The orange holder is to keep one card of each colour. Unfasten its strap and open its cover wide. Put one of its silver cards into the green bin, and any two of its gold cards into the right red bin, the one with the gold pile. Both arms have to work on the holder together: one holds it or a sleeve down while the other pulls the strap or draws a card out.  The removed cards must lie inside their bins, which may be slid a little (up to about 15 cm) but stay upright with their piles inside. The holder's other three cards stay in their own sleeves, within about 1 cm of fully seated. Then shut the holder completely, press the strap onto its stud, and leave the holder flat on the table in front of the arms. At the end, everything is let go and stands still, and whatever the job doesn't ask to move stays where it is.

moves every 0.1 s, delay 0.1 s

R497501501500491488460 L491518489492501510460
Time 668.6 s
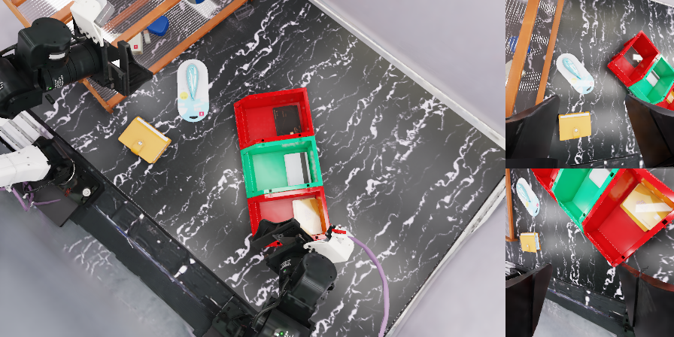C581 R514732255508568573567551445085 L443710338565554553575468442085

R494501502501482476460 L482536477485501520460
R486502503502471464460 L477548467479503528469
R481499505504464458460 L476551461476504532500
R478497507506459452460 L478551460475505533500
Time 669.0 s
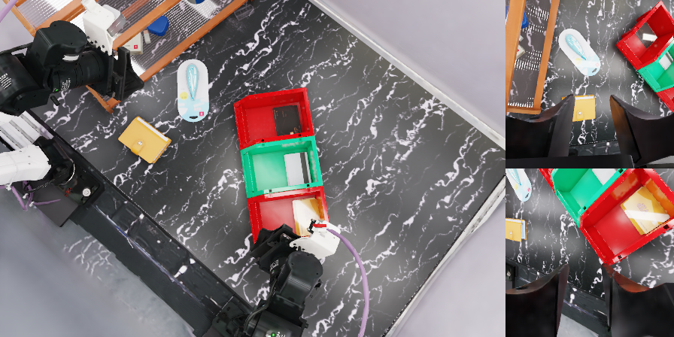C581 R510734254506568573584537459034 L440720333555571543578474444045

R476496509507457449474 L479552459474505534500
R472497510507453446500 L481555460474505533500
R469497511508452445500 L482556461475505533500
R467497511509450445500 L484556464477504529500
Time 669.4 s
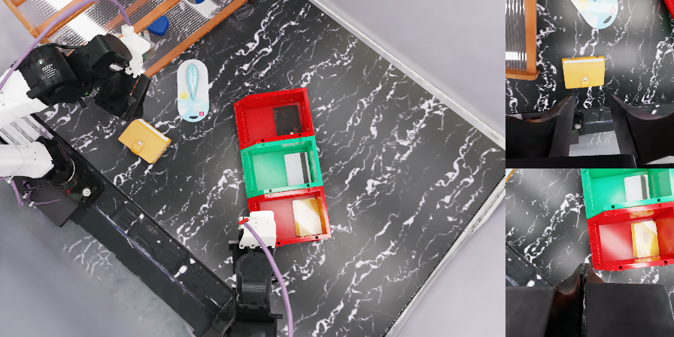C581 R497736255496564577600496508000 L436736322529594519581487442044

R465497511510449445500 L484559465479504528500
R465498511510450447500 L485554472483503522500
R464498511511450449500 L489547478488502516500
R465501509510453452500 L493538486493500508500
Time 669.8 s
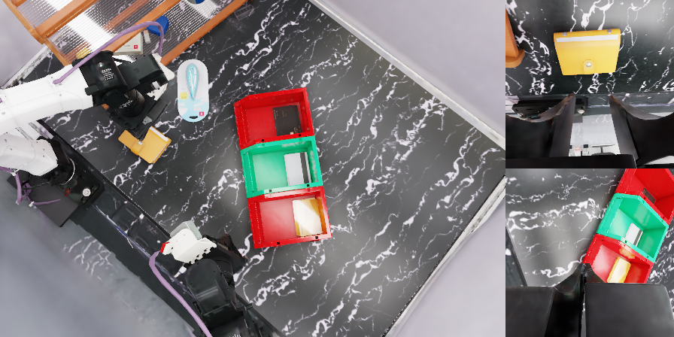C581 R483737255484564575566451557000 L433754314503600500580498440044

R465501508510455455500 L496532491496499504500
R468500507509460460500 L495525492496499503500
R470498507509464465500 L493521492496499503500
R476497506507472474500 L493514493496499503500
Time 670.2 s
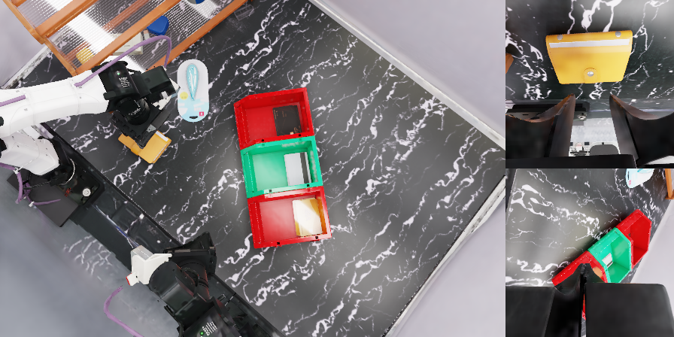C581 R472742255479571567508433574000 L431763312498600497579500439044

R478495506506478481500 L493509493497499503500
R485491506506487490500 L495504494497499502500
R489488507506493495500 L494504494497499503500
R492486507506497499500 L493503494497499503500
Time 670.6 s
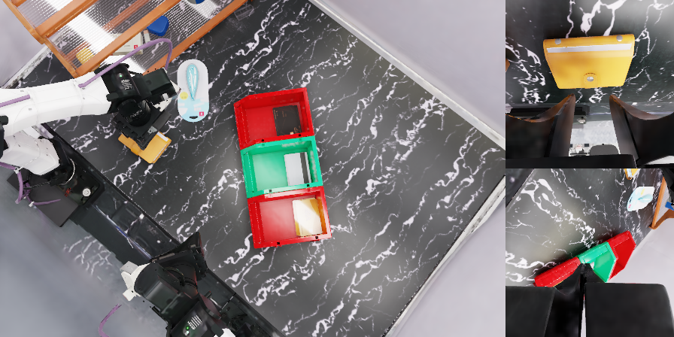C581 R467744254479575562478434572000 L431765312498600497579500439044

R493486507506498501500 L493503493497499503500
R493486507505499502500 L493503493497499503500
R493486507505499502500 L495502495498499502500
R494487506504500502500 L497501497
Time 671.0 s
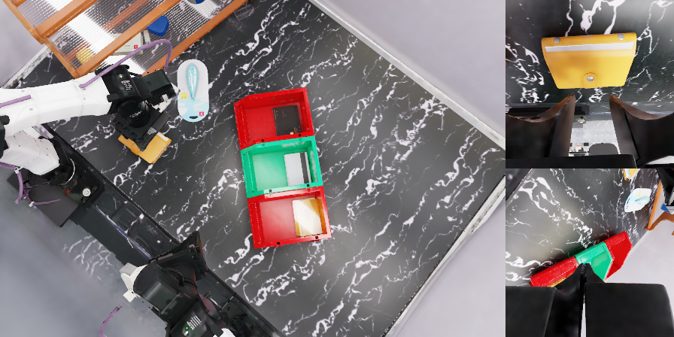C581 R467744255479575563475434571000 L431766311497600495580500440044

R495489505504500502500 L498500498
R497493503 L498499499
R499498501 L498499499
L498499499
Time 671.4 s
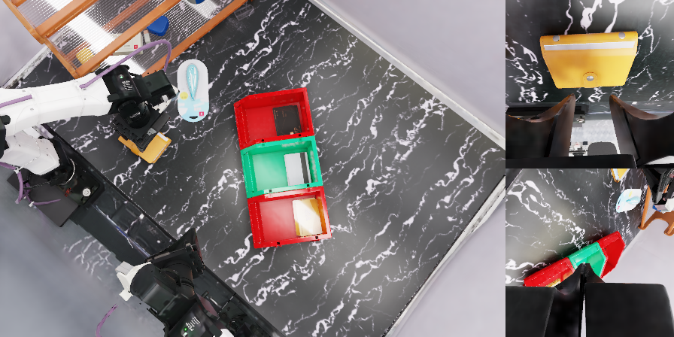C581 R465741256478572566476431568000 L430766311497600495580500440044

hold
hold
hold
hold
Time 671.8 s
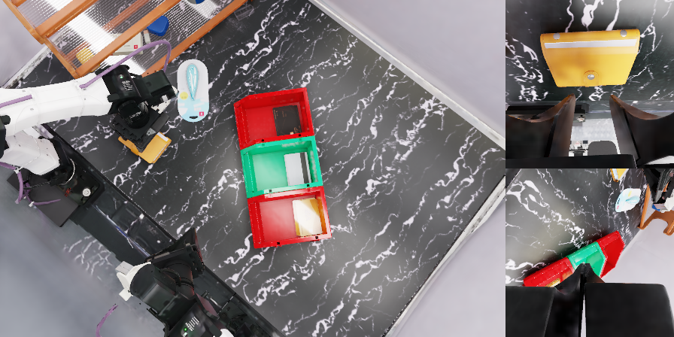C581 R465741256478572566476430568000 L430766310496600494580500440044

hold
L504506503501500499492
L507511505501500497492
L508518506502500497492
L508522506502500497500
L505522504501500498500
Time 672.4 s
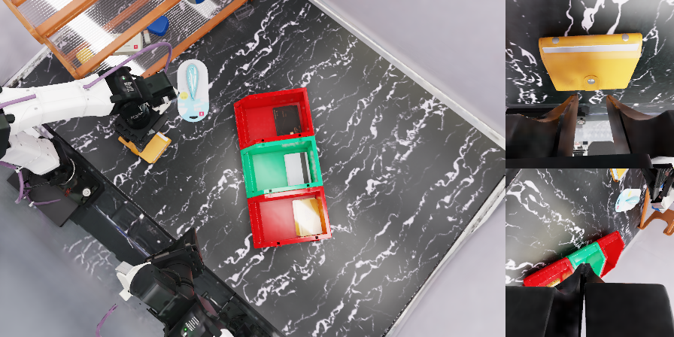C581 R465741256478572566476430568000 L430769310495600494580500440035

L502520503500500499500
L502514503
L504508503
L504505503
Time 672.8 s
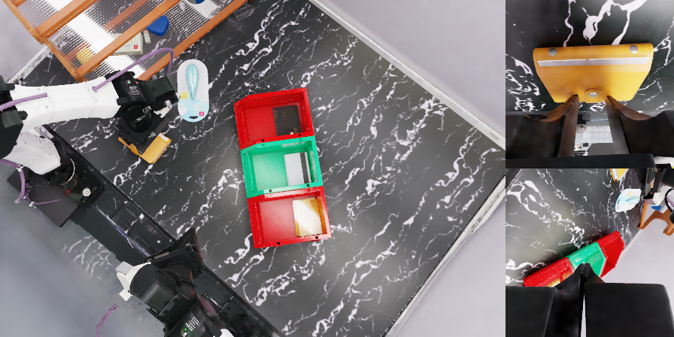C581 R465741256478572566476430568000 L429774310494600493580501440034

L503505503
L503504503501501498492
L504505503501501498492
L503504503501501499484
L502504504502501500484
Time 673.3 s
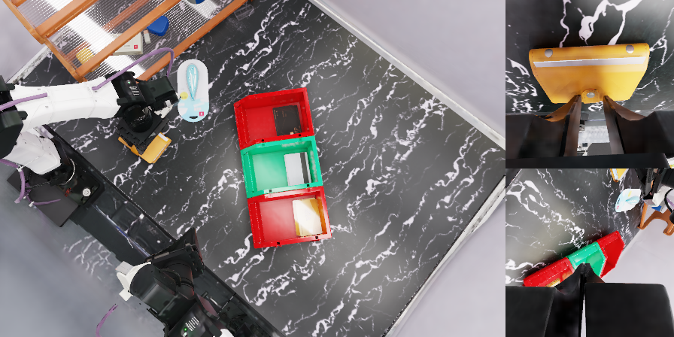C581 R465741256478572566476430568000 L430774309495600492580499440026

L501504504502501500484
L502504504502500500488
L502504504502500499489
L502504504502500499492
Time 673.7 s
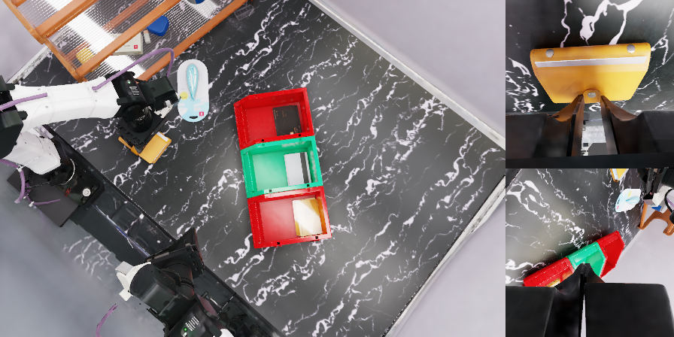C581 R465741256478572566476430568000 L430774309495600492580500440019

L502504504502500499492
L502504504
L502504504
L502504504
L502504504
L502504503
L502504503
L502504503
L502504503
L502504503
L502504503
L502504504
L502504503
L502504503
R493499504504502503500 L497495501501503501490
R486498508508505505500 L492486498500505502490
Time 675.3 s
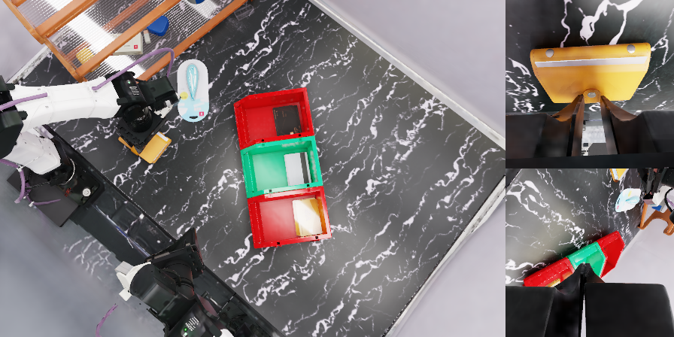C581 R465741256478572566476430568000 L430774309495600492580500440019

R477501509510506506500 L496482500501518500490
R473506510511507506500 L501478503502531498490
R470512508511507505500 L505479503502545498490
R468512508512507506500 L509481504502553497490
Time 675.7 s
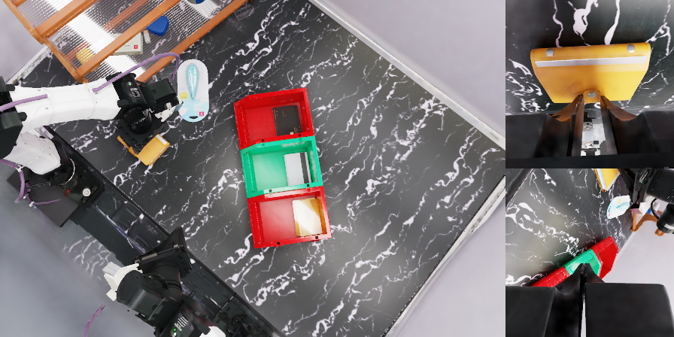C581 R457741257475566571480425563000 L429773309493599492570499429019

R466513509513506506500 L509485503502560498490
R466513510512506506500 L506488502501565500490
R466515512511505505500 L506490501501569501490
R466516514510505504500 L507490501501570500490
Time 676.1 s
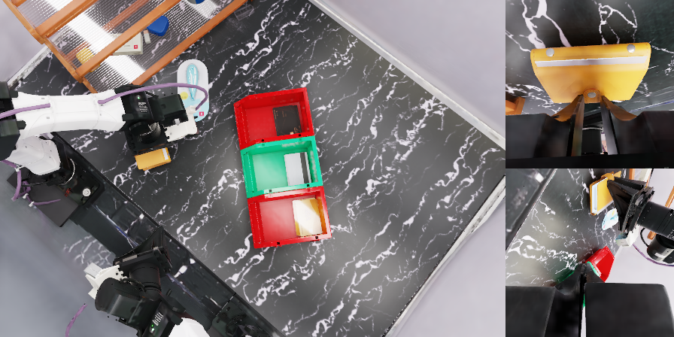C581 R446747258475560576482420557000 L431771307493600497522498402019

R467516517508503504500 L508489501502570499490
R467514520507502504500 L508490500502568499490
R465510528507501506500 L507492501502564498490
R462507536507500506500 L505495500502561497490
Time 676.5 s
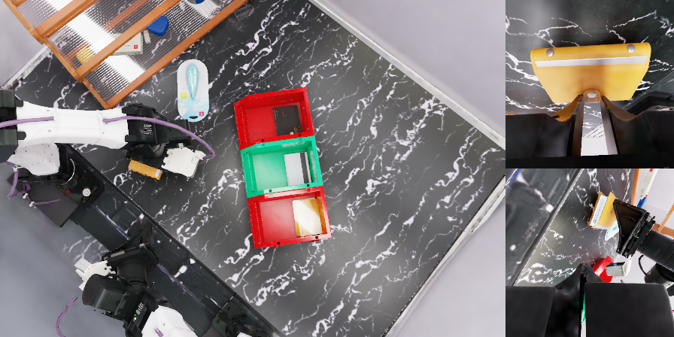C581 R437757261476558578481419555000 L433771305492600501458498409020

R467511546506500505500 L502499501502549496490
R472516553505500503500 L501502499502538496490
R479518555503500502500 L501503501501524497490
R481518553502498501500 L501504502501515499490
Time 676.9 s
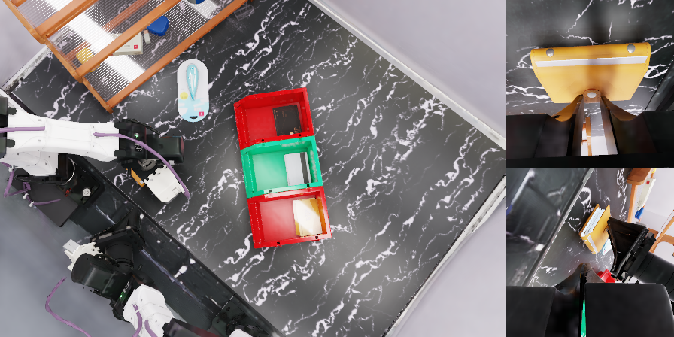C581 R428764272477556579482417553000 L431773304494600504423498437019

R489513551503499502500 L502501502501508499490
R497509551503500502500 L503501501500506499490
R500505541504500503500 L503500502500504498490
R499501531504500504500 L503500501500504498490
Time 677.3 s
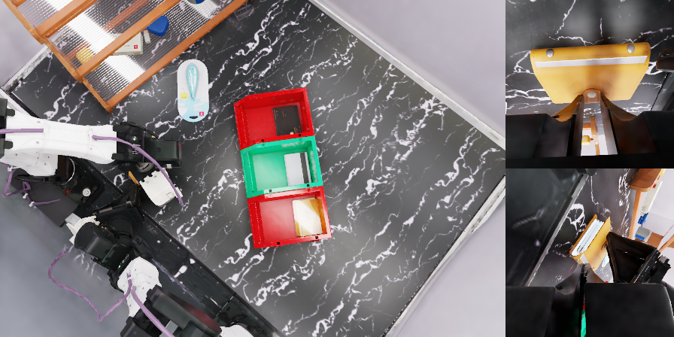C581 R427770286478556580483417554000 L430773304493600506419498442019

R498509517503499502500 L505501497497506498490
R498519509501498500500 L507502494495508497490
R498517507 L509500489483510490490
R499512506 L511497484472512484490
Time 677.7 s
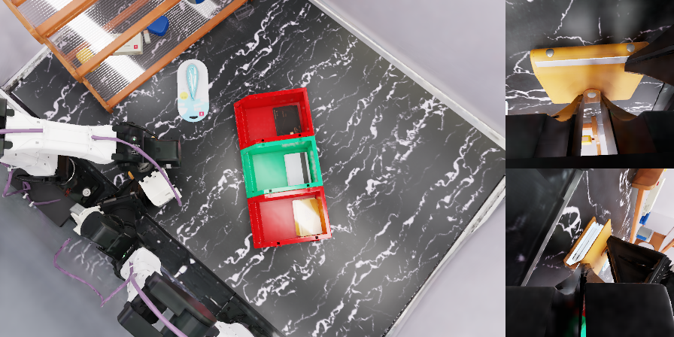C581 R427773290478554581485416552000 L430774305493600506417498444019

R501511503 L510493483461512475490
R502511503 L510489482455512470490
R502511502 L509488484455511468490
R502511502 L509486485458510467490
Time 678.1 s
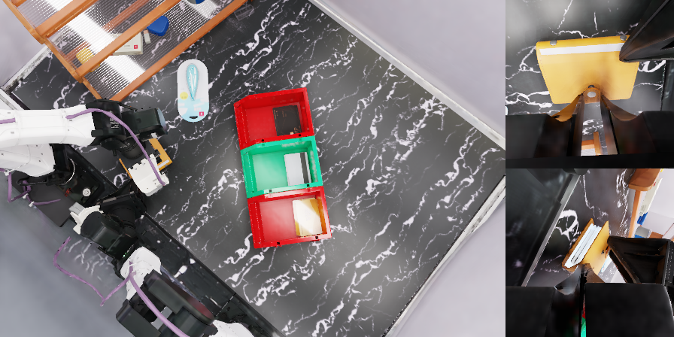C581 R427773291477553582486415551000 L430772305512597478416498445019

R502511502 L506490492465504474490
R503511501498499498500 L504494499472499479490
R503510500497500498500 L505495497481500486490
R504510500497500498500 L506496496489501491490
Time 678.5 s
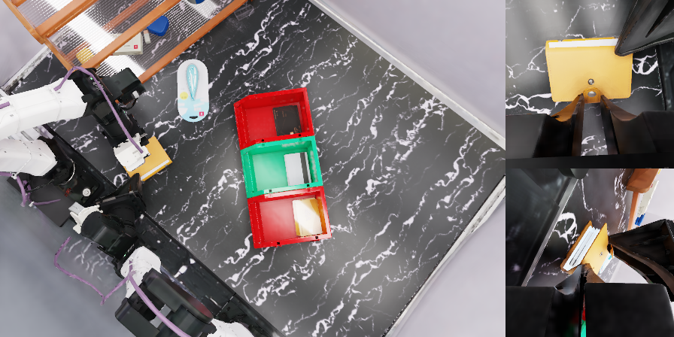C581 R426773291477552582485414549000 L429771306532580450417498444019

R505511499496500498500 L504495495494501496515
R506512498496501497500 L502493495495500499515
R508508491495502497500 L500488499498495502539
R510503484494502496500 L498482503502490505528
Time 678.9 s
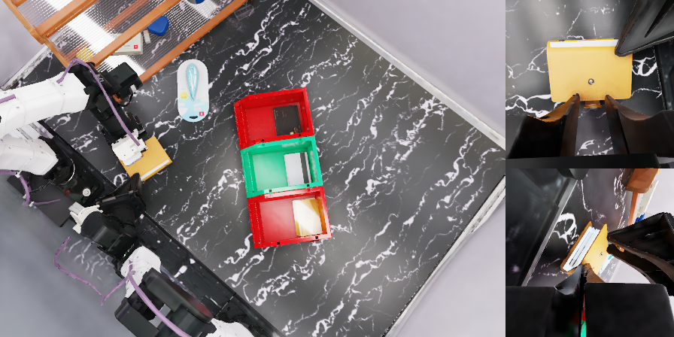C581 R426773291477551583485414549000 L429772306534577446417497444036

R508493475495502496500 L500476506506484507519
R508483466495501497500 L501473508509479508500
R510478457495497496514 L503477505504468515500
R513473455496495497511 L503484504498458521500
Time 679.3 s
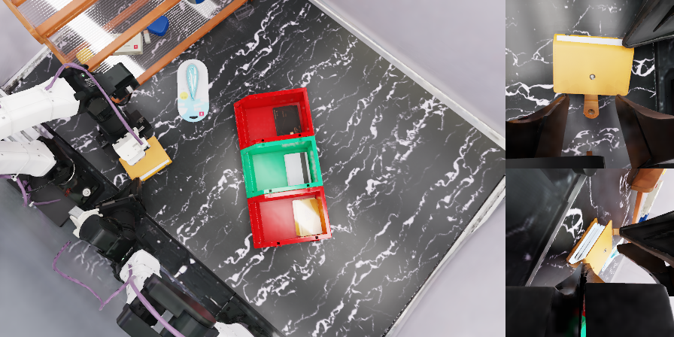C581 R427772287477555580483417553000 L429768307535582455425496434060

R522472455497492497510 L505489503492447528500
R528474453495489497500 L507491501489440532500
R533478449494486496500 L510492500488436535500
R534480447493483495500 L512493498488434536500
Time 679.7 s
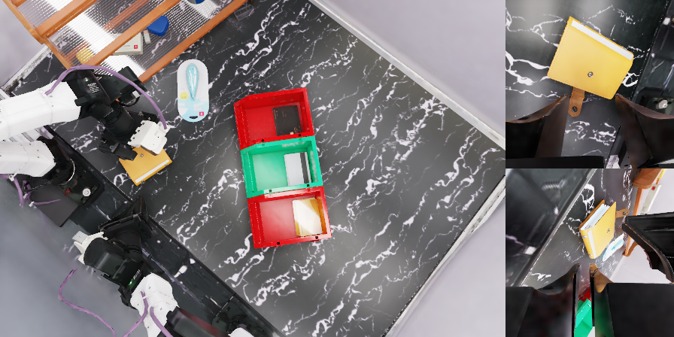C581 R433765274472560575477420555012 L428767306529589464464475410060

R533482450494483495500 L512493499490437534500
R532485453495484495500 L512493499491441531500
R526486463497487497500 L511493502494454524500
R521487471499490498500 L510493503495466518500
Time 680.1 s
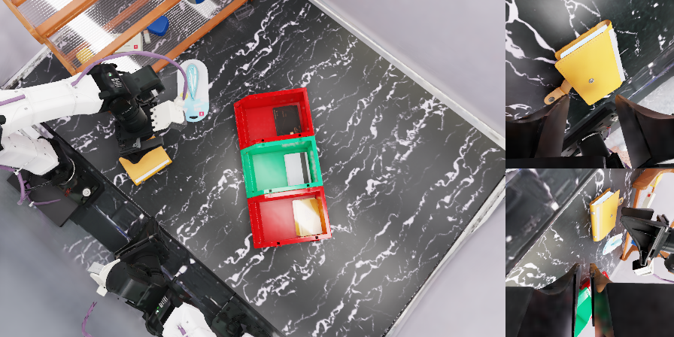C581 R442757261461562568469422554012 L431768305517593467527464411060

R514494481500493498500 L507492503497479511500
R510501487499496497500 L505491502499487506500
R507506491499498496500 L503490502500493503500
R506506493499498496500 L503490502500496502500
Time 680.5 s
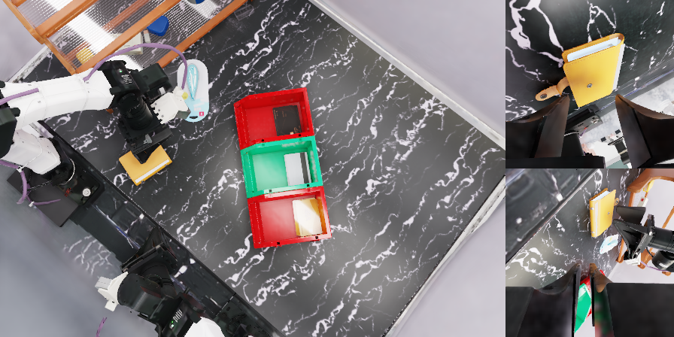C581 R445753256456562566467421552012 L433768305513593467549465420060

R505504494 L502490502
R504503495 L503490503
R503502495 L502492502
R502500497 L500495501
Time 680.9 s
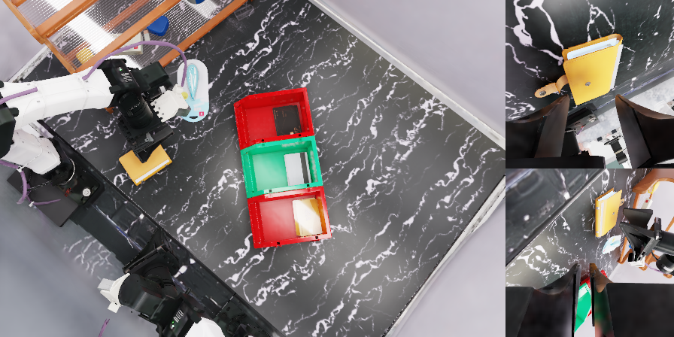C581 R445754255457564564464423553012 L433767306513594467551466421060

R501498499 L499498500
hold
hold
hold
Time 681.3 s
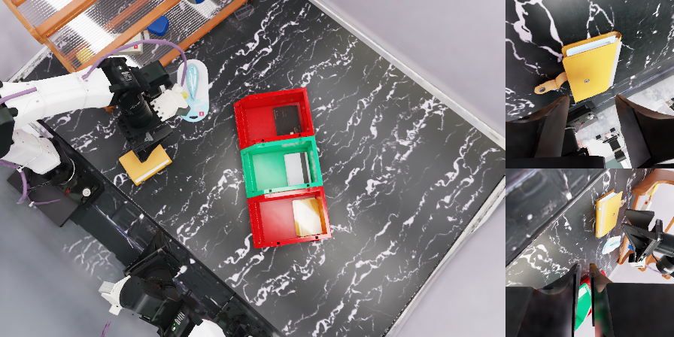C581 R446754254457564564464423552012 L433766305512594467552466422060

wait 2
R501500501501501501500 L502510503502500497500
R501499501 L504520505502500496500
L501524502501500498500
R501497502502501502500 L495527497499500501500
R501496502503501503500 L495521495
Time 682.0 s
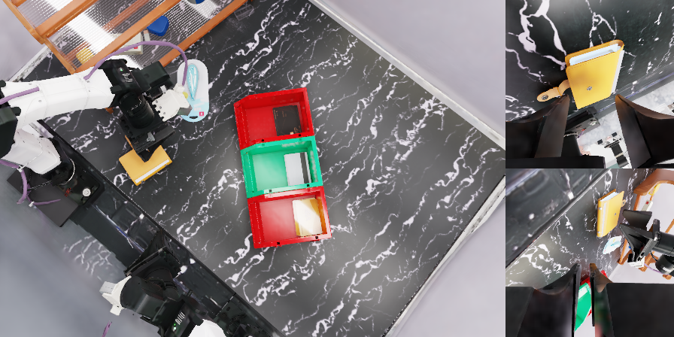C581 R446755254457564564463423552012 L434769306514594468551466421060

R502496502504501503500 L497515495
R501495503504501503500 L502510493500499500500
R501494503504501503500 L504508490
R500494504505501503500 L504508488
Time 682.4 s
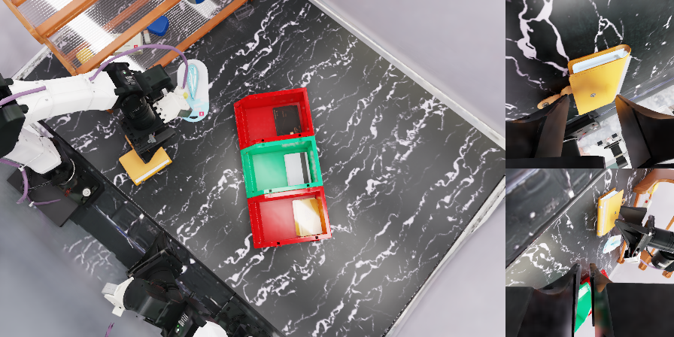C581 R447755254456563565464422551012 L434772306514594468552466422060

R501494504505501503500 L502507486499501501500
R501494504505501503500 L499503487499500502500
R501493504505501504500 L495498488498499503500
R501493504505501504500 L497493488498498503500
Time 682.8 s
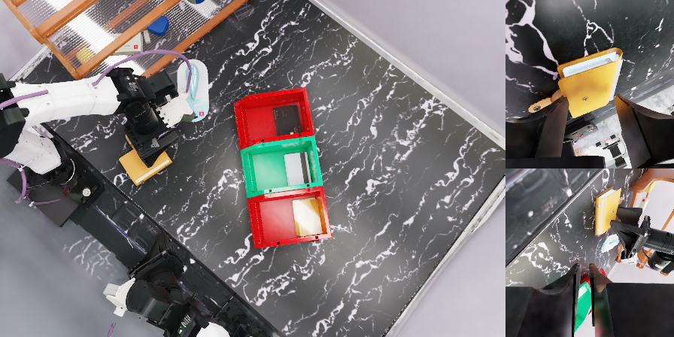C581 R447755254455560566465420549012 L436772303513594468552466422060

R502493504505501504500 L499489488
R502493504505501504500 L503485486
R502493505505501504500 L507481485
R502493505505501503500 L510481483499499498500
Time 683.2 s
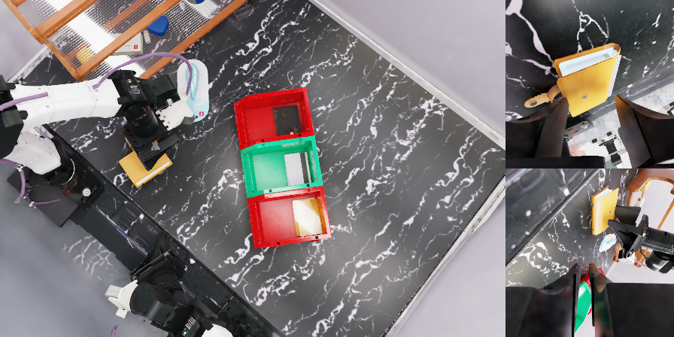C581 R448754254454557567467418547012 L436770301510594468554468422060

R501493505505501503500 L512482482
R501493505505501503500 L513484480499498498500
R502493505505502503500 L515485479499498498500
R502493505504502503500 L517487477499498497500
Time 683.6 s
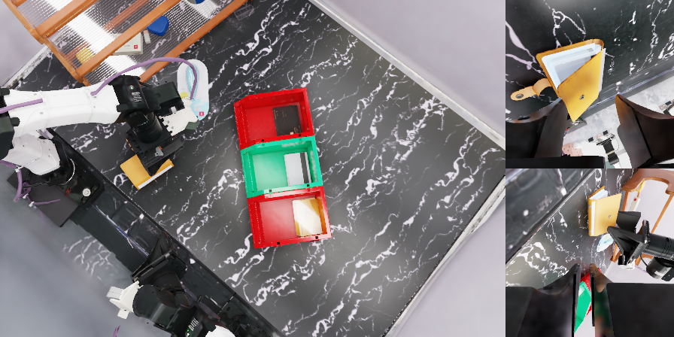C581 R448754254452555568468417545012 L439766297511594469554468422060

R502494505504502503500 L518488477499498497500
R501494505504502503500 L520491477500497496500
R502495504504502503500 L522494477500497496500
R501494504503502503500 L525497478502496494500
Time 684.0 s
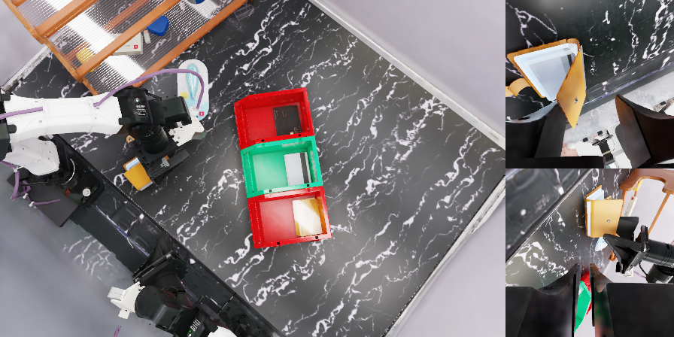C581 R448753254452553570469415543012 L443763290511594468554468422060

R501494504503502503500 L529500479503495491500
R500494504502501502500 L529503480505494489500
R501497503 L528504479506494487500
R501499502 L523507478505495488500
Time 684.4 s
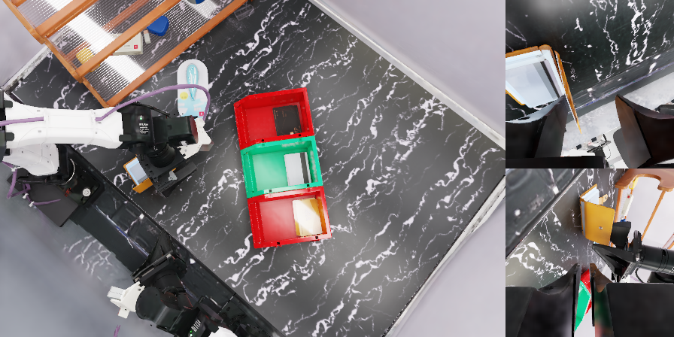C581 R448752254451551571471414541012 L449763283515595471554468422060

L517510478504496489500
L512513481503498493500
L508516484502499496500
L502512490501500499500
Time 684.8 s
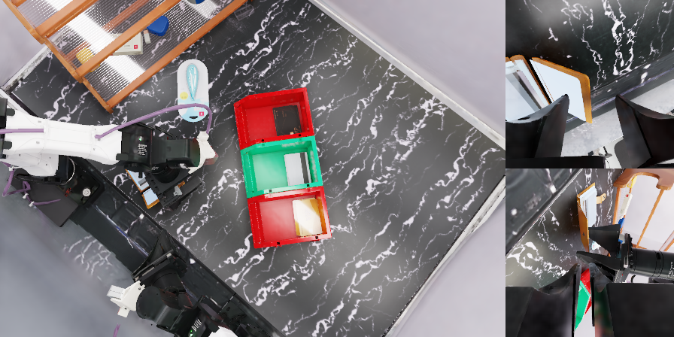C581 R449752255451550572471413541012 L452765276522594475553467422060

L495513495501500502500
L488500503501502503500
L483488508500504503500
R498500499500499500500 L480480520501504501492
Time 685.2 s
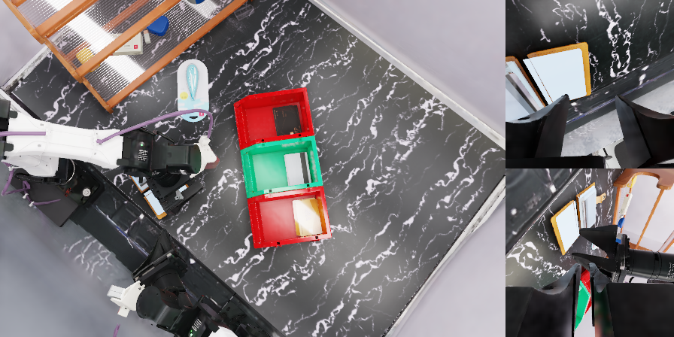C581 R449752255451550572471413541012 L452766274521595475553468421060

R496499499500497501500 L482471531501505496492
R490500509499495501500 L481478541504504494484
R485502519498493500500 L475490545506504496484
R485510538494495497500 L471504544509504500484
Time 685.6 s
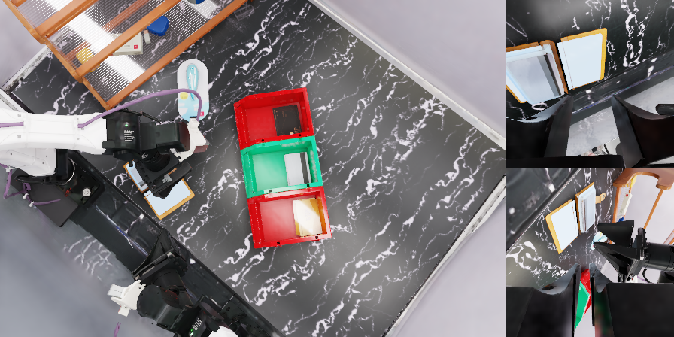C581 R449752256452551571471414541012 L447760284522595478554469421045

R483512553492496496500 L468515544511503503484
R479506559494498499500 L472521535510503503484
R477504556495498500500 L478522526508502502484
R475505539497496501500 L487521515505503500485
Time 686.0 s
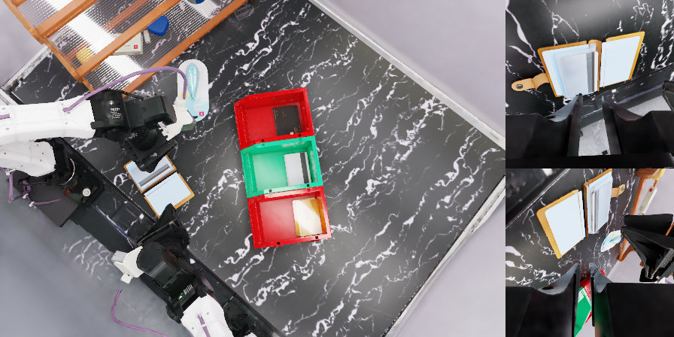C581 R450760271460562568466421551012 L440762297520597486556476420022

R474507529497495501500 L495520510504503498487
R477511519497496501500 L501520507503503497490
R479515516497496501500 L502521505503502497493
R482512513497497501500 L501522504502502497500
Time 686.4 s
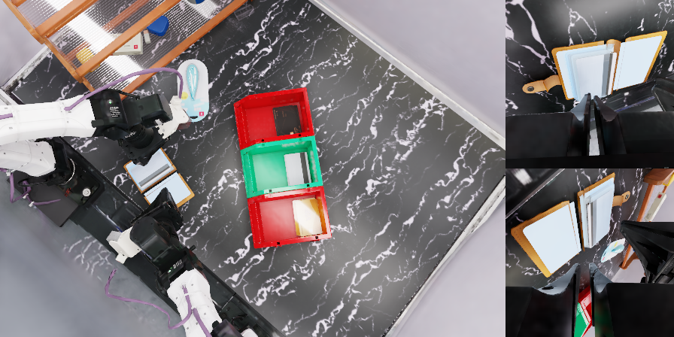C581 R446766280461566564463425555012 L437766299519597488555479420001

R485509511498497501500 L500524504502502498500
R487500509500497502500 L499522503501502499500
R487496507501497503500 L497520502501502500500
R488494506501497503500 L498515502
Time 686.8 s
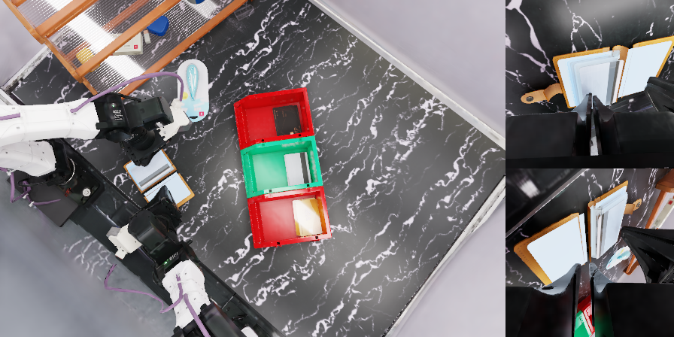C581 R445770281462569562461427557012 L437771299519597488555479419000

R489494505500498503500 L498511502
R489495505500498503500 L499509502
R489495505500498503500 L498508502
R491496504500498503500 L497508502
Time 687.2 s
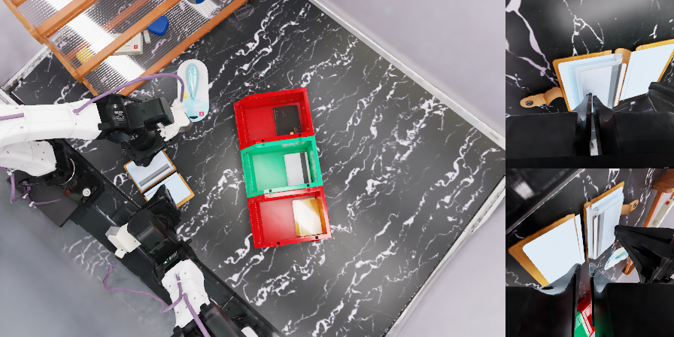C581 R444770282461568562462426556012 L437772299520597488555479419000

R494499501 L497507502
R497500499 L499504502
L499504502
L500504501
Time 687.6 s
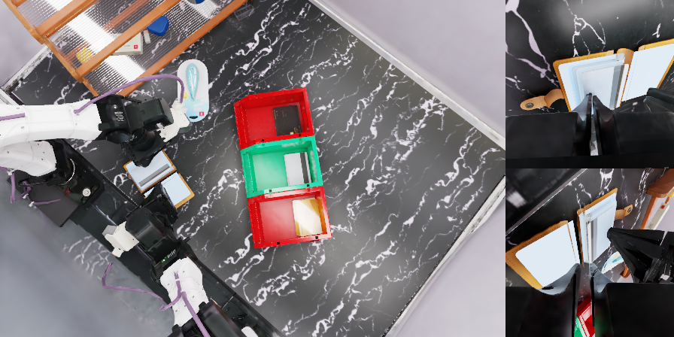C581 R442769283459567561462426555012 L436773299520597488554479419000

L499504501
L499504501
L499504501
L499504501
L499504501
L499503501
L499503501
L499503501
R498501503 L499504501
R496502507501499500500 L499503501
R495505510 L500503501
R494507512 L499503501
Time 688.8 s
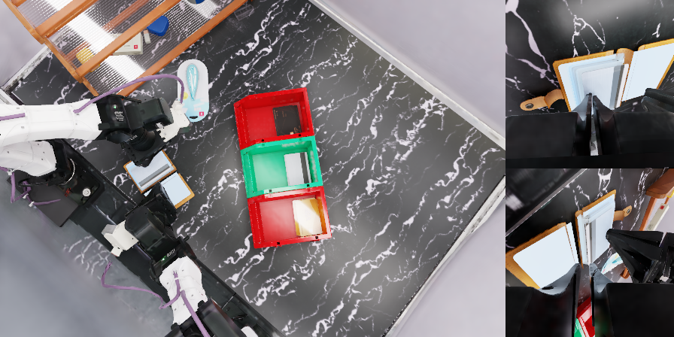C581 R441769283458567562462426555012 L436773299520597487554478419000

R496507512500498500500 L499503501
R497506511 L499503501
R498503508 L499503501
R498502505 L499504501
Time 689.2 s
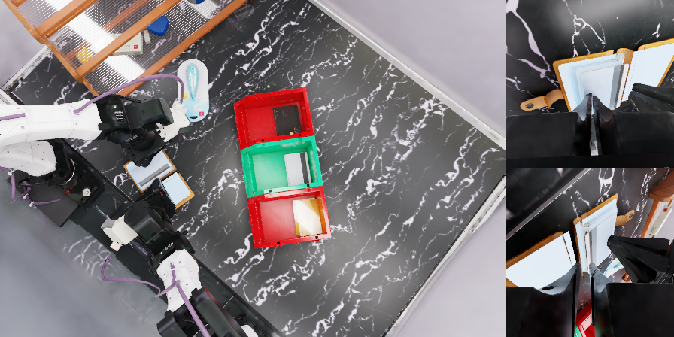C581 R440772286458567561463426556012 L436773299520597487554478419000

R498502505 L499503501
R498502505 L499503501
R497503506 L499503501
R497504507 L499503501
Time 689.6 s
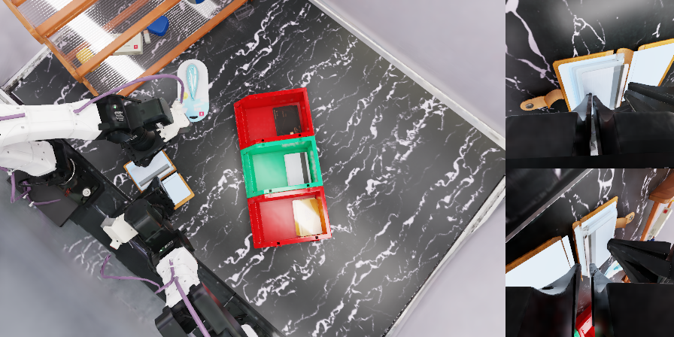C581 R439773287457567561463426556012 L436773299520597487554478419000

R498504506 L499503501
R498503506 L499503501
R500501504 L499503501
R500500504 L499503501
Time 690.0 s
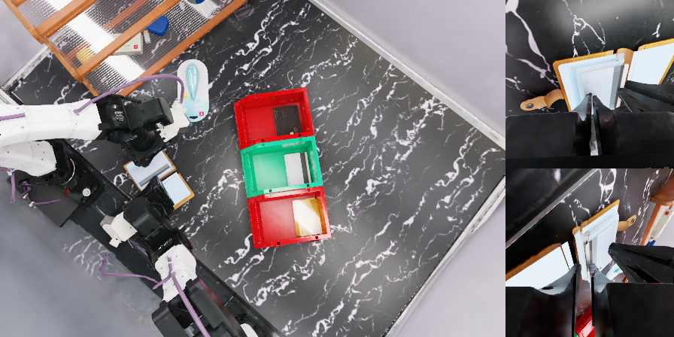C581 R438775288457567561463426556012 L436773299520597487554478418000

R500499503 L499503501
R501500503 L499503501
R501500503501499498495 L499503501
R501500502500499498495 L499504501
R501500502500499498495 L499503501
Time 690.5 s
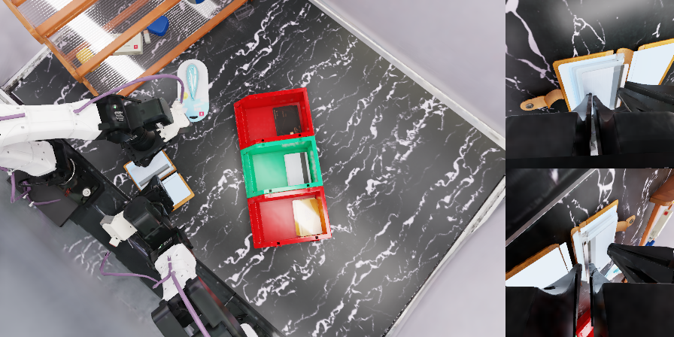C581 R438774289457567561463426555007 L436773299520597487554478418000

R501500501500499499495 L499503501
L499503501
L499504501
L499503501
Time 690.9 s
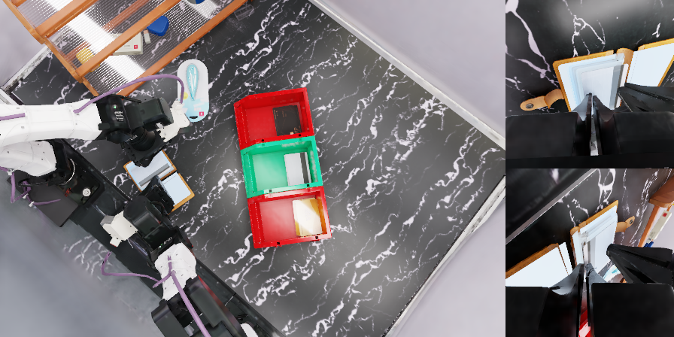C581 R438774289457567561461426555004 L436773299520597487554478418000

L499503501
R501500500500501500508 L499503501
L499503501
L499503501
L499503501
L499503501
L499503501
L499503501
L499503501
L499504501
L499504501
L499503501
L499503501
L499503501
R501501499500500500490 L499503501
R501500498 L499503501
R502500497 L499503501
R503500496 L499503501
R504500494 L499503501
R505499492 L499503501
R507499490 L499503501
R509498487 L499503501
R515497479 L499503501
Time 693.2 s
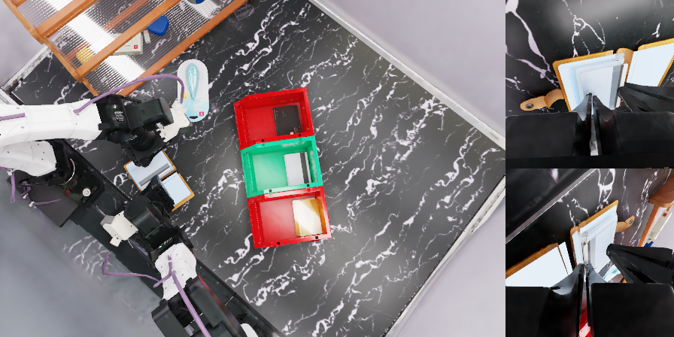C581 R438774289457567561462425555003 L436773299520597487554478418000

R519496473498500499498 L499504502
R525497465496500497498 L499504502
R526498463495500496499 L499504502
R521490468497500497500 L499504502
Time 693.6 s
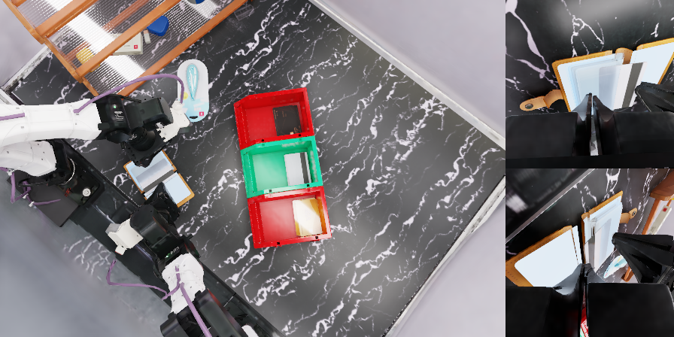C581 R443772283457566561462425555001 L436773299520597487553478419000

R515481475500500499500 L499504502
R509485484 L499504502
R506495487 L499504502
R506509487496498497500 L499504502
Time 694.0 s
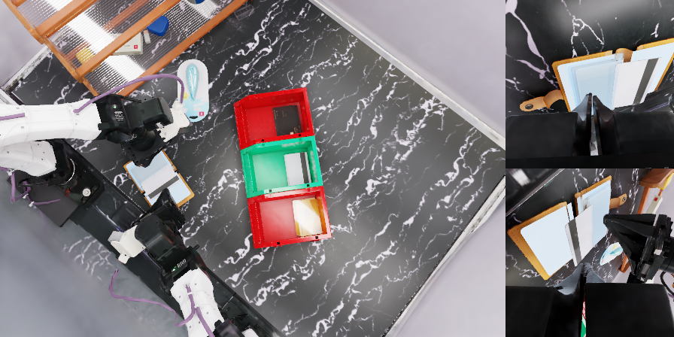C581 R446764280457563564465423553000 L436773299520597487553478418000

R500500500500500500500 L499504502
R500500500 L499504502
L499504502
R498499499 L499504502
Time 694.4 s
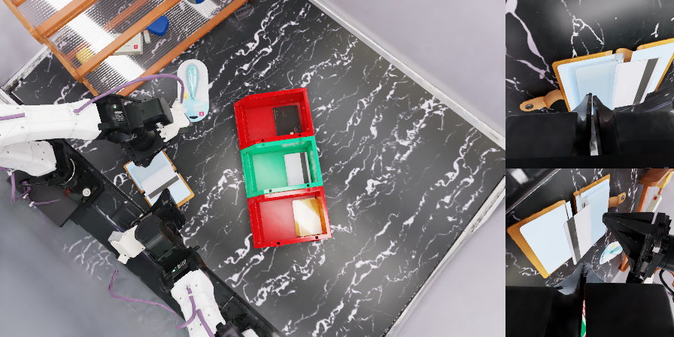C581 R446764280457564564465423553000 L436773299520597487553478418000

R498500499 L499504502
R498500499 L499504502
R498500499 L499504502
R498500499 L499504502
R498500499 L499504502
R499501498 L499504502
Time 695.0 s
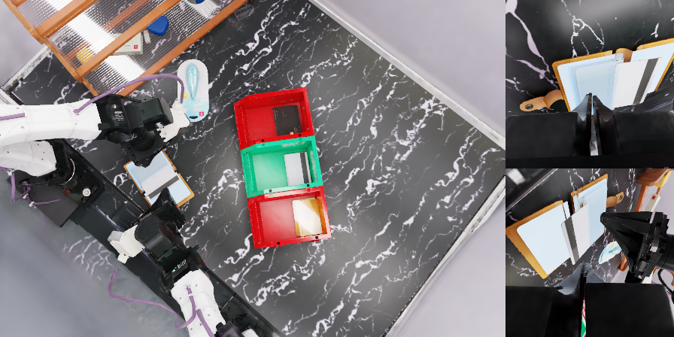C581 R446763280457563564466422553000 L436773299520597487553478418000

R500502498 L499504502
R501502498 L499504502
R501503498 L499504502
R501503498 L499504502
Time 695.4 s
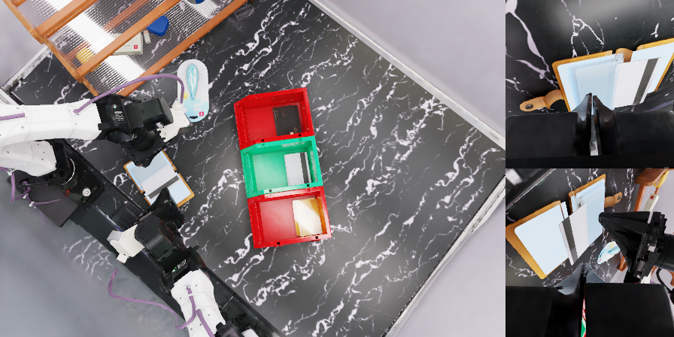C581 R446763280456562565466422552000 L436773299520597487553478418000

R501505497498499498518 L499504502
R501508495498499498518 L499504502
R502511493497498497516 L499504502
R502514492496498496500 L499504502
R501515491496498496500 L499504502
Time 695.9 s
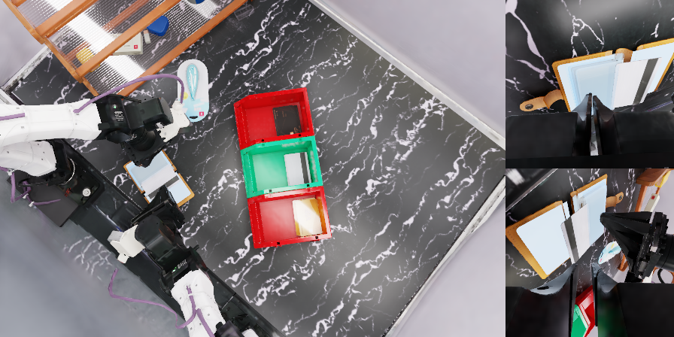C581 R446764280457563564466422553017 L436773299520597487553478418000

R501515490496498496500 L499504502
R501514490496497496500 L499504502
R500513490497497496500 L499504502
R499510492497497497500 L499504502
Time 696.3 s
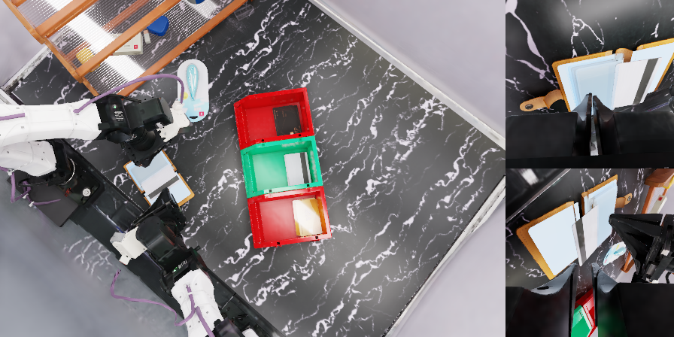C581 R447766279458565563464424554017 L436773299520597487553478418000

R499509492498497497500 L499504502
R499506493498498498500 L499504502
R499506494498498498500 L499504502
R498504495498498498500 L499503502
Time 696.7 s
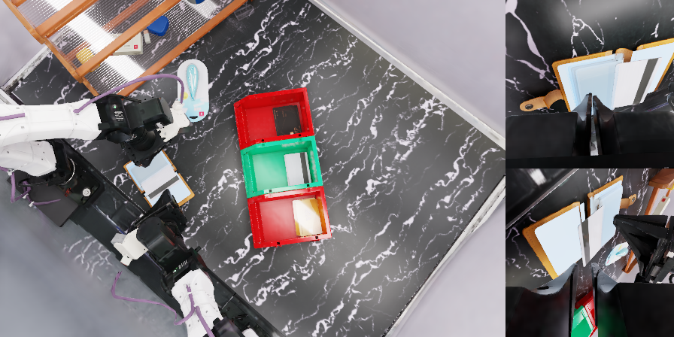C581 R447767278458566562463425555017 L436773299520597487553478418000

R498504495498498498500 L499504502
R498504495498498498500 L499504502
R499504496 L499504502
R500503497 L499504502
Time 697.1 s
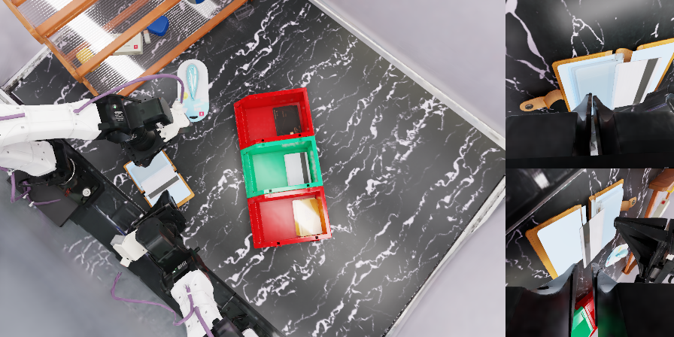C581 R447768277458567561462425555017 L436773299520597487553478418000

R501502498 L499504502
L499503502
L499504502
L499504502
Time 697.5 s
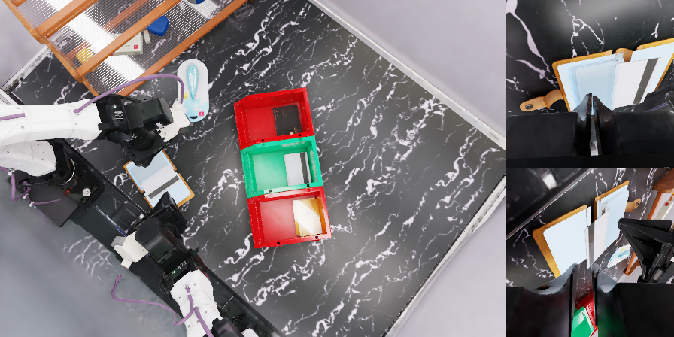C581 R447769277458568560461427556017 L436773299520597487553478418000

L499504502
L499504502
L499504502
L499504502
L499504502
L499504502
L499503502
R497499503502500501500 L499503502
R496499505502501502500 L499504502
R494502506 L499504502
R493504507 L499504502
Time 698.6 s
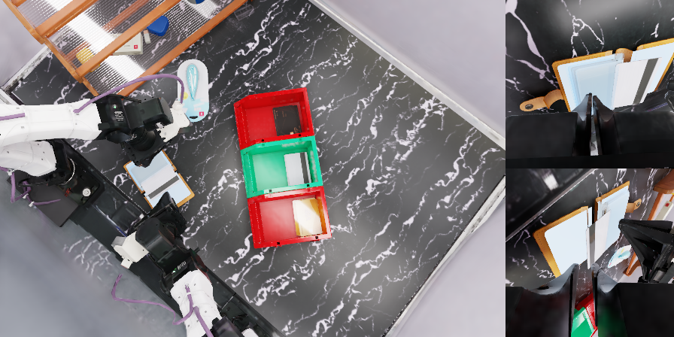C581 R447769277458568560461427556017 L436773299520597487553478418000

R492504508 L499504502
R491501510503501502500 L499503502
R490498512503501503500 L499504502
R489496514504501503500 L499504502
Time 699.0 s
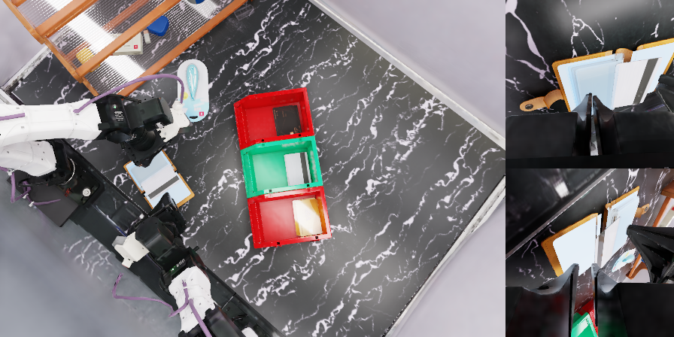C581 R446773277459570559459428557017 L436773299520597487553478418000

R488494516504501504500 L499504502
R488494517505501504500 L499503502
R489493516504501504500 L499503502
R490492515505501504500 L499504502
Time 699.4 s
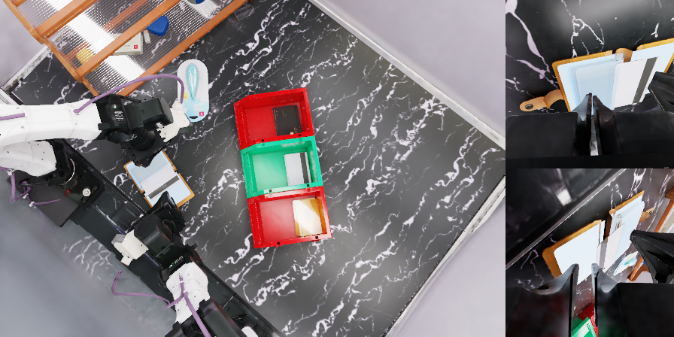C581 R445775278459570558459429557017 L436773299520597487553478418000

R490490514505501504500 L499504502
R492490512504501504500 L499504502
R493490511504501503500 L499503502
R494491510503501503500 L499504502
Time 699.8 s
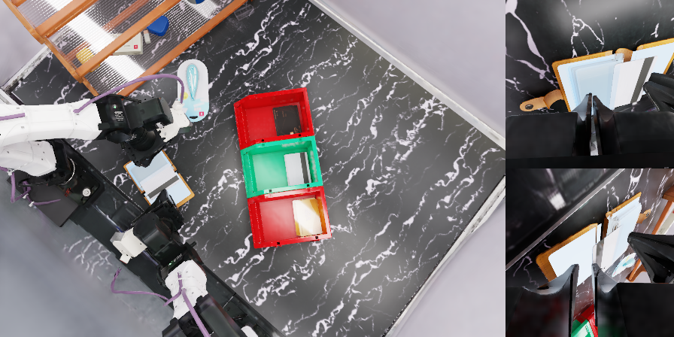C581 R444775279459569559460428556017 L436773299520597487553478418000

R494491510503501503495 L499503502
R495492508503501502495 L499503502
R497494506502501502495 L499503502
R500498503501501501495 L499503502
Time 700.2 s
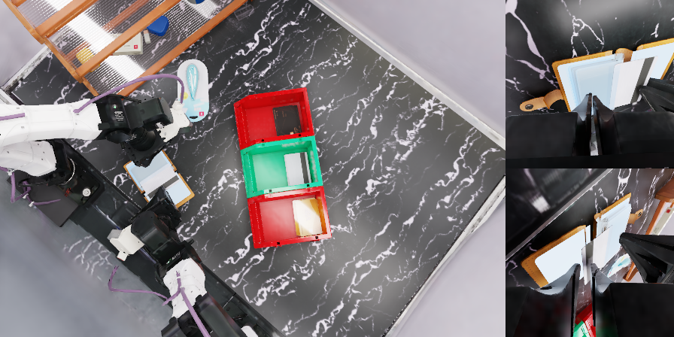C581 R443774281457567560461426555013 L436773299520597487553478418000

R501499502501501501495 L499503502
R500498502501501501495 L499503502
R500497502501501501495 L499503502
R500497502501501501495 L499503502
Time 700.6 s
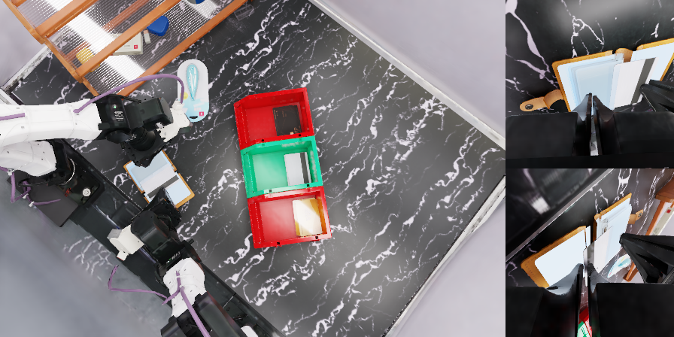C581 R443774281457567560461426555006 L436773299520597487553478418000

R500497502 L499503502
R500497502 L499503502
R500498502 L499503502
R500497502501501500508 L499503502
R500498501 L499503502
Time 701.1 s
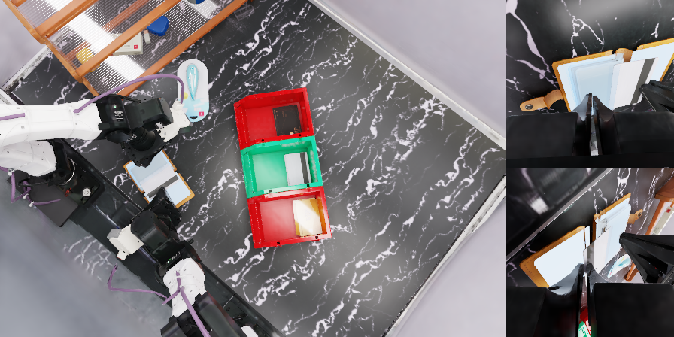C581 R443774281457567561462426555005 L436773299520597487553478418000

R500498501 L499504502
R500498501 L499503502
R500498501 L499503501
R500498501 L499503501
R500498501 L499503501
R500498501 L499503502
R500498501 L499504502
R500498501 L499504501
R500498501 L499503501
R500498501 L499503502
R500498501 L499503502
R501498500501500500490 L499504501
R501498499 L499504501
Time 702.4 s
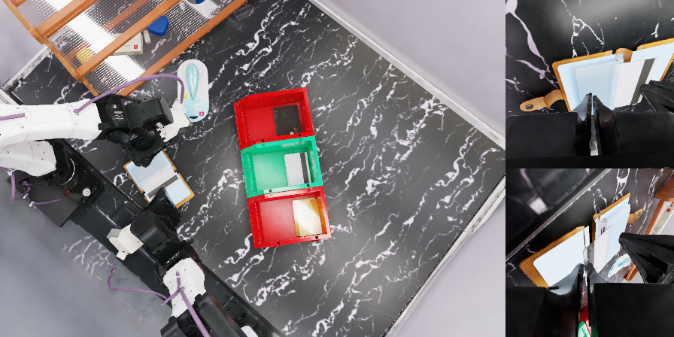C581 R442774281457567561462426555005 L436773299520597487553478418000

R503498497 L499503502
R504497495 L499503502
R505496493 L499503502
R507496491 L499503501
R510500488499500499497 L499504501
R512505484497500498498 L499504501
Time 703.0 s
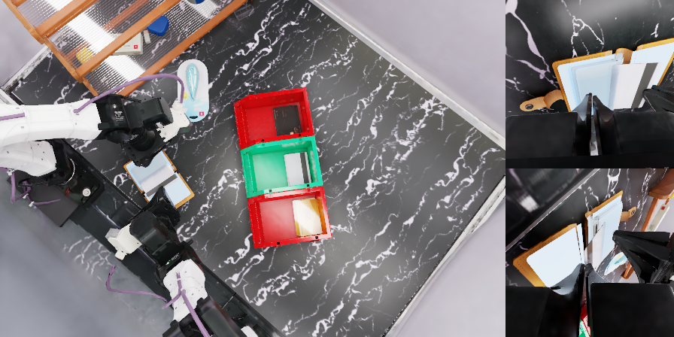C581 R442771282457565563463424554003 L436773299521597487553478418000

R515505480495499496499 L499504502
R517505477494499495499 L498504501
R515500479495499496500 L499504501
R513498481495499497500 L498504501
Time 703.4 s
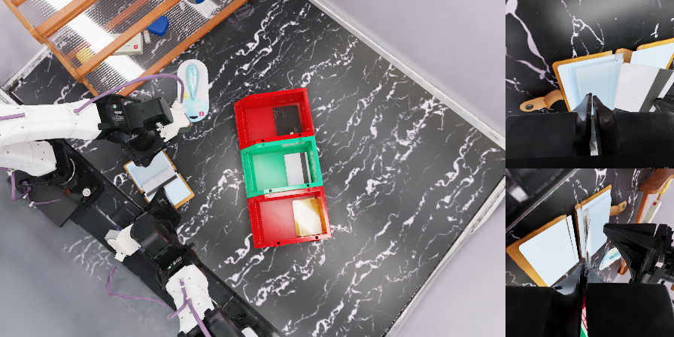C581 R443766281456562565465422551001 L437773299521597487553478418000

R511509480493498496500 L498503501
R511520480491498494500 L498503501
R511527480490498493500 L498503501
R510529481490498493500 L499503501
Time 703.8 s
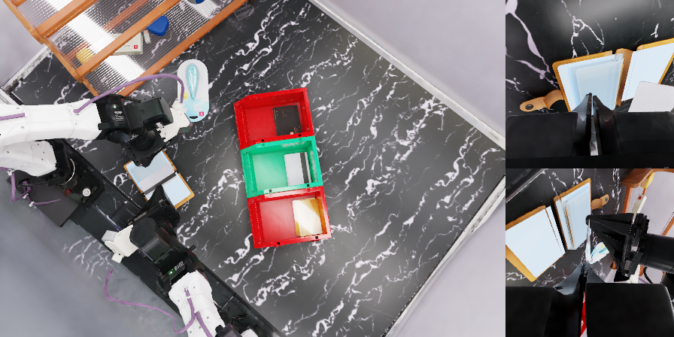C581 R444759281455558568467419548000 L437773299521597487553478418000

R510528481490498494500 L498503501
R509527481490498494500 L498503501
R508526482491498494500 L498504501
R506520486493498496500 L498504501
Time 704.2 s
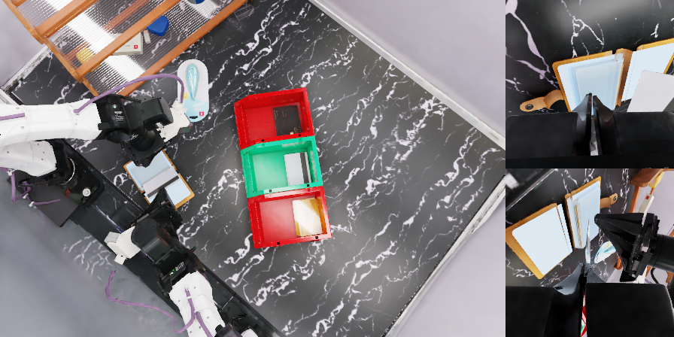C581 R445763279457562565465422552000 L437773299521597487553478418000

R502511492496498498500 L498503501
R499504496 L498503501
R497501499 L498503501
R497499500 L498504501
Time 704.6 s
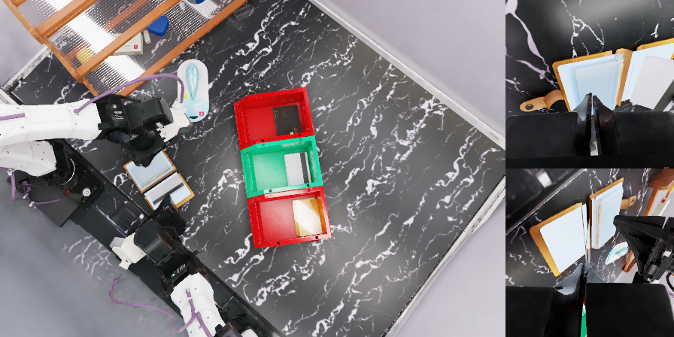C581 R447767276459567562462426555000 L437773299521597487553478418000

R498499501 L498503501
R498499501 L498503501
R499499501 L498503501
R499499501 L498503501
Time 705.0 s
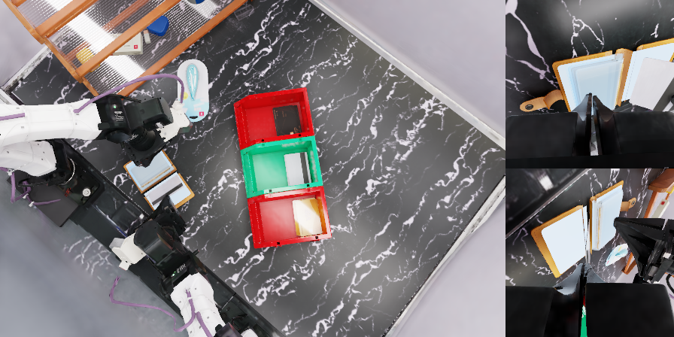C581 R447767276458567561462426555000 L437773299521597487553478418000

R500499502 L498504501
R500499502 L498504501
R500499501 L498503501
R500499501 L498503501
R519497487484503495500 L498504501
R539495472468505489500 L498503501
R549469482465508491500 L498504501
R551445499470510496500 L498503501
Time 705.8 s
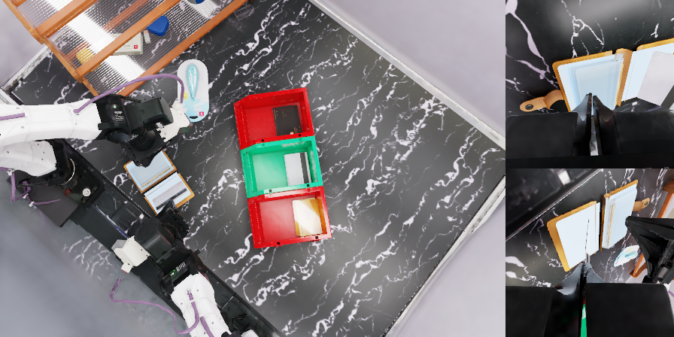C581 R450765274461576553460435564000 L437773299521597487553477418000

R561453500470510496500 L498503501
R571470494467507495500 L498503501
R587486491464507494500 L498503501
R595493492462507494500 L498503501
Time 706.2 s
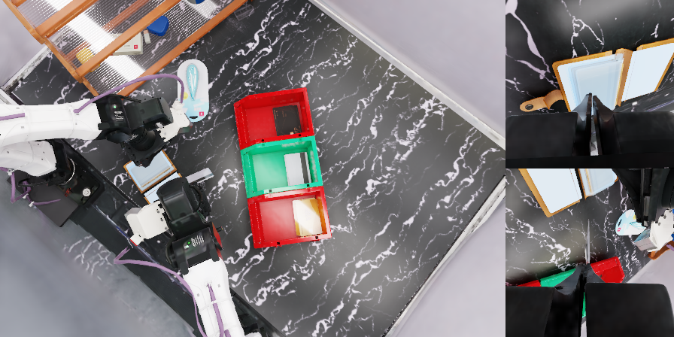C581 R469746282468585543471448581000 L437773299521597487553477418000

R595493498465508496500 L498503501
R591490501469508498500 L498503501
R576491503476506500500 L498503501
R563493505482504501500 L498504501
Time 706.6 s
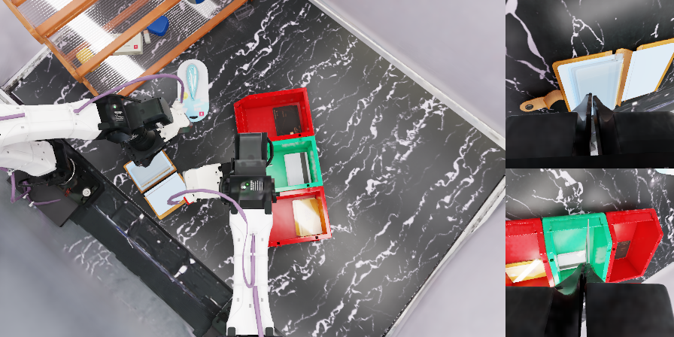C581 R501742290478594524484472595000 L437773299521597487553477418000

R545503502487502502500 L498503501
R532510501491500502500 L499503501
R521523497493500502500 L498503501
R515530497495500502500 L498503501
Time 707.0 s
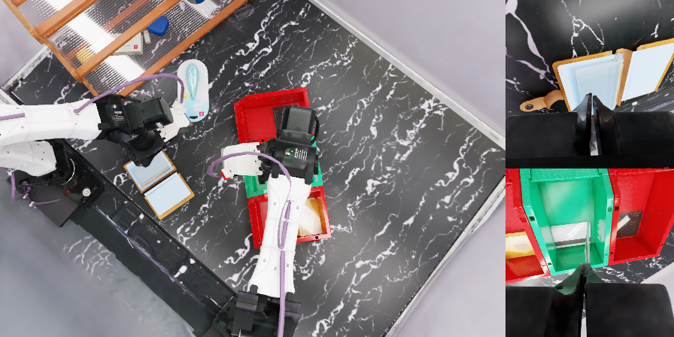C581 R517743296480596518489479597000 L437773299521597487553477418000

R509537496496500502500 L498503501
R505546496497499502500 L498504501
R502548492495499502500 L498503502
R501546490495499503500 L498503501
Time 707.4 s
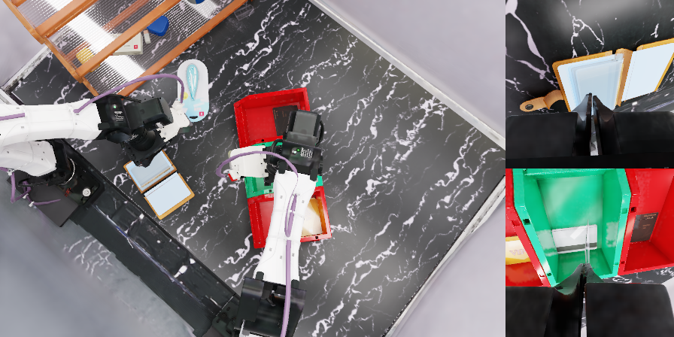C581 R519754295479597516489482598000 L437773299521597487553477418000

R500534490495500503500 L498504501
R500524489495500502500 L498504501
R501514491496500502500 L498503501
R501511490495500502500 L498503501
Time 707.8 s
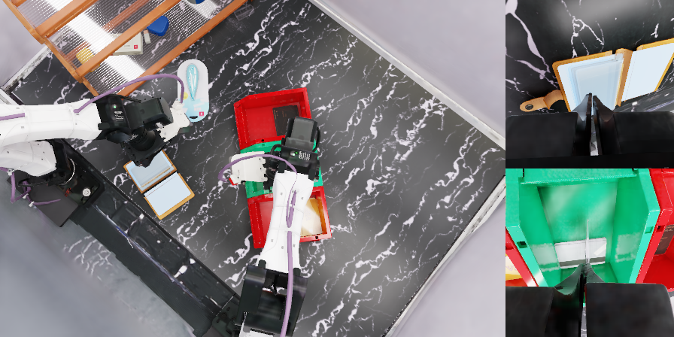C581 R519762294479597514489483598000 L437773299521597487553477418000

R500509483493500503514 L498503501
R499508478491501503514 L498503501
R495494472489501504512 L498501500
R493477468487501504500 L498498498
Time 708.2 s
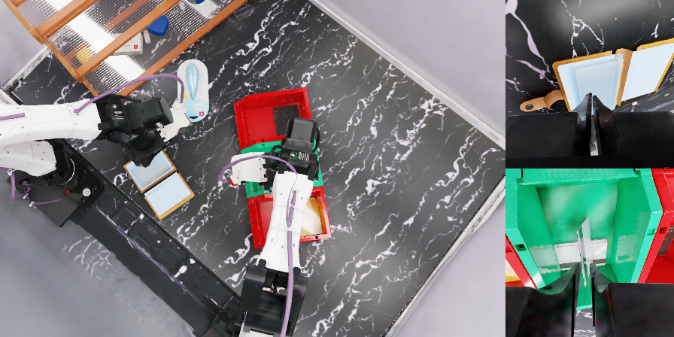C581 R519763294479597514489483598013 L437773299521597487553477418000

R490457485495501503500 L497494499
R488438506505500502500 L497490499
R476438519519498501500 L495487499500501502500
R461444521527496502500 L493484496498503502500
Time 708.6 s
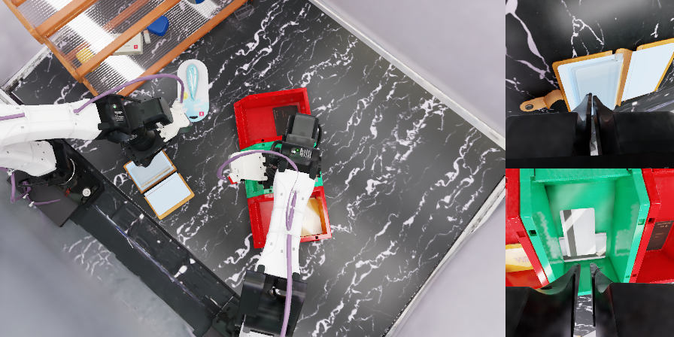C581 R518755295479597515490483598013 L437773299521597487553478418000

R441462504530498502500 L491483496491505503528
R431477494532502502500 L491482496483507503528
R420491478532506502500 L497484503481502503523
R416494472534510501500 L503488507481499504500
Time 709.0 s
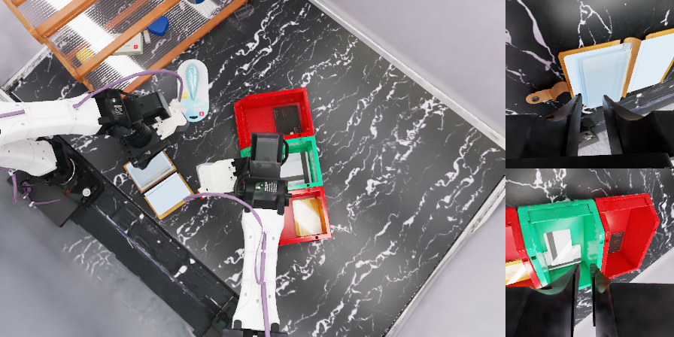C581 R500746293477590538484458589013 L433772300516597481553476418027

R412496467535511502500 L504491502486499502500
R410496465536511503500 L505491496490501500500
R414502467532509505500 L504492491493502498500
R418507469528507506500 L505494490495501498500
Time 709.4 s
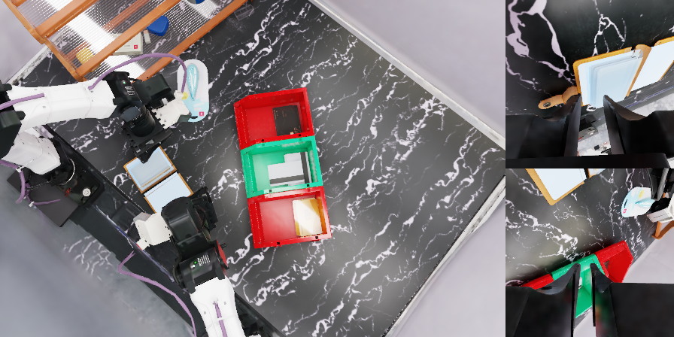C581 R466751276474577559478436574013 L433773304512595472555470422027

R437514478520505505500 L505496490495500499500
R451521486514503503500 L505497490495500499500
R474521503509505503500 L504496490495500499500
R487517515507507503500 L503495490495500499500
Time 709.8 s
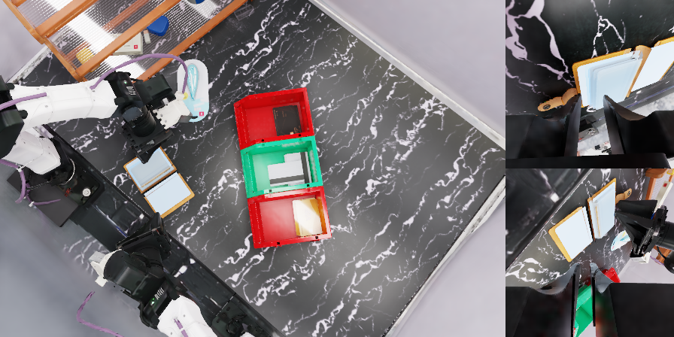C581 R442760264468568567473426562013 L434774303512595472555470422027

R499521517503507501500 L503494490495500499500
R505529513499506498500 L502493490495500499500
R506526514497506498500 L502493490495500499500
R505521517496506499500 L502493490495500499500
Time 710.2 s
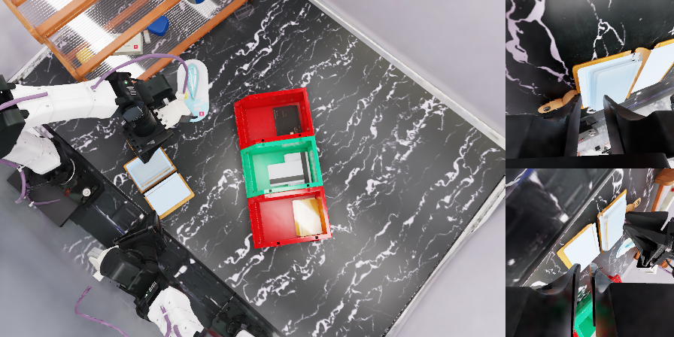C581 R440768267471568567473427562013 L434774304513595472554469422027

R503516515498505500500 L502494491496500500500
R498512513500504502500 L501494493
R496509510501503502500 L500495496
R498508508501503502500 L500496499
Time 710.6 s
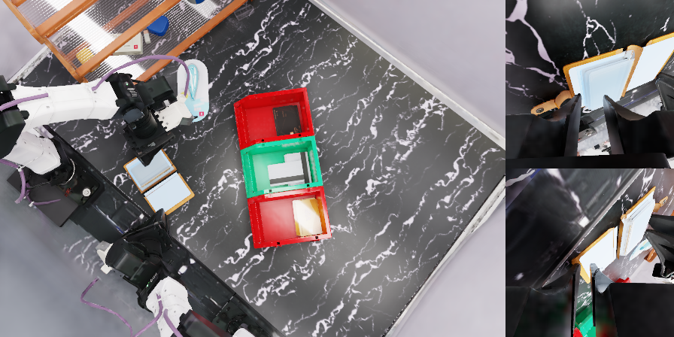C581 R442776268475572565472431566013 L435774301513594468553466422027

R500504507 L501496501
R501504506 L502497502
R502504505 L503497502
R502505504 L503498502
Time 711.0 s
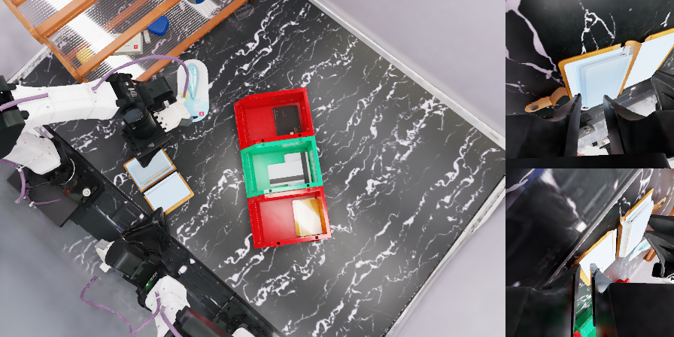C581 R441777269475571566473429565013 L434773301512594467554466423027

R502505504 L502499502
R502505504 L501499502
R502504503 L501499502
R503505503
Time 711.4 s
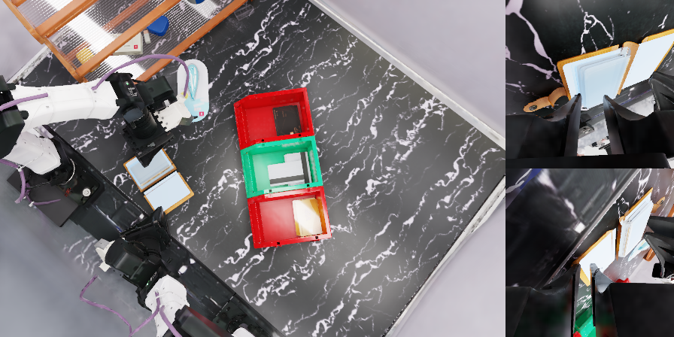C581 R441777269475570567474429565013 L435773301513594467554466423027

R503505503
R503505503
R503504503
R503504503
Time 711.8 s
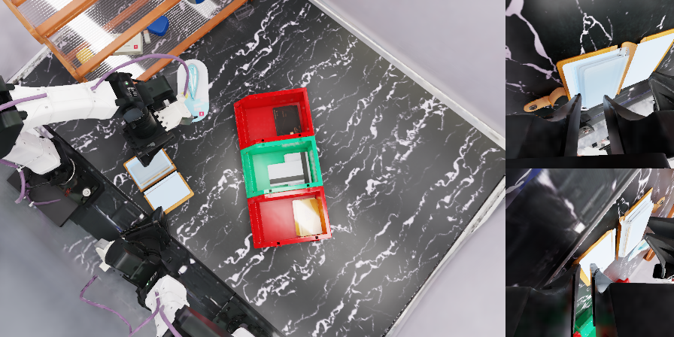C581 R441777269475570567474429565013 L435773301513594468554466423027

R503505503
R503504502 L501501499
R502504502 L502502497
R503504502 L503502496
R503504502 L504503494
R503504502 L505503494
R503504502 L505503494
R502504502 L503500494500498500500
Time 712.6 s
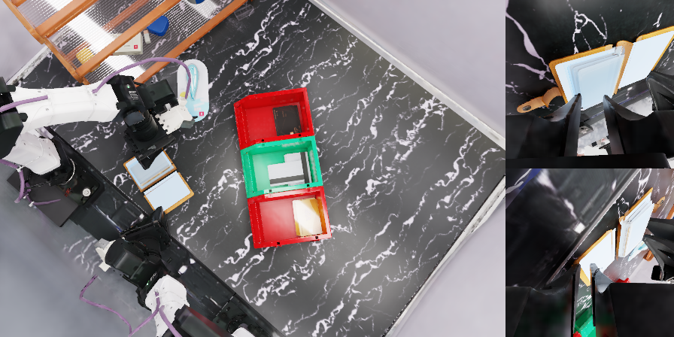C581 R441777269475570567474429565013 L435773299512594468554466423027

R503504502 L503497492499498501500
R503504502 L503492490498498501500
R503504502 L504488489497498501500
R503504502 L508484488497499499500
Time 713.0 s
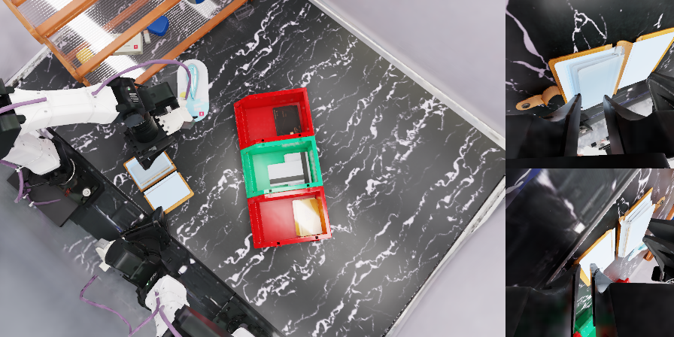C581 R441777269475570567474429565013 L435772299511595470555469422028

R502504502 L512482487498500497500
R502504502 L511487489498500497500
R503504502 L508492491498499498500
R503504502 L505498494497498499500
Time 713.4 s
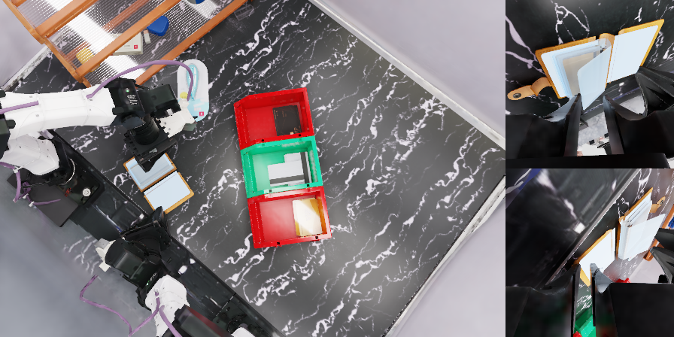C581 R441777269475570567474429565013 L437767297512595470554469422028

R503504502 L504500496497498499500
R503504502 L504500496497499499500
R502504502 L504500496497499498500
R502504502 L504500496497499499500
R503504502 L504500496
R503504502 L504500496
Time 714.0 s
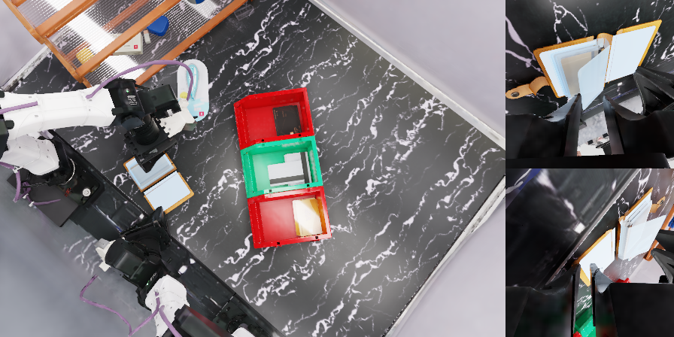C581 R441777269475570567474429565013 L437767297512595470555469422028

R503504502 L504500496
R503504502 L503500496
R503504502 L503500496
R503504502 L503500497
R503504502 L503500497
R503504502 L503500497
R503504502 L503500497
R502504502 L503501497
R503504502 L503501497
R503504502 L503501497
R503504502 L503501497
R502504502 L507496492498499499500
R503504502 L510492487498497499500
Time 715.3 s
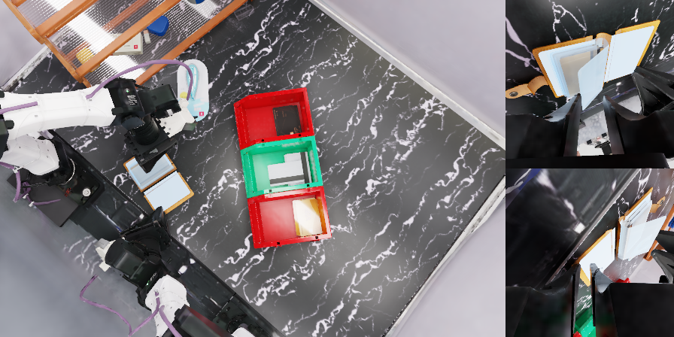C581 R441777269475570567474429565013 L437767296512595470555468423028

R505502499497501498500 L516490481498498499500
R508501497496502496500 L520492477499498497500
R508491496496503496500 L523498475499499497500
R507482495497503497500 L523505476500499496500
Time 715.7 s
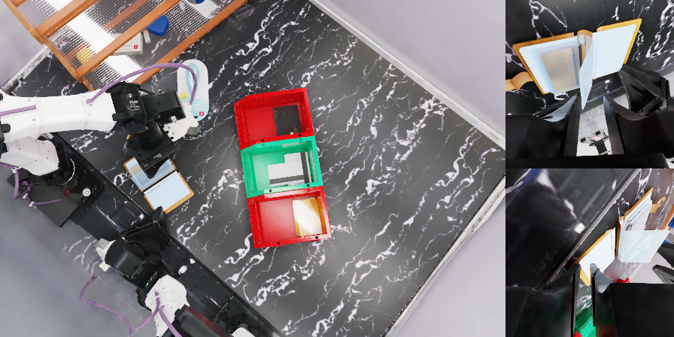C581 R441777269475570567474429565013 L441762291513594467556466425028

R510467489503505499500 L519513483503499499500
R509453484509506502500 L515515489505499501500
R502448479514502505500 L512517493506498501500
R499455471515497506500 L511519495507498501500
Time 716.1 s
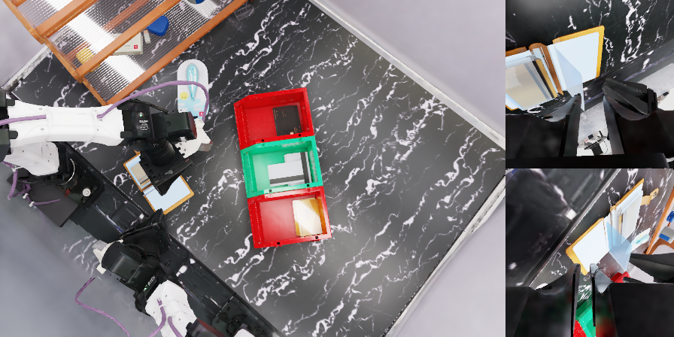C581 R441769267475569568477427565013 L448764281516591463554460426028

R504473477512493503500 L507519497507499502500
R507482488511492502500 L501521497507500503500
R506484500511491502500 L492518502508501506500
R503483503511489503500 L484514506508501508500
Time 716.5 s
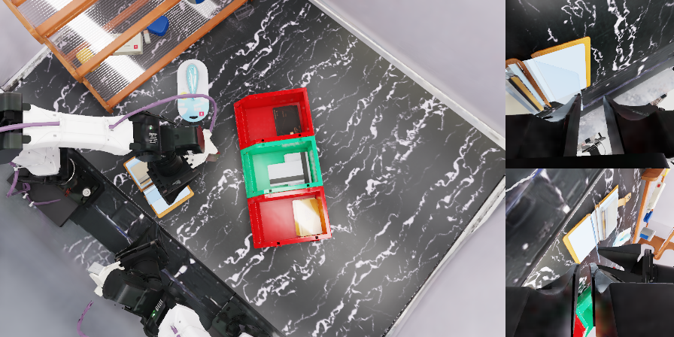C581 R441762259466561572476421556013 L451767276516591462553460426028

R502483504510488504500 L480499516510501508500
R502484504510488504500 L478486524512500508500
R502486504509488504500 L479477535518500502500
R502488504508489503500 L482471546526499495500
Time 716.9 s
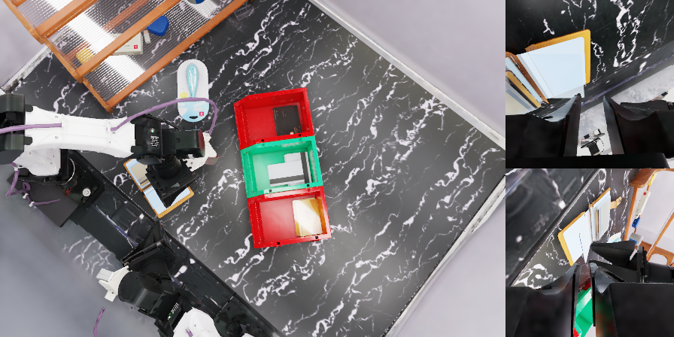C581 R443760260458556572473417548013 L449766276512592462555462425028

R505491504506490501500 L476480553527501492500
R507493503504492500500 L469492554526503494500
R501489512503493500500 L462511558522503499492
R496485521503494500500 L456526560519502504492
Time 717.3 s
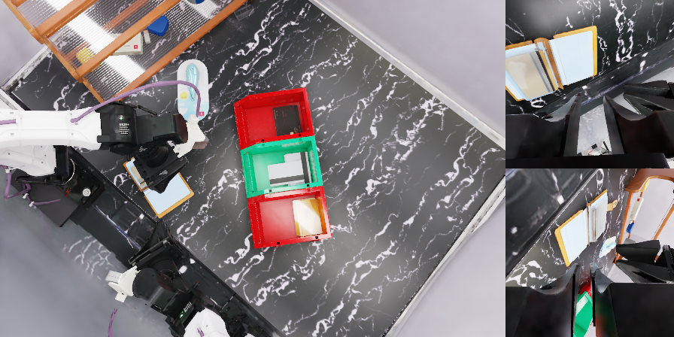C581 R445760261452554570470416545013 L447756285525593474551465422027

R492484534502496500500 L457531556515499507484
R487481544501498499500 L461529548513498507487
R485488546499498498500 L472524534512500506488
R485498543497498496500 L480520525512502504492
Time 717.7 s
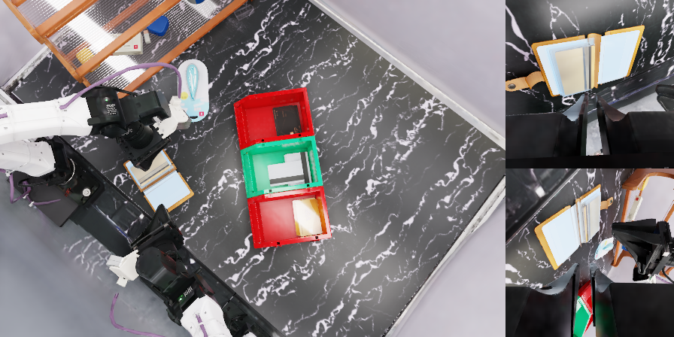C581 R445758271452554569470416545013 L438763296523595479556470423007

R488510534495498494500 L486516519511503503495
R490516529494498494500 L487516518511503504500
R492516520495498494500 L487515518511502504500
R493514514496499495500 L486516518510501505500
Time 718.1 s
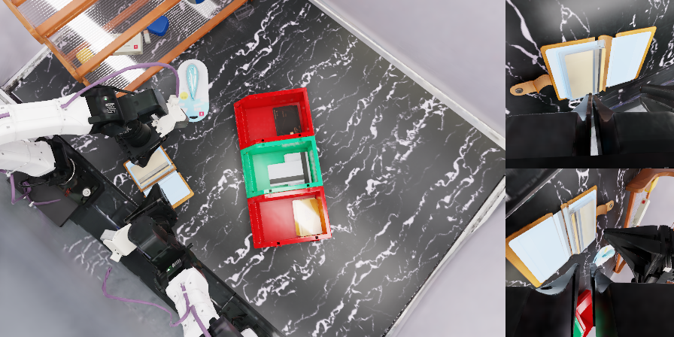C581 R442763282455560566467420550013 L437766297524595480555470422000

R494513509497499496500 L488518518510501504500
R495513507497499496500 L489519519511501504500
R496510506498499497500 L489521518510501504500
R496505506499499498500 L489523518510501505500
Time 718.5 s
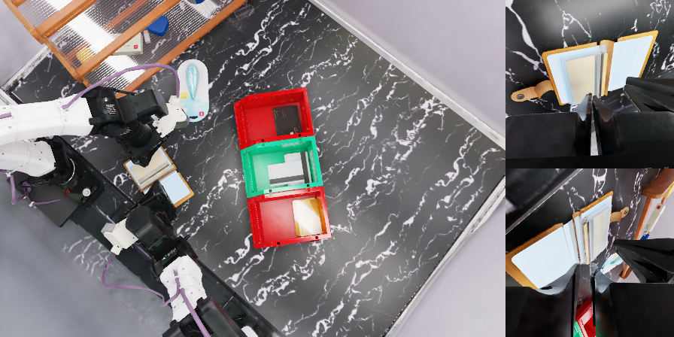C581 R441770284457566562464424555013 L437768298526595481554470421000

R496499505 L485524516509500506500
R496494506 L482524515509500508500
R497491506 L482519515509500507500
R497491506 L484515516509500507500
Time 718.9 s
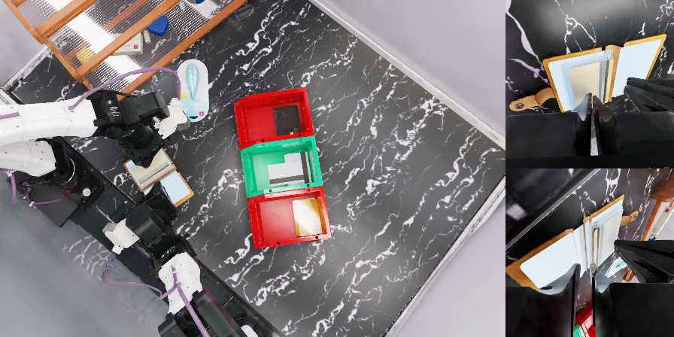C581 R441773284458568561462426556013 L437772298525595481554470421000

R497491506 L485512516509501506500
R497491506 L485511516509500507500
R497492505 L484511516509501507500
R499494503 L484511515509500507500
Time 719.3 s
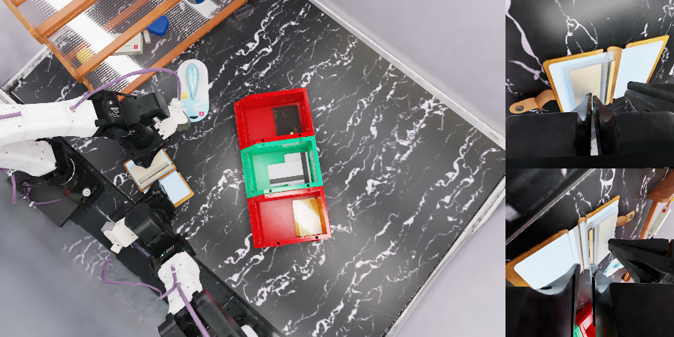C581 R440771285457567561463425555013 L437772298525595481554470421000

R500498501 L485510514509500506500
L488508511508500505500
L493504509506500504500
L494504508505500503500
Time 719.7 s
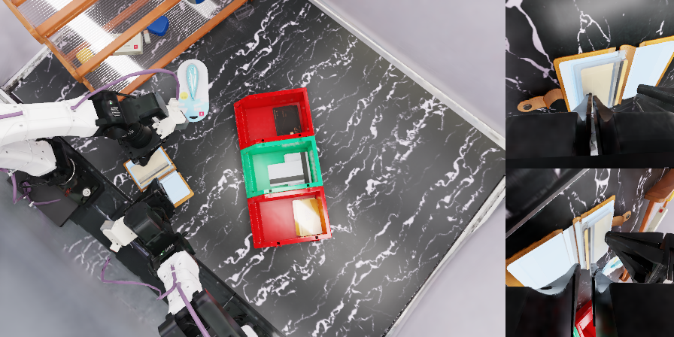C581 R440771286457566561462425555013 L435774300522596484555474420000

L494504508505500503500
R500498500 L494503508505500503500
R500498500 L494503507505500503500
R500498500 L494503507505500503500
R500498500 L494503507505500503500
R500498500 L494503507505500503500
R500498500 L494503507505500503500
R500498500 L494503507504500503500
R500498500 L494503507504500503500
L495503507504500503500
L495503507504499503500
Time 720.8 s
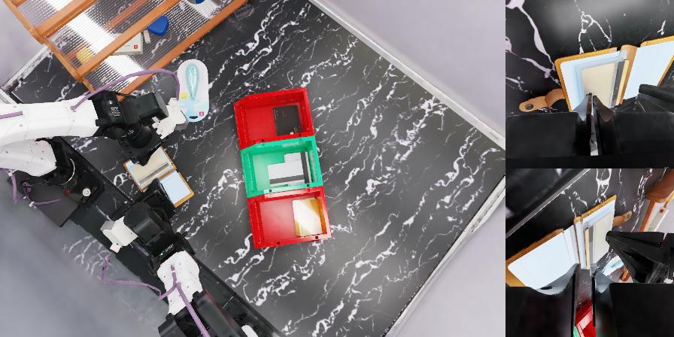C581 R440771286457567561462425555013 L435774300522596484554474420000

L494503506504499503500
L495503506504499503500
L495503507504499503500
R500501502 L494500504504499504508
R499502504 L494497502504498504500
R498505507 L497494502504499504500
R498508508 L500492501504499503500
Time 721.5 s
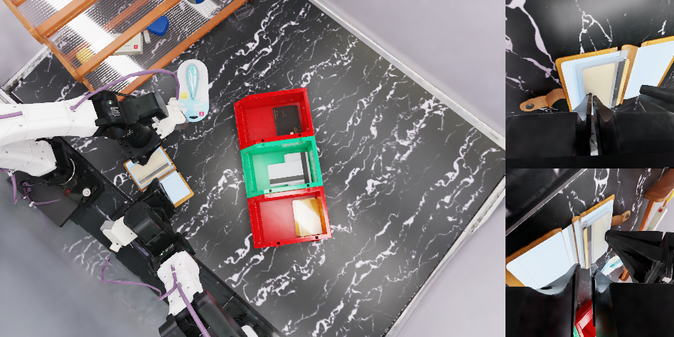C581 R440770286457566562462425554013 L435774300522596485554475420000

R498511508 L501493502503499502500
R497514507 L503493502
R496512506 L504493502
R495508506 L504494502
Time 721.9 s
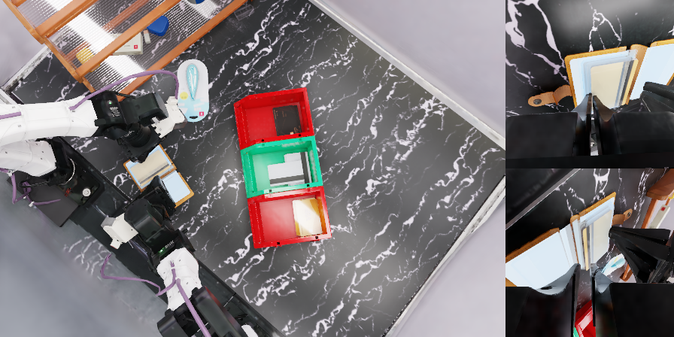C581 R440772287458567562463426555013 L433774302519598489555480419000

R494507506 L506496501499500498500
R494508507 L509499502499500497500
R493510508 L506502500
R493511508 L504505499498500499500
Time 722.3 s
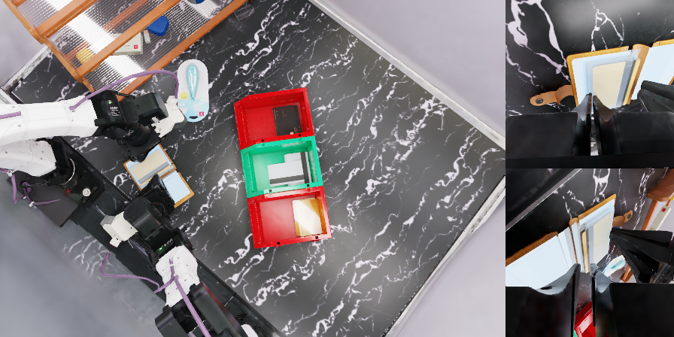C581 R439772288458567562463426555013 L433774302519598490555481419000

R494511508 L504505499
R494510507 L504505499
R495508506 L504505499
R495506504 L504505499
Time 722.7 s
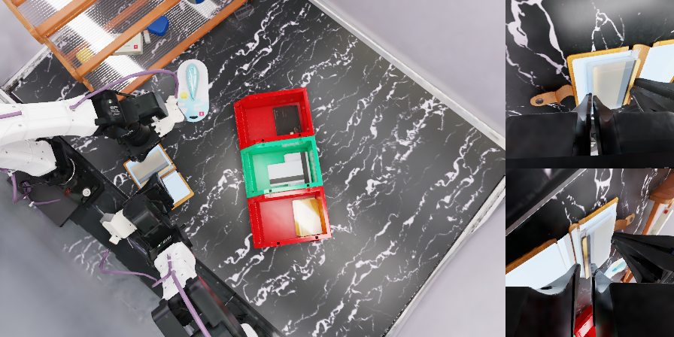C581 R439774290458567562462426555013 L433774302519598489555480419000

R496505503 L504505499
R496506503 L504505499
R497505503500500500495 L504505499
R498503502500500500495 L504505499
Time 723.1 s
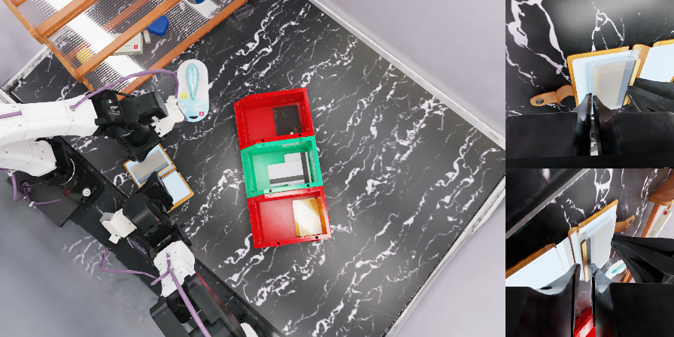C581 R438775290458567562462425555013 L433774302519598489555480419000

R499500501500500500495 L504505498
R499501501500500500495 L504505498
R499501500500500500495 L504505498
R499501500500500500495 L504505499
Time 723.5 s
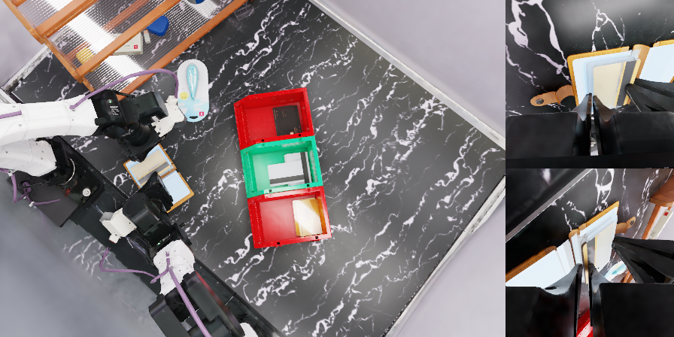C581 R438775291458567561462426555007 L433774302519598489555480419000

R499500501500500500495 L504505498
R499500501500500500495 L504505498
R499500501500500500495 L504505498
R499500501500500500508 L504505498
L504505498
L504505498
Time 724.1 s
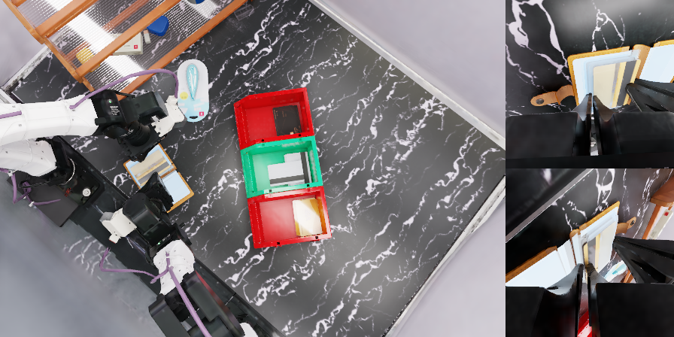C581 R438775291458567561462426555006 L433774302519598489555480419000

L504505498
L504505498
L504505498
L504505498
L504505498
L504505498
L504505498
L504505498
L504505498
L504505498
R500500500500500500490 L504505498
R500500499 L504505498
R501499498 L504505498
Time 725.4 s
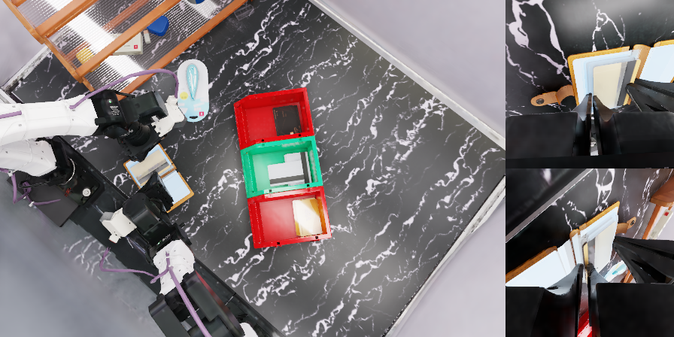C581 R438775291458567561462426555006 L433774302519598489555480419000

R502499496 L504505498
R503498495 L504505498
R504498493 L505505498
R506497491 L505505498
R508496488 L504505498
R513494481 L504505498
R518492474 L504505498
R524493465497501498496 L504505498
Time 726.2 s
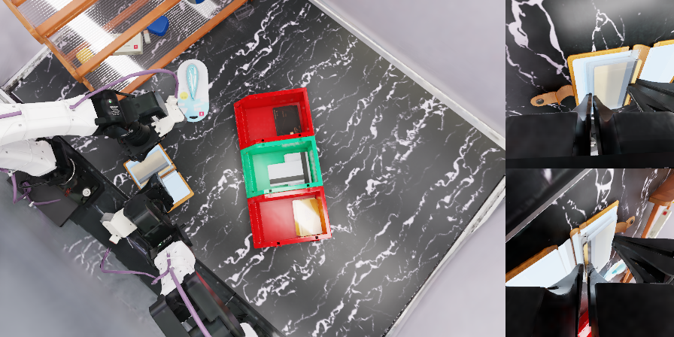C581 R438775290457566562463425554005 L433774302519598489555480419000

R527495461495501496500 L503504498
R524488466497501497500 L503504498
R520481472499501499500 L503504498
R514485479 L504504498
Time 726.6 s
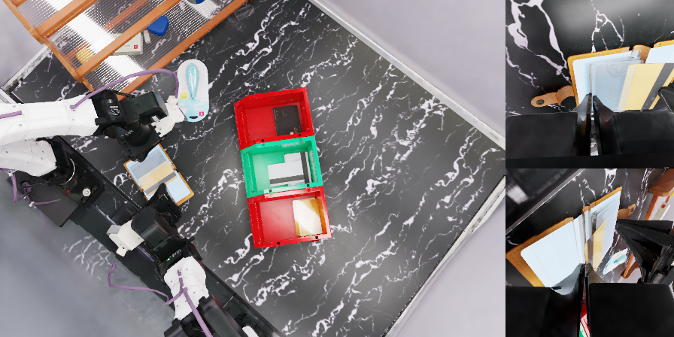C581 R444770283457566562463424554002 L433774302519598489555480419000

R510493484 L504504498
R508503487497501498500 L504504498
R509509486496501497500 L504504498
R509510486496501497500 L504504498
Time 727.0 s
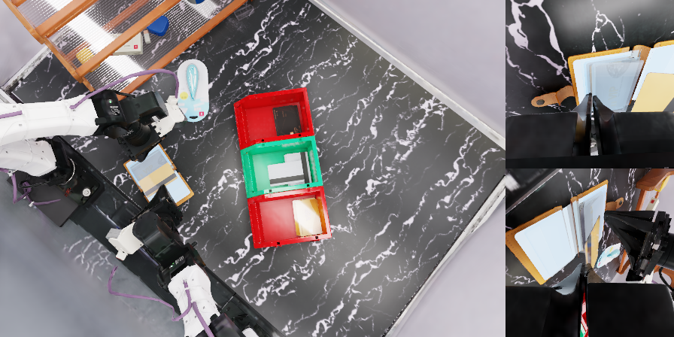C581 R445765282456563564464423552001 L433774302519598489555480419000

R508508487496501497500 L504504498
R505504491498501498500 L503504498
R502501496 L504504498
L504504498
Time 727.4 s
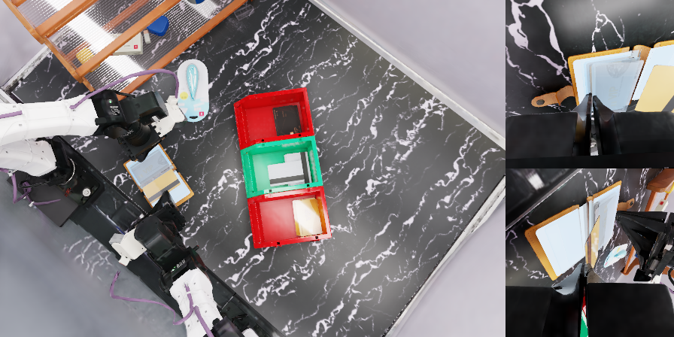C581 R446767278457566561462425555001 L433774302519598489555480419000

L504504498
L504504498
L504504498
L504504498
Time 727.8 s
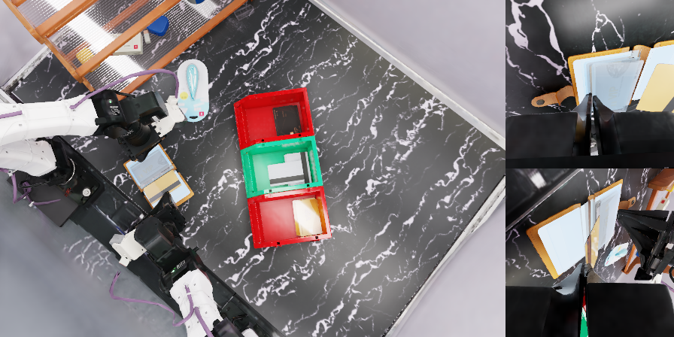C581 R447767278458567562463425555001 L433774302519598489555480419000

L504504498
R521498480483503495500 L504504498499499499490
R543495460466506489500 L504504498
R552468467465508491500 L504504498
R550443483471509498500 L504504498
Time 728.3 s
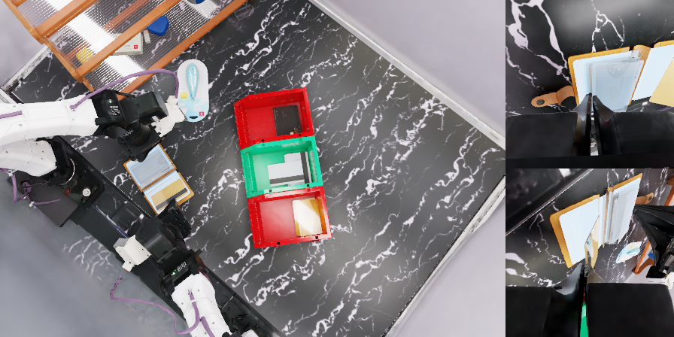C581 R452765273464576554461435565001 L433774302519598489555480419000

R555454481472508499500 L504504498
R560474470470505498500 L504504498
R569490460468503497500 L504504498
R573491458470501497500 L504504498
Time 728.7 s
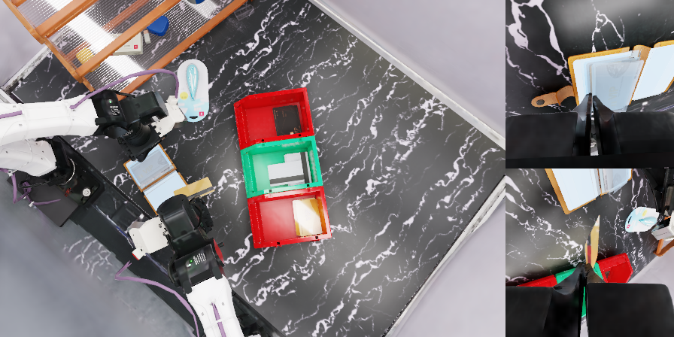C581 R470748273470585543472449581001 L433774302519598489555480419000

R575485463474501499500 L504504498
R573481466478501501500 L504504498
R569484471481501502500 L504504498
R565489475481501503500 L504504498
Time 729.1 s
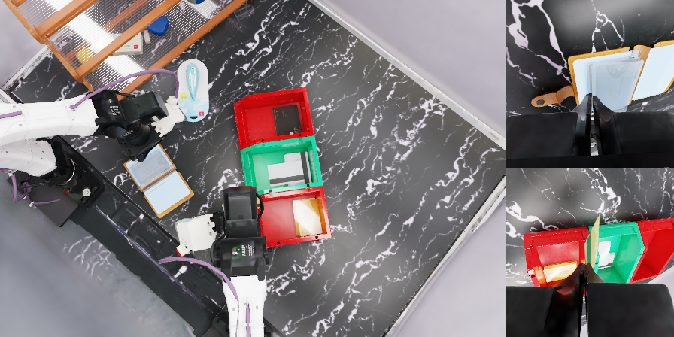C581 R497743266478594528481468593001 L433774302519598489555480419000

R553495483484500503500 L504504498
R545495491488500504500 L504504498
R533502499493499504500 L504504498
R528509506496499503500 L504504498
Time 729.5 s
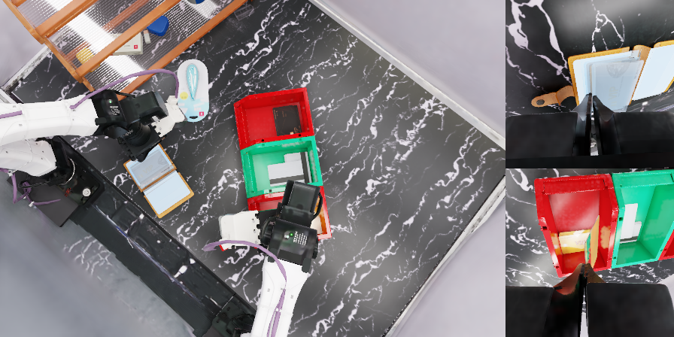C581 R517741263481597518489480597001 L433774302519598489555480419000

R520522508497499503500 L504504498
R515529509499499503500 L504504498
R510537508500499503500 L504504498
R506546504500499503500 L504504498
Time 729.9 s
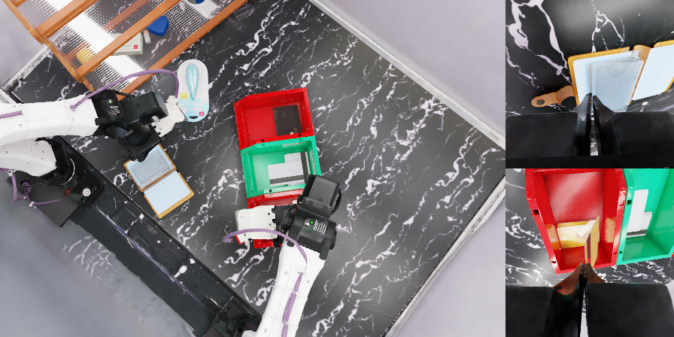C581 R524747264481597515490483598001 L433774302519598489555480419000

R501547500498498504500 L504504498
R498544497498498504500 L504504498
R498533496498498504500 L504504498
R497524496498499504500 L503504498
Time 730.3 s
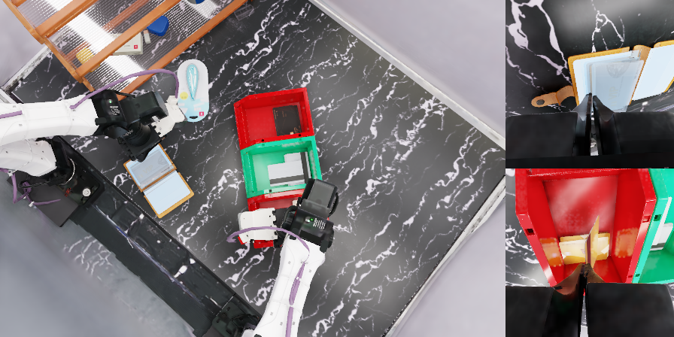C581 R524760263480597512490485598001 L433774302519598489555480419000

R498514498498499504500 L504504498
R498510498498499504500 L504504498
R496509491495499505514 L503504498
R494508484493499506514 L504504498
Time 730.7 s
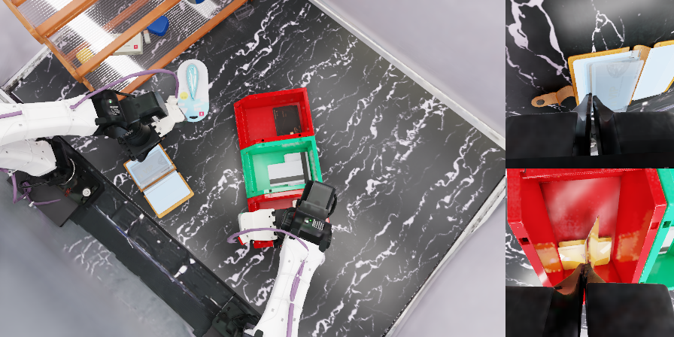C581 R524762263480597514490484598001 L433774302519598489555480419000

R490493478491500507512 L504504498
R486478474489500507500 L504504498
R485459488496500506500 L501501499498500500500
R486441508505499504500 L498498499498500501500
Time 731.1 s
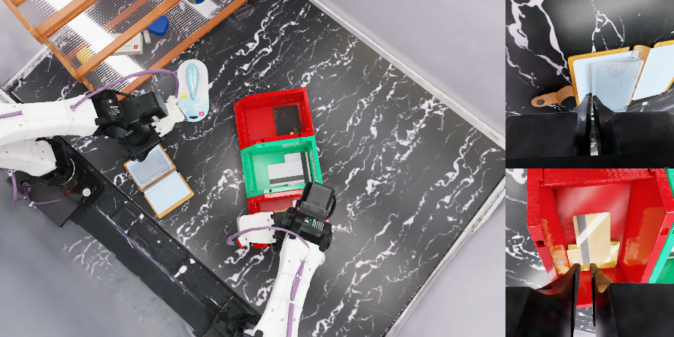C581 R523761260478597509490489599013 L433774302519598489555480419000

R476445518517499502500 L499494501498500500500
R461456519524498503500 L501490502499500499500
R443476511526501504500 L502487496496501498500
R436488511527504504500 L504484492494502497500
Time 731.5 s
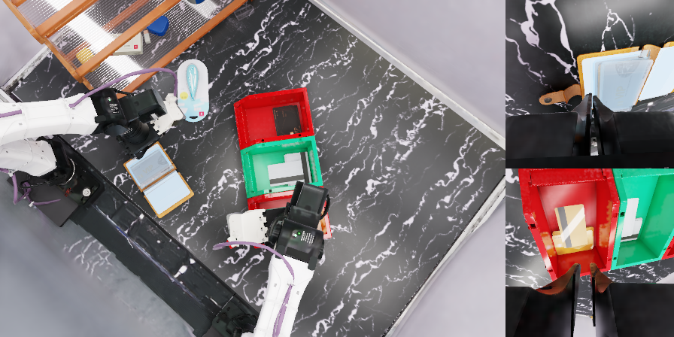C581 R517745265482595525488472595013 L431775304517598491555483418000

R426497513528507505500 L505483489487504498528
R423499517530509504500 L507482487479506498528
R417500518531509504500 L512486492477503499524
R414498519531508505500 L514492495478500501500
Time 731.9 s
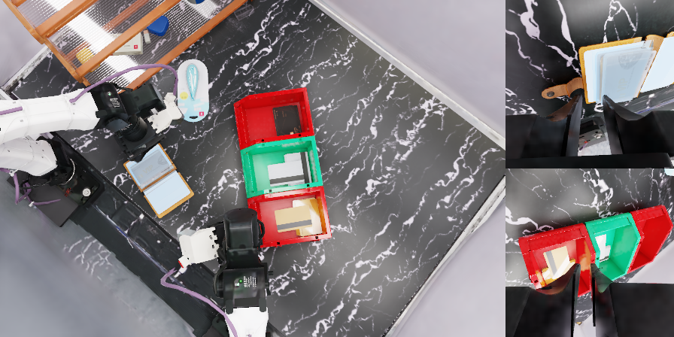C581 R491746264479586547483449585013 L430773305514598484554479418027

R413500519529507507500 L513494493483500500500
R415502518527507507500 L514493491488500497500
R423508517523507506500 L513494489491500495500
R430511516520505506500 L513495489492499495500
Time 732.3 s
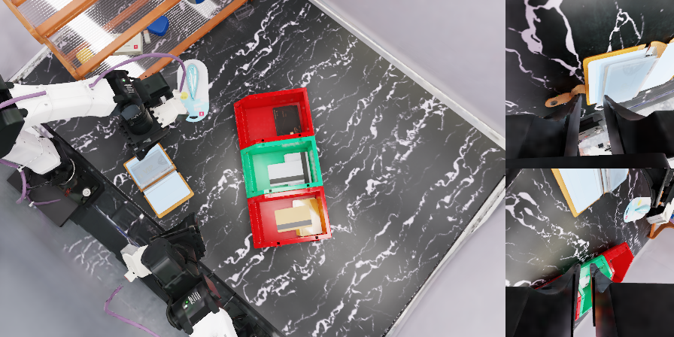C581 R461751264474574563478432570013 L431775306509596474554474420027

R446515515516504505500 L513497489493499495500
R458518513512502504500 L513498489493499495500
R472518516508502504500 L513497489493499495500
R479517520506502504500 L511496489493499495500
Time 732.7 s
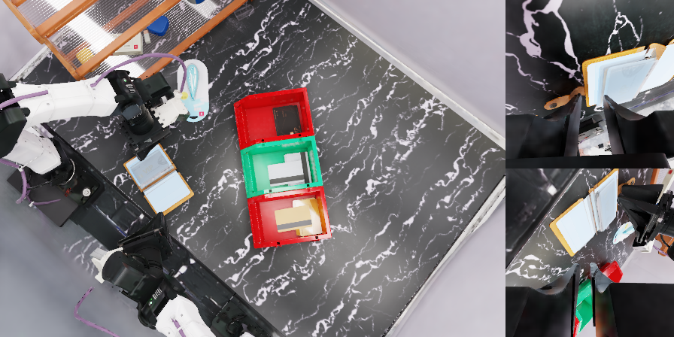C581 R444760265474567569476426563013 L431776306509596474554473420027

R491524517501502502500 L510496488493499496500
R498532514497502499500 L509496488493499496500
R499527515496502499500 L509496488493499496500
R497522518495503500500 L509496489493499496500
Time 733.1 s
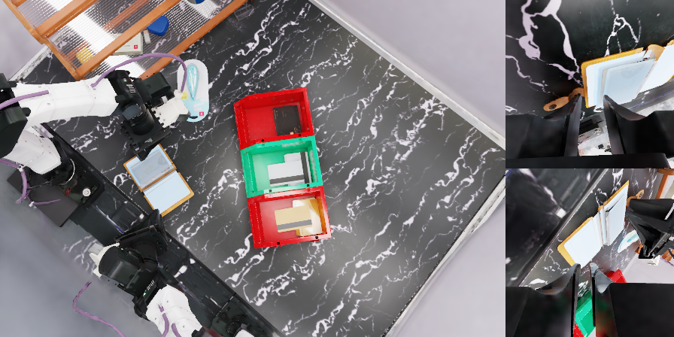C581 R441768267475568569475427563013 L432776305510596473554472421027

R494516516497502502500 L507496491494499497500
R491512514499501504500 L505496493496499498500
R491510511500500504500 L503497496
R493510509500500503500 L502498498
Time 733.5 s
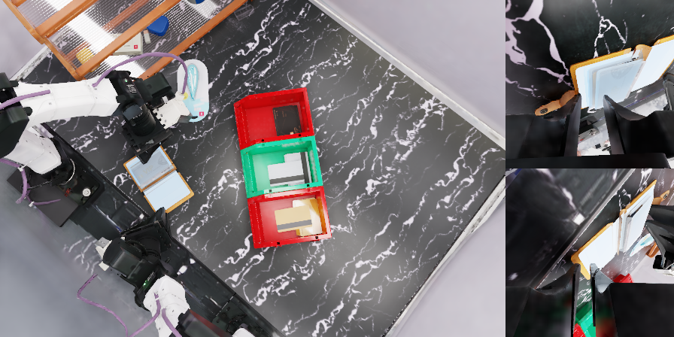C581 R442776269479572566474431567013 L433775303513594468554466423027

R495507508 L502498500
R497504508 L501499501
R497504507 L501499502
R498504507 L501499502
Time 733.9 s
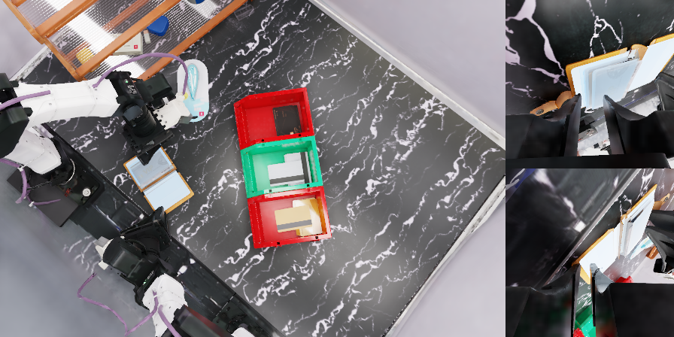C581 R442777269478571566474430567013 L434775302513593467554465423027

R498504506 L501499502
R498504506 L501499502
R499504506 L501499502
R499504505 L501499502
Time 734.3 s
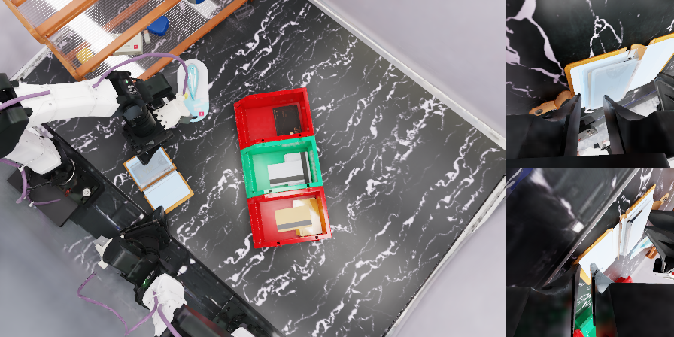C581 R441777270477571567475429566013 L434775302513593467554465423027

R499504504 L501499502
R500504502 L501499502
R500504502 L501499502
R500504502 L501499502
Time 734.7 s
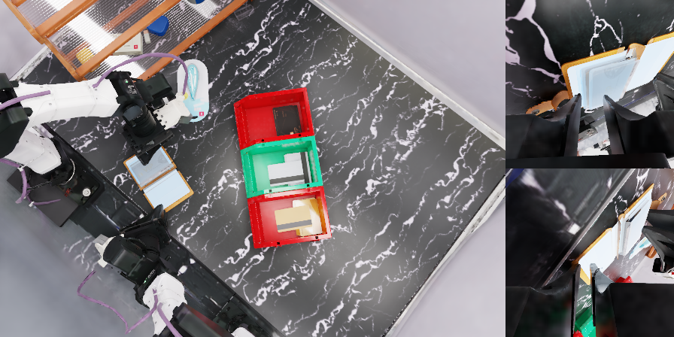C581 R441777271477570568476429566013 L434775302513594467554465423027

R500504501 L501499502
R500504501 L501499502
R500504501 L501499502
R500504501
R500504501
R500504501
R500504501
R500504501 L501500499
R500504501 L502500497
R500504501 L504500495
R500504501 L505500494
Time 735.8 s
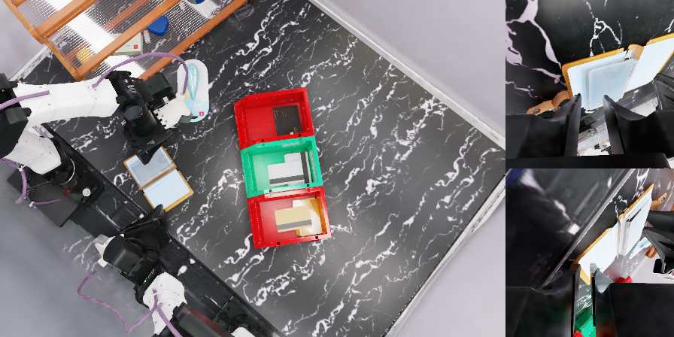C581 R441777271477570568476429566013 L434775303514594468554466423027

R500504501 L505500493
R500504501 L505500494
R500504501 L503497493499498502500
R500504501 L501494493498498502500
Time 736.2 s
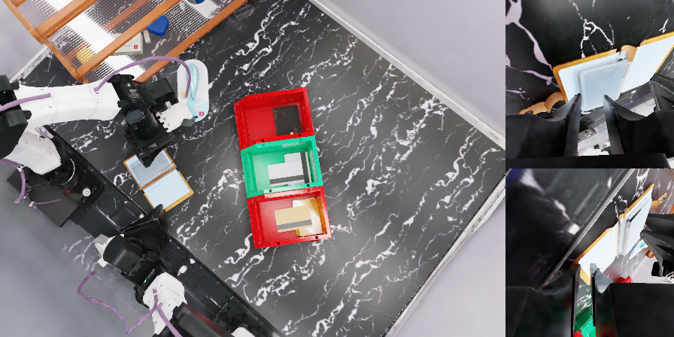C581 R441777271477570568476429566013 L435774301513594468553466422027

R500504501 L500490492498498503500
R500504501 L501486490498498502500
R500504501 L505483489498499500500
R500504501 L509481488498500498500
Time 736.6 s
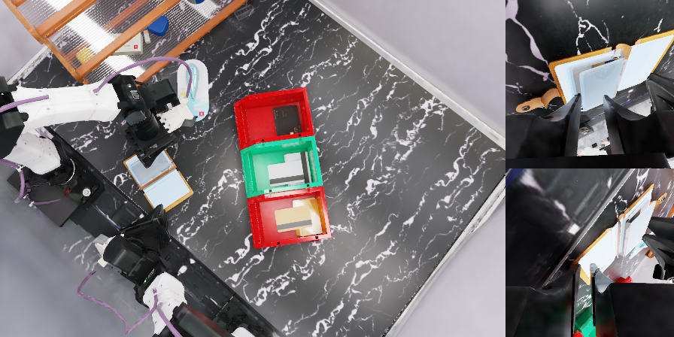C581 R441777271477570568476429566013 L436772300512595470554468422028

R500504501 L508486490
R500504501 L504492491497499500500
R500504501 L502497493497498500500
R500504501 L501498494497499500500
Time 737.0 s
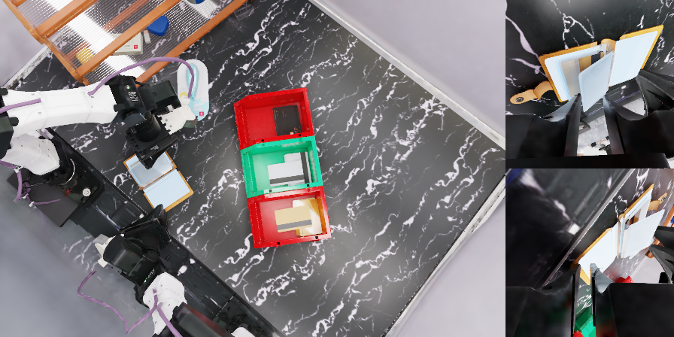C581 R441777271477570568476429566013 L438768299513595471553468422028

R500504501 L501499494497499500500
R500504501 L500499494497499500500
R500504501 L500499494497499500500
R500504501 L500499494497500500500
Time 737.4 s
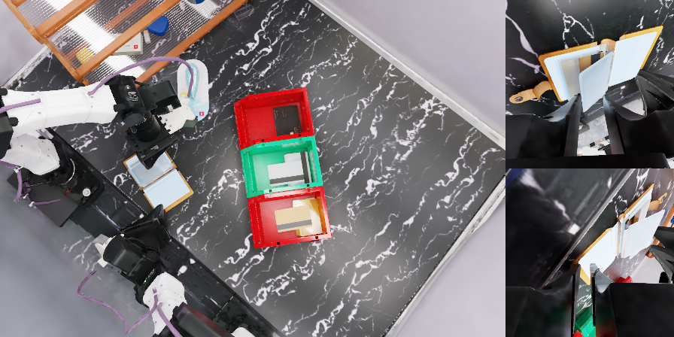C581 R441777271477570568476429566013 L438768299513595471554468422028

R500504501 L500499494497500500500
R500504501 L500500495497500500500
R500504501 L500500495497500500500
R500504501 L501500495497500500500
R500504501 L500500495
R500504501 L501500495
R500504501 L501500496
R500504501 L501500496
R500504501 L500500496
R500504501 L500500496
R500504501 L501500496
R500504501 L501500496
R500504501 L504495491497499500500
R500504501 L508491485497497501500
R503502498497500497500 L514489480497497500500
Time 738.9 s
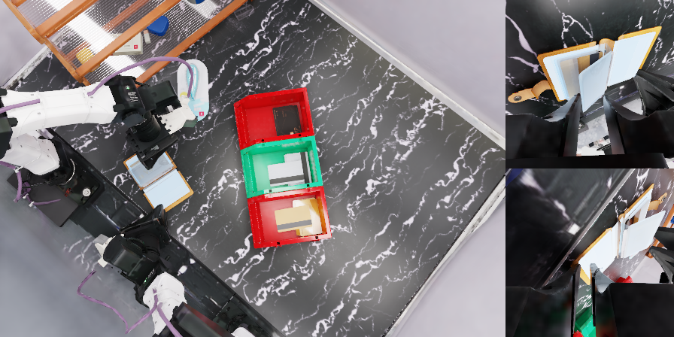C581 R441777271477570568476429566013 L438767298513595471555468422029

R506500496495500496500 L517491476498497499500
R507490495496501496500 L519499475498498498500
R507481495497502497500 L520505476498498498500
R509466488503503500500 L518514482
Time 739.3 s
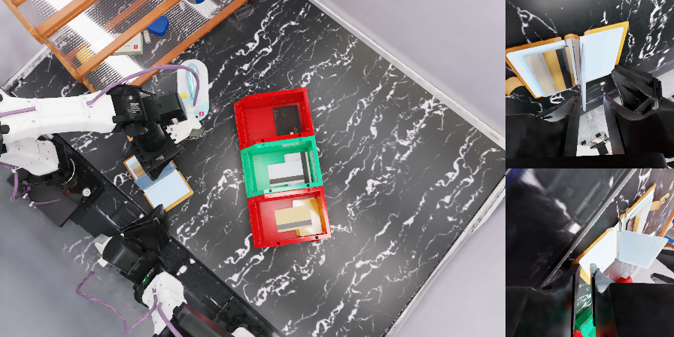C581 R442777271478572566475430567013 L443762289515593466554463424028

R508452483510504503500 L516519491505497502500
R501448477514499506500 L515521495507497501500
R497456469515494505500 L516522497508497500500
R500473474511491503500 L512523500508498501500
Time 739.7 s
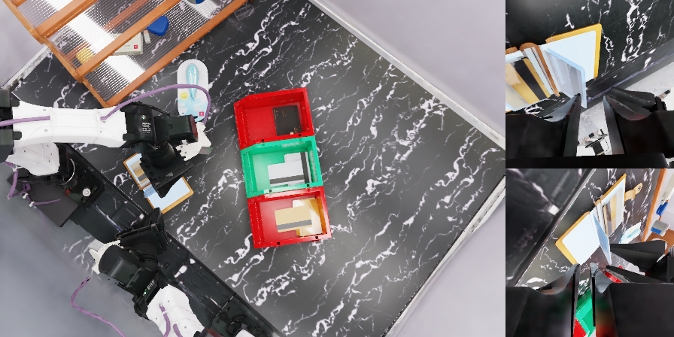C581 R441764267474565571480424562013 L448765280514591462553460425028

R502482486510490502500 L506524502508499502500
R504484496510490502500 L497521508508499505500
R501485499510488503500 L490516512508499506500
R500486500510486504500 L488500520510499506500
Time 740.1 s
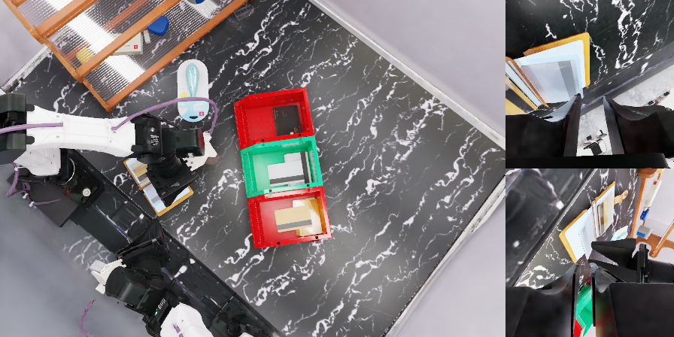C581 R442761261466559573476419554013 L450768276513591461553460425028

R500486502509486504500 L485487527512499505500
R500487502509487504500 L486479538519499500500
R499487502508487503500 L491472549526499492500
R502491501506489502500 L486481557528501489500
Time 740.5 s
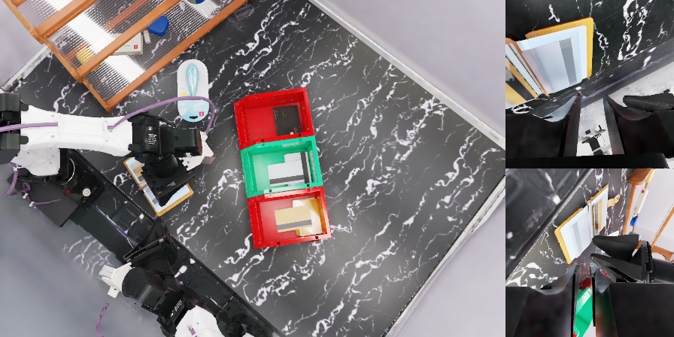C581 R444760262458554572473416547013 L447764277511592463554463424028

R505495500503490500500 L479493560527502491500
R501491509502491500500 L471511565523502496492
R495486519502492500500 L463525569520502500492
R490484531501495500500 L463530565517499504484
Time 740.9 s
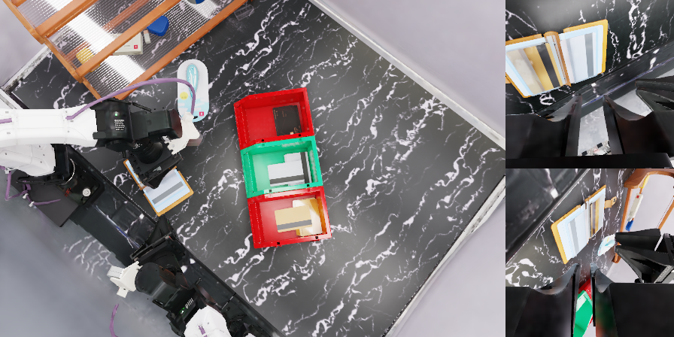C581 R447760264453553570470415545013 L443759288523594475551467421023

R484482541501496500500 L466529557514497504486
R482492544498497498500 L478524542513499503488
R483503541496497496500 L486520532513501502492
R484515534494497494500 L492516525513503501500
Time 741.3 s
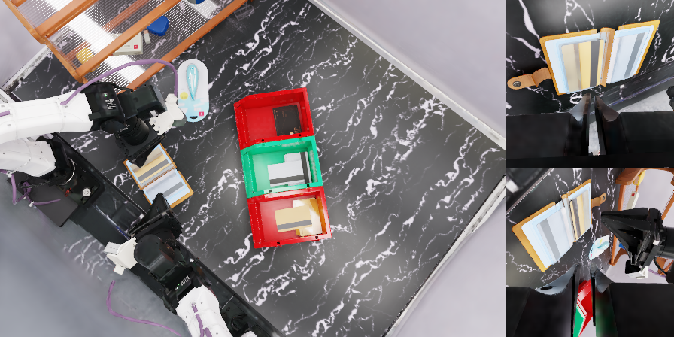C581 R445757277454554570471416546013 L435765298521595478556470423002

R485521528493497494500 L494516524513502501500
R488520519494497495500 L493516523512501502500
R490518513495497495500 L492516523512500503500
R491514507496497496500 L494516524512500502500
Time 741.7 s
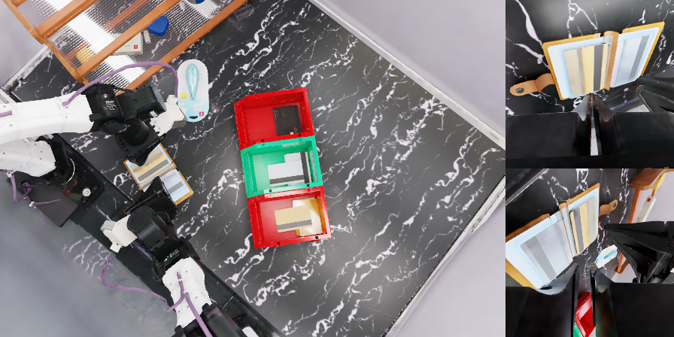C581 R442765286457562566467421552013 L435768298522595479554470421000

R491512506496497497500 L496518524512500502500
R493508504497498497500 L496521524512500502500
R494505503498498498500 L495524524512500503500
R495500502 L491524522511500505500
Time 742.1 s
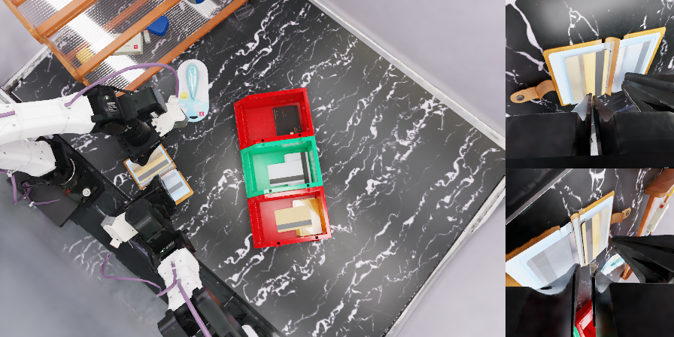C581 R440771288458566563464425555013 L436770299524595480553470421000

R496497502 L488523521510500506500
R496495502 L489519521511500505500
R495494502 L489515522511500505500
R495494502 L490512522511500504500
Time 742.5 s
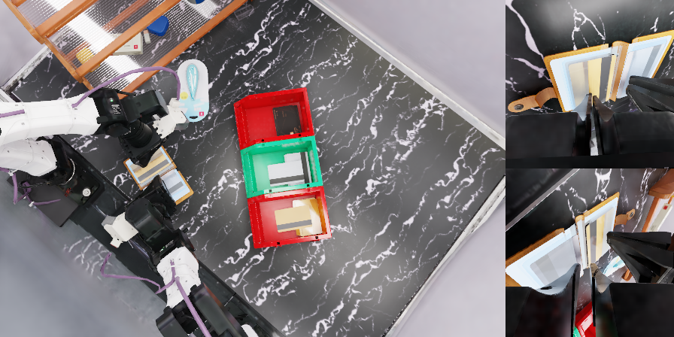C581 R440772288459567562464425556013 L435774299523595479554470421000

R495494502 L491511522511500504500
R496495501 L491511522511500504500
R498497499 L490511522511500505500
R499499498 L490509520510500505500
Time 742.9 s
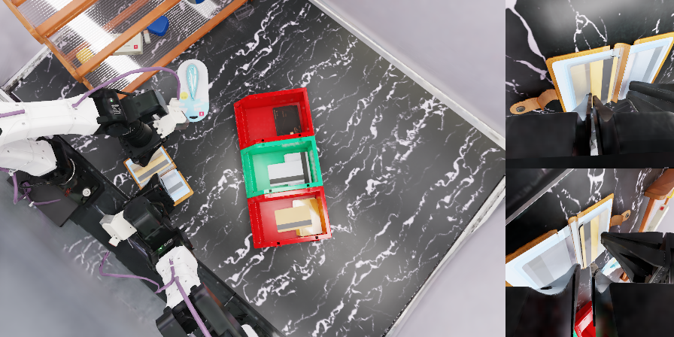C581 R439771289458566562463425555013 L435774300523595480553471421000

R499498499 L492507516509500504500
R499497500 L494504512507500503500
R499497500 L495504510506499503500
R499496500 L495504510506499503500
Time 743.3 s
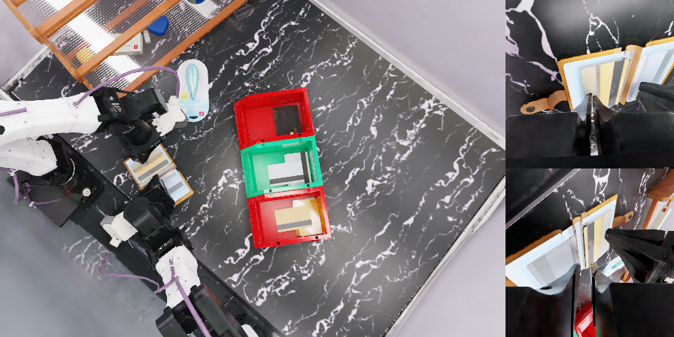C581 R440772288458567561462426556013 L434775301522596482553473420000

R499496501 L495504509506499503500
R499496501 L496503509506499502500
R499496501 L496503509506499502500
R499496501 L496503509506499502500
R499497501 L496503509505499502500
R500497501 L496503508505499502500
R499498501 L496503508505499502500
L496503508505499502500
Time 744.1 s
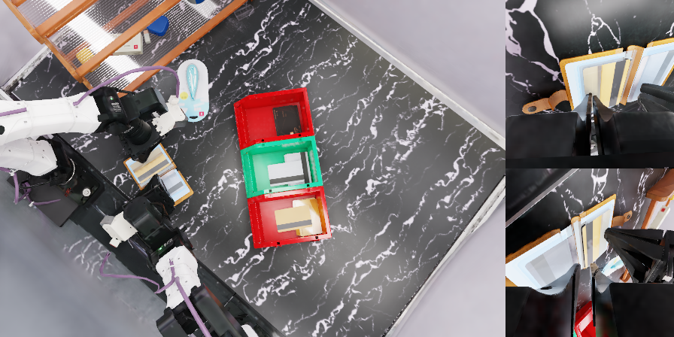C581 R440771288458567561462426555013 L434775302522596483554474420000

L496503508505499502500
L496503508505499502500
L496503508505499502500
R499501503 L496503508505499502500
R498502505501501501500 L496503508505499502500
R496505506 L496503508505499502500
R495510506500502500500 L496503508505499502500
R496515506 L496503508505499502500
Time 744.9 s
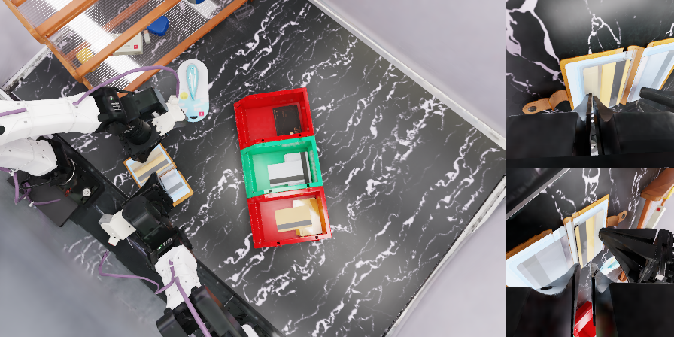C581 R439770289457565563463424554013 L434775302522596483554474420000

R498519505498502498500 L496503508505500502500
R500518503498502498500 L496503508505499502500
R501514502 L496503508505499502500
R500513503 L496503508505499502500
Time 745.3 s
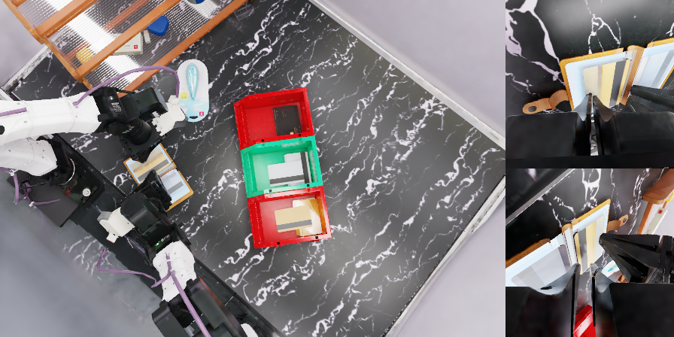C581 R437772291458566562463425555013 L434775302522596483554474420000

R500513504 L496503508505499502500
R499516505 L496503508505499502500
R499517505 L496503508505499502500
R500516505 L496503508505499502500
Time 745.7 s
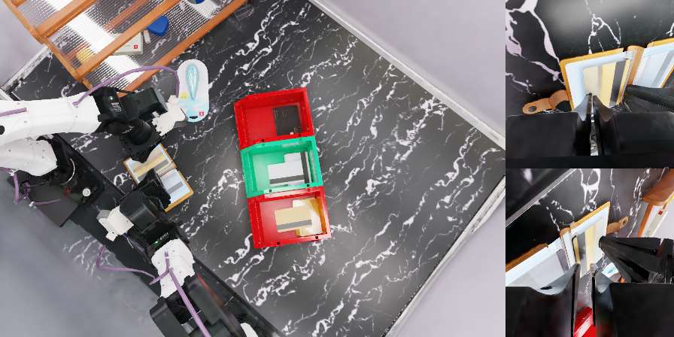C581 R437773292458566562463425555013 L434775302522596483554474420000

R500514504 L496503508505499502500
R501512503 L496503508505499502500
R502511502 L496503508505499502500
R502511501 L496503508505499502500
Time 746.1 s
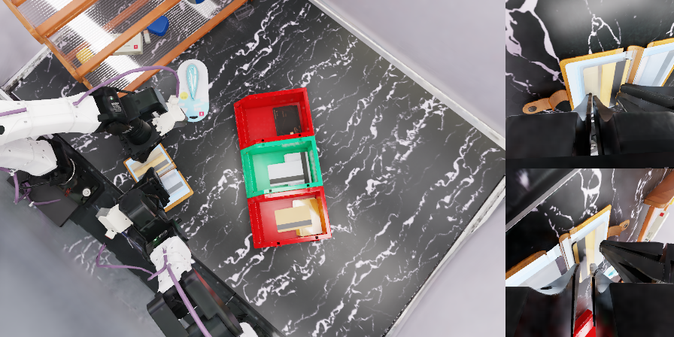C581 R436774293458566562463425555013 L434775302522596483554474420000

R503512501 L496503508505499502500
R503512501499502499495 L496503508505499502500
R503511500499502499495 L496503508505499502500
R504511498498502499495 L496503508505499502500
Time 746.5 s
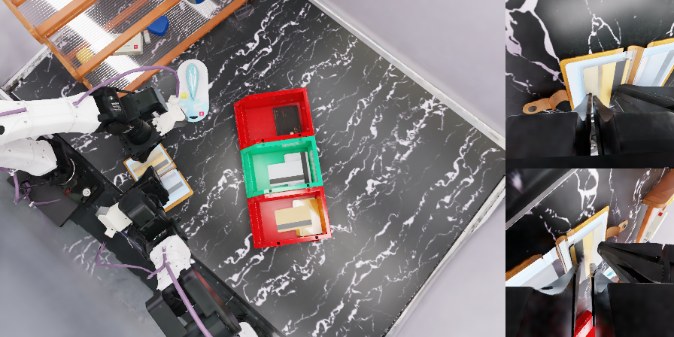C581 R435774294458565563464424554010 L434775302522596483554474420000

R503509498498501499495 L496503507505500502500
R503508498498501499495 L496503507505500502500
R503507498 L497503506504500502500
R502506498 L497503505504500502500
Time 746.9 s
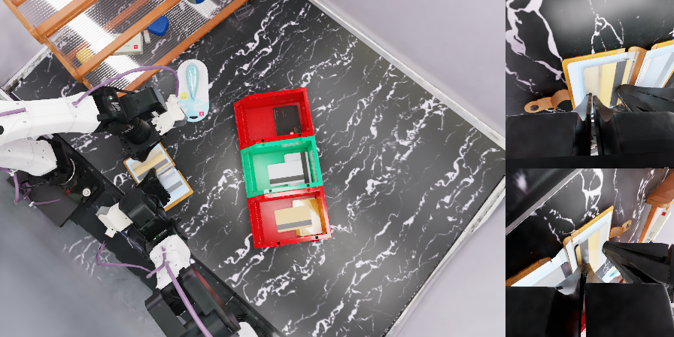C581 R436775294458566563464425555000 L434775302521596484554475419000

R502506498 L497503505504500502500
R502506498 L497503505504500502500
R502506498 L497503505503500502500
R502506497 L498503505503500502500
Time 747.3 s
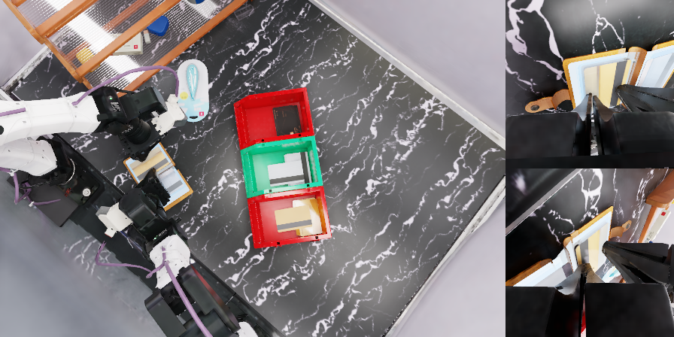C581 R436775294458565563464424555000 L434775303521597485554476419000

R502506497 L498503504503500502500
R503506497 L498503504503500502500
R503505498 L498503504503500502500
R503506497 L498503504503500502500
R502506497 L498503504503500502500
R502506497 L498503504503500502500
R503506497 L498503504503500502500
R503506497 L498503504503500502500
R502506497 L498503504503500502500
R502506497 L498503504503500502500
R502506497 L498503504503500502500
R503506497499500499514 L498503504503500502500
R503506497499500499514 L498503504503500502500
R503506497498500499512 L498503504503500502500
R505510494496500497500 L498503504503500502500
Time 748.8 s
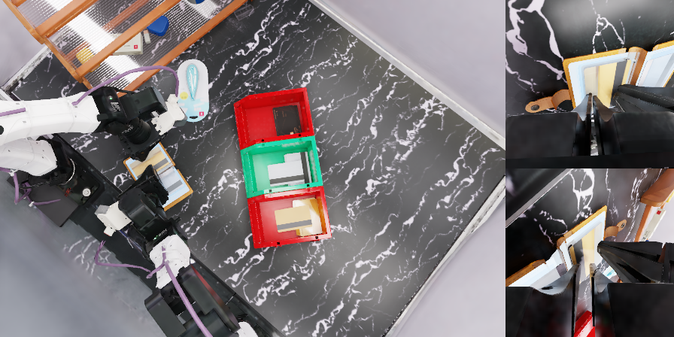C581 R435774295457563564465423553013 L434775303521597485554476419000

R505510494496500497500 L498503504503500502500
R505510494496500497500 L498503504503500502500
R505510494496500497500 L498503504503500502500
R507509491496500496500 L498503504503500502500
R509507487495500496500 L498503504503500502500
R513502483495500496500 L498503504503500502500
R516497479495500496500 L498503504503500502500
R516493478496500497500 L498503504503500502500
R514489480497500498500 L498503504503500502500
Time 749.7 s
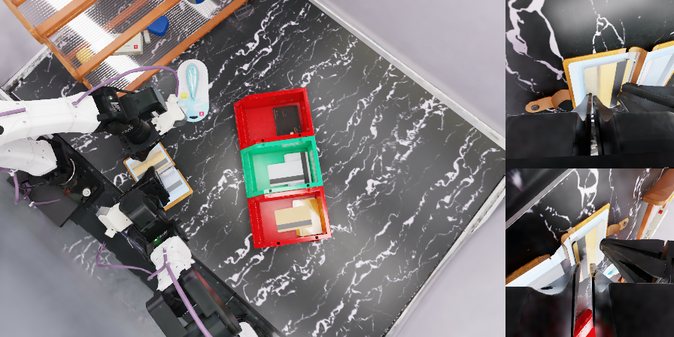C581 R436774293458565564465424554013 L434775303521597485554476419000

R510491486 L498503504503500502500
R507493489 L498503504503500502500
R505494491 L498503504503500502500
R505495492 L498503504503500502500
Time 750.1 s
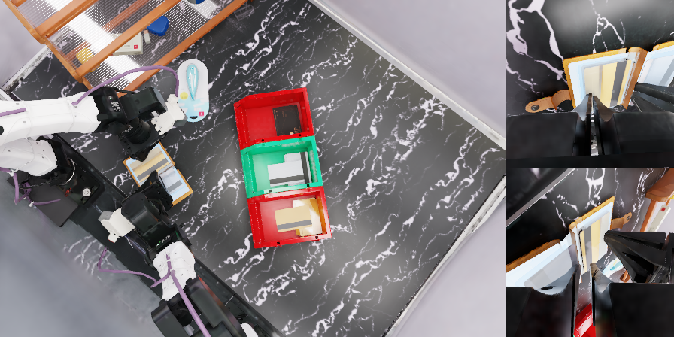C581 R438773291459566563464425555013 L434775303521597485554476419000

R505495492 L498503504503500502500
R505494492 L498503504503500502500
R504495493 L498503504503500502500
R501495497 L498503504503500502500
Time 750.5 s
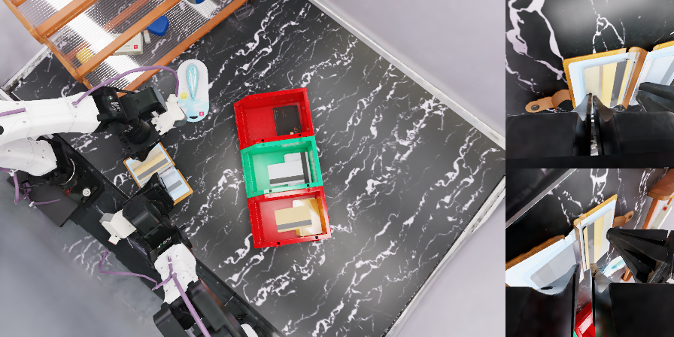C581 R439772289459567562463426556013 L434775303521597485554476419000

R499498499 L498503504503500502500
L498503504503500502500
L498503504503500502500
L498503504503500502500
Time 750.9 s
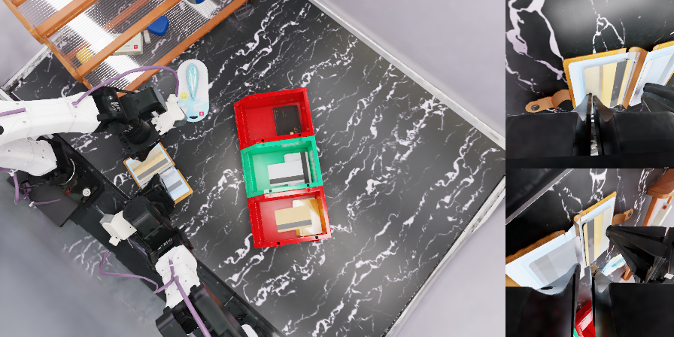C581 R440771288459567562464426556013 L434775303521597485554476419000

L498503504503500502500
L498503504503500502500
L498503504503500502500
L498503504503500502500
L498503504503500502500
L498503504503500502500
L498503504503500502500
R498501503 L498503504503500502500
R497502505501501501500 L498503504503500502500
R495505507 L498503504503500502500
R494509508 L498503504503500502500
R493510509 L498503504503500502500
R493508510 L498503504503500502500
R494508508 L498503504503500502500
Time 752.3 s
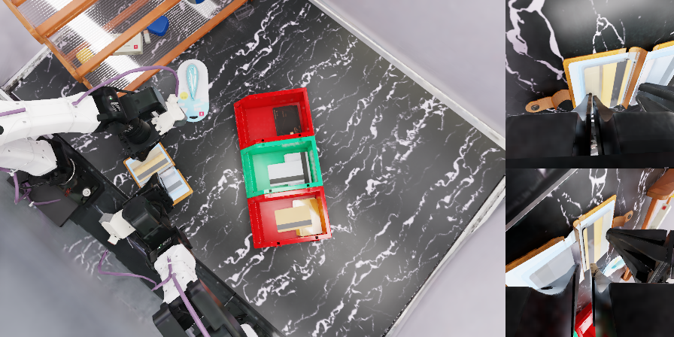C581 R439773290459566563464425555013 L434775303521597485554476419000

R496507507 L498503504503500502500
R496508507 L498503504503500502500
R496509507 L498503504503500502500
R495510508 L498503504503500502500
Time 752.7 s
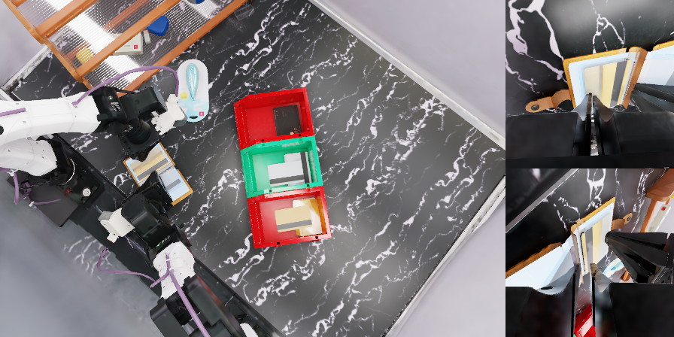C581 R438773291459565564465424555013 L434775303521597485554476419000

R495511509 L498503504503500502500
R496511508 L498503504503500502500
R496510507 L498503504503500502500
R498509505 L498503504503500502500
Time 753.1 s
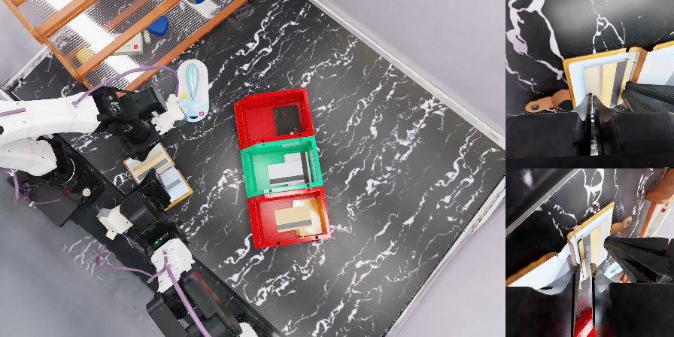C581 R437775292459565564465424555013 L434775303521597485554476419000

R499508504 L498503504503500502500
R499508503 L498503504503500502500
R499508504 L498503504503500502500
R499508503498500498495 L498503504503500502500
R500507502498500498495 L498503504503500502500
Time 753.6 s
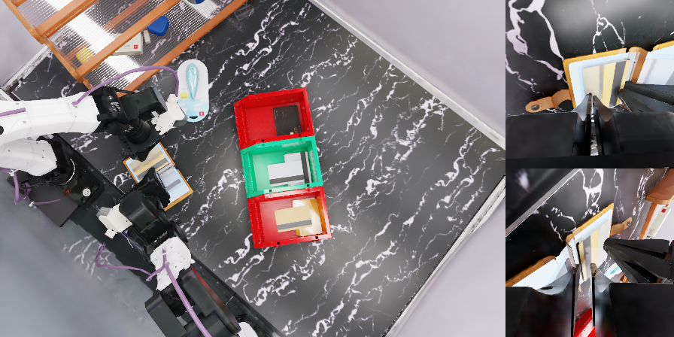C581 R436775293459565564465424555012 L433775303521597485554476419000

R500506502498500499495 L498503504503500502500
R499504502499500499495 L498503504503500502500
R499504502499500499495 L498503504503500502500
R498502503 L498503504503500502500
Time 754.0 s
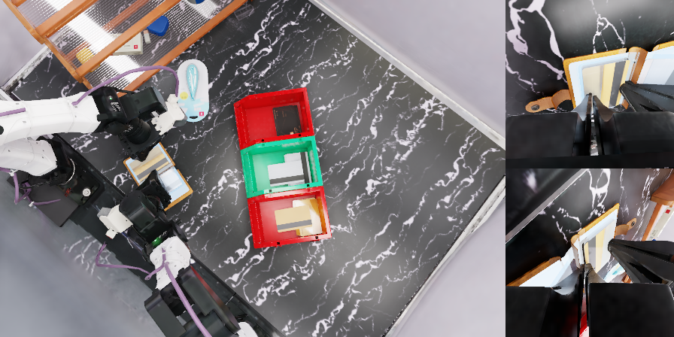C581 R437776293460566563464425556002 L433775303521597485554476419000

R498502503 L498503504503500502500
R498502504 L498503504503500502500
R498502503 L498503504503500502500
R498502503500500500508 L498503504503500502500
R498502503 L498503504503500502500
R498502503 L498503504503500502500
R498502503 L498503504503500502500
R498502504 L498503504503500502500
R498502503 L498503504503500502500
R498502503 L498503504503500502500
R498502504 L498503504503500502500
R498502504 L498503504503500502500
R498502503 L498503504503500502500
R498502503 L498503504503500502500
R498502503 L498503504503500502500
R498502503 L498503504503500501500
R498502503499499501514 L498503504503500502500
R498502503499499501510 L498503504503500502500
R499502503499499500507 L498503504503500502500
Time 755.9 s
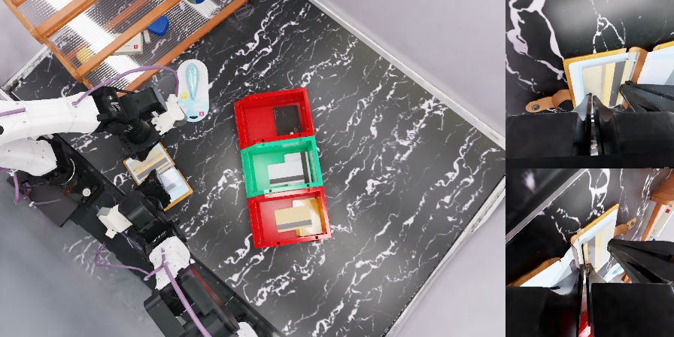C581 R436776293460566564464425555008 L433775303521597485554476419000

R500506500 L498503504503500501500
R499506500 L498503504503500501500
R499506500 L498503504503500502500
R500506501 L498503504503500502500
R499506502 L498503504503500502500
R499506502 L498503504503500502500
R498506503 L498503504503500502500
R498506503 L498503504503500502500
R498506503 L498503504503500502500
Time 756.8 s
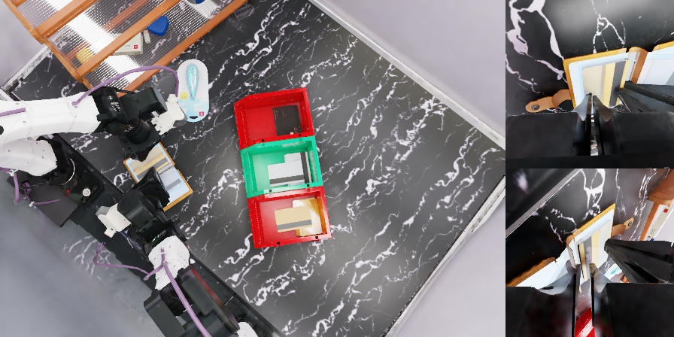C581 R436775293460566564464425555012 L433775303521597485554476419000

R498506502 L498503504503500502500
R498506502 L498503504503500502500
R498506502499499500495 L498503504503500501500
R498506503499499500495 L498503504503500502500
R498505503499499501495 L498503504503500502500
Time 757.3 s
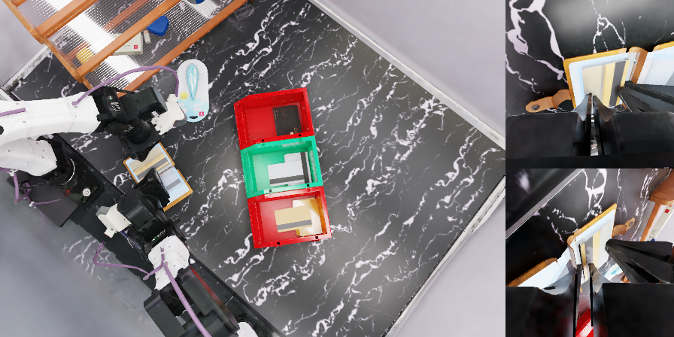C581 R436776293461567563464426556007 L433775303521597485554476419000

R497503504 L498503504503500502500
R497503504 L498503504503500501500
R496503504 L498503504503500501500
R496503504 L498503504503500501500
R496502504 L498503504503500501500
R496502504 L498503504503500502500
R496503504 L498503504503500501500
R496502504 L498503504503500501500
R496502504 L498503503503500501500
R496502504 L498503503503500501500
R496503504 L498503504503500502500
R495503504 L498503504503500502500
R495502504 L498503504503500501500
R495502504 L498503504503500501500
R496503504 L498503504503500501500
R496503504 L498503504503500501500
R496502504 L498503504503500501500
R496503504500499502512 L498503504503500501500
R496503504500499502512 L498503504503500501500
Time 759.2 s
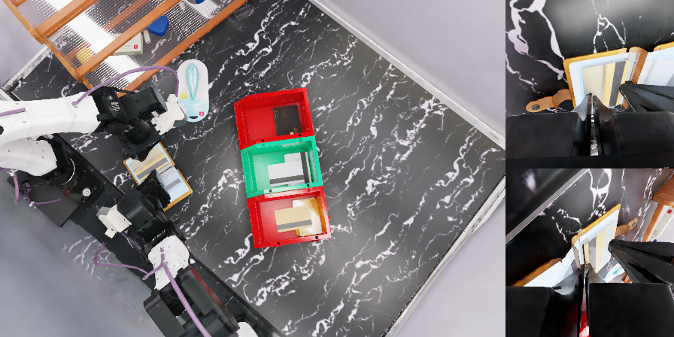C581 R437776293461567563463426556003 L433775303521597485554476419000

R496503504500499502510 L498503503503500501500
R497506501 L498503504503500501500
R497506501 L498503504503500502500
R497506501 L498503503503500502500
R500505498 L498503504503500501500
R503503495498499500500 L498503504503500501500
R506498490 L498503504503500502500
R509492486 L498503503503500502500
R510489485 L498503503503500501500
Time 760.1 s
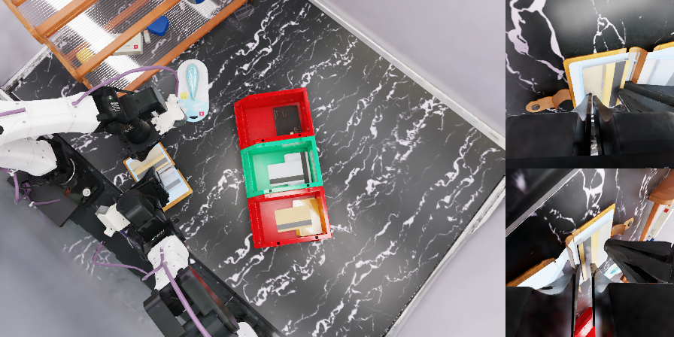C581 R436775293461566564464425556013 L433775303521597485554476419000

R511486484499499501500 L498503504503500502500
R508488487 L498503504503500502500
R506492490 L498503504503500502500
R504495492 L498503503503500502500
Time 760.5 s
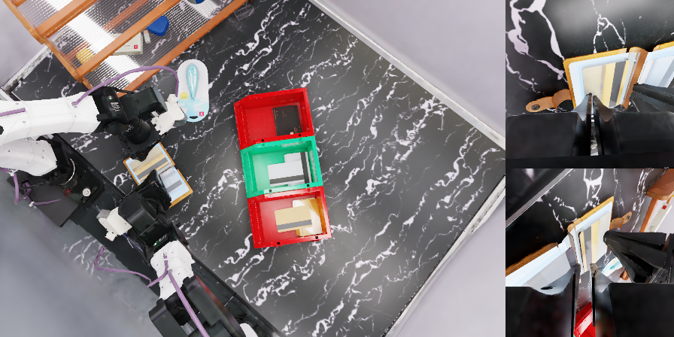C581 R438773291461566564464425556013 L433775303521597485554476419000

R504496493 L498503504503500501500
R504496493 L498503504503500501500
R504496493 L498503504503500502500
R503497494 L498503503503500502500
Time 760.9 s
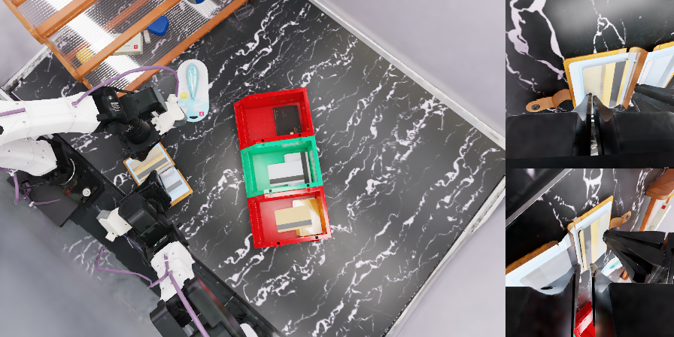C581 R438772291461566564464425556013 L433775303521597485554476419000

R502498497 L498503503503500501500
L498503504503500501500
L498503503503500502500
L498503503503500502500
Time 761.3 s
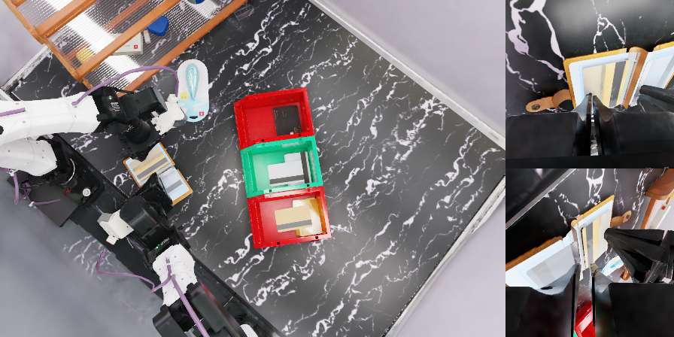C581 R439772289460567563464425556013 L433775303521597485554476419000

L498503504503500501500
L498503504503500501500
L498503503503500502500
L498503503503500502500
R499501502 L498503504503500501500
R498503503 L498503504503500501500
R497505505 L498503503503500502500
R495507507 L498503503503500502500
R495509509 L498503503503500502500
R493510510 L498503504503500501500
R493508510 L498503503503500501500
R494508509 L498503503503500502500
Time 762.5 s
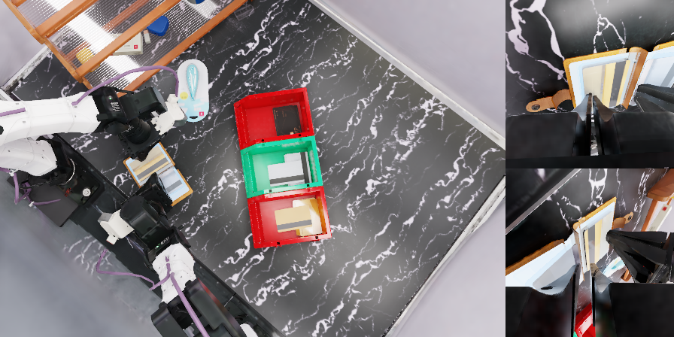C581 R438773290460566563464425556013 L433775303521597485554476419000

R494508509 L498503503503500502500
R494509510 L498503504503500501500
R493510511 L498503504503500501500
R493511511 L498503503503500502500
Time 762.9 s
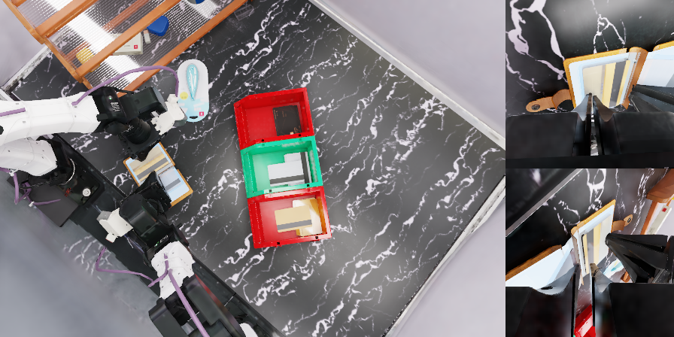C581 R437774291459566563464425555013 L433775303521597485554476419000

R494511511 L498503503503500502500
R495511510 L498503503503500502500
R496510508 L498503503503500501500
R497509507 L498503503503500502500
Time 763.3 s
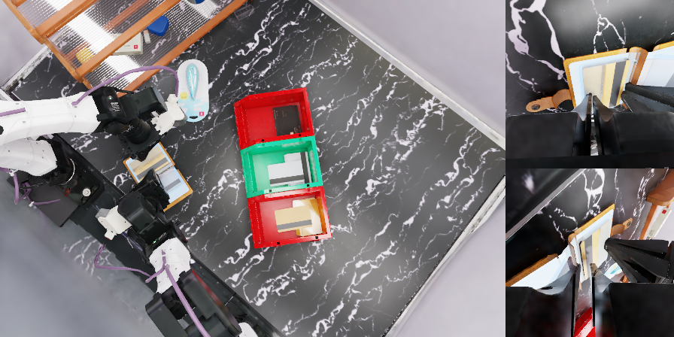C581 R436775292459566563464425555013 L433775303521597485554476419000

R498508506 L498503504503500502500
R498508506 L498503503
R499507504499500499495 L498503503503500502500
R500506504499500499495 L498503503503500502500
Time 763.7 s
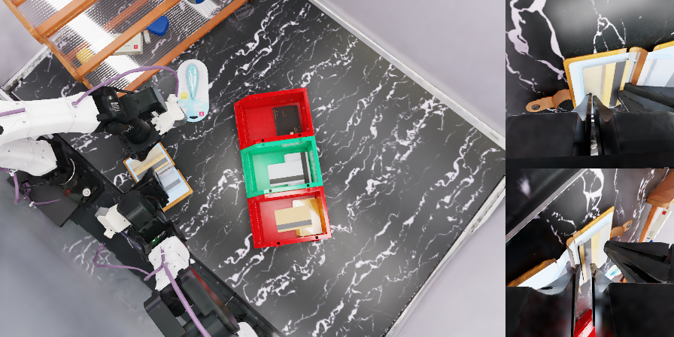C581 R435775293459566563464425555012 L433775303521597485554476419000

R500506504499500499495 L498503504503500501500
R499504505500500500495 L498503503
R499504505500500500495 L498503503
R498503506 L498503503
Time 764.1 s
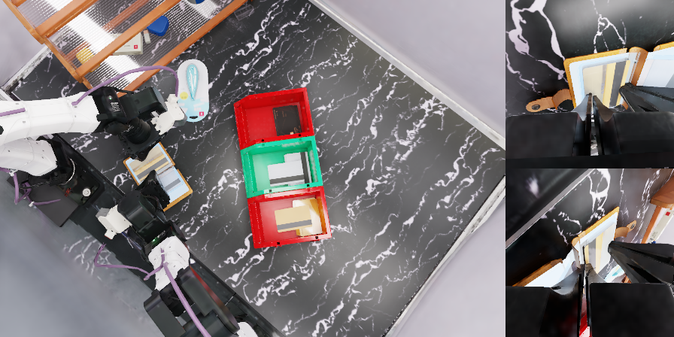C581 R436776292460567562464426556002 L433775303521597486554476419000

R498502506 L498503503
R498502506 L498503503
R498502506 L498503503
R498503506501500500508 L498503503
R498503506 L498503503
R498502506 L498503503
R498503506 L498503503
R498503506 L498503503
R498503506 L498503503
R498503506 L498503503
R498503506 L498503503
R498503506 L498503503
R498503506 L498503503
R498502506 L498503503
R498503506 L498503503
R498503506 L498503503
R498502506501500500514 L498503503
R498502506501500500510 L498503503
R498503505500500500507 L498503503
R500506503 L498503503
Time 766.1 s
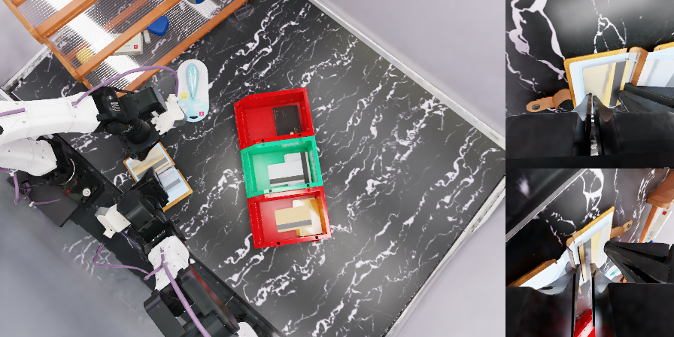C581 R435775293459566563464425555012 L433775303521597486554476419000

R500506503 L498503503
R500506503 L498503503
R499506504 L498503503
R499507504 L498503503
R499507505 L498503503
R498507505 L498503503
R498507505 L498503503
R498507505 L498503503
R498507505 L498503503
R498507505 L498503503
R498507505499500500495 L498503503
R498507505499500500495 L498503503
R498506506500500500495 L498503503
R497504507501500501495 L498503503
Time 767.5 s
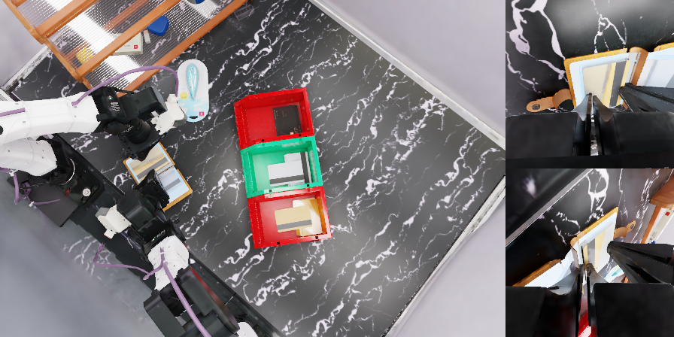C581 R436776293460567562463426556004 L433775303521597486554477419000

R497504507 L498503503
R497503508 L498503503
R497503508 L499503503
R497503507 L498503503
R497503508501500501508 L499503503
R497503508 L498503503
R497503507 L499503503
R497503508 L498503503
R497503507 L499503502
R497503508 L499503503
R497503508 L499503503
R497503507 L498503503
R497503507 L498503502
R497503507 L499503503
R497503507 L498503503
R497503507 L498503503
R497503507 L498503503
R497503508501500501514 L498503502
R497503507501500501512 L499503502
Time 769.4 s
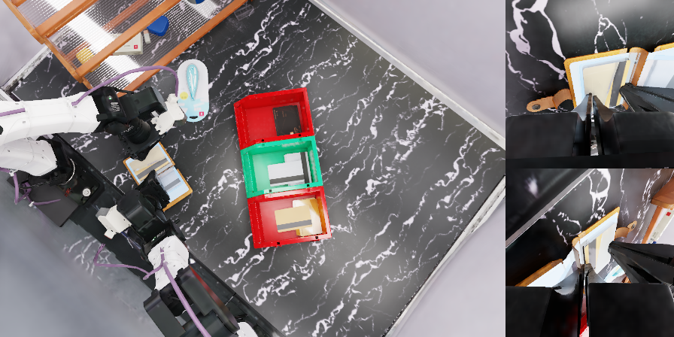C581 R436776293460567562463426556003 L433775303521597486554477419000

R497504507501500501509 L498503503
R499507504 L498503502
R499507504 L498503503
R499507504 L498503502
R501505501499500499500 L499503502
R504504498 L498503502
R507498493 L498503503
R510493489 L499503503
R511489487 L498503502
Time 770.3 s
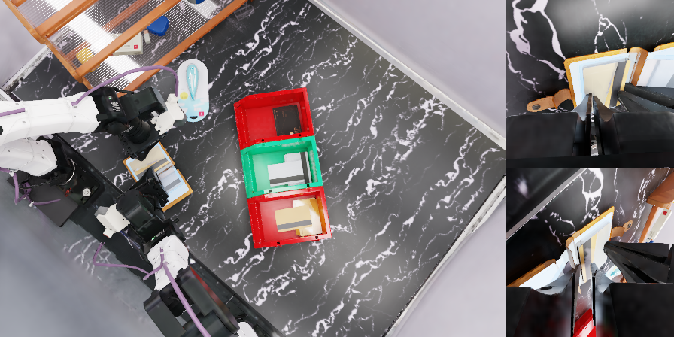C581 R435775293460566563464425556013 L433775303521597486554477419000

R511486486499500500500 L498503502
R508489490 L498503503
R505493493 L498503502
R504497495 L498503502
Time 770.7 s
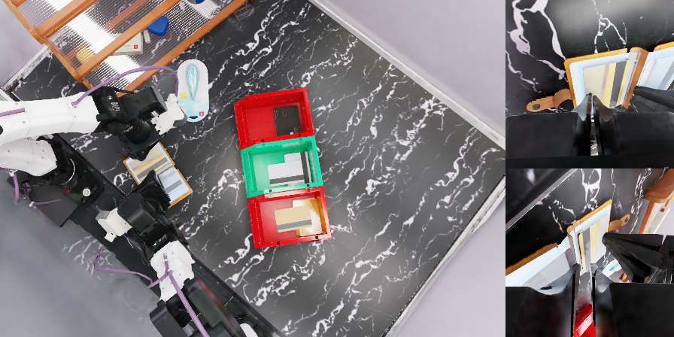C581 R437772291459566563464425556013 L433775303521597486554477419000

R505498495 L498503502
R504498496 L498503502
R504497496 L498503502
R503497497 L498503502
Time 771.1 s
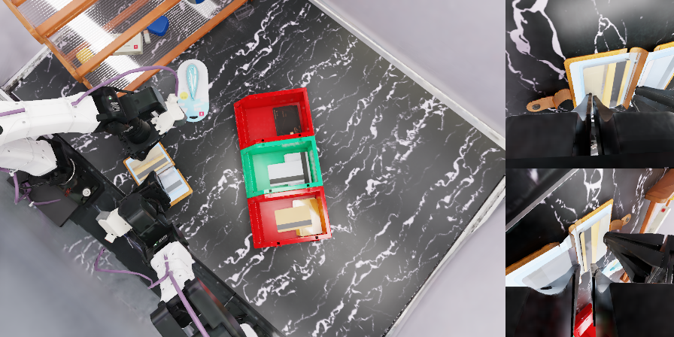C581 R437772290459567562464426556013 L433775303521597486554477419000

R502497498 L499503502
R501498499 L499503502
L498503502
L498503503
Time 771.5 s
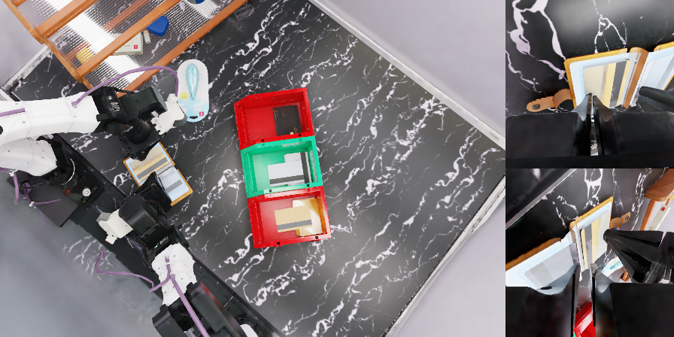C581 R438771289459567562464426556013 L433775303521597486554477419000

L498503502
L498503502
L498503502
L498503502
L499503501
L500503500
L502503498
L503503496
L503503495
L504503495
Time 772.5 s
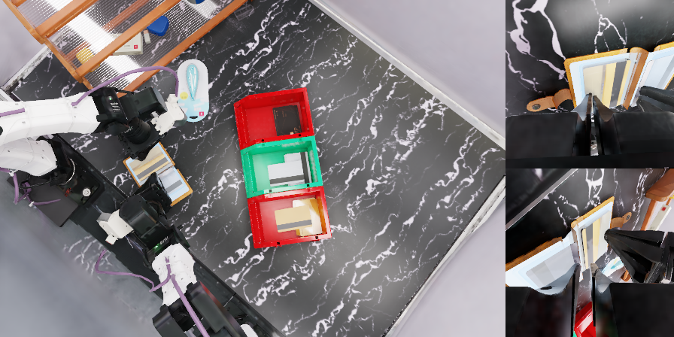C581 R438772289460567562464426556013 L433775303520597487554478419000

L504503495
L504503495
L504503495
L504503495
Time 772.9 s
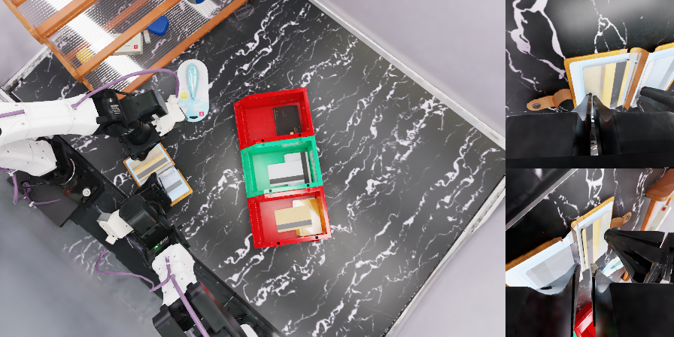C581 R438772289460567562464426556013 L433775303520597489554480418000

L504503495
L504503495
L504503495
L504503495
L504503495
L504503495
L504503495
L504503495
L504503495
R499498503 L503500496
R499495505 L502498497
R497493507 L501496498
R496492509 L501493499
R494493510 L501494498
R493494511 L501494498
R494499510 L501494498
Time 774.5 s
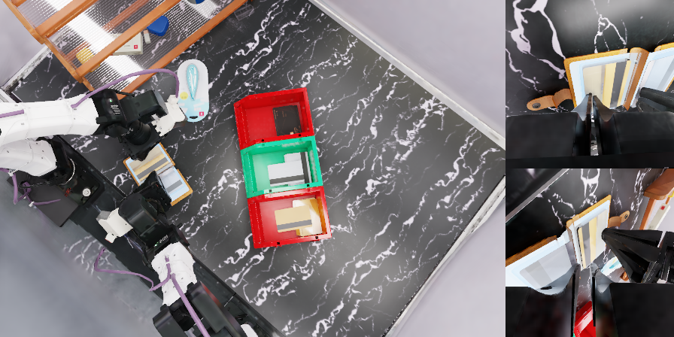C581 R438770291460567563464425556013 L433775303520597489554480418000

R495504509 L501494498
R496508506 L501494498
R496510505 L501494498
R497510503 L501494498
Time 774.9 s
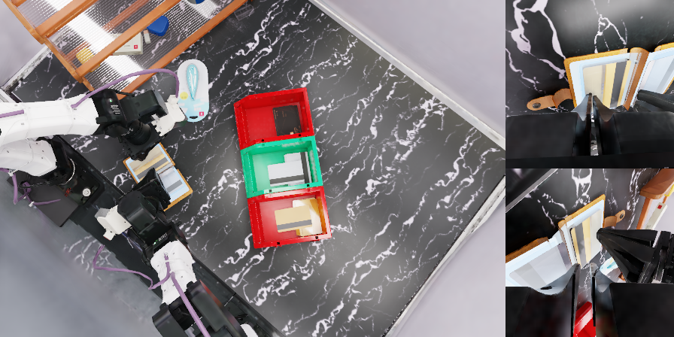C581 R438770292460566563465425556013 L433775303520597489554480418000

R497509502 L502494498
R498509501 L503494497
R499511499 L505494496497499498500
R500512498 L506495496497499497500
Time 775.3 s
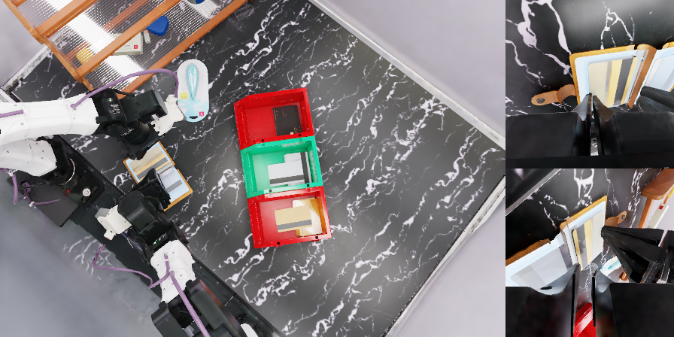C581 R437771292459566563465425556013 L432775304517598491554483418000

R501514497 L506497496497499497500
R501513497 L504500496497500498500
R500512498 L503502496
R500512498 L502505498
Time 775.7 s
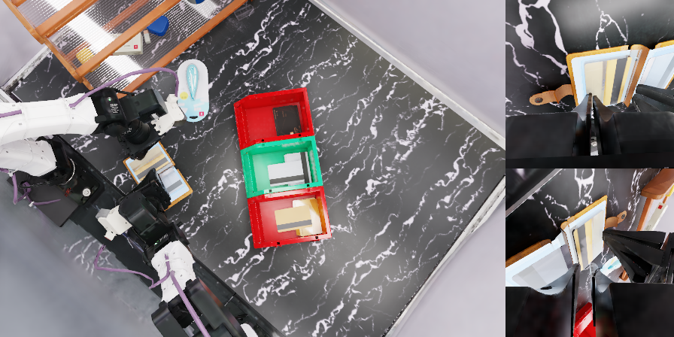C581 R438771292459565564465424555013 L433774303519598489554481418000

R500512499 L502507499
R500512499 L502509499
R500511498 L501510499
R500506498 L500510498
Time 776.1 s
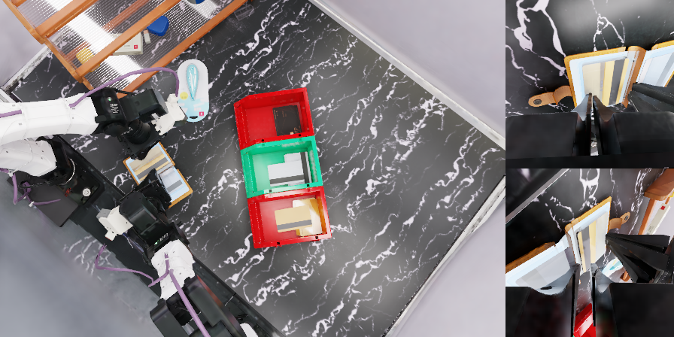C581 R438773292460566563465425556013 L434774303520597489554480418000

R500503498 L498510498
R499502499 L497510497
R499502499 L496510497
L496510497
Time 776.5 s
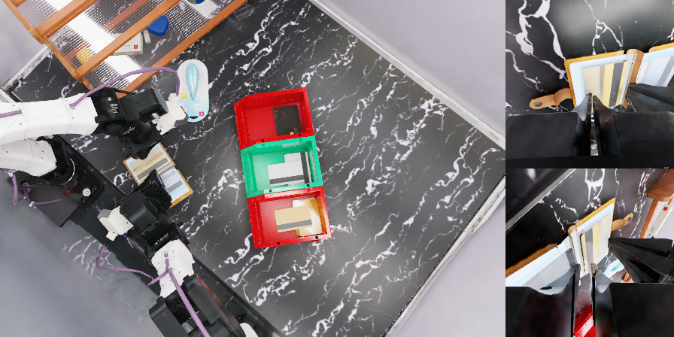C581 R438774291460566563465425556013 L435774304521597490553480418000

L496509497
L497506498
L498505498
L498504498
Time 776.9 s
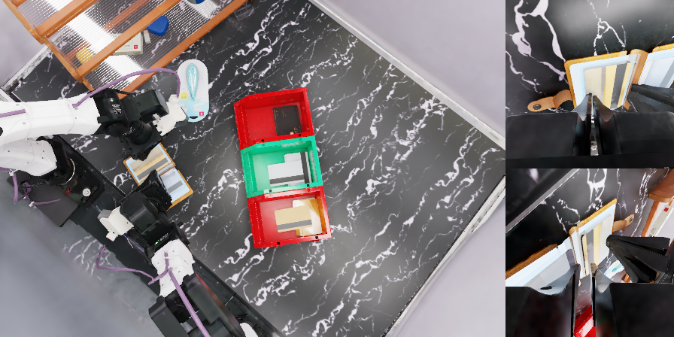C581 R438774291460567563464425556013 L434775303520597489554479418000

L498504498
L498504498
L498504498
L498504498
L498504498
L498504498
L498504498
L498504498
R499500502 L498504498
R499500503 L498504498
R498501504 L498504498
R496501506 L498504498
R495500507 L498504498
R494499508 L497504499
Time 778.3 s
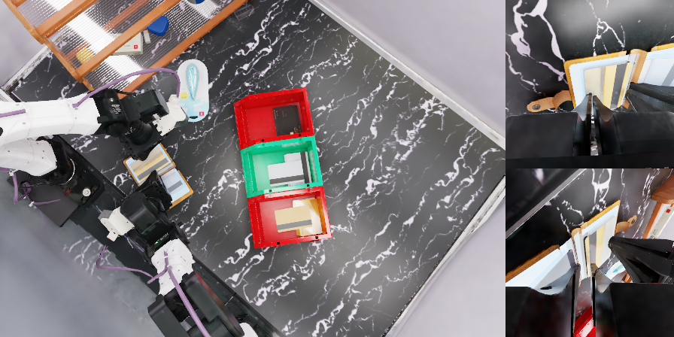C581 R438775291460567562463426557013 L434775303520597488554479418000

R494498508 L497504499
R494497509 L497504499
R494497508 L497504499
R495496508 L497504499
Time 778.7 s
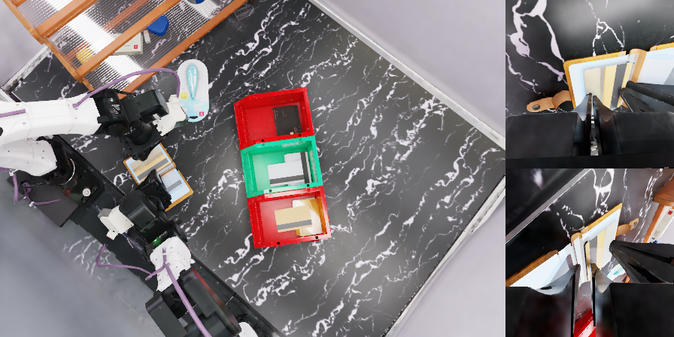C581 R437776292460568562463426557013 L434775303521597488554479418000

R496497507 L497504499
R496496506 L497504499
R496496506 L497504499
R496496506 L497504499
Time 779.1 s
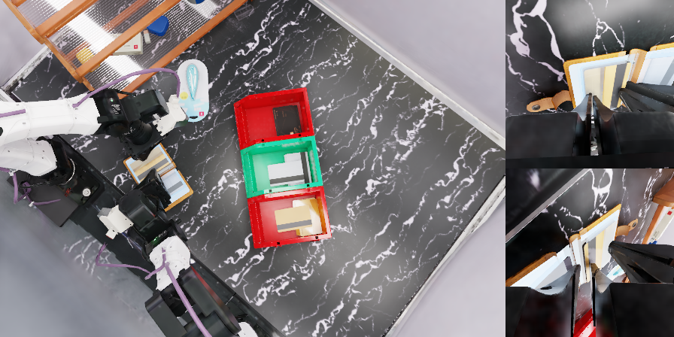C581 R437776292460568562463426557013 L434775303521597488554479418000

R496497506 L497504499
R497497505 L497504499
R498497504 L497504499
R498497503 L497504499
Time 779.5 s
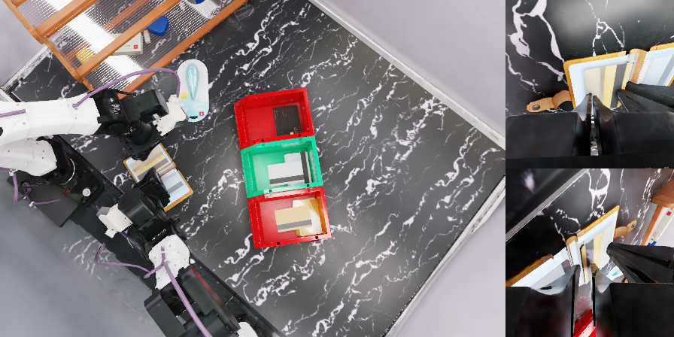C581 R436776293460567562463426556013 L434775303521597488554479418000

R499497503 L497504499
R499497503 L497504499
R499497502 L497504499
R499497502 L497504499
R499497502 L497504499
R499497502 L497504499
R499497502 L497504499
R499497502 L497504499
R499497502 L497504499
R499497502 L497504499
R499497502 L497504499
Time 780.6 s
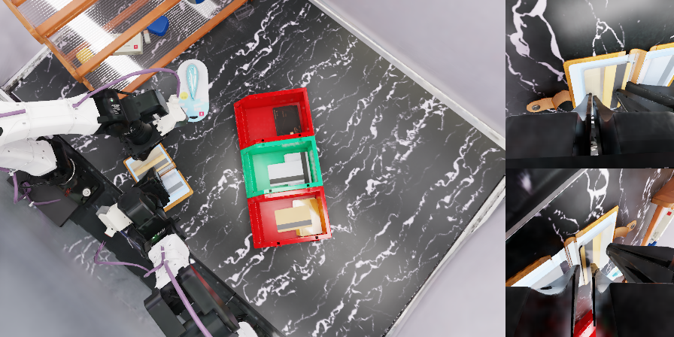C581 R436776293460568562463426557013 L434775303521597488554479418000

R499497502 L497504499
R498498503 L497504499
R498498503 L497504499
R498498504 L497504499
R498498503 L497504499
R498498504 L497504499
R498498504502500501495 L497504499
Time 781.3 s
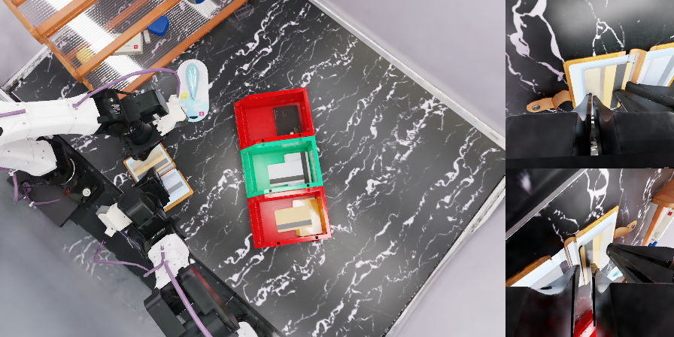C581 R436776293460568562463427557013 L434775303521597488554479418000

R498498504502500501495 L497504499
R497498504502500501495 L497504499
R497497504503500501495 L497504499
R497497504503500501495 L497504499
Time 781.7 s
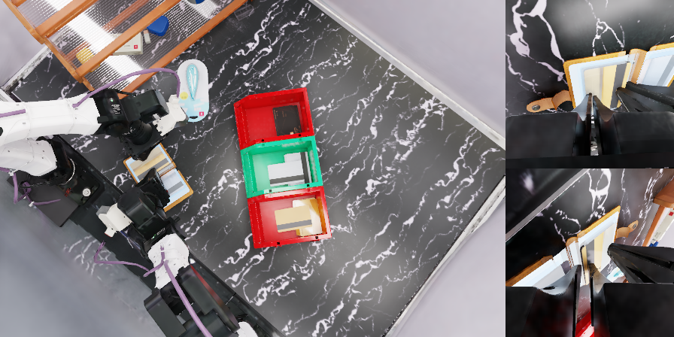C581 R436777293460568561463427558010 L434775303521597488554479418000

R497497504503500501495 L497504499
R497497504502500501508 L497504499
R497497504 L497504499
R497497504 L497504499
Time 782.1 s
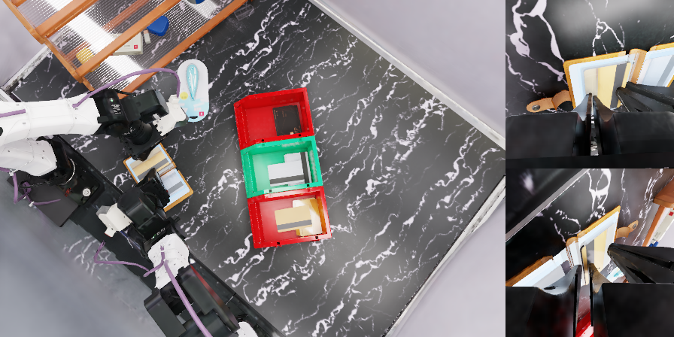C581 R436777293460568561463427558009 L434775303521597488554479418000

R497497504 L497504499
R497497504 L497504499
R497497504 L497504499
R497497504 L497504499
R497497504 L497504499
R497497504 L497504499
R497497504 L497504499
R497497504 L497504499
R497497504 L497504499
R497497504 L497504499
R498496504503500501490 L497504499
R498496503 L497504499
R499495501 L497504499
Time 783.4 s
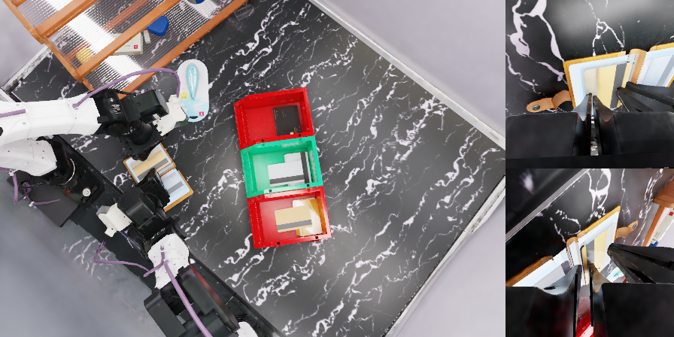C581 R436777293460568561463427558009 L434775303521597488554479418000

R500494500 L497504499
R501493498 L497504499
R503492496 L497504499
R504491494 L497504499
R505490492 L497504499
R505491492 L497504499
R505491492 L497504499
R505491492 L497504499
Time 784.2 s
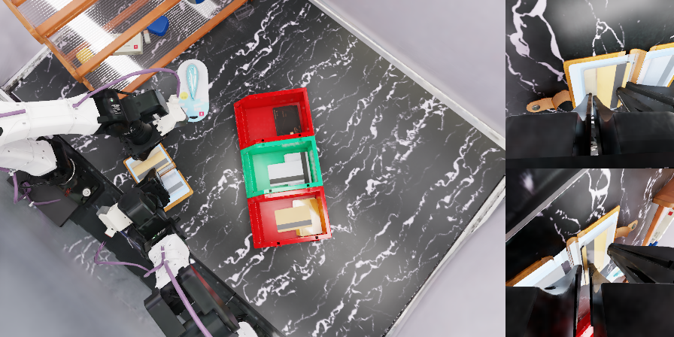C581 R436777293460568562464427557009 L434775303521597488554479418000

R505491492 L497504499
R505491492 L497504499
R505492493 L496504500
R503496495 L496505501
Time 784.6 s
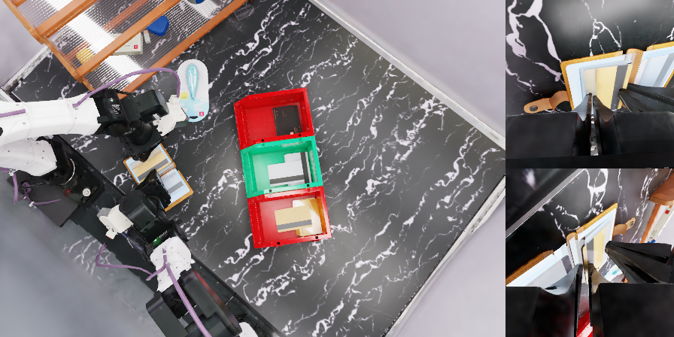C581 R437775292459567562464425556007 L435775302522597486554477419000

R502498498 L494505503503500503500
L494505504503500503500
L494505504503500503500
L494505503503500503500
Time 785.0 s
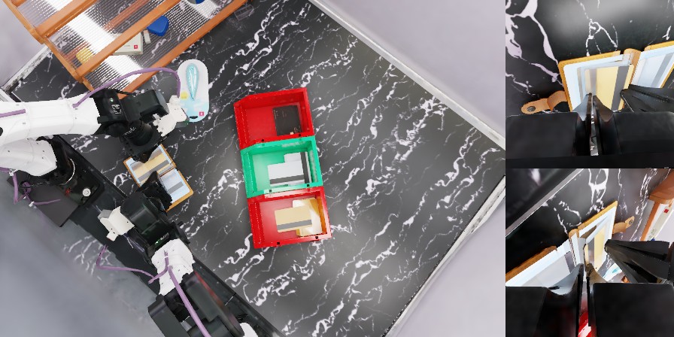C581 R437775291459567562464425556004 L435775302522596485554475419000

L494505504503500503500
L494506504503500503500
L494506504503500503500
L494506504503500503500
L493506504503500503500
L493506504503500503500
L493506504503500503500
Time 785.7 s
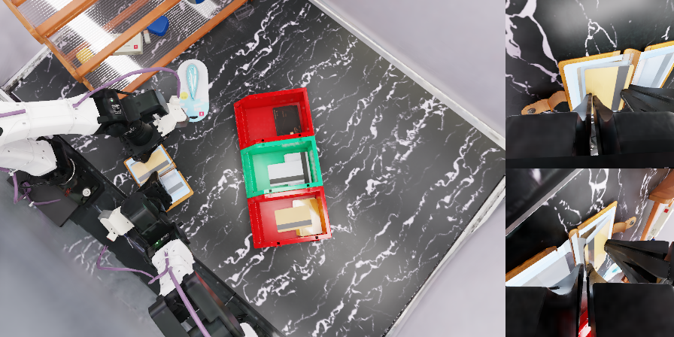C581 R438774291459567562464425556004 L435775302523596485554475419000

L493506504503500503500
L493506504503500504500
L493506504504500504500
L493506504504500504500
L493506504504500504500
L494502505504500504500
L495499505504500504500
L495497505504500504500
L496495505504500504500
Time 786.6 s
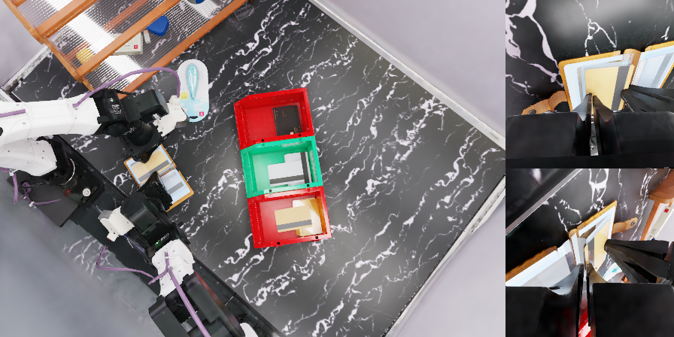C581 R438774291459567562464425556004 L435775302523596485554475420000

L494495507504500503500
L492496508504500503500
R499502501 L492499508504500503500
R499502501 L493500506503501503500
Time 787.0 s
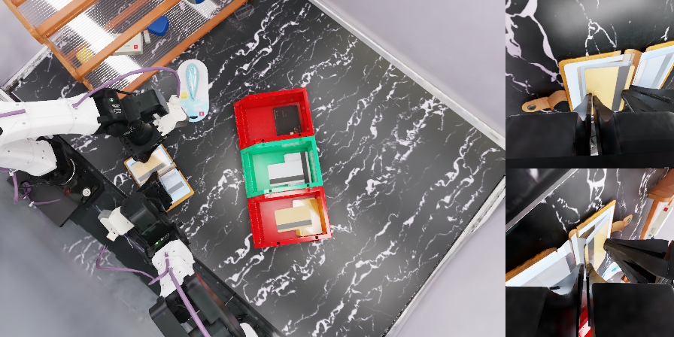C581 R438774291459566563464425556004 L435775302522596485554475420000

L492503506503501503500
L492505506503501503500
L492507506504501503500
L492509506504501503500
L492508506504501503500
L492508506504501503500
L492508506504501503500
L492508506504501504500
L492508506504501503500
L492508506504501504500
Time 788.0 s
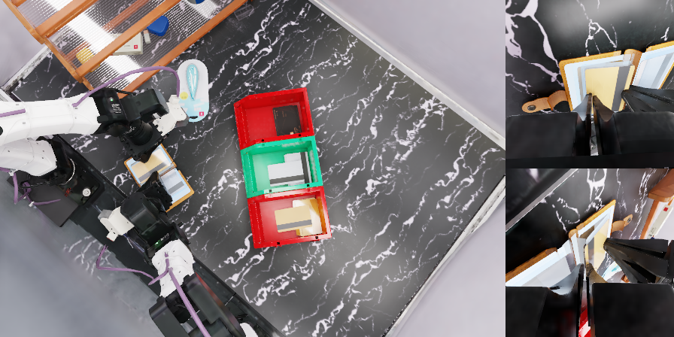C581 R438774291460566563464425556004 L435775302523596485555475420000

L492508506504501504500
L492508506504501504500
L492508506504501503500
L493508506504501503500
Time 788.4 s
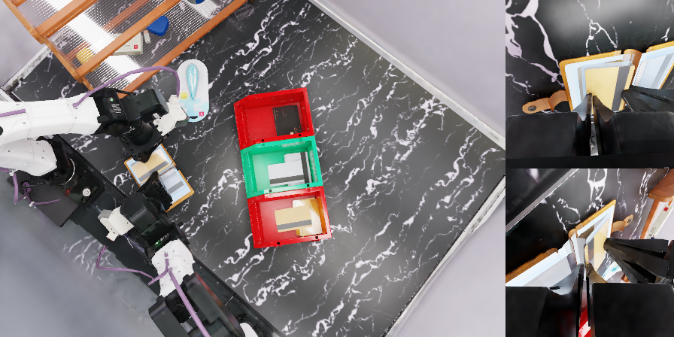C581 R438774291460566563464425556004 L435775302523596485555475420000

L493508506504501503500
L493507506504501503500
L492507506504501503500
L490501504503501505500
L487495503502501507500
L491490504503501505500
L495485506504501503500
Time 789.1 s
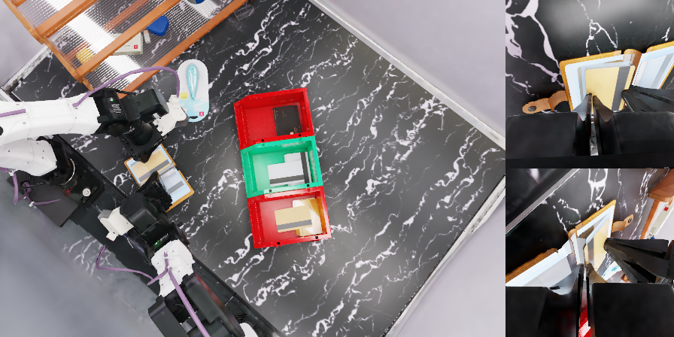C581 R438774291460566563464425556004 L435775302522596485555475420000

L497486507504501502500
R500502497 L499487508504501500500
R501503496 L500489509504501499500
R501503496 L500490509504502499500
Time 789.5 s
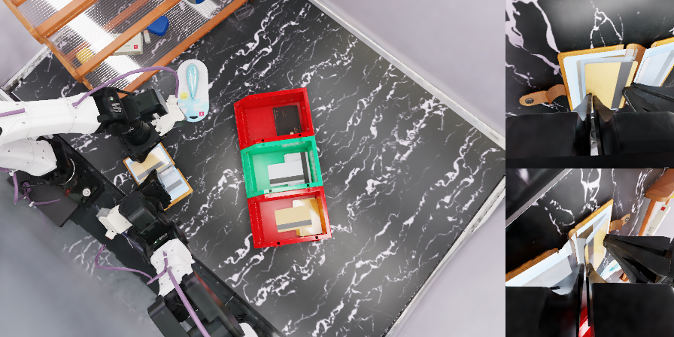C581 R437773292460565564465424555004 L433774302518597485556477420000

R501503496 L502493510505502498500
R501504496 L505496510505502497500
R501503496 L503500509505502498500
R502503496 L500504508504502499500
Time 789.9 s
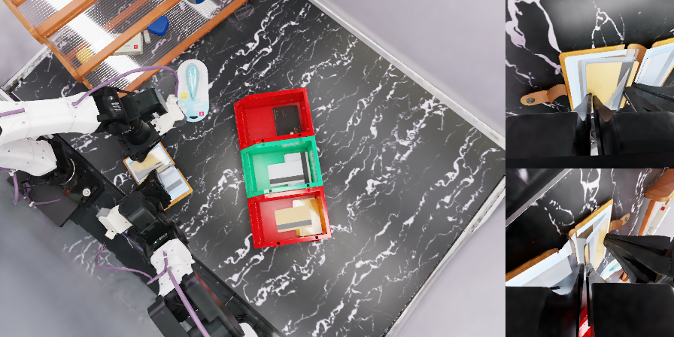C581 R437773292460565564465424555004 L433774302519597485556477420000

R501503496 L498507507504502500500
R502503496 L497509507504502500500
R502503496 L497508507504502501500
R502503497 L497508507504502501500
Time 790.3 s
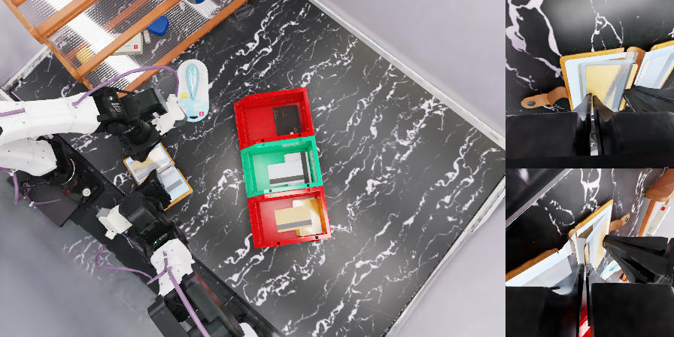C581 R437773292460565564465424555003 L434775302520597485556476420000

R501503497 L498508507504502501500
R501502497 L497508507504502501500
R501502497 L497507507504502501500
R501502498 L497507507504502501500
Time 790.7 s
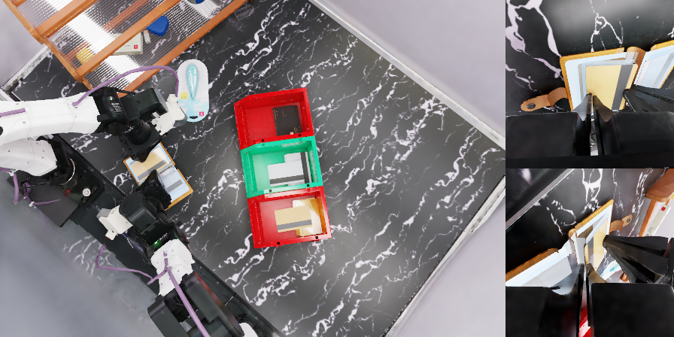C581 R437774292460565564465424555003 L434775302520597485556476421000

R501502498 L497507507504502501500
R501502498 L497507507504502501500
R501502498 L497507507504502501500
R501501498 L497507507504502501500
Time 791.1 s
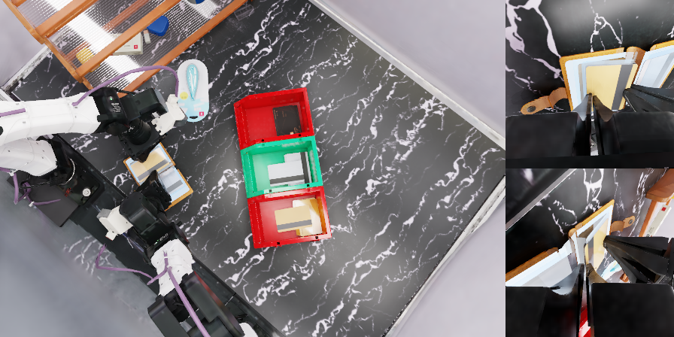C581 R437774292460566564464425555003 L434775302521597485556475421000

L497507507504502501500
L497507507505502501500
L497507508505502501500
L497506508505502501500
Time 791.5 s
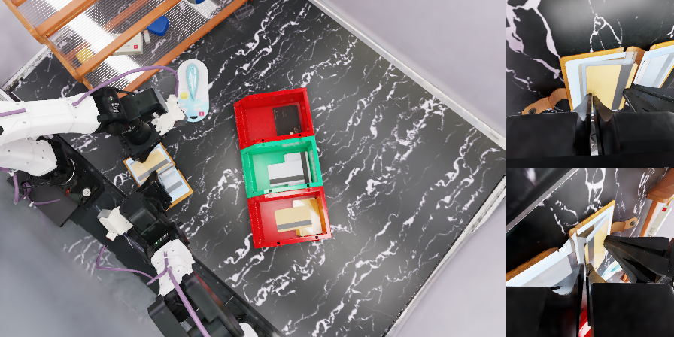C581 R437774292460566564464425555003 L434775302521597484555475421000

L497506508505502501500
R503499497 L497506507505502501500
R504499494 L497506507505502501500
R507498490 L497506508505502501500
R509496487 L496506508505502502500
R514494482499501499498 L495506509505502502500
R517493479 L495505508505502503500
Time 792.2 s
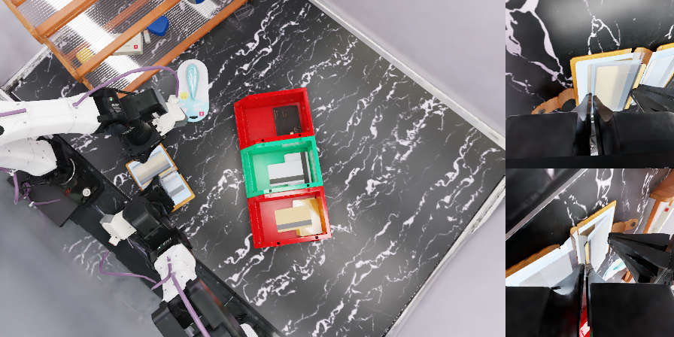C581 R439773288459567562464426556002 L434776302522596484555474421000

R516491480 L495504508505501503500
R513489483500502499500 L495504508505501503500
R507486489501502500500 L495504508505501502500
R504484493502501501500 L495504508505501502500
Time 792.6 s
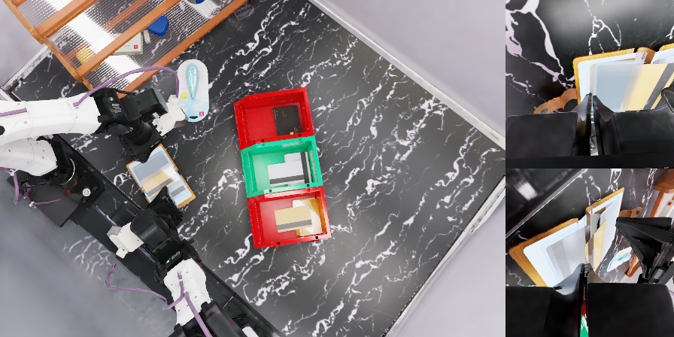C581 R445770281460568561463427557001 L434776302522596484555475420000

R500488498503501501500 L495504507504501502500
R499493501 L495504507504501502500
R498499502 L496504506504501502500
R498502502 L496503505503501502500
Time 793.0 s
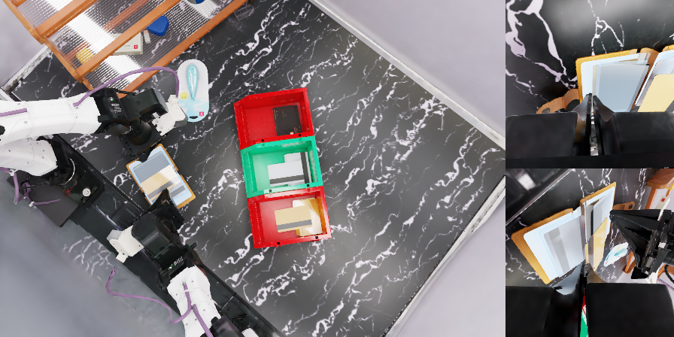C581 R446766280459567562464426556001 L434776303521597486555477420000

R498501502 L499500503
R498501502 L499500503
R498501502 L499500503
R499501503 L499500503
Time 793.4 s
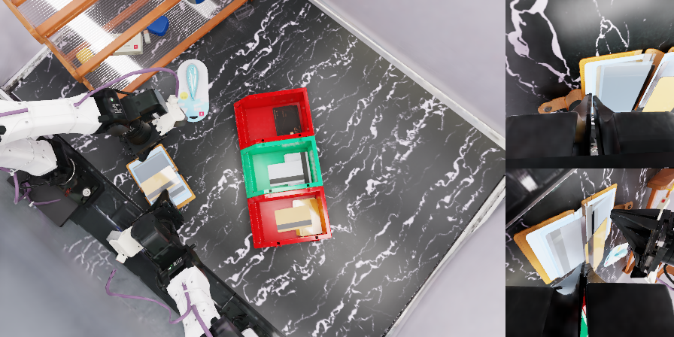C581 R445766279459567562464426556001 L433777303520597487555477419000

R499501503 L499500503
R499501503 L499500503
R498499502 L499500503
R498498502 L499500503
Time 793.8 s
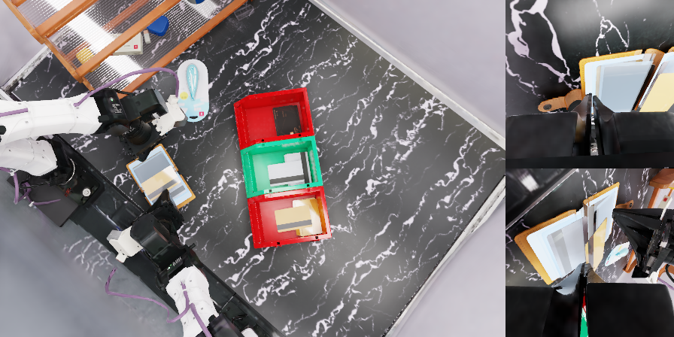C581 R446767279460567562464426556001 L433777303520597487554477419000

R498498501 L499500503
L499500503
L499500503
L499500503
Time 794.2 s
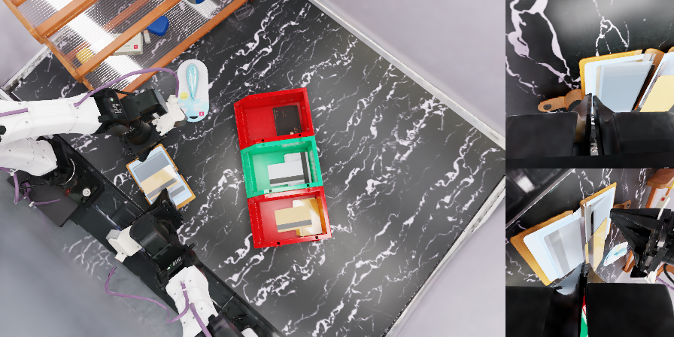C581 R445767280460566563464425556001 L433777303520597487554477419000

L499500503
R522497480483502494500 L495500501501500503500
R543495460466505489500 L491500499500500505500
R553468465464507491500 L495490500501501503500
R554443479470509498500 L498481502501503501500
R561452475472508498500 L499479504502511499540
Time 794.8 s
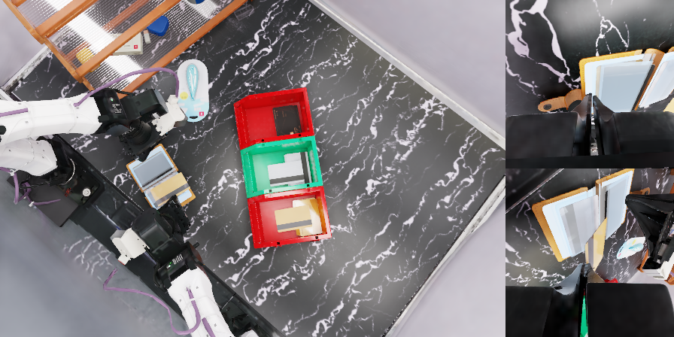C581 R453760276466578552464438570001 L433777303520597487554478419000

R567472464469505497500 L502477504502520495540
R575489452467502496500 L505477505502533490540
R579491449468500497500 L503479506503543487527
R580486452472501499500 L501480507503554485522
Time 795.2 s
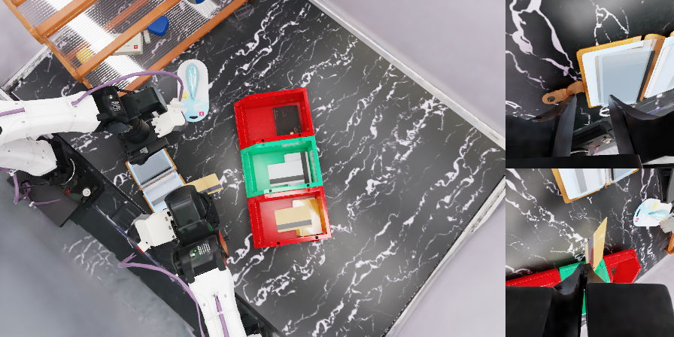C581 R474748274473588539474455585001 L431774305517598486538481409046

R578481455476500500500 L500481508504561483513
R572483460479500501500 L500481507503566481500
R567486464481500502500 L501480505502569479500
R555493472483500503500 L502480503501567479500
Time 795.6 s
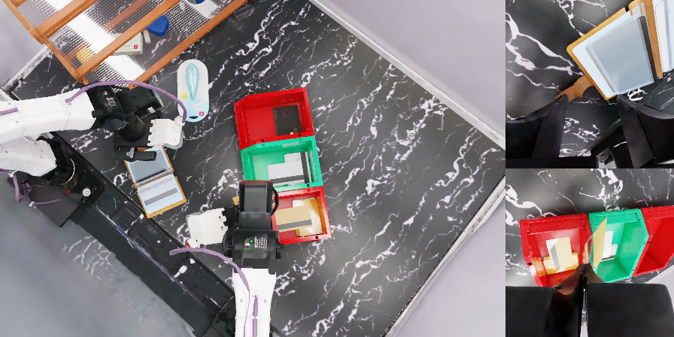C581 R503742267480594526484471594001 L428773309518597482484485402063

R545495480486501504500 L501481500500565480500
R532502490491499504500 L502482498499557482500
R526508497494499504500 L502483497498549484500
R517520498496499504500 L504484496497534487500
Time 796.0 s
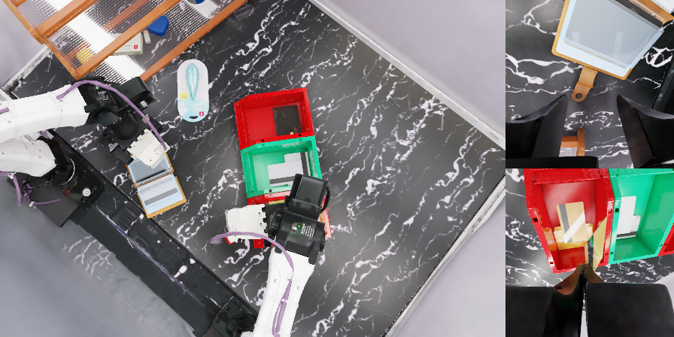C581 R520742265482597517489480597001 L426772312517596476432493427063

R513527500498499504500 L506484495496522489500
R506535500499498503500 L508485493496512491500
R501543496499498504500 L508485491495507493500
R496545491497498505500 L508487490494503494500
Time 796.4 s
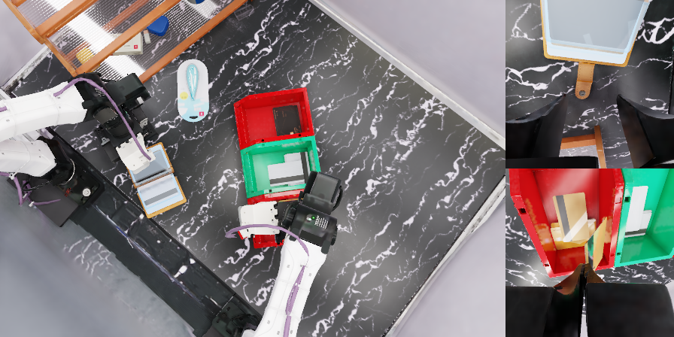C581 R525750266482597516490482598001 L425772314515595473416498445063

R495542488496499505500 L508488490494501494500
R495530488496499505500 L508490490494500495500
R494522488496499505500 L508492490494500495500
R495511490497499505500 L508494490494500495500
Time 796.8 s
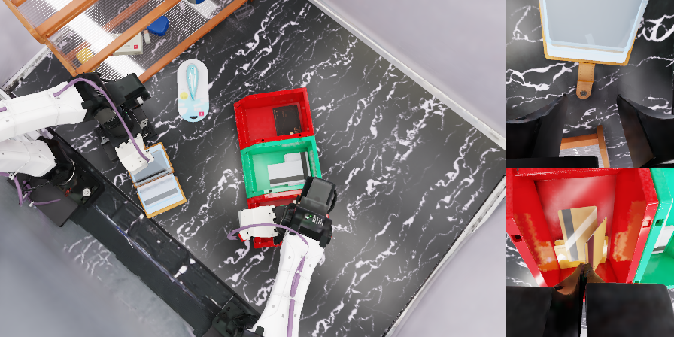C581 R524762265481597513490485598001 L425772314515595473415499447063

R495507489497499505500 L508496490494499495500
R493505482494499506514 L510500491494499494500
R491504476492499507514 L511504492495499493500
R487490470490500508512 L510508491494499494500
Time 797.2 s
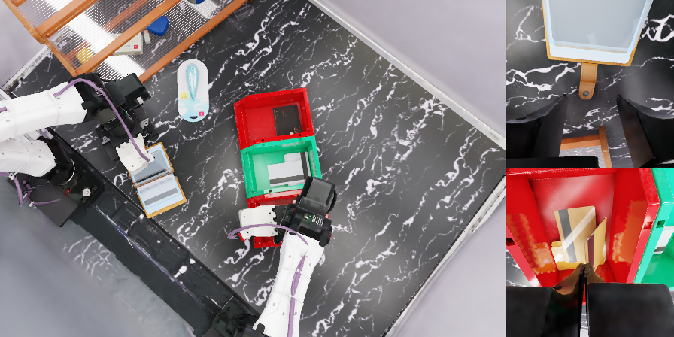C581 R525763266481597514489484598007 L426773315516595474415501447063

R483475465488501508500 L508510490494499495500
R481456480494500507500 L506508489493499496500
R482438500504500505500 L504506488492499497500
R473442510516500503500 L505501488492499497500
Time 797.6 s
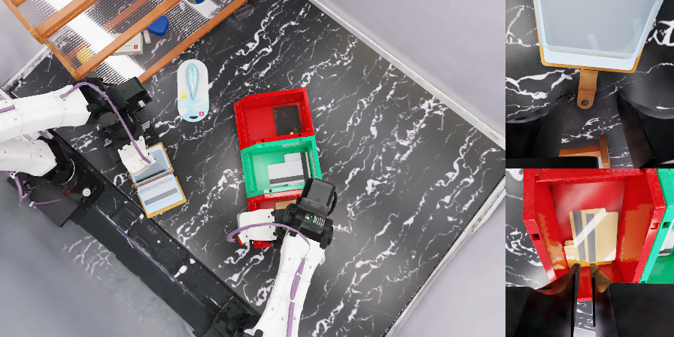C581 R524758263480597511490487599013 L425777314516595474415501448063

R459455509522500504500 L506497489493499496500
R442474500524504504494 L505497488493499497500
R434487499526508503494 L505497488492499497500
R425496498527511503491 L505497488492499497492
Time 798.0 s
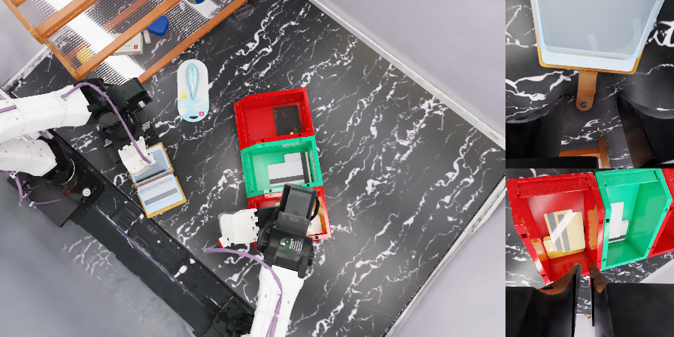C581 R512744267482593533488465593009 L425778314516595474415500447063

R424498500529514502494 L505497488493499497492
R419499501530514503500 L506497488493499497484
R416500502530513504500 L506497488493499497484
R417504500527511505500 L506497489493499497484
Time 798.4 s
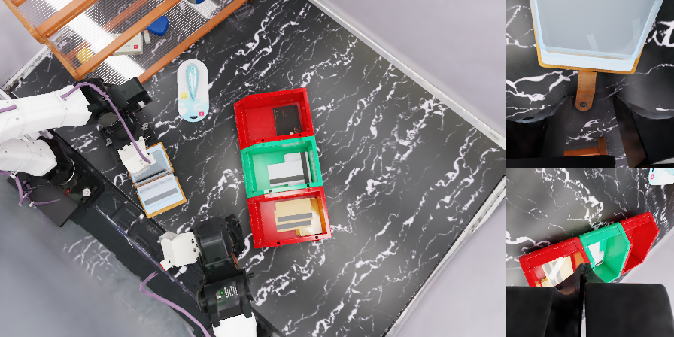C581 R482746263480582554485443581000 L425778314516595474415500447050

R421508499525510505500 L506497489493499497484
R432513499520510504500 L505497489493500497484
R440515499517508503500 L505497490494500497484
R456514502513506503500 L504498493495500498484
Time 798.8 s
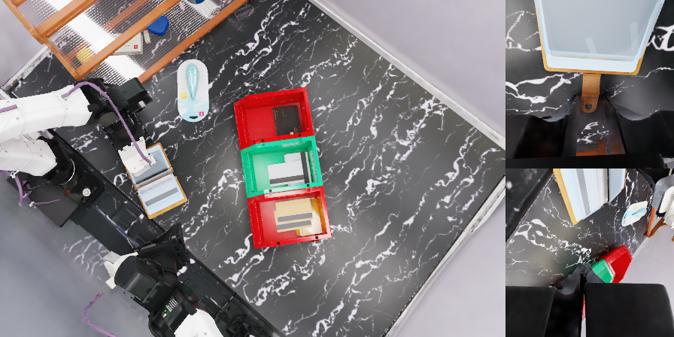C581 R453753259478571567481430569000 L426778313518594471415500447027

R466512504511504504500 L502498495497500498485
R479510510509504506500 L501498498499500499488
R487511513508504507500 L500498499500500500490
R496520513506503505500 L500498500500500500492
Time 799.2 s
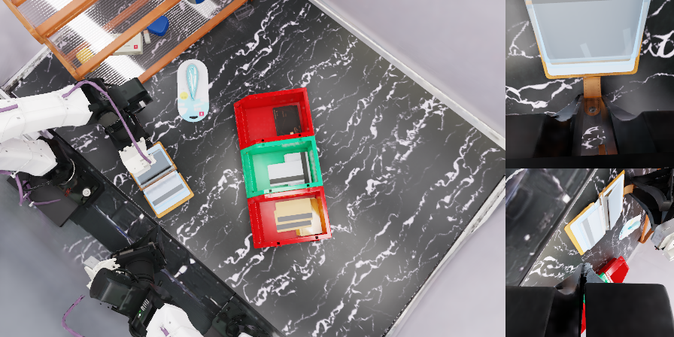C581 R442760259478566572482425563000 L427778312519593468415500447019

R503528511504503502500 L500498500500500500492
R510531509502503498500
R514529507500503496500
R513516507501503497500
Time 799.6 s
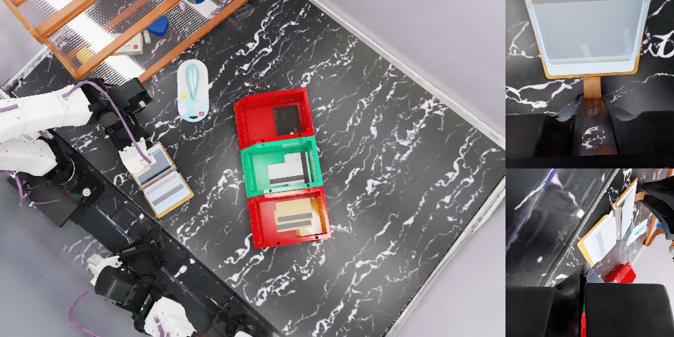C581 R441770260478565573483424563000 L427778312519593468415500447019

R510506506501502498500
R507500505
R507498505
R508499504501501497500
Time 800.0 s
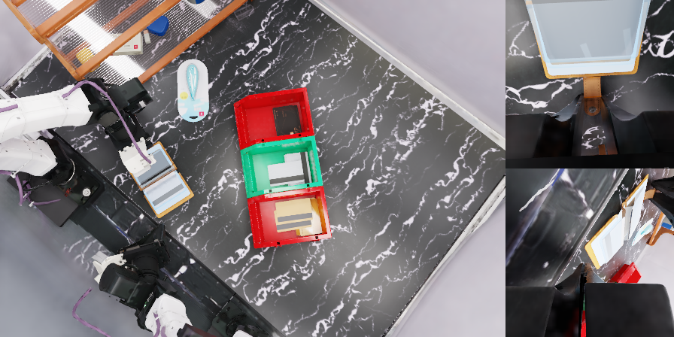C581 R442773261479565573484424563000 L427778311519593468415499447019

R508500504501501497500
R507500503501501497500 L502499502
R506500502 L502499503
R504499501 L502499503
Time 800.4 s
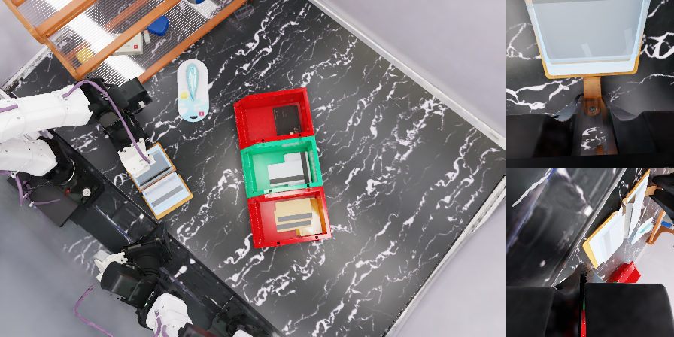C581 R443773261480565573483424563000 L426778311519593467415498447019

R503499501 L502499503
L502499502
L501500502
L501500502
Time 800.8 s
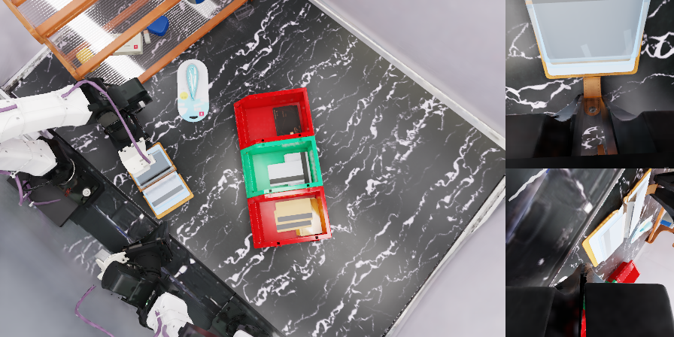C581 R444773262481565574482424562000 L427777311519593468415499447019

L500501502
R497501502500499501500 L493496499496500507490
R494501505501498502500 L486492496491500515490
R495504507500498501500 L487489499488499519490
R497509508 L487490501486498522490
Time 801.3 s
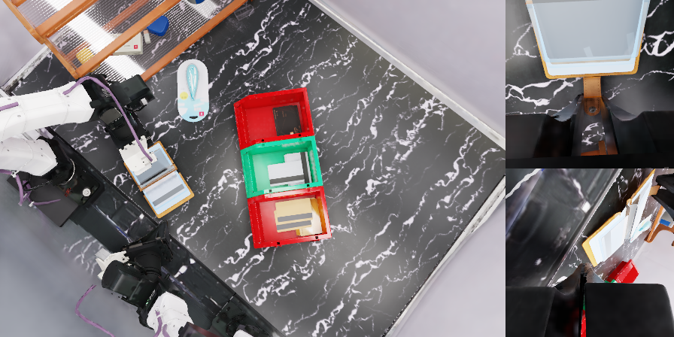C581 R444773263481564574482423562000 L427775312516592465415494447020

R497510507 L489493504489498519490
R494509505498497501500 L493495505491499515490
R492507502498496501500 L491498501494500510490
R491505500498496502500 L488501499496500508490
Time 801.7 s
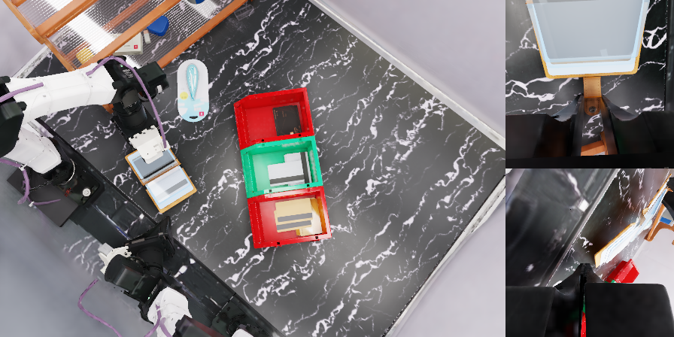C581 R445774265483564575482423561000 L429772314505590458418479446019

R488505504498496502500 L486502497497500506490
R485504508498496502500 L487502497497501506490
R482504513498497502500 L487503497497501506490
R478501518499498503500 L488503497497501505490
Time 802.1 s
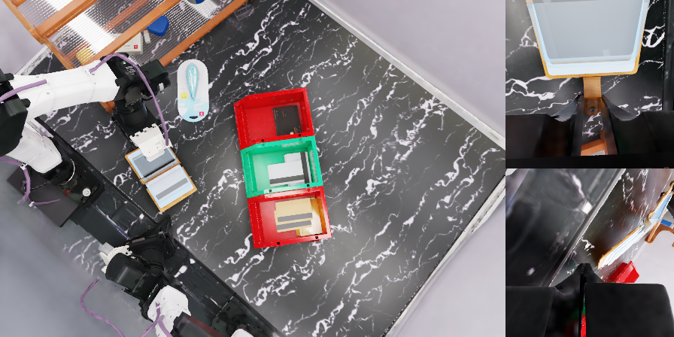C581 R446776266483565574480424562000 L429772314503590456419477446019

R477497517499497503500 L489503497498501505490
R481497512498497502500 L492502498499501504490
R483494510497496501500 L494502498499501503490
R483492510497496501500 L496502498
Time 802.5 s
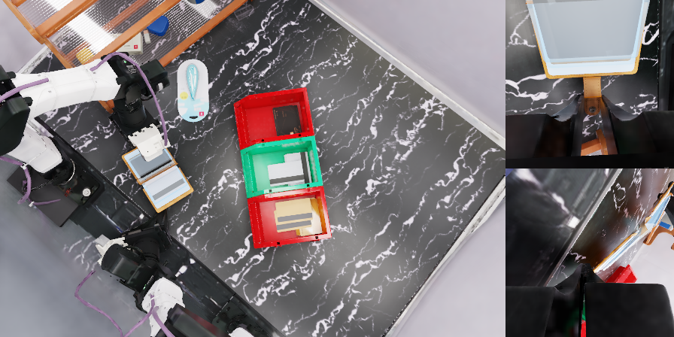C581 R443776270483565574481424562000 L427772314500589455419474447019

R482488512497497500500 L499502500500500500490
R481484514497497501500 L503502500
R478479518498497502500 L508505502503499492490
R475475521499497503500 L514507503506499486490
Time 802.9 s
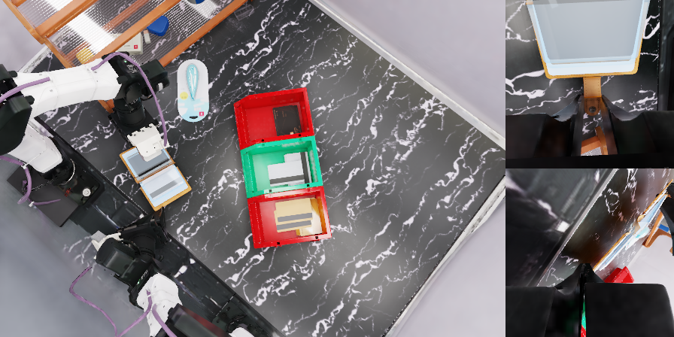C581 R441774272484567572478426564000 L425773316498590457419473448019

R471472525501497505500 L513510500509499480490
R470474526501497505500 L513508499512499475490
R473484523499497503500 L508507496510499478490
R476492523498497501500 L505506495507499482490
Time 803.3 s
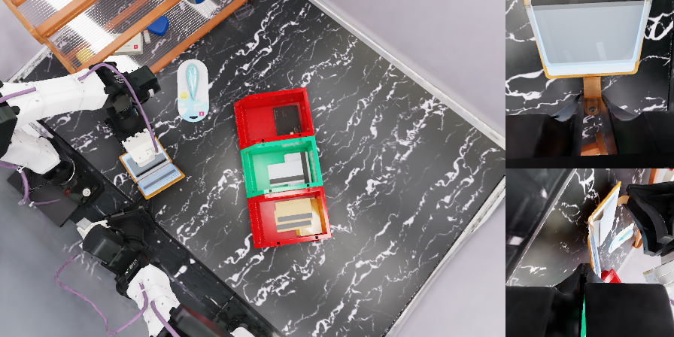C581 R435765280482564575482423561000 L424776314507593464417486446020

R477499522497497501500 L508504498504499487490
R476502522498497501500 L510502499502499491490
R475503523499497502500 L512500501501499492490
R474504523500496503500 L511500501500499493490
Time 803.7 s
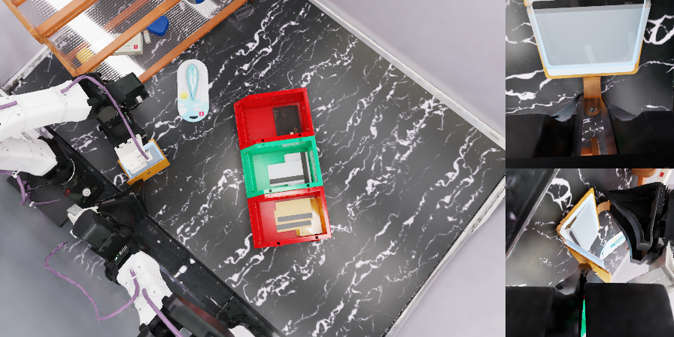C581 R431764287482564575482423561000 L423777313514594468416495446020

R478503520504496505500 L511500501500499493490
R481500518508497507500 L512500501500499493490
R486505512508497507500 L511500501501499493525
R491512506506497505500 L510499501500500494525
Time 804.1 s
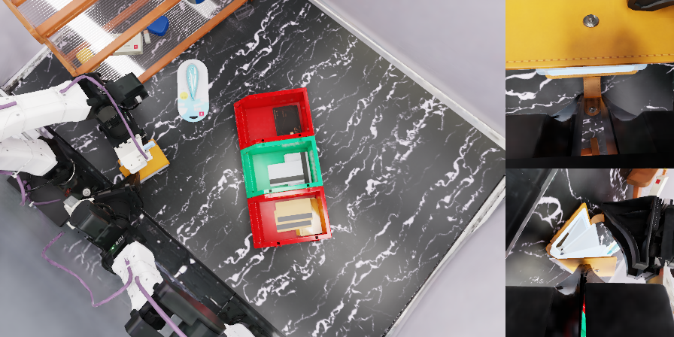C581 R427766292481561577483421559000 L423777313516593468416496445021

R496520501504498503500 L503493499500500498521
R497523501502498502500 L493487497498501502500
R497523500501499502500 L493482501499499503500
R499523499499499500500 L495477505500498502500
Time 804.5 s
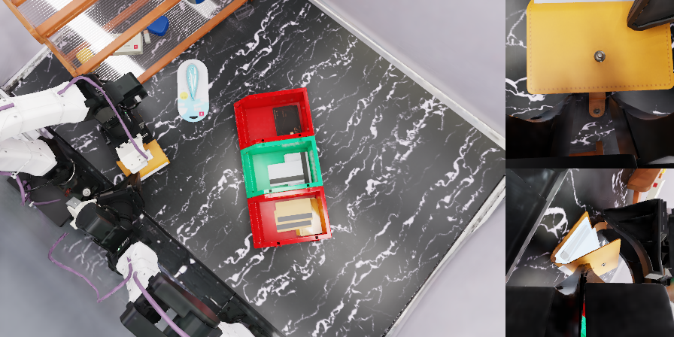C581 R427770293479558579483418555000 L425777313521592468416499445043

R499518498 L498479507499488505492
R499514498 L496484505497479509492
R500511497 L494488502492465516488
R499511497 L493491501489453521494
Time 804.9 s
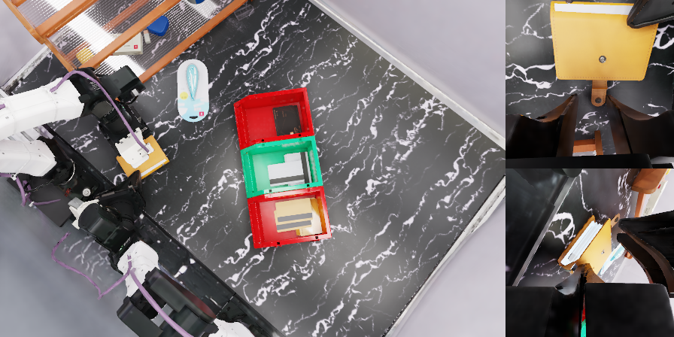C581 R427773293478557579483418555000 L426772314523592469422498437035

R500511497 L495492502486443526500
R499511497 L495494502485436529500
R499511497 L495494503485433531500
R500511497 L496494505485431532500
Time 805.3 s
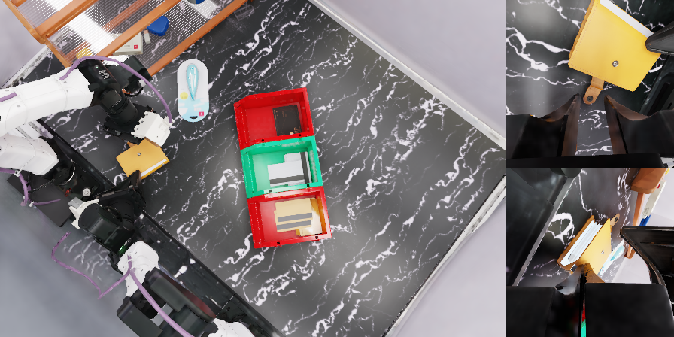C581 R427773293478556580484417554000 L426771315521592467463477410030

R500511497497499499500 L495495506486436530500
R500510496497499499500 L494496507487440529500
R501510496497499499500 L493497506490454524500
R501510496497498499500 L493497506493465520500
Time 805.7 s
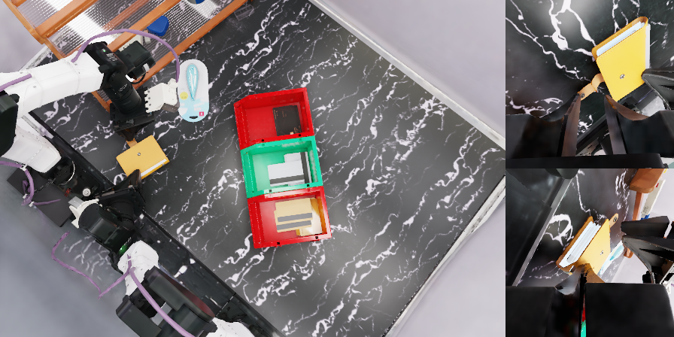C581 R427773293479555580485417553000 L426770317520592465525461411030

R501510496497498499500 L493497505496479514500
R501510495496498499500 L494497504498487511500
R501510496496498498500 L493497503499493509500
R501510496496499498500 L494497503500496508500
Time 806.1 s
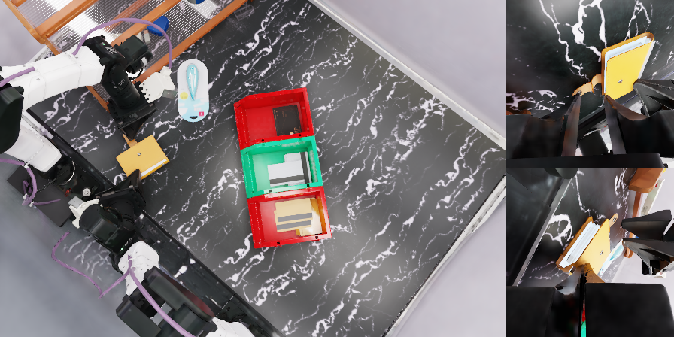C581 R427773293478555581485416553000 L426770317520591464546459421030

R501509496496498498500 L494497504500497507500
R501509496496499498500 L494497504500498507500
R501509496496499498500 L494498504501499506500
R501509496496499498500 L494500502501499505500
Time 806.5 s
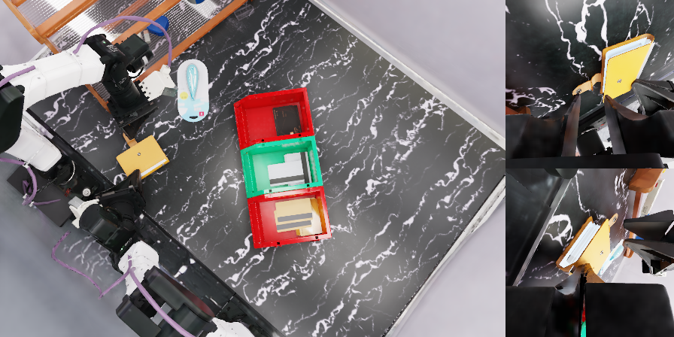C581 R427773293478555581485416553000 L426770318518592464549460423030

R501509496496499498500 L495500500500500503500
R501509496496499498500 L497500500
R501509496496499498500
R501509496496499498500
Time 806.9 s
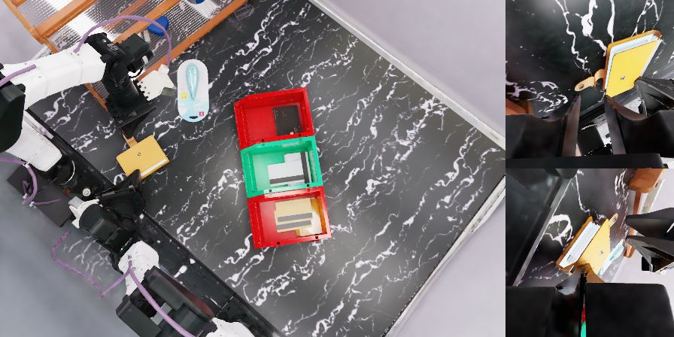C581 R427773293478555581485416553000 L425770318514592465551463423030

R501509496496499498500
R501509496496499498500
R501509496496499498500
R501509496496499498500
R501509496496499498500
R501509496496499498500
R501509496496499498500
R501509496496499498500 L499501505501502498500
R501510496496499498500 L496502510502505498500
R501509496496499498500 L497509511503504498500
R501509496496499498500 L499517509503503498500
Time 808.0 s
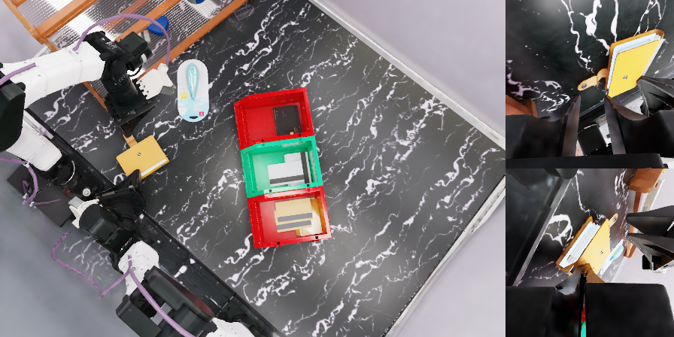C581 R427773293478555581485416553000 L424770319515592465550462422030

R501509496496499498500 L497520502501503500500
R501509496496499498500 L494522496499502501500
R501509496496499498500 L492517494
R501509496496499498500 L493512495
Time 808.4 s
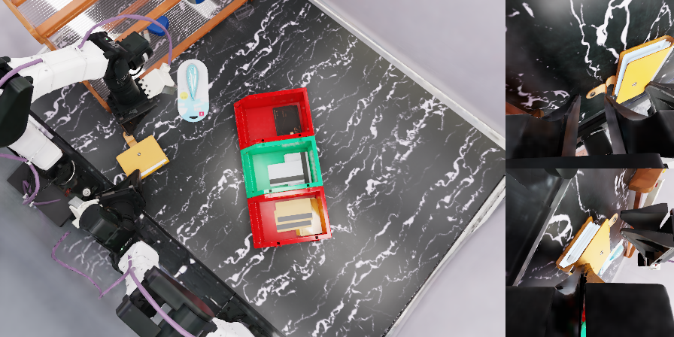C581 R427773293478555581485416553000 L424774320515592464549462421030

R501509496496499498500 L498507493
R501509496496499498500 L501507489
R501509496496498498500 L502505486
R501509496496499498500 L503503486
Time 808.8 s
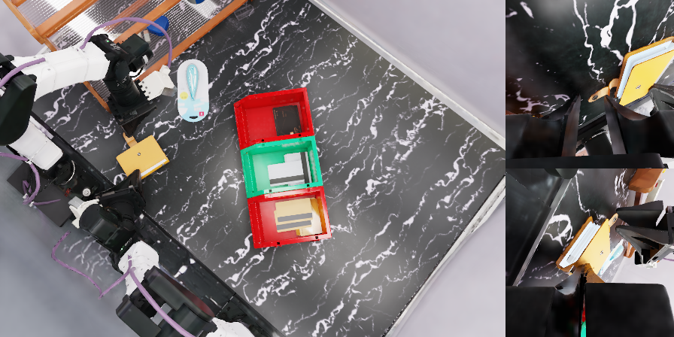C581 R427773293478555581485416553000 L424776320514592464549462421030

R501509496496499498500 L501497486499500502500
R501509496496499498500 L499492486
R501509496496498498500 L500487486499498502500
R501509496496499498500 L501484487499497501500
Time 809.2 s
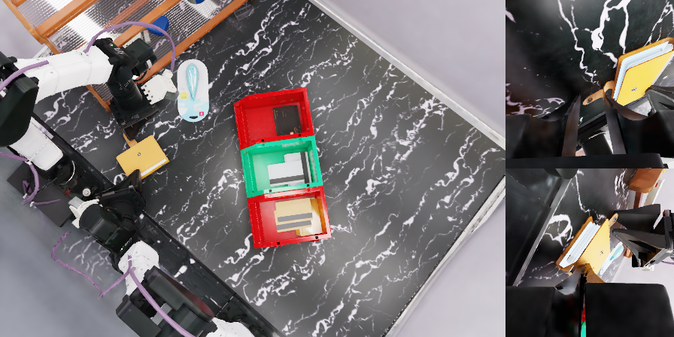C581 R427773293478555581485416553000 L425775318513592464548462421030

R501509496496499498500 L506483483499496500500
R501509496496499498500 L511483479499496500500
R501509496496499498500 L515485472498497500500
R501509496496499498500 L519487466497497499500
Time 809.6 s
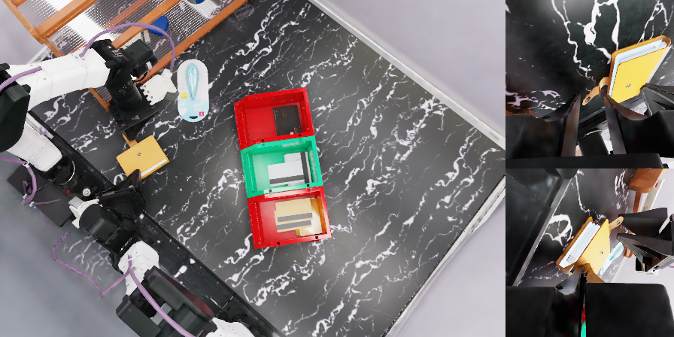C581 R427773294478555581485416553000 L426773317513594468549466420031

R501509496496499498500 L520490464496496499500
R501509496496498498500 L518492467497496498500
R501509496496499498500 L516496472498497498500
R501509495496499498500 L516499473498498496500
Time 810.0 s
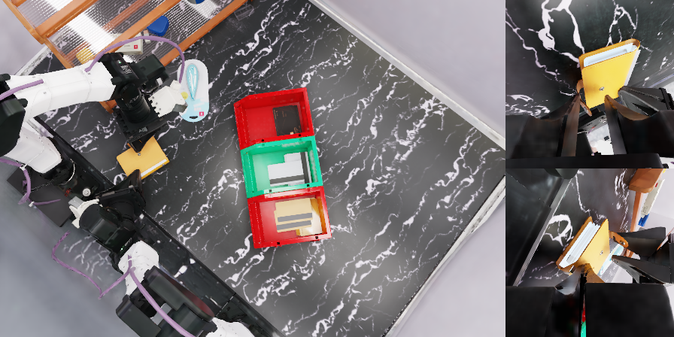C581 R427773294478555581485416553000 L431770309511594467549466420031

R501509496496499498500 L513505477497499496500
R501509496496499498500 L511509478496499496500
R501509496496499498500 L506511480495498497500
R501509496496499498500 L502512484495498499500
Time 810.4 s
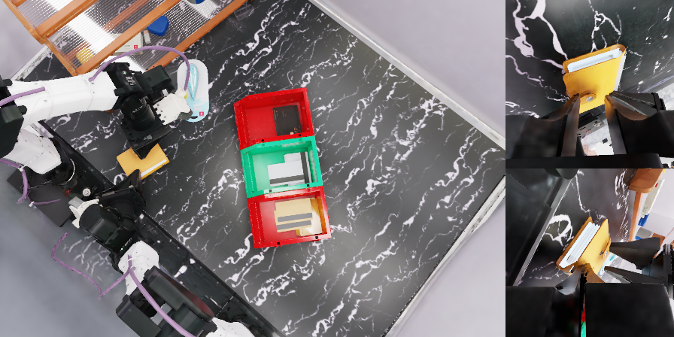C581 R427773294478555581485416553000 L433771305512594468548466419031

R501509496496499498500 L499510486496498500500
R501509496496499498500 L499510486496499500500
R503511494495498497500 L493502485494499502500
R504514492494498495500 L488495483493500504500
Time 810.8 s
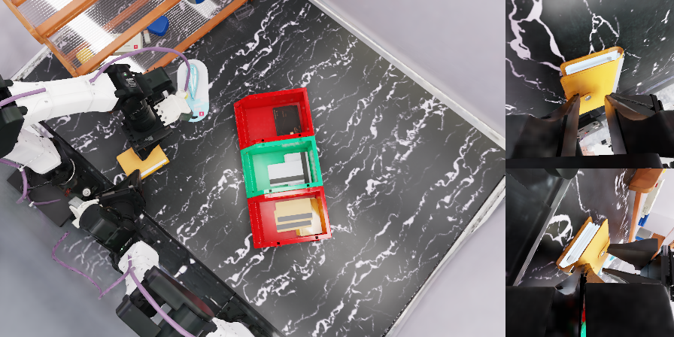C581 R427773294478555581485416553000 L434771305513594468549466419031

R505501494494499495500 L486484485494499505500
R505489495494499495500 L485474489495499505500
R509476488494500496540 L484462495501498509514
R513464481495501497540 L489454502509497509514
R518455468497502498533 L497455504513499506511
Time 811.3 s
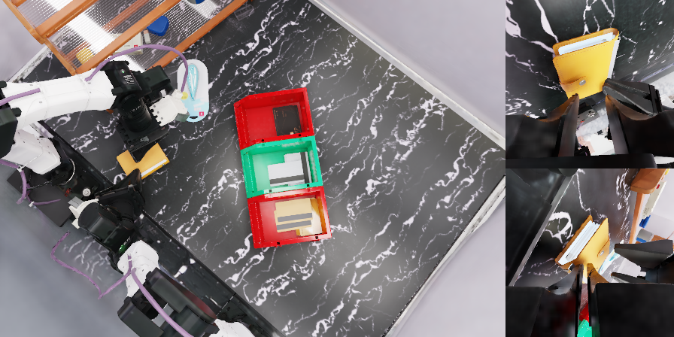C581 R427771293478557579483418555021 L431765304508594466551467420039

R523457457498502497500 L501460502514501504500
R513449461504501502500 L499475498509501503500
R501437469509500507500 L496487498506500503500
R496443487511502509500 L492495498503498503500
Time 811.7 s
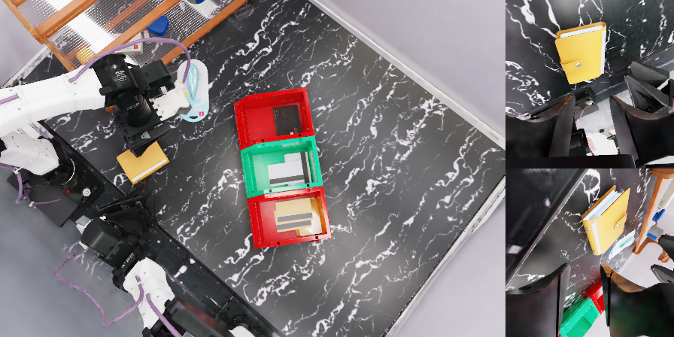C581 R434767280481567572476426563039 L434754305507597476550476417044

R498455498511504508500 L494497498503499502500
R499465504510504506500 L496497499
R499468505510504505500 L497497498
R497467506511504506500 L497498498
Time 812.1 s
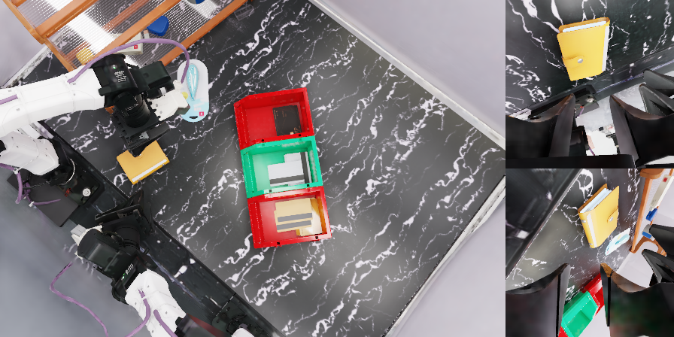C581 R434762276479566572477425562039 L432754305505597477551478417044

R496466507511504506500 L498499498
R496467507510503507500 L498501499
R495472506509503506500 L498502499
R495480506506502505500 L498503499
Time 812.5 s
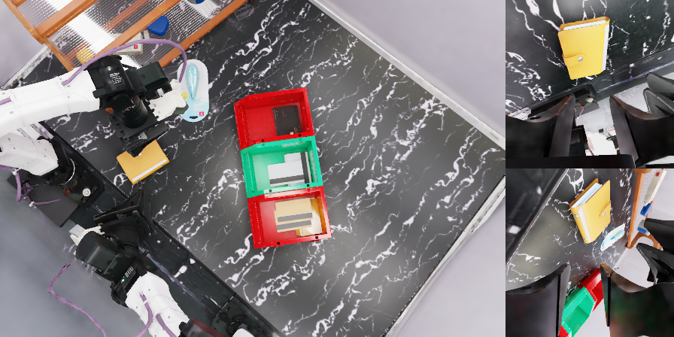C581 R434757276479562575480422559039 L432753305506598479551479417044

R496491504504501503500 L499502499
R496497503 L499502499
R497498502 L499502499
R498500501 L499502499
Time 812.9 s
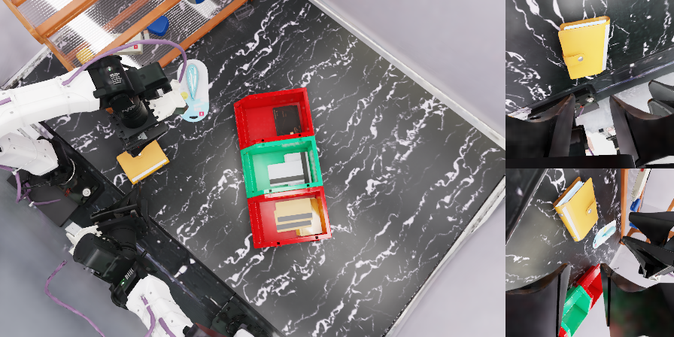C581 R434754278479558579483418555039 L432753305506598479551480417044

R498501500 L499502499
R498501500
R498501500
R499502500
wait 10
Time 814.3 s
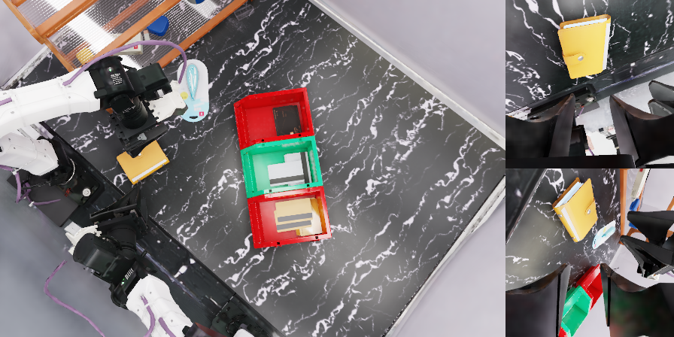C581 R434754278478558579483418555039 L432753305505598479551480417044

hold
hold
hold
hold
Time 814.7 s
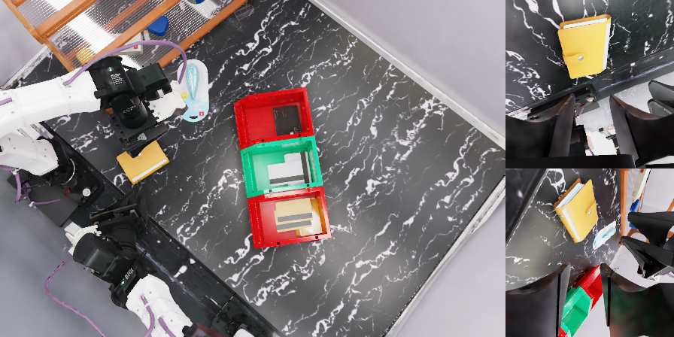C581 R433754278478558579483418555039 L432753305505598479551480417044

hold
hold
hold
hold
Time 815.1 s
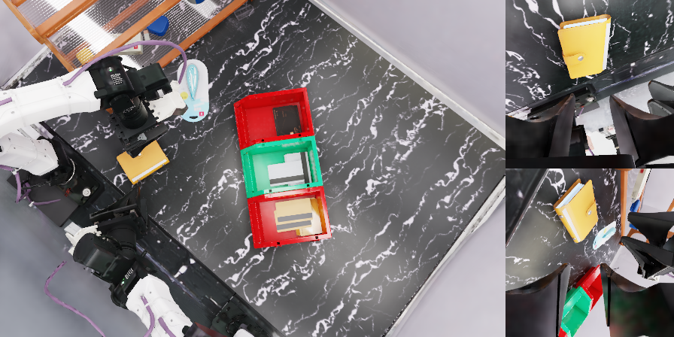C581 R433754278478558578483419556039 L432753305505598479551480417044

done
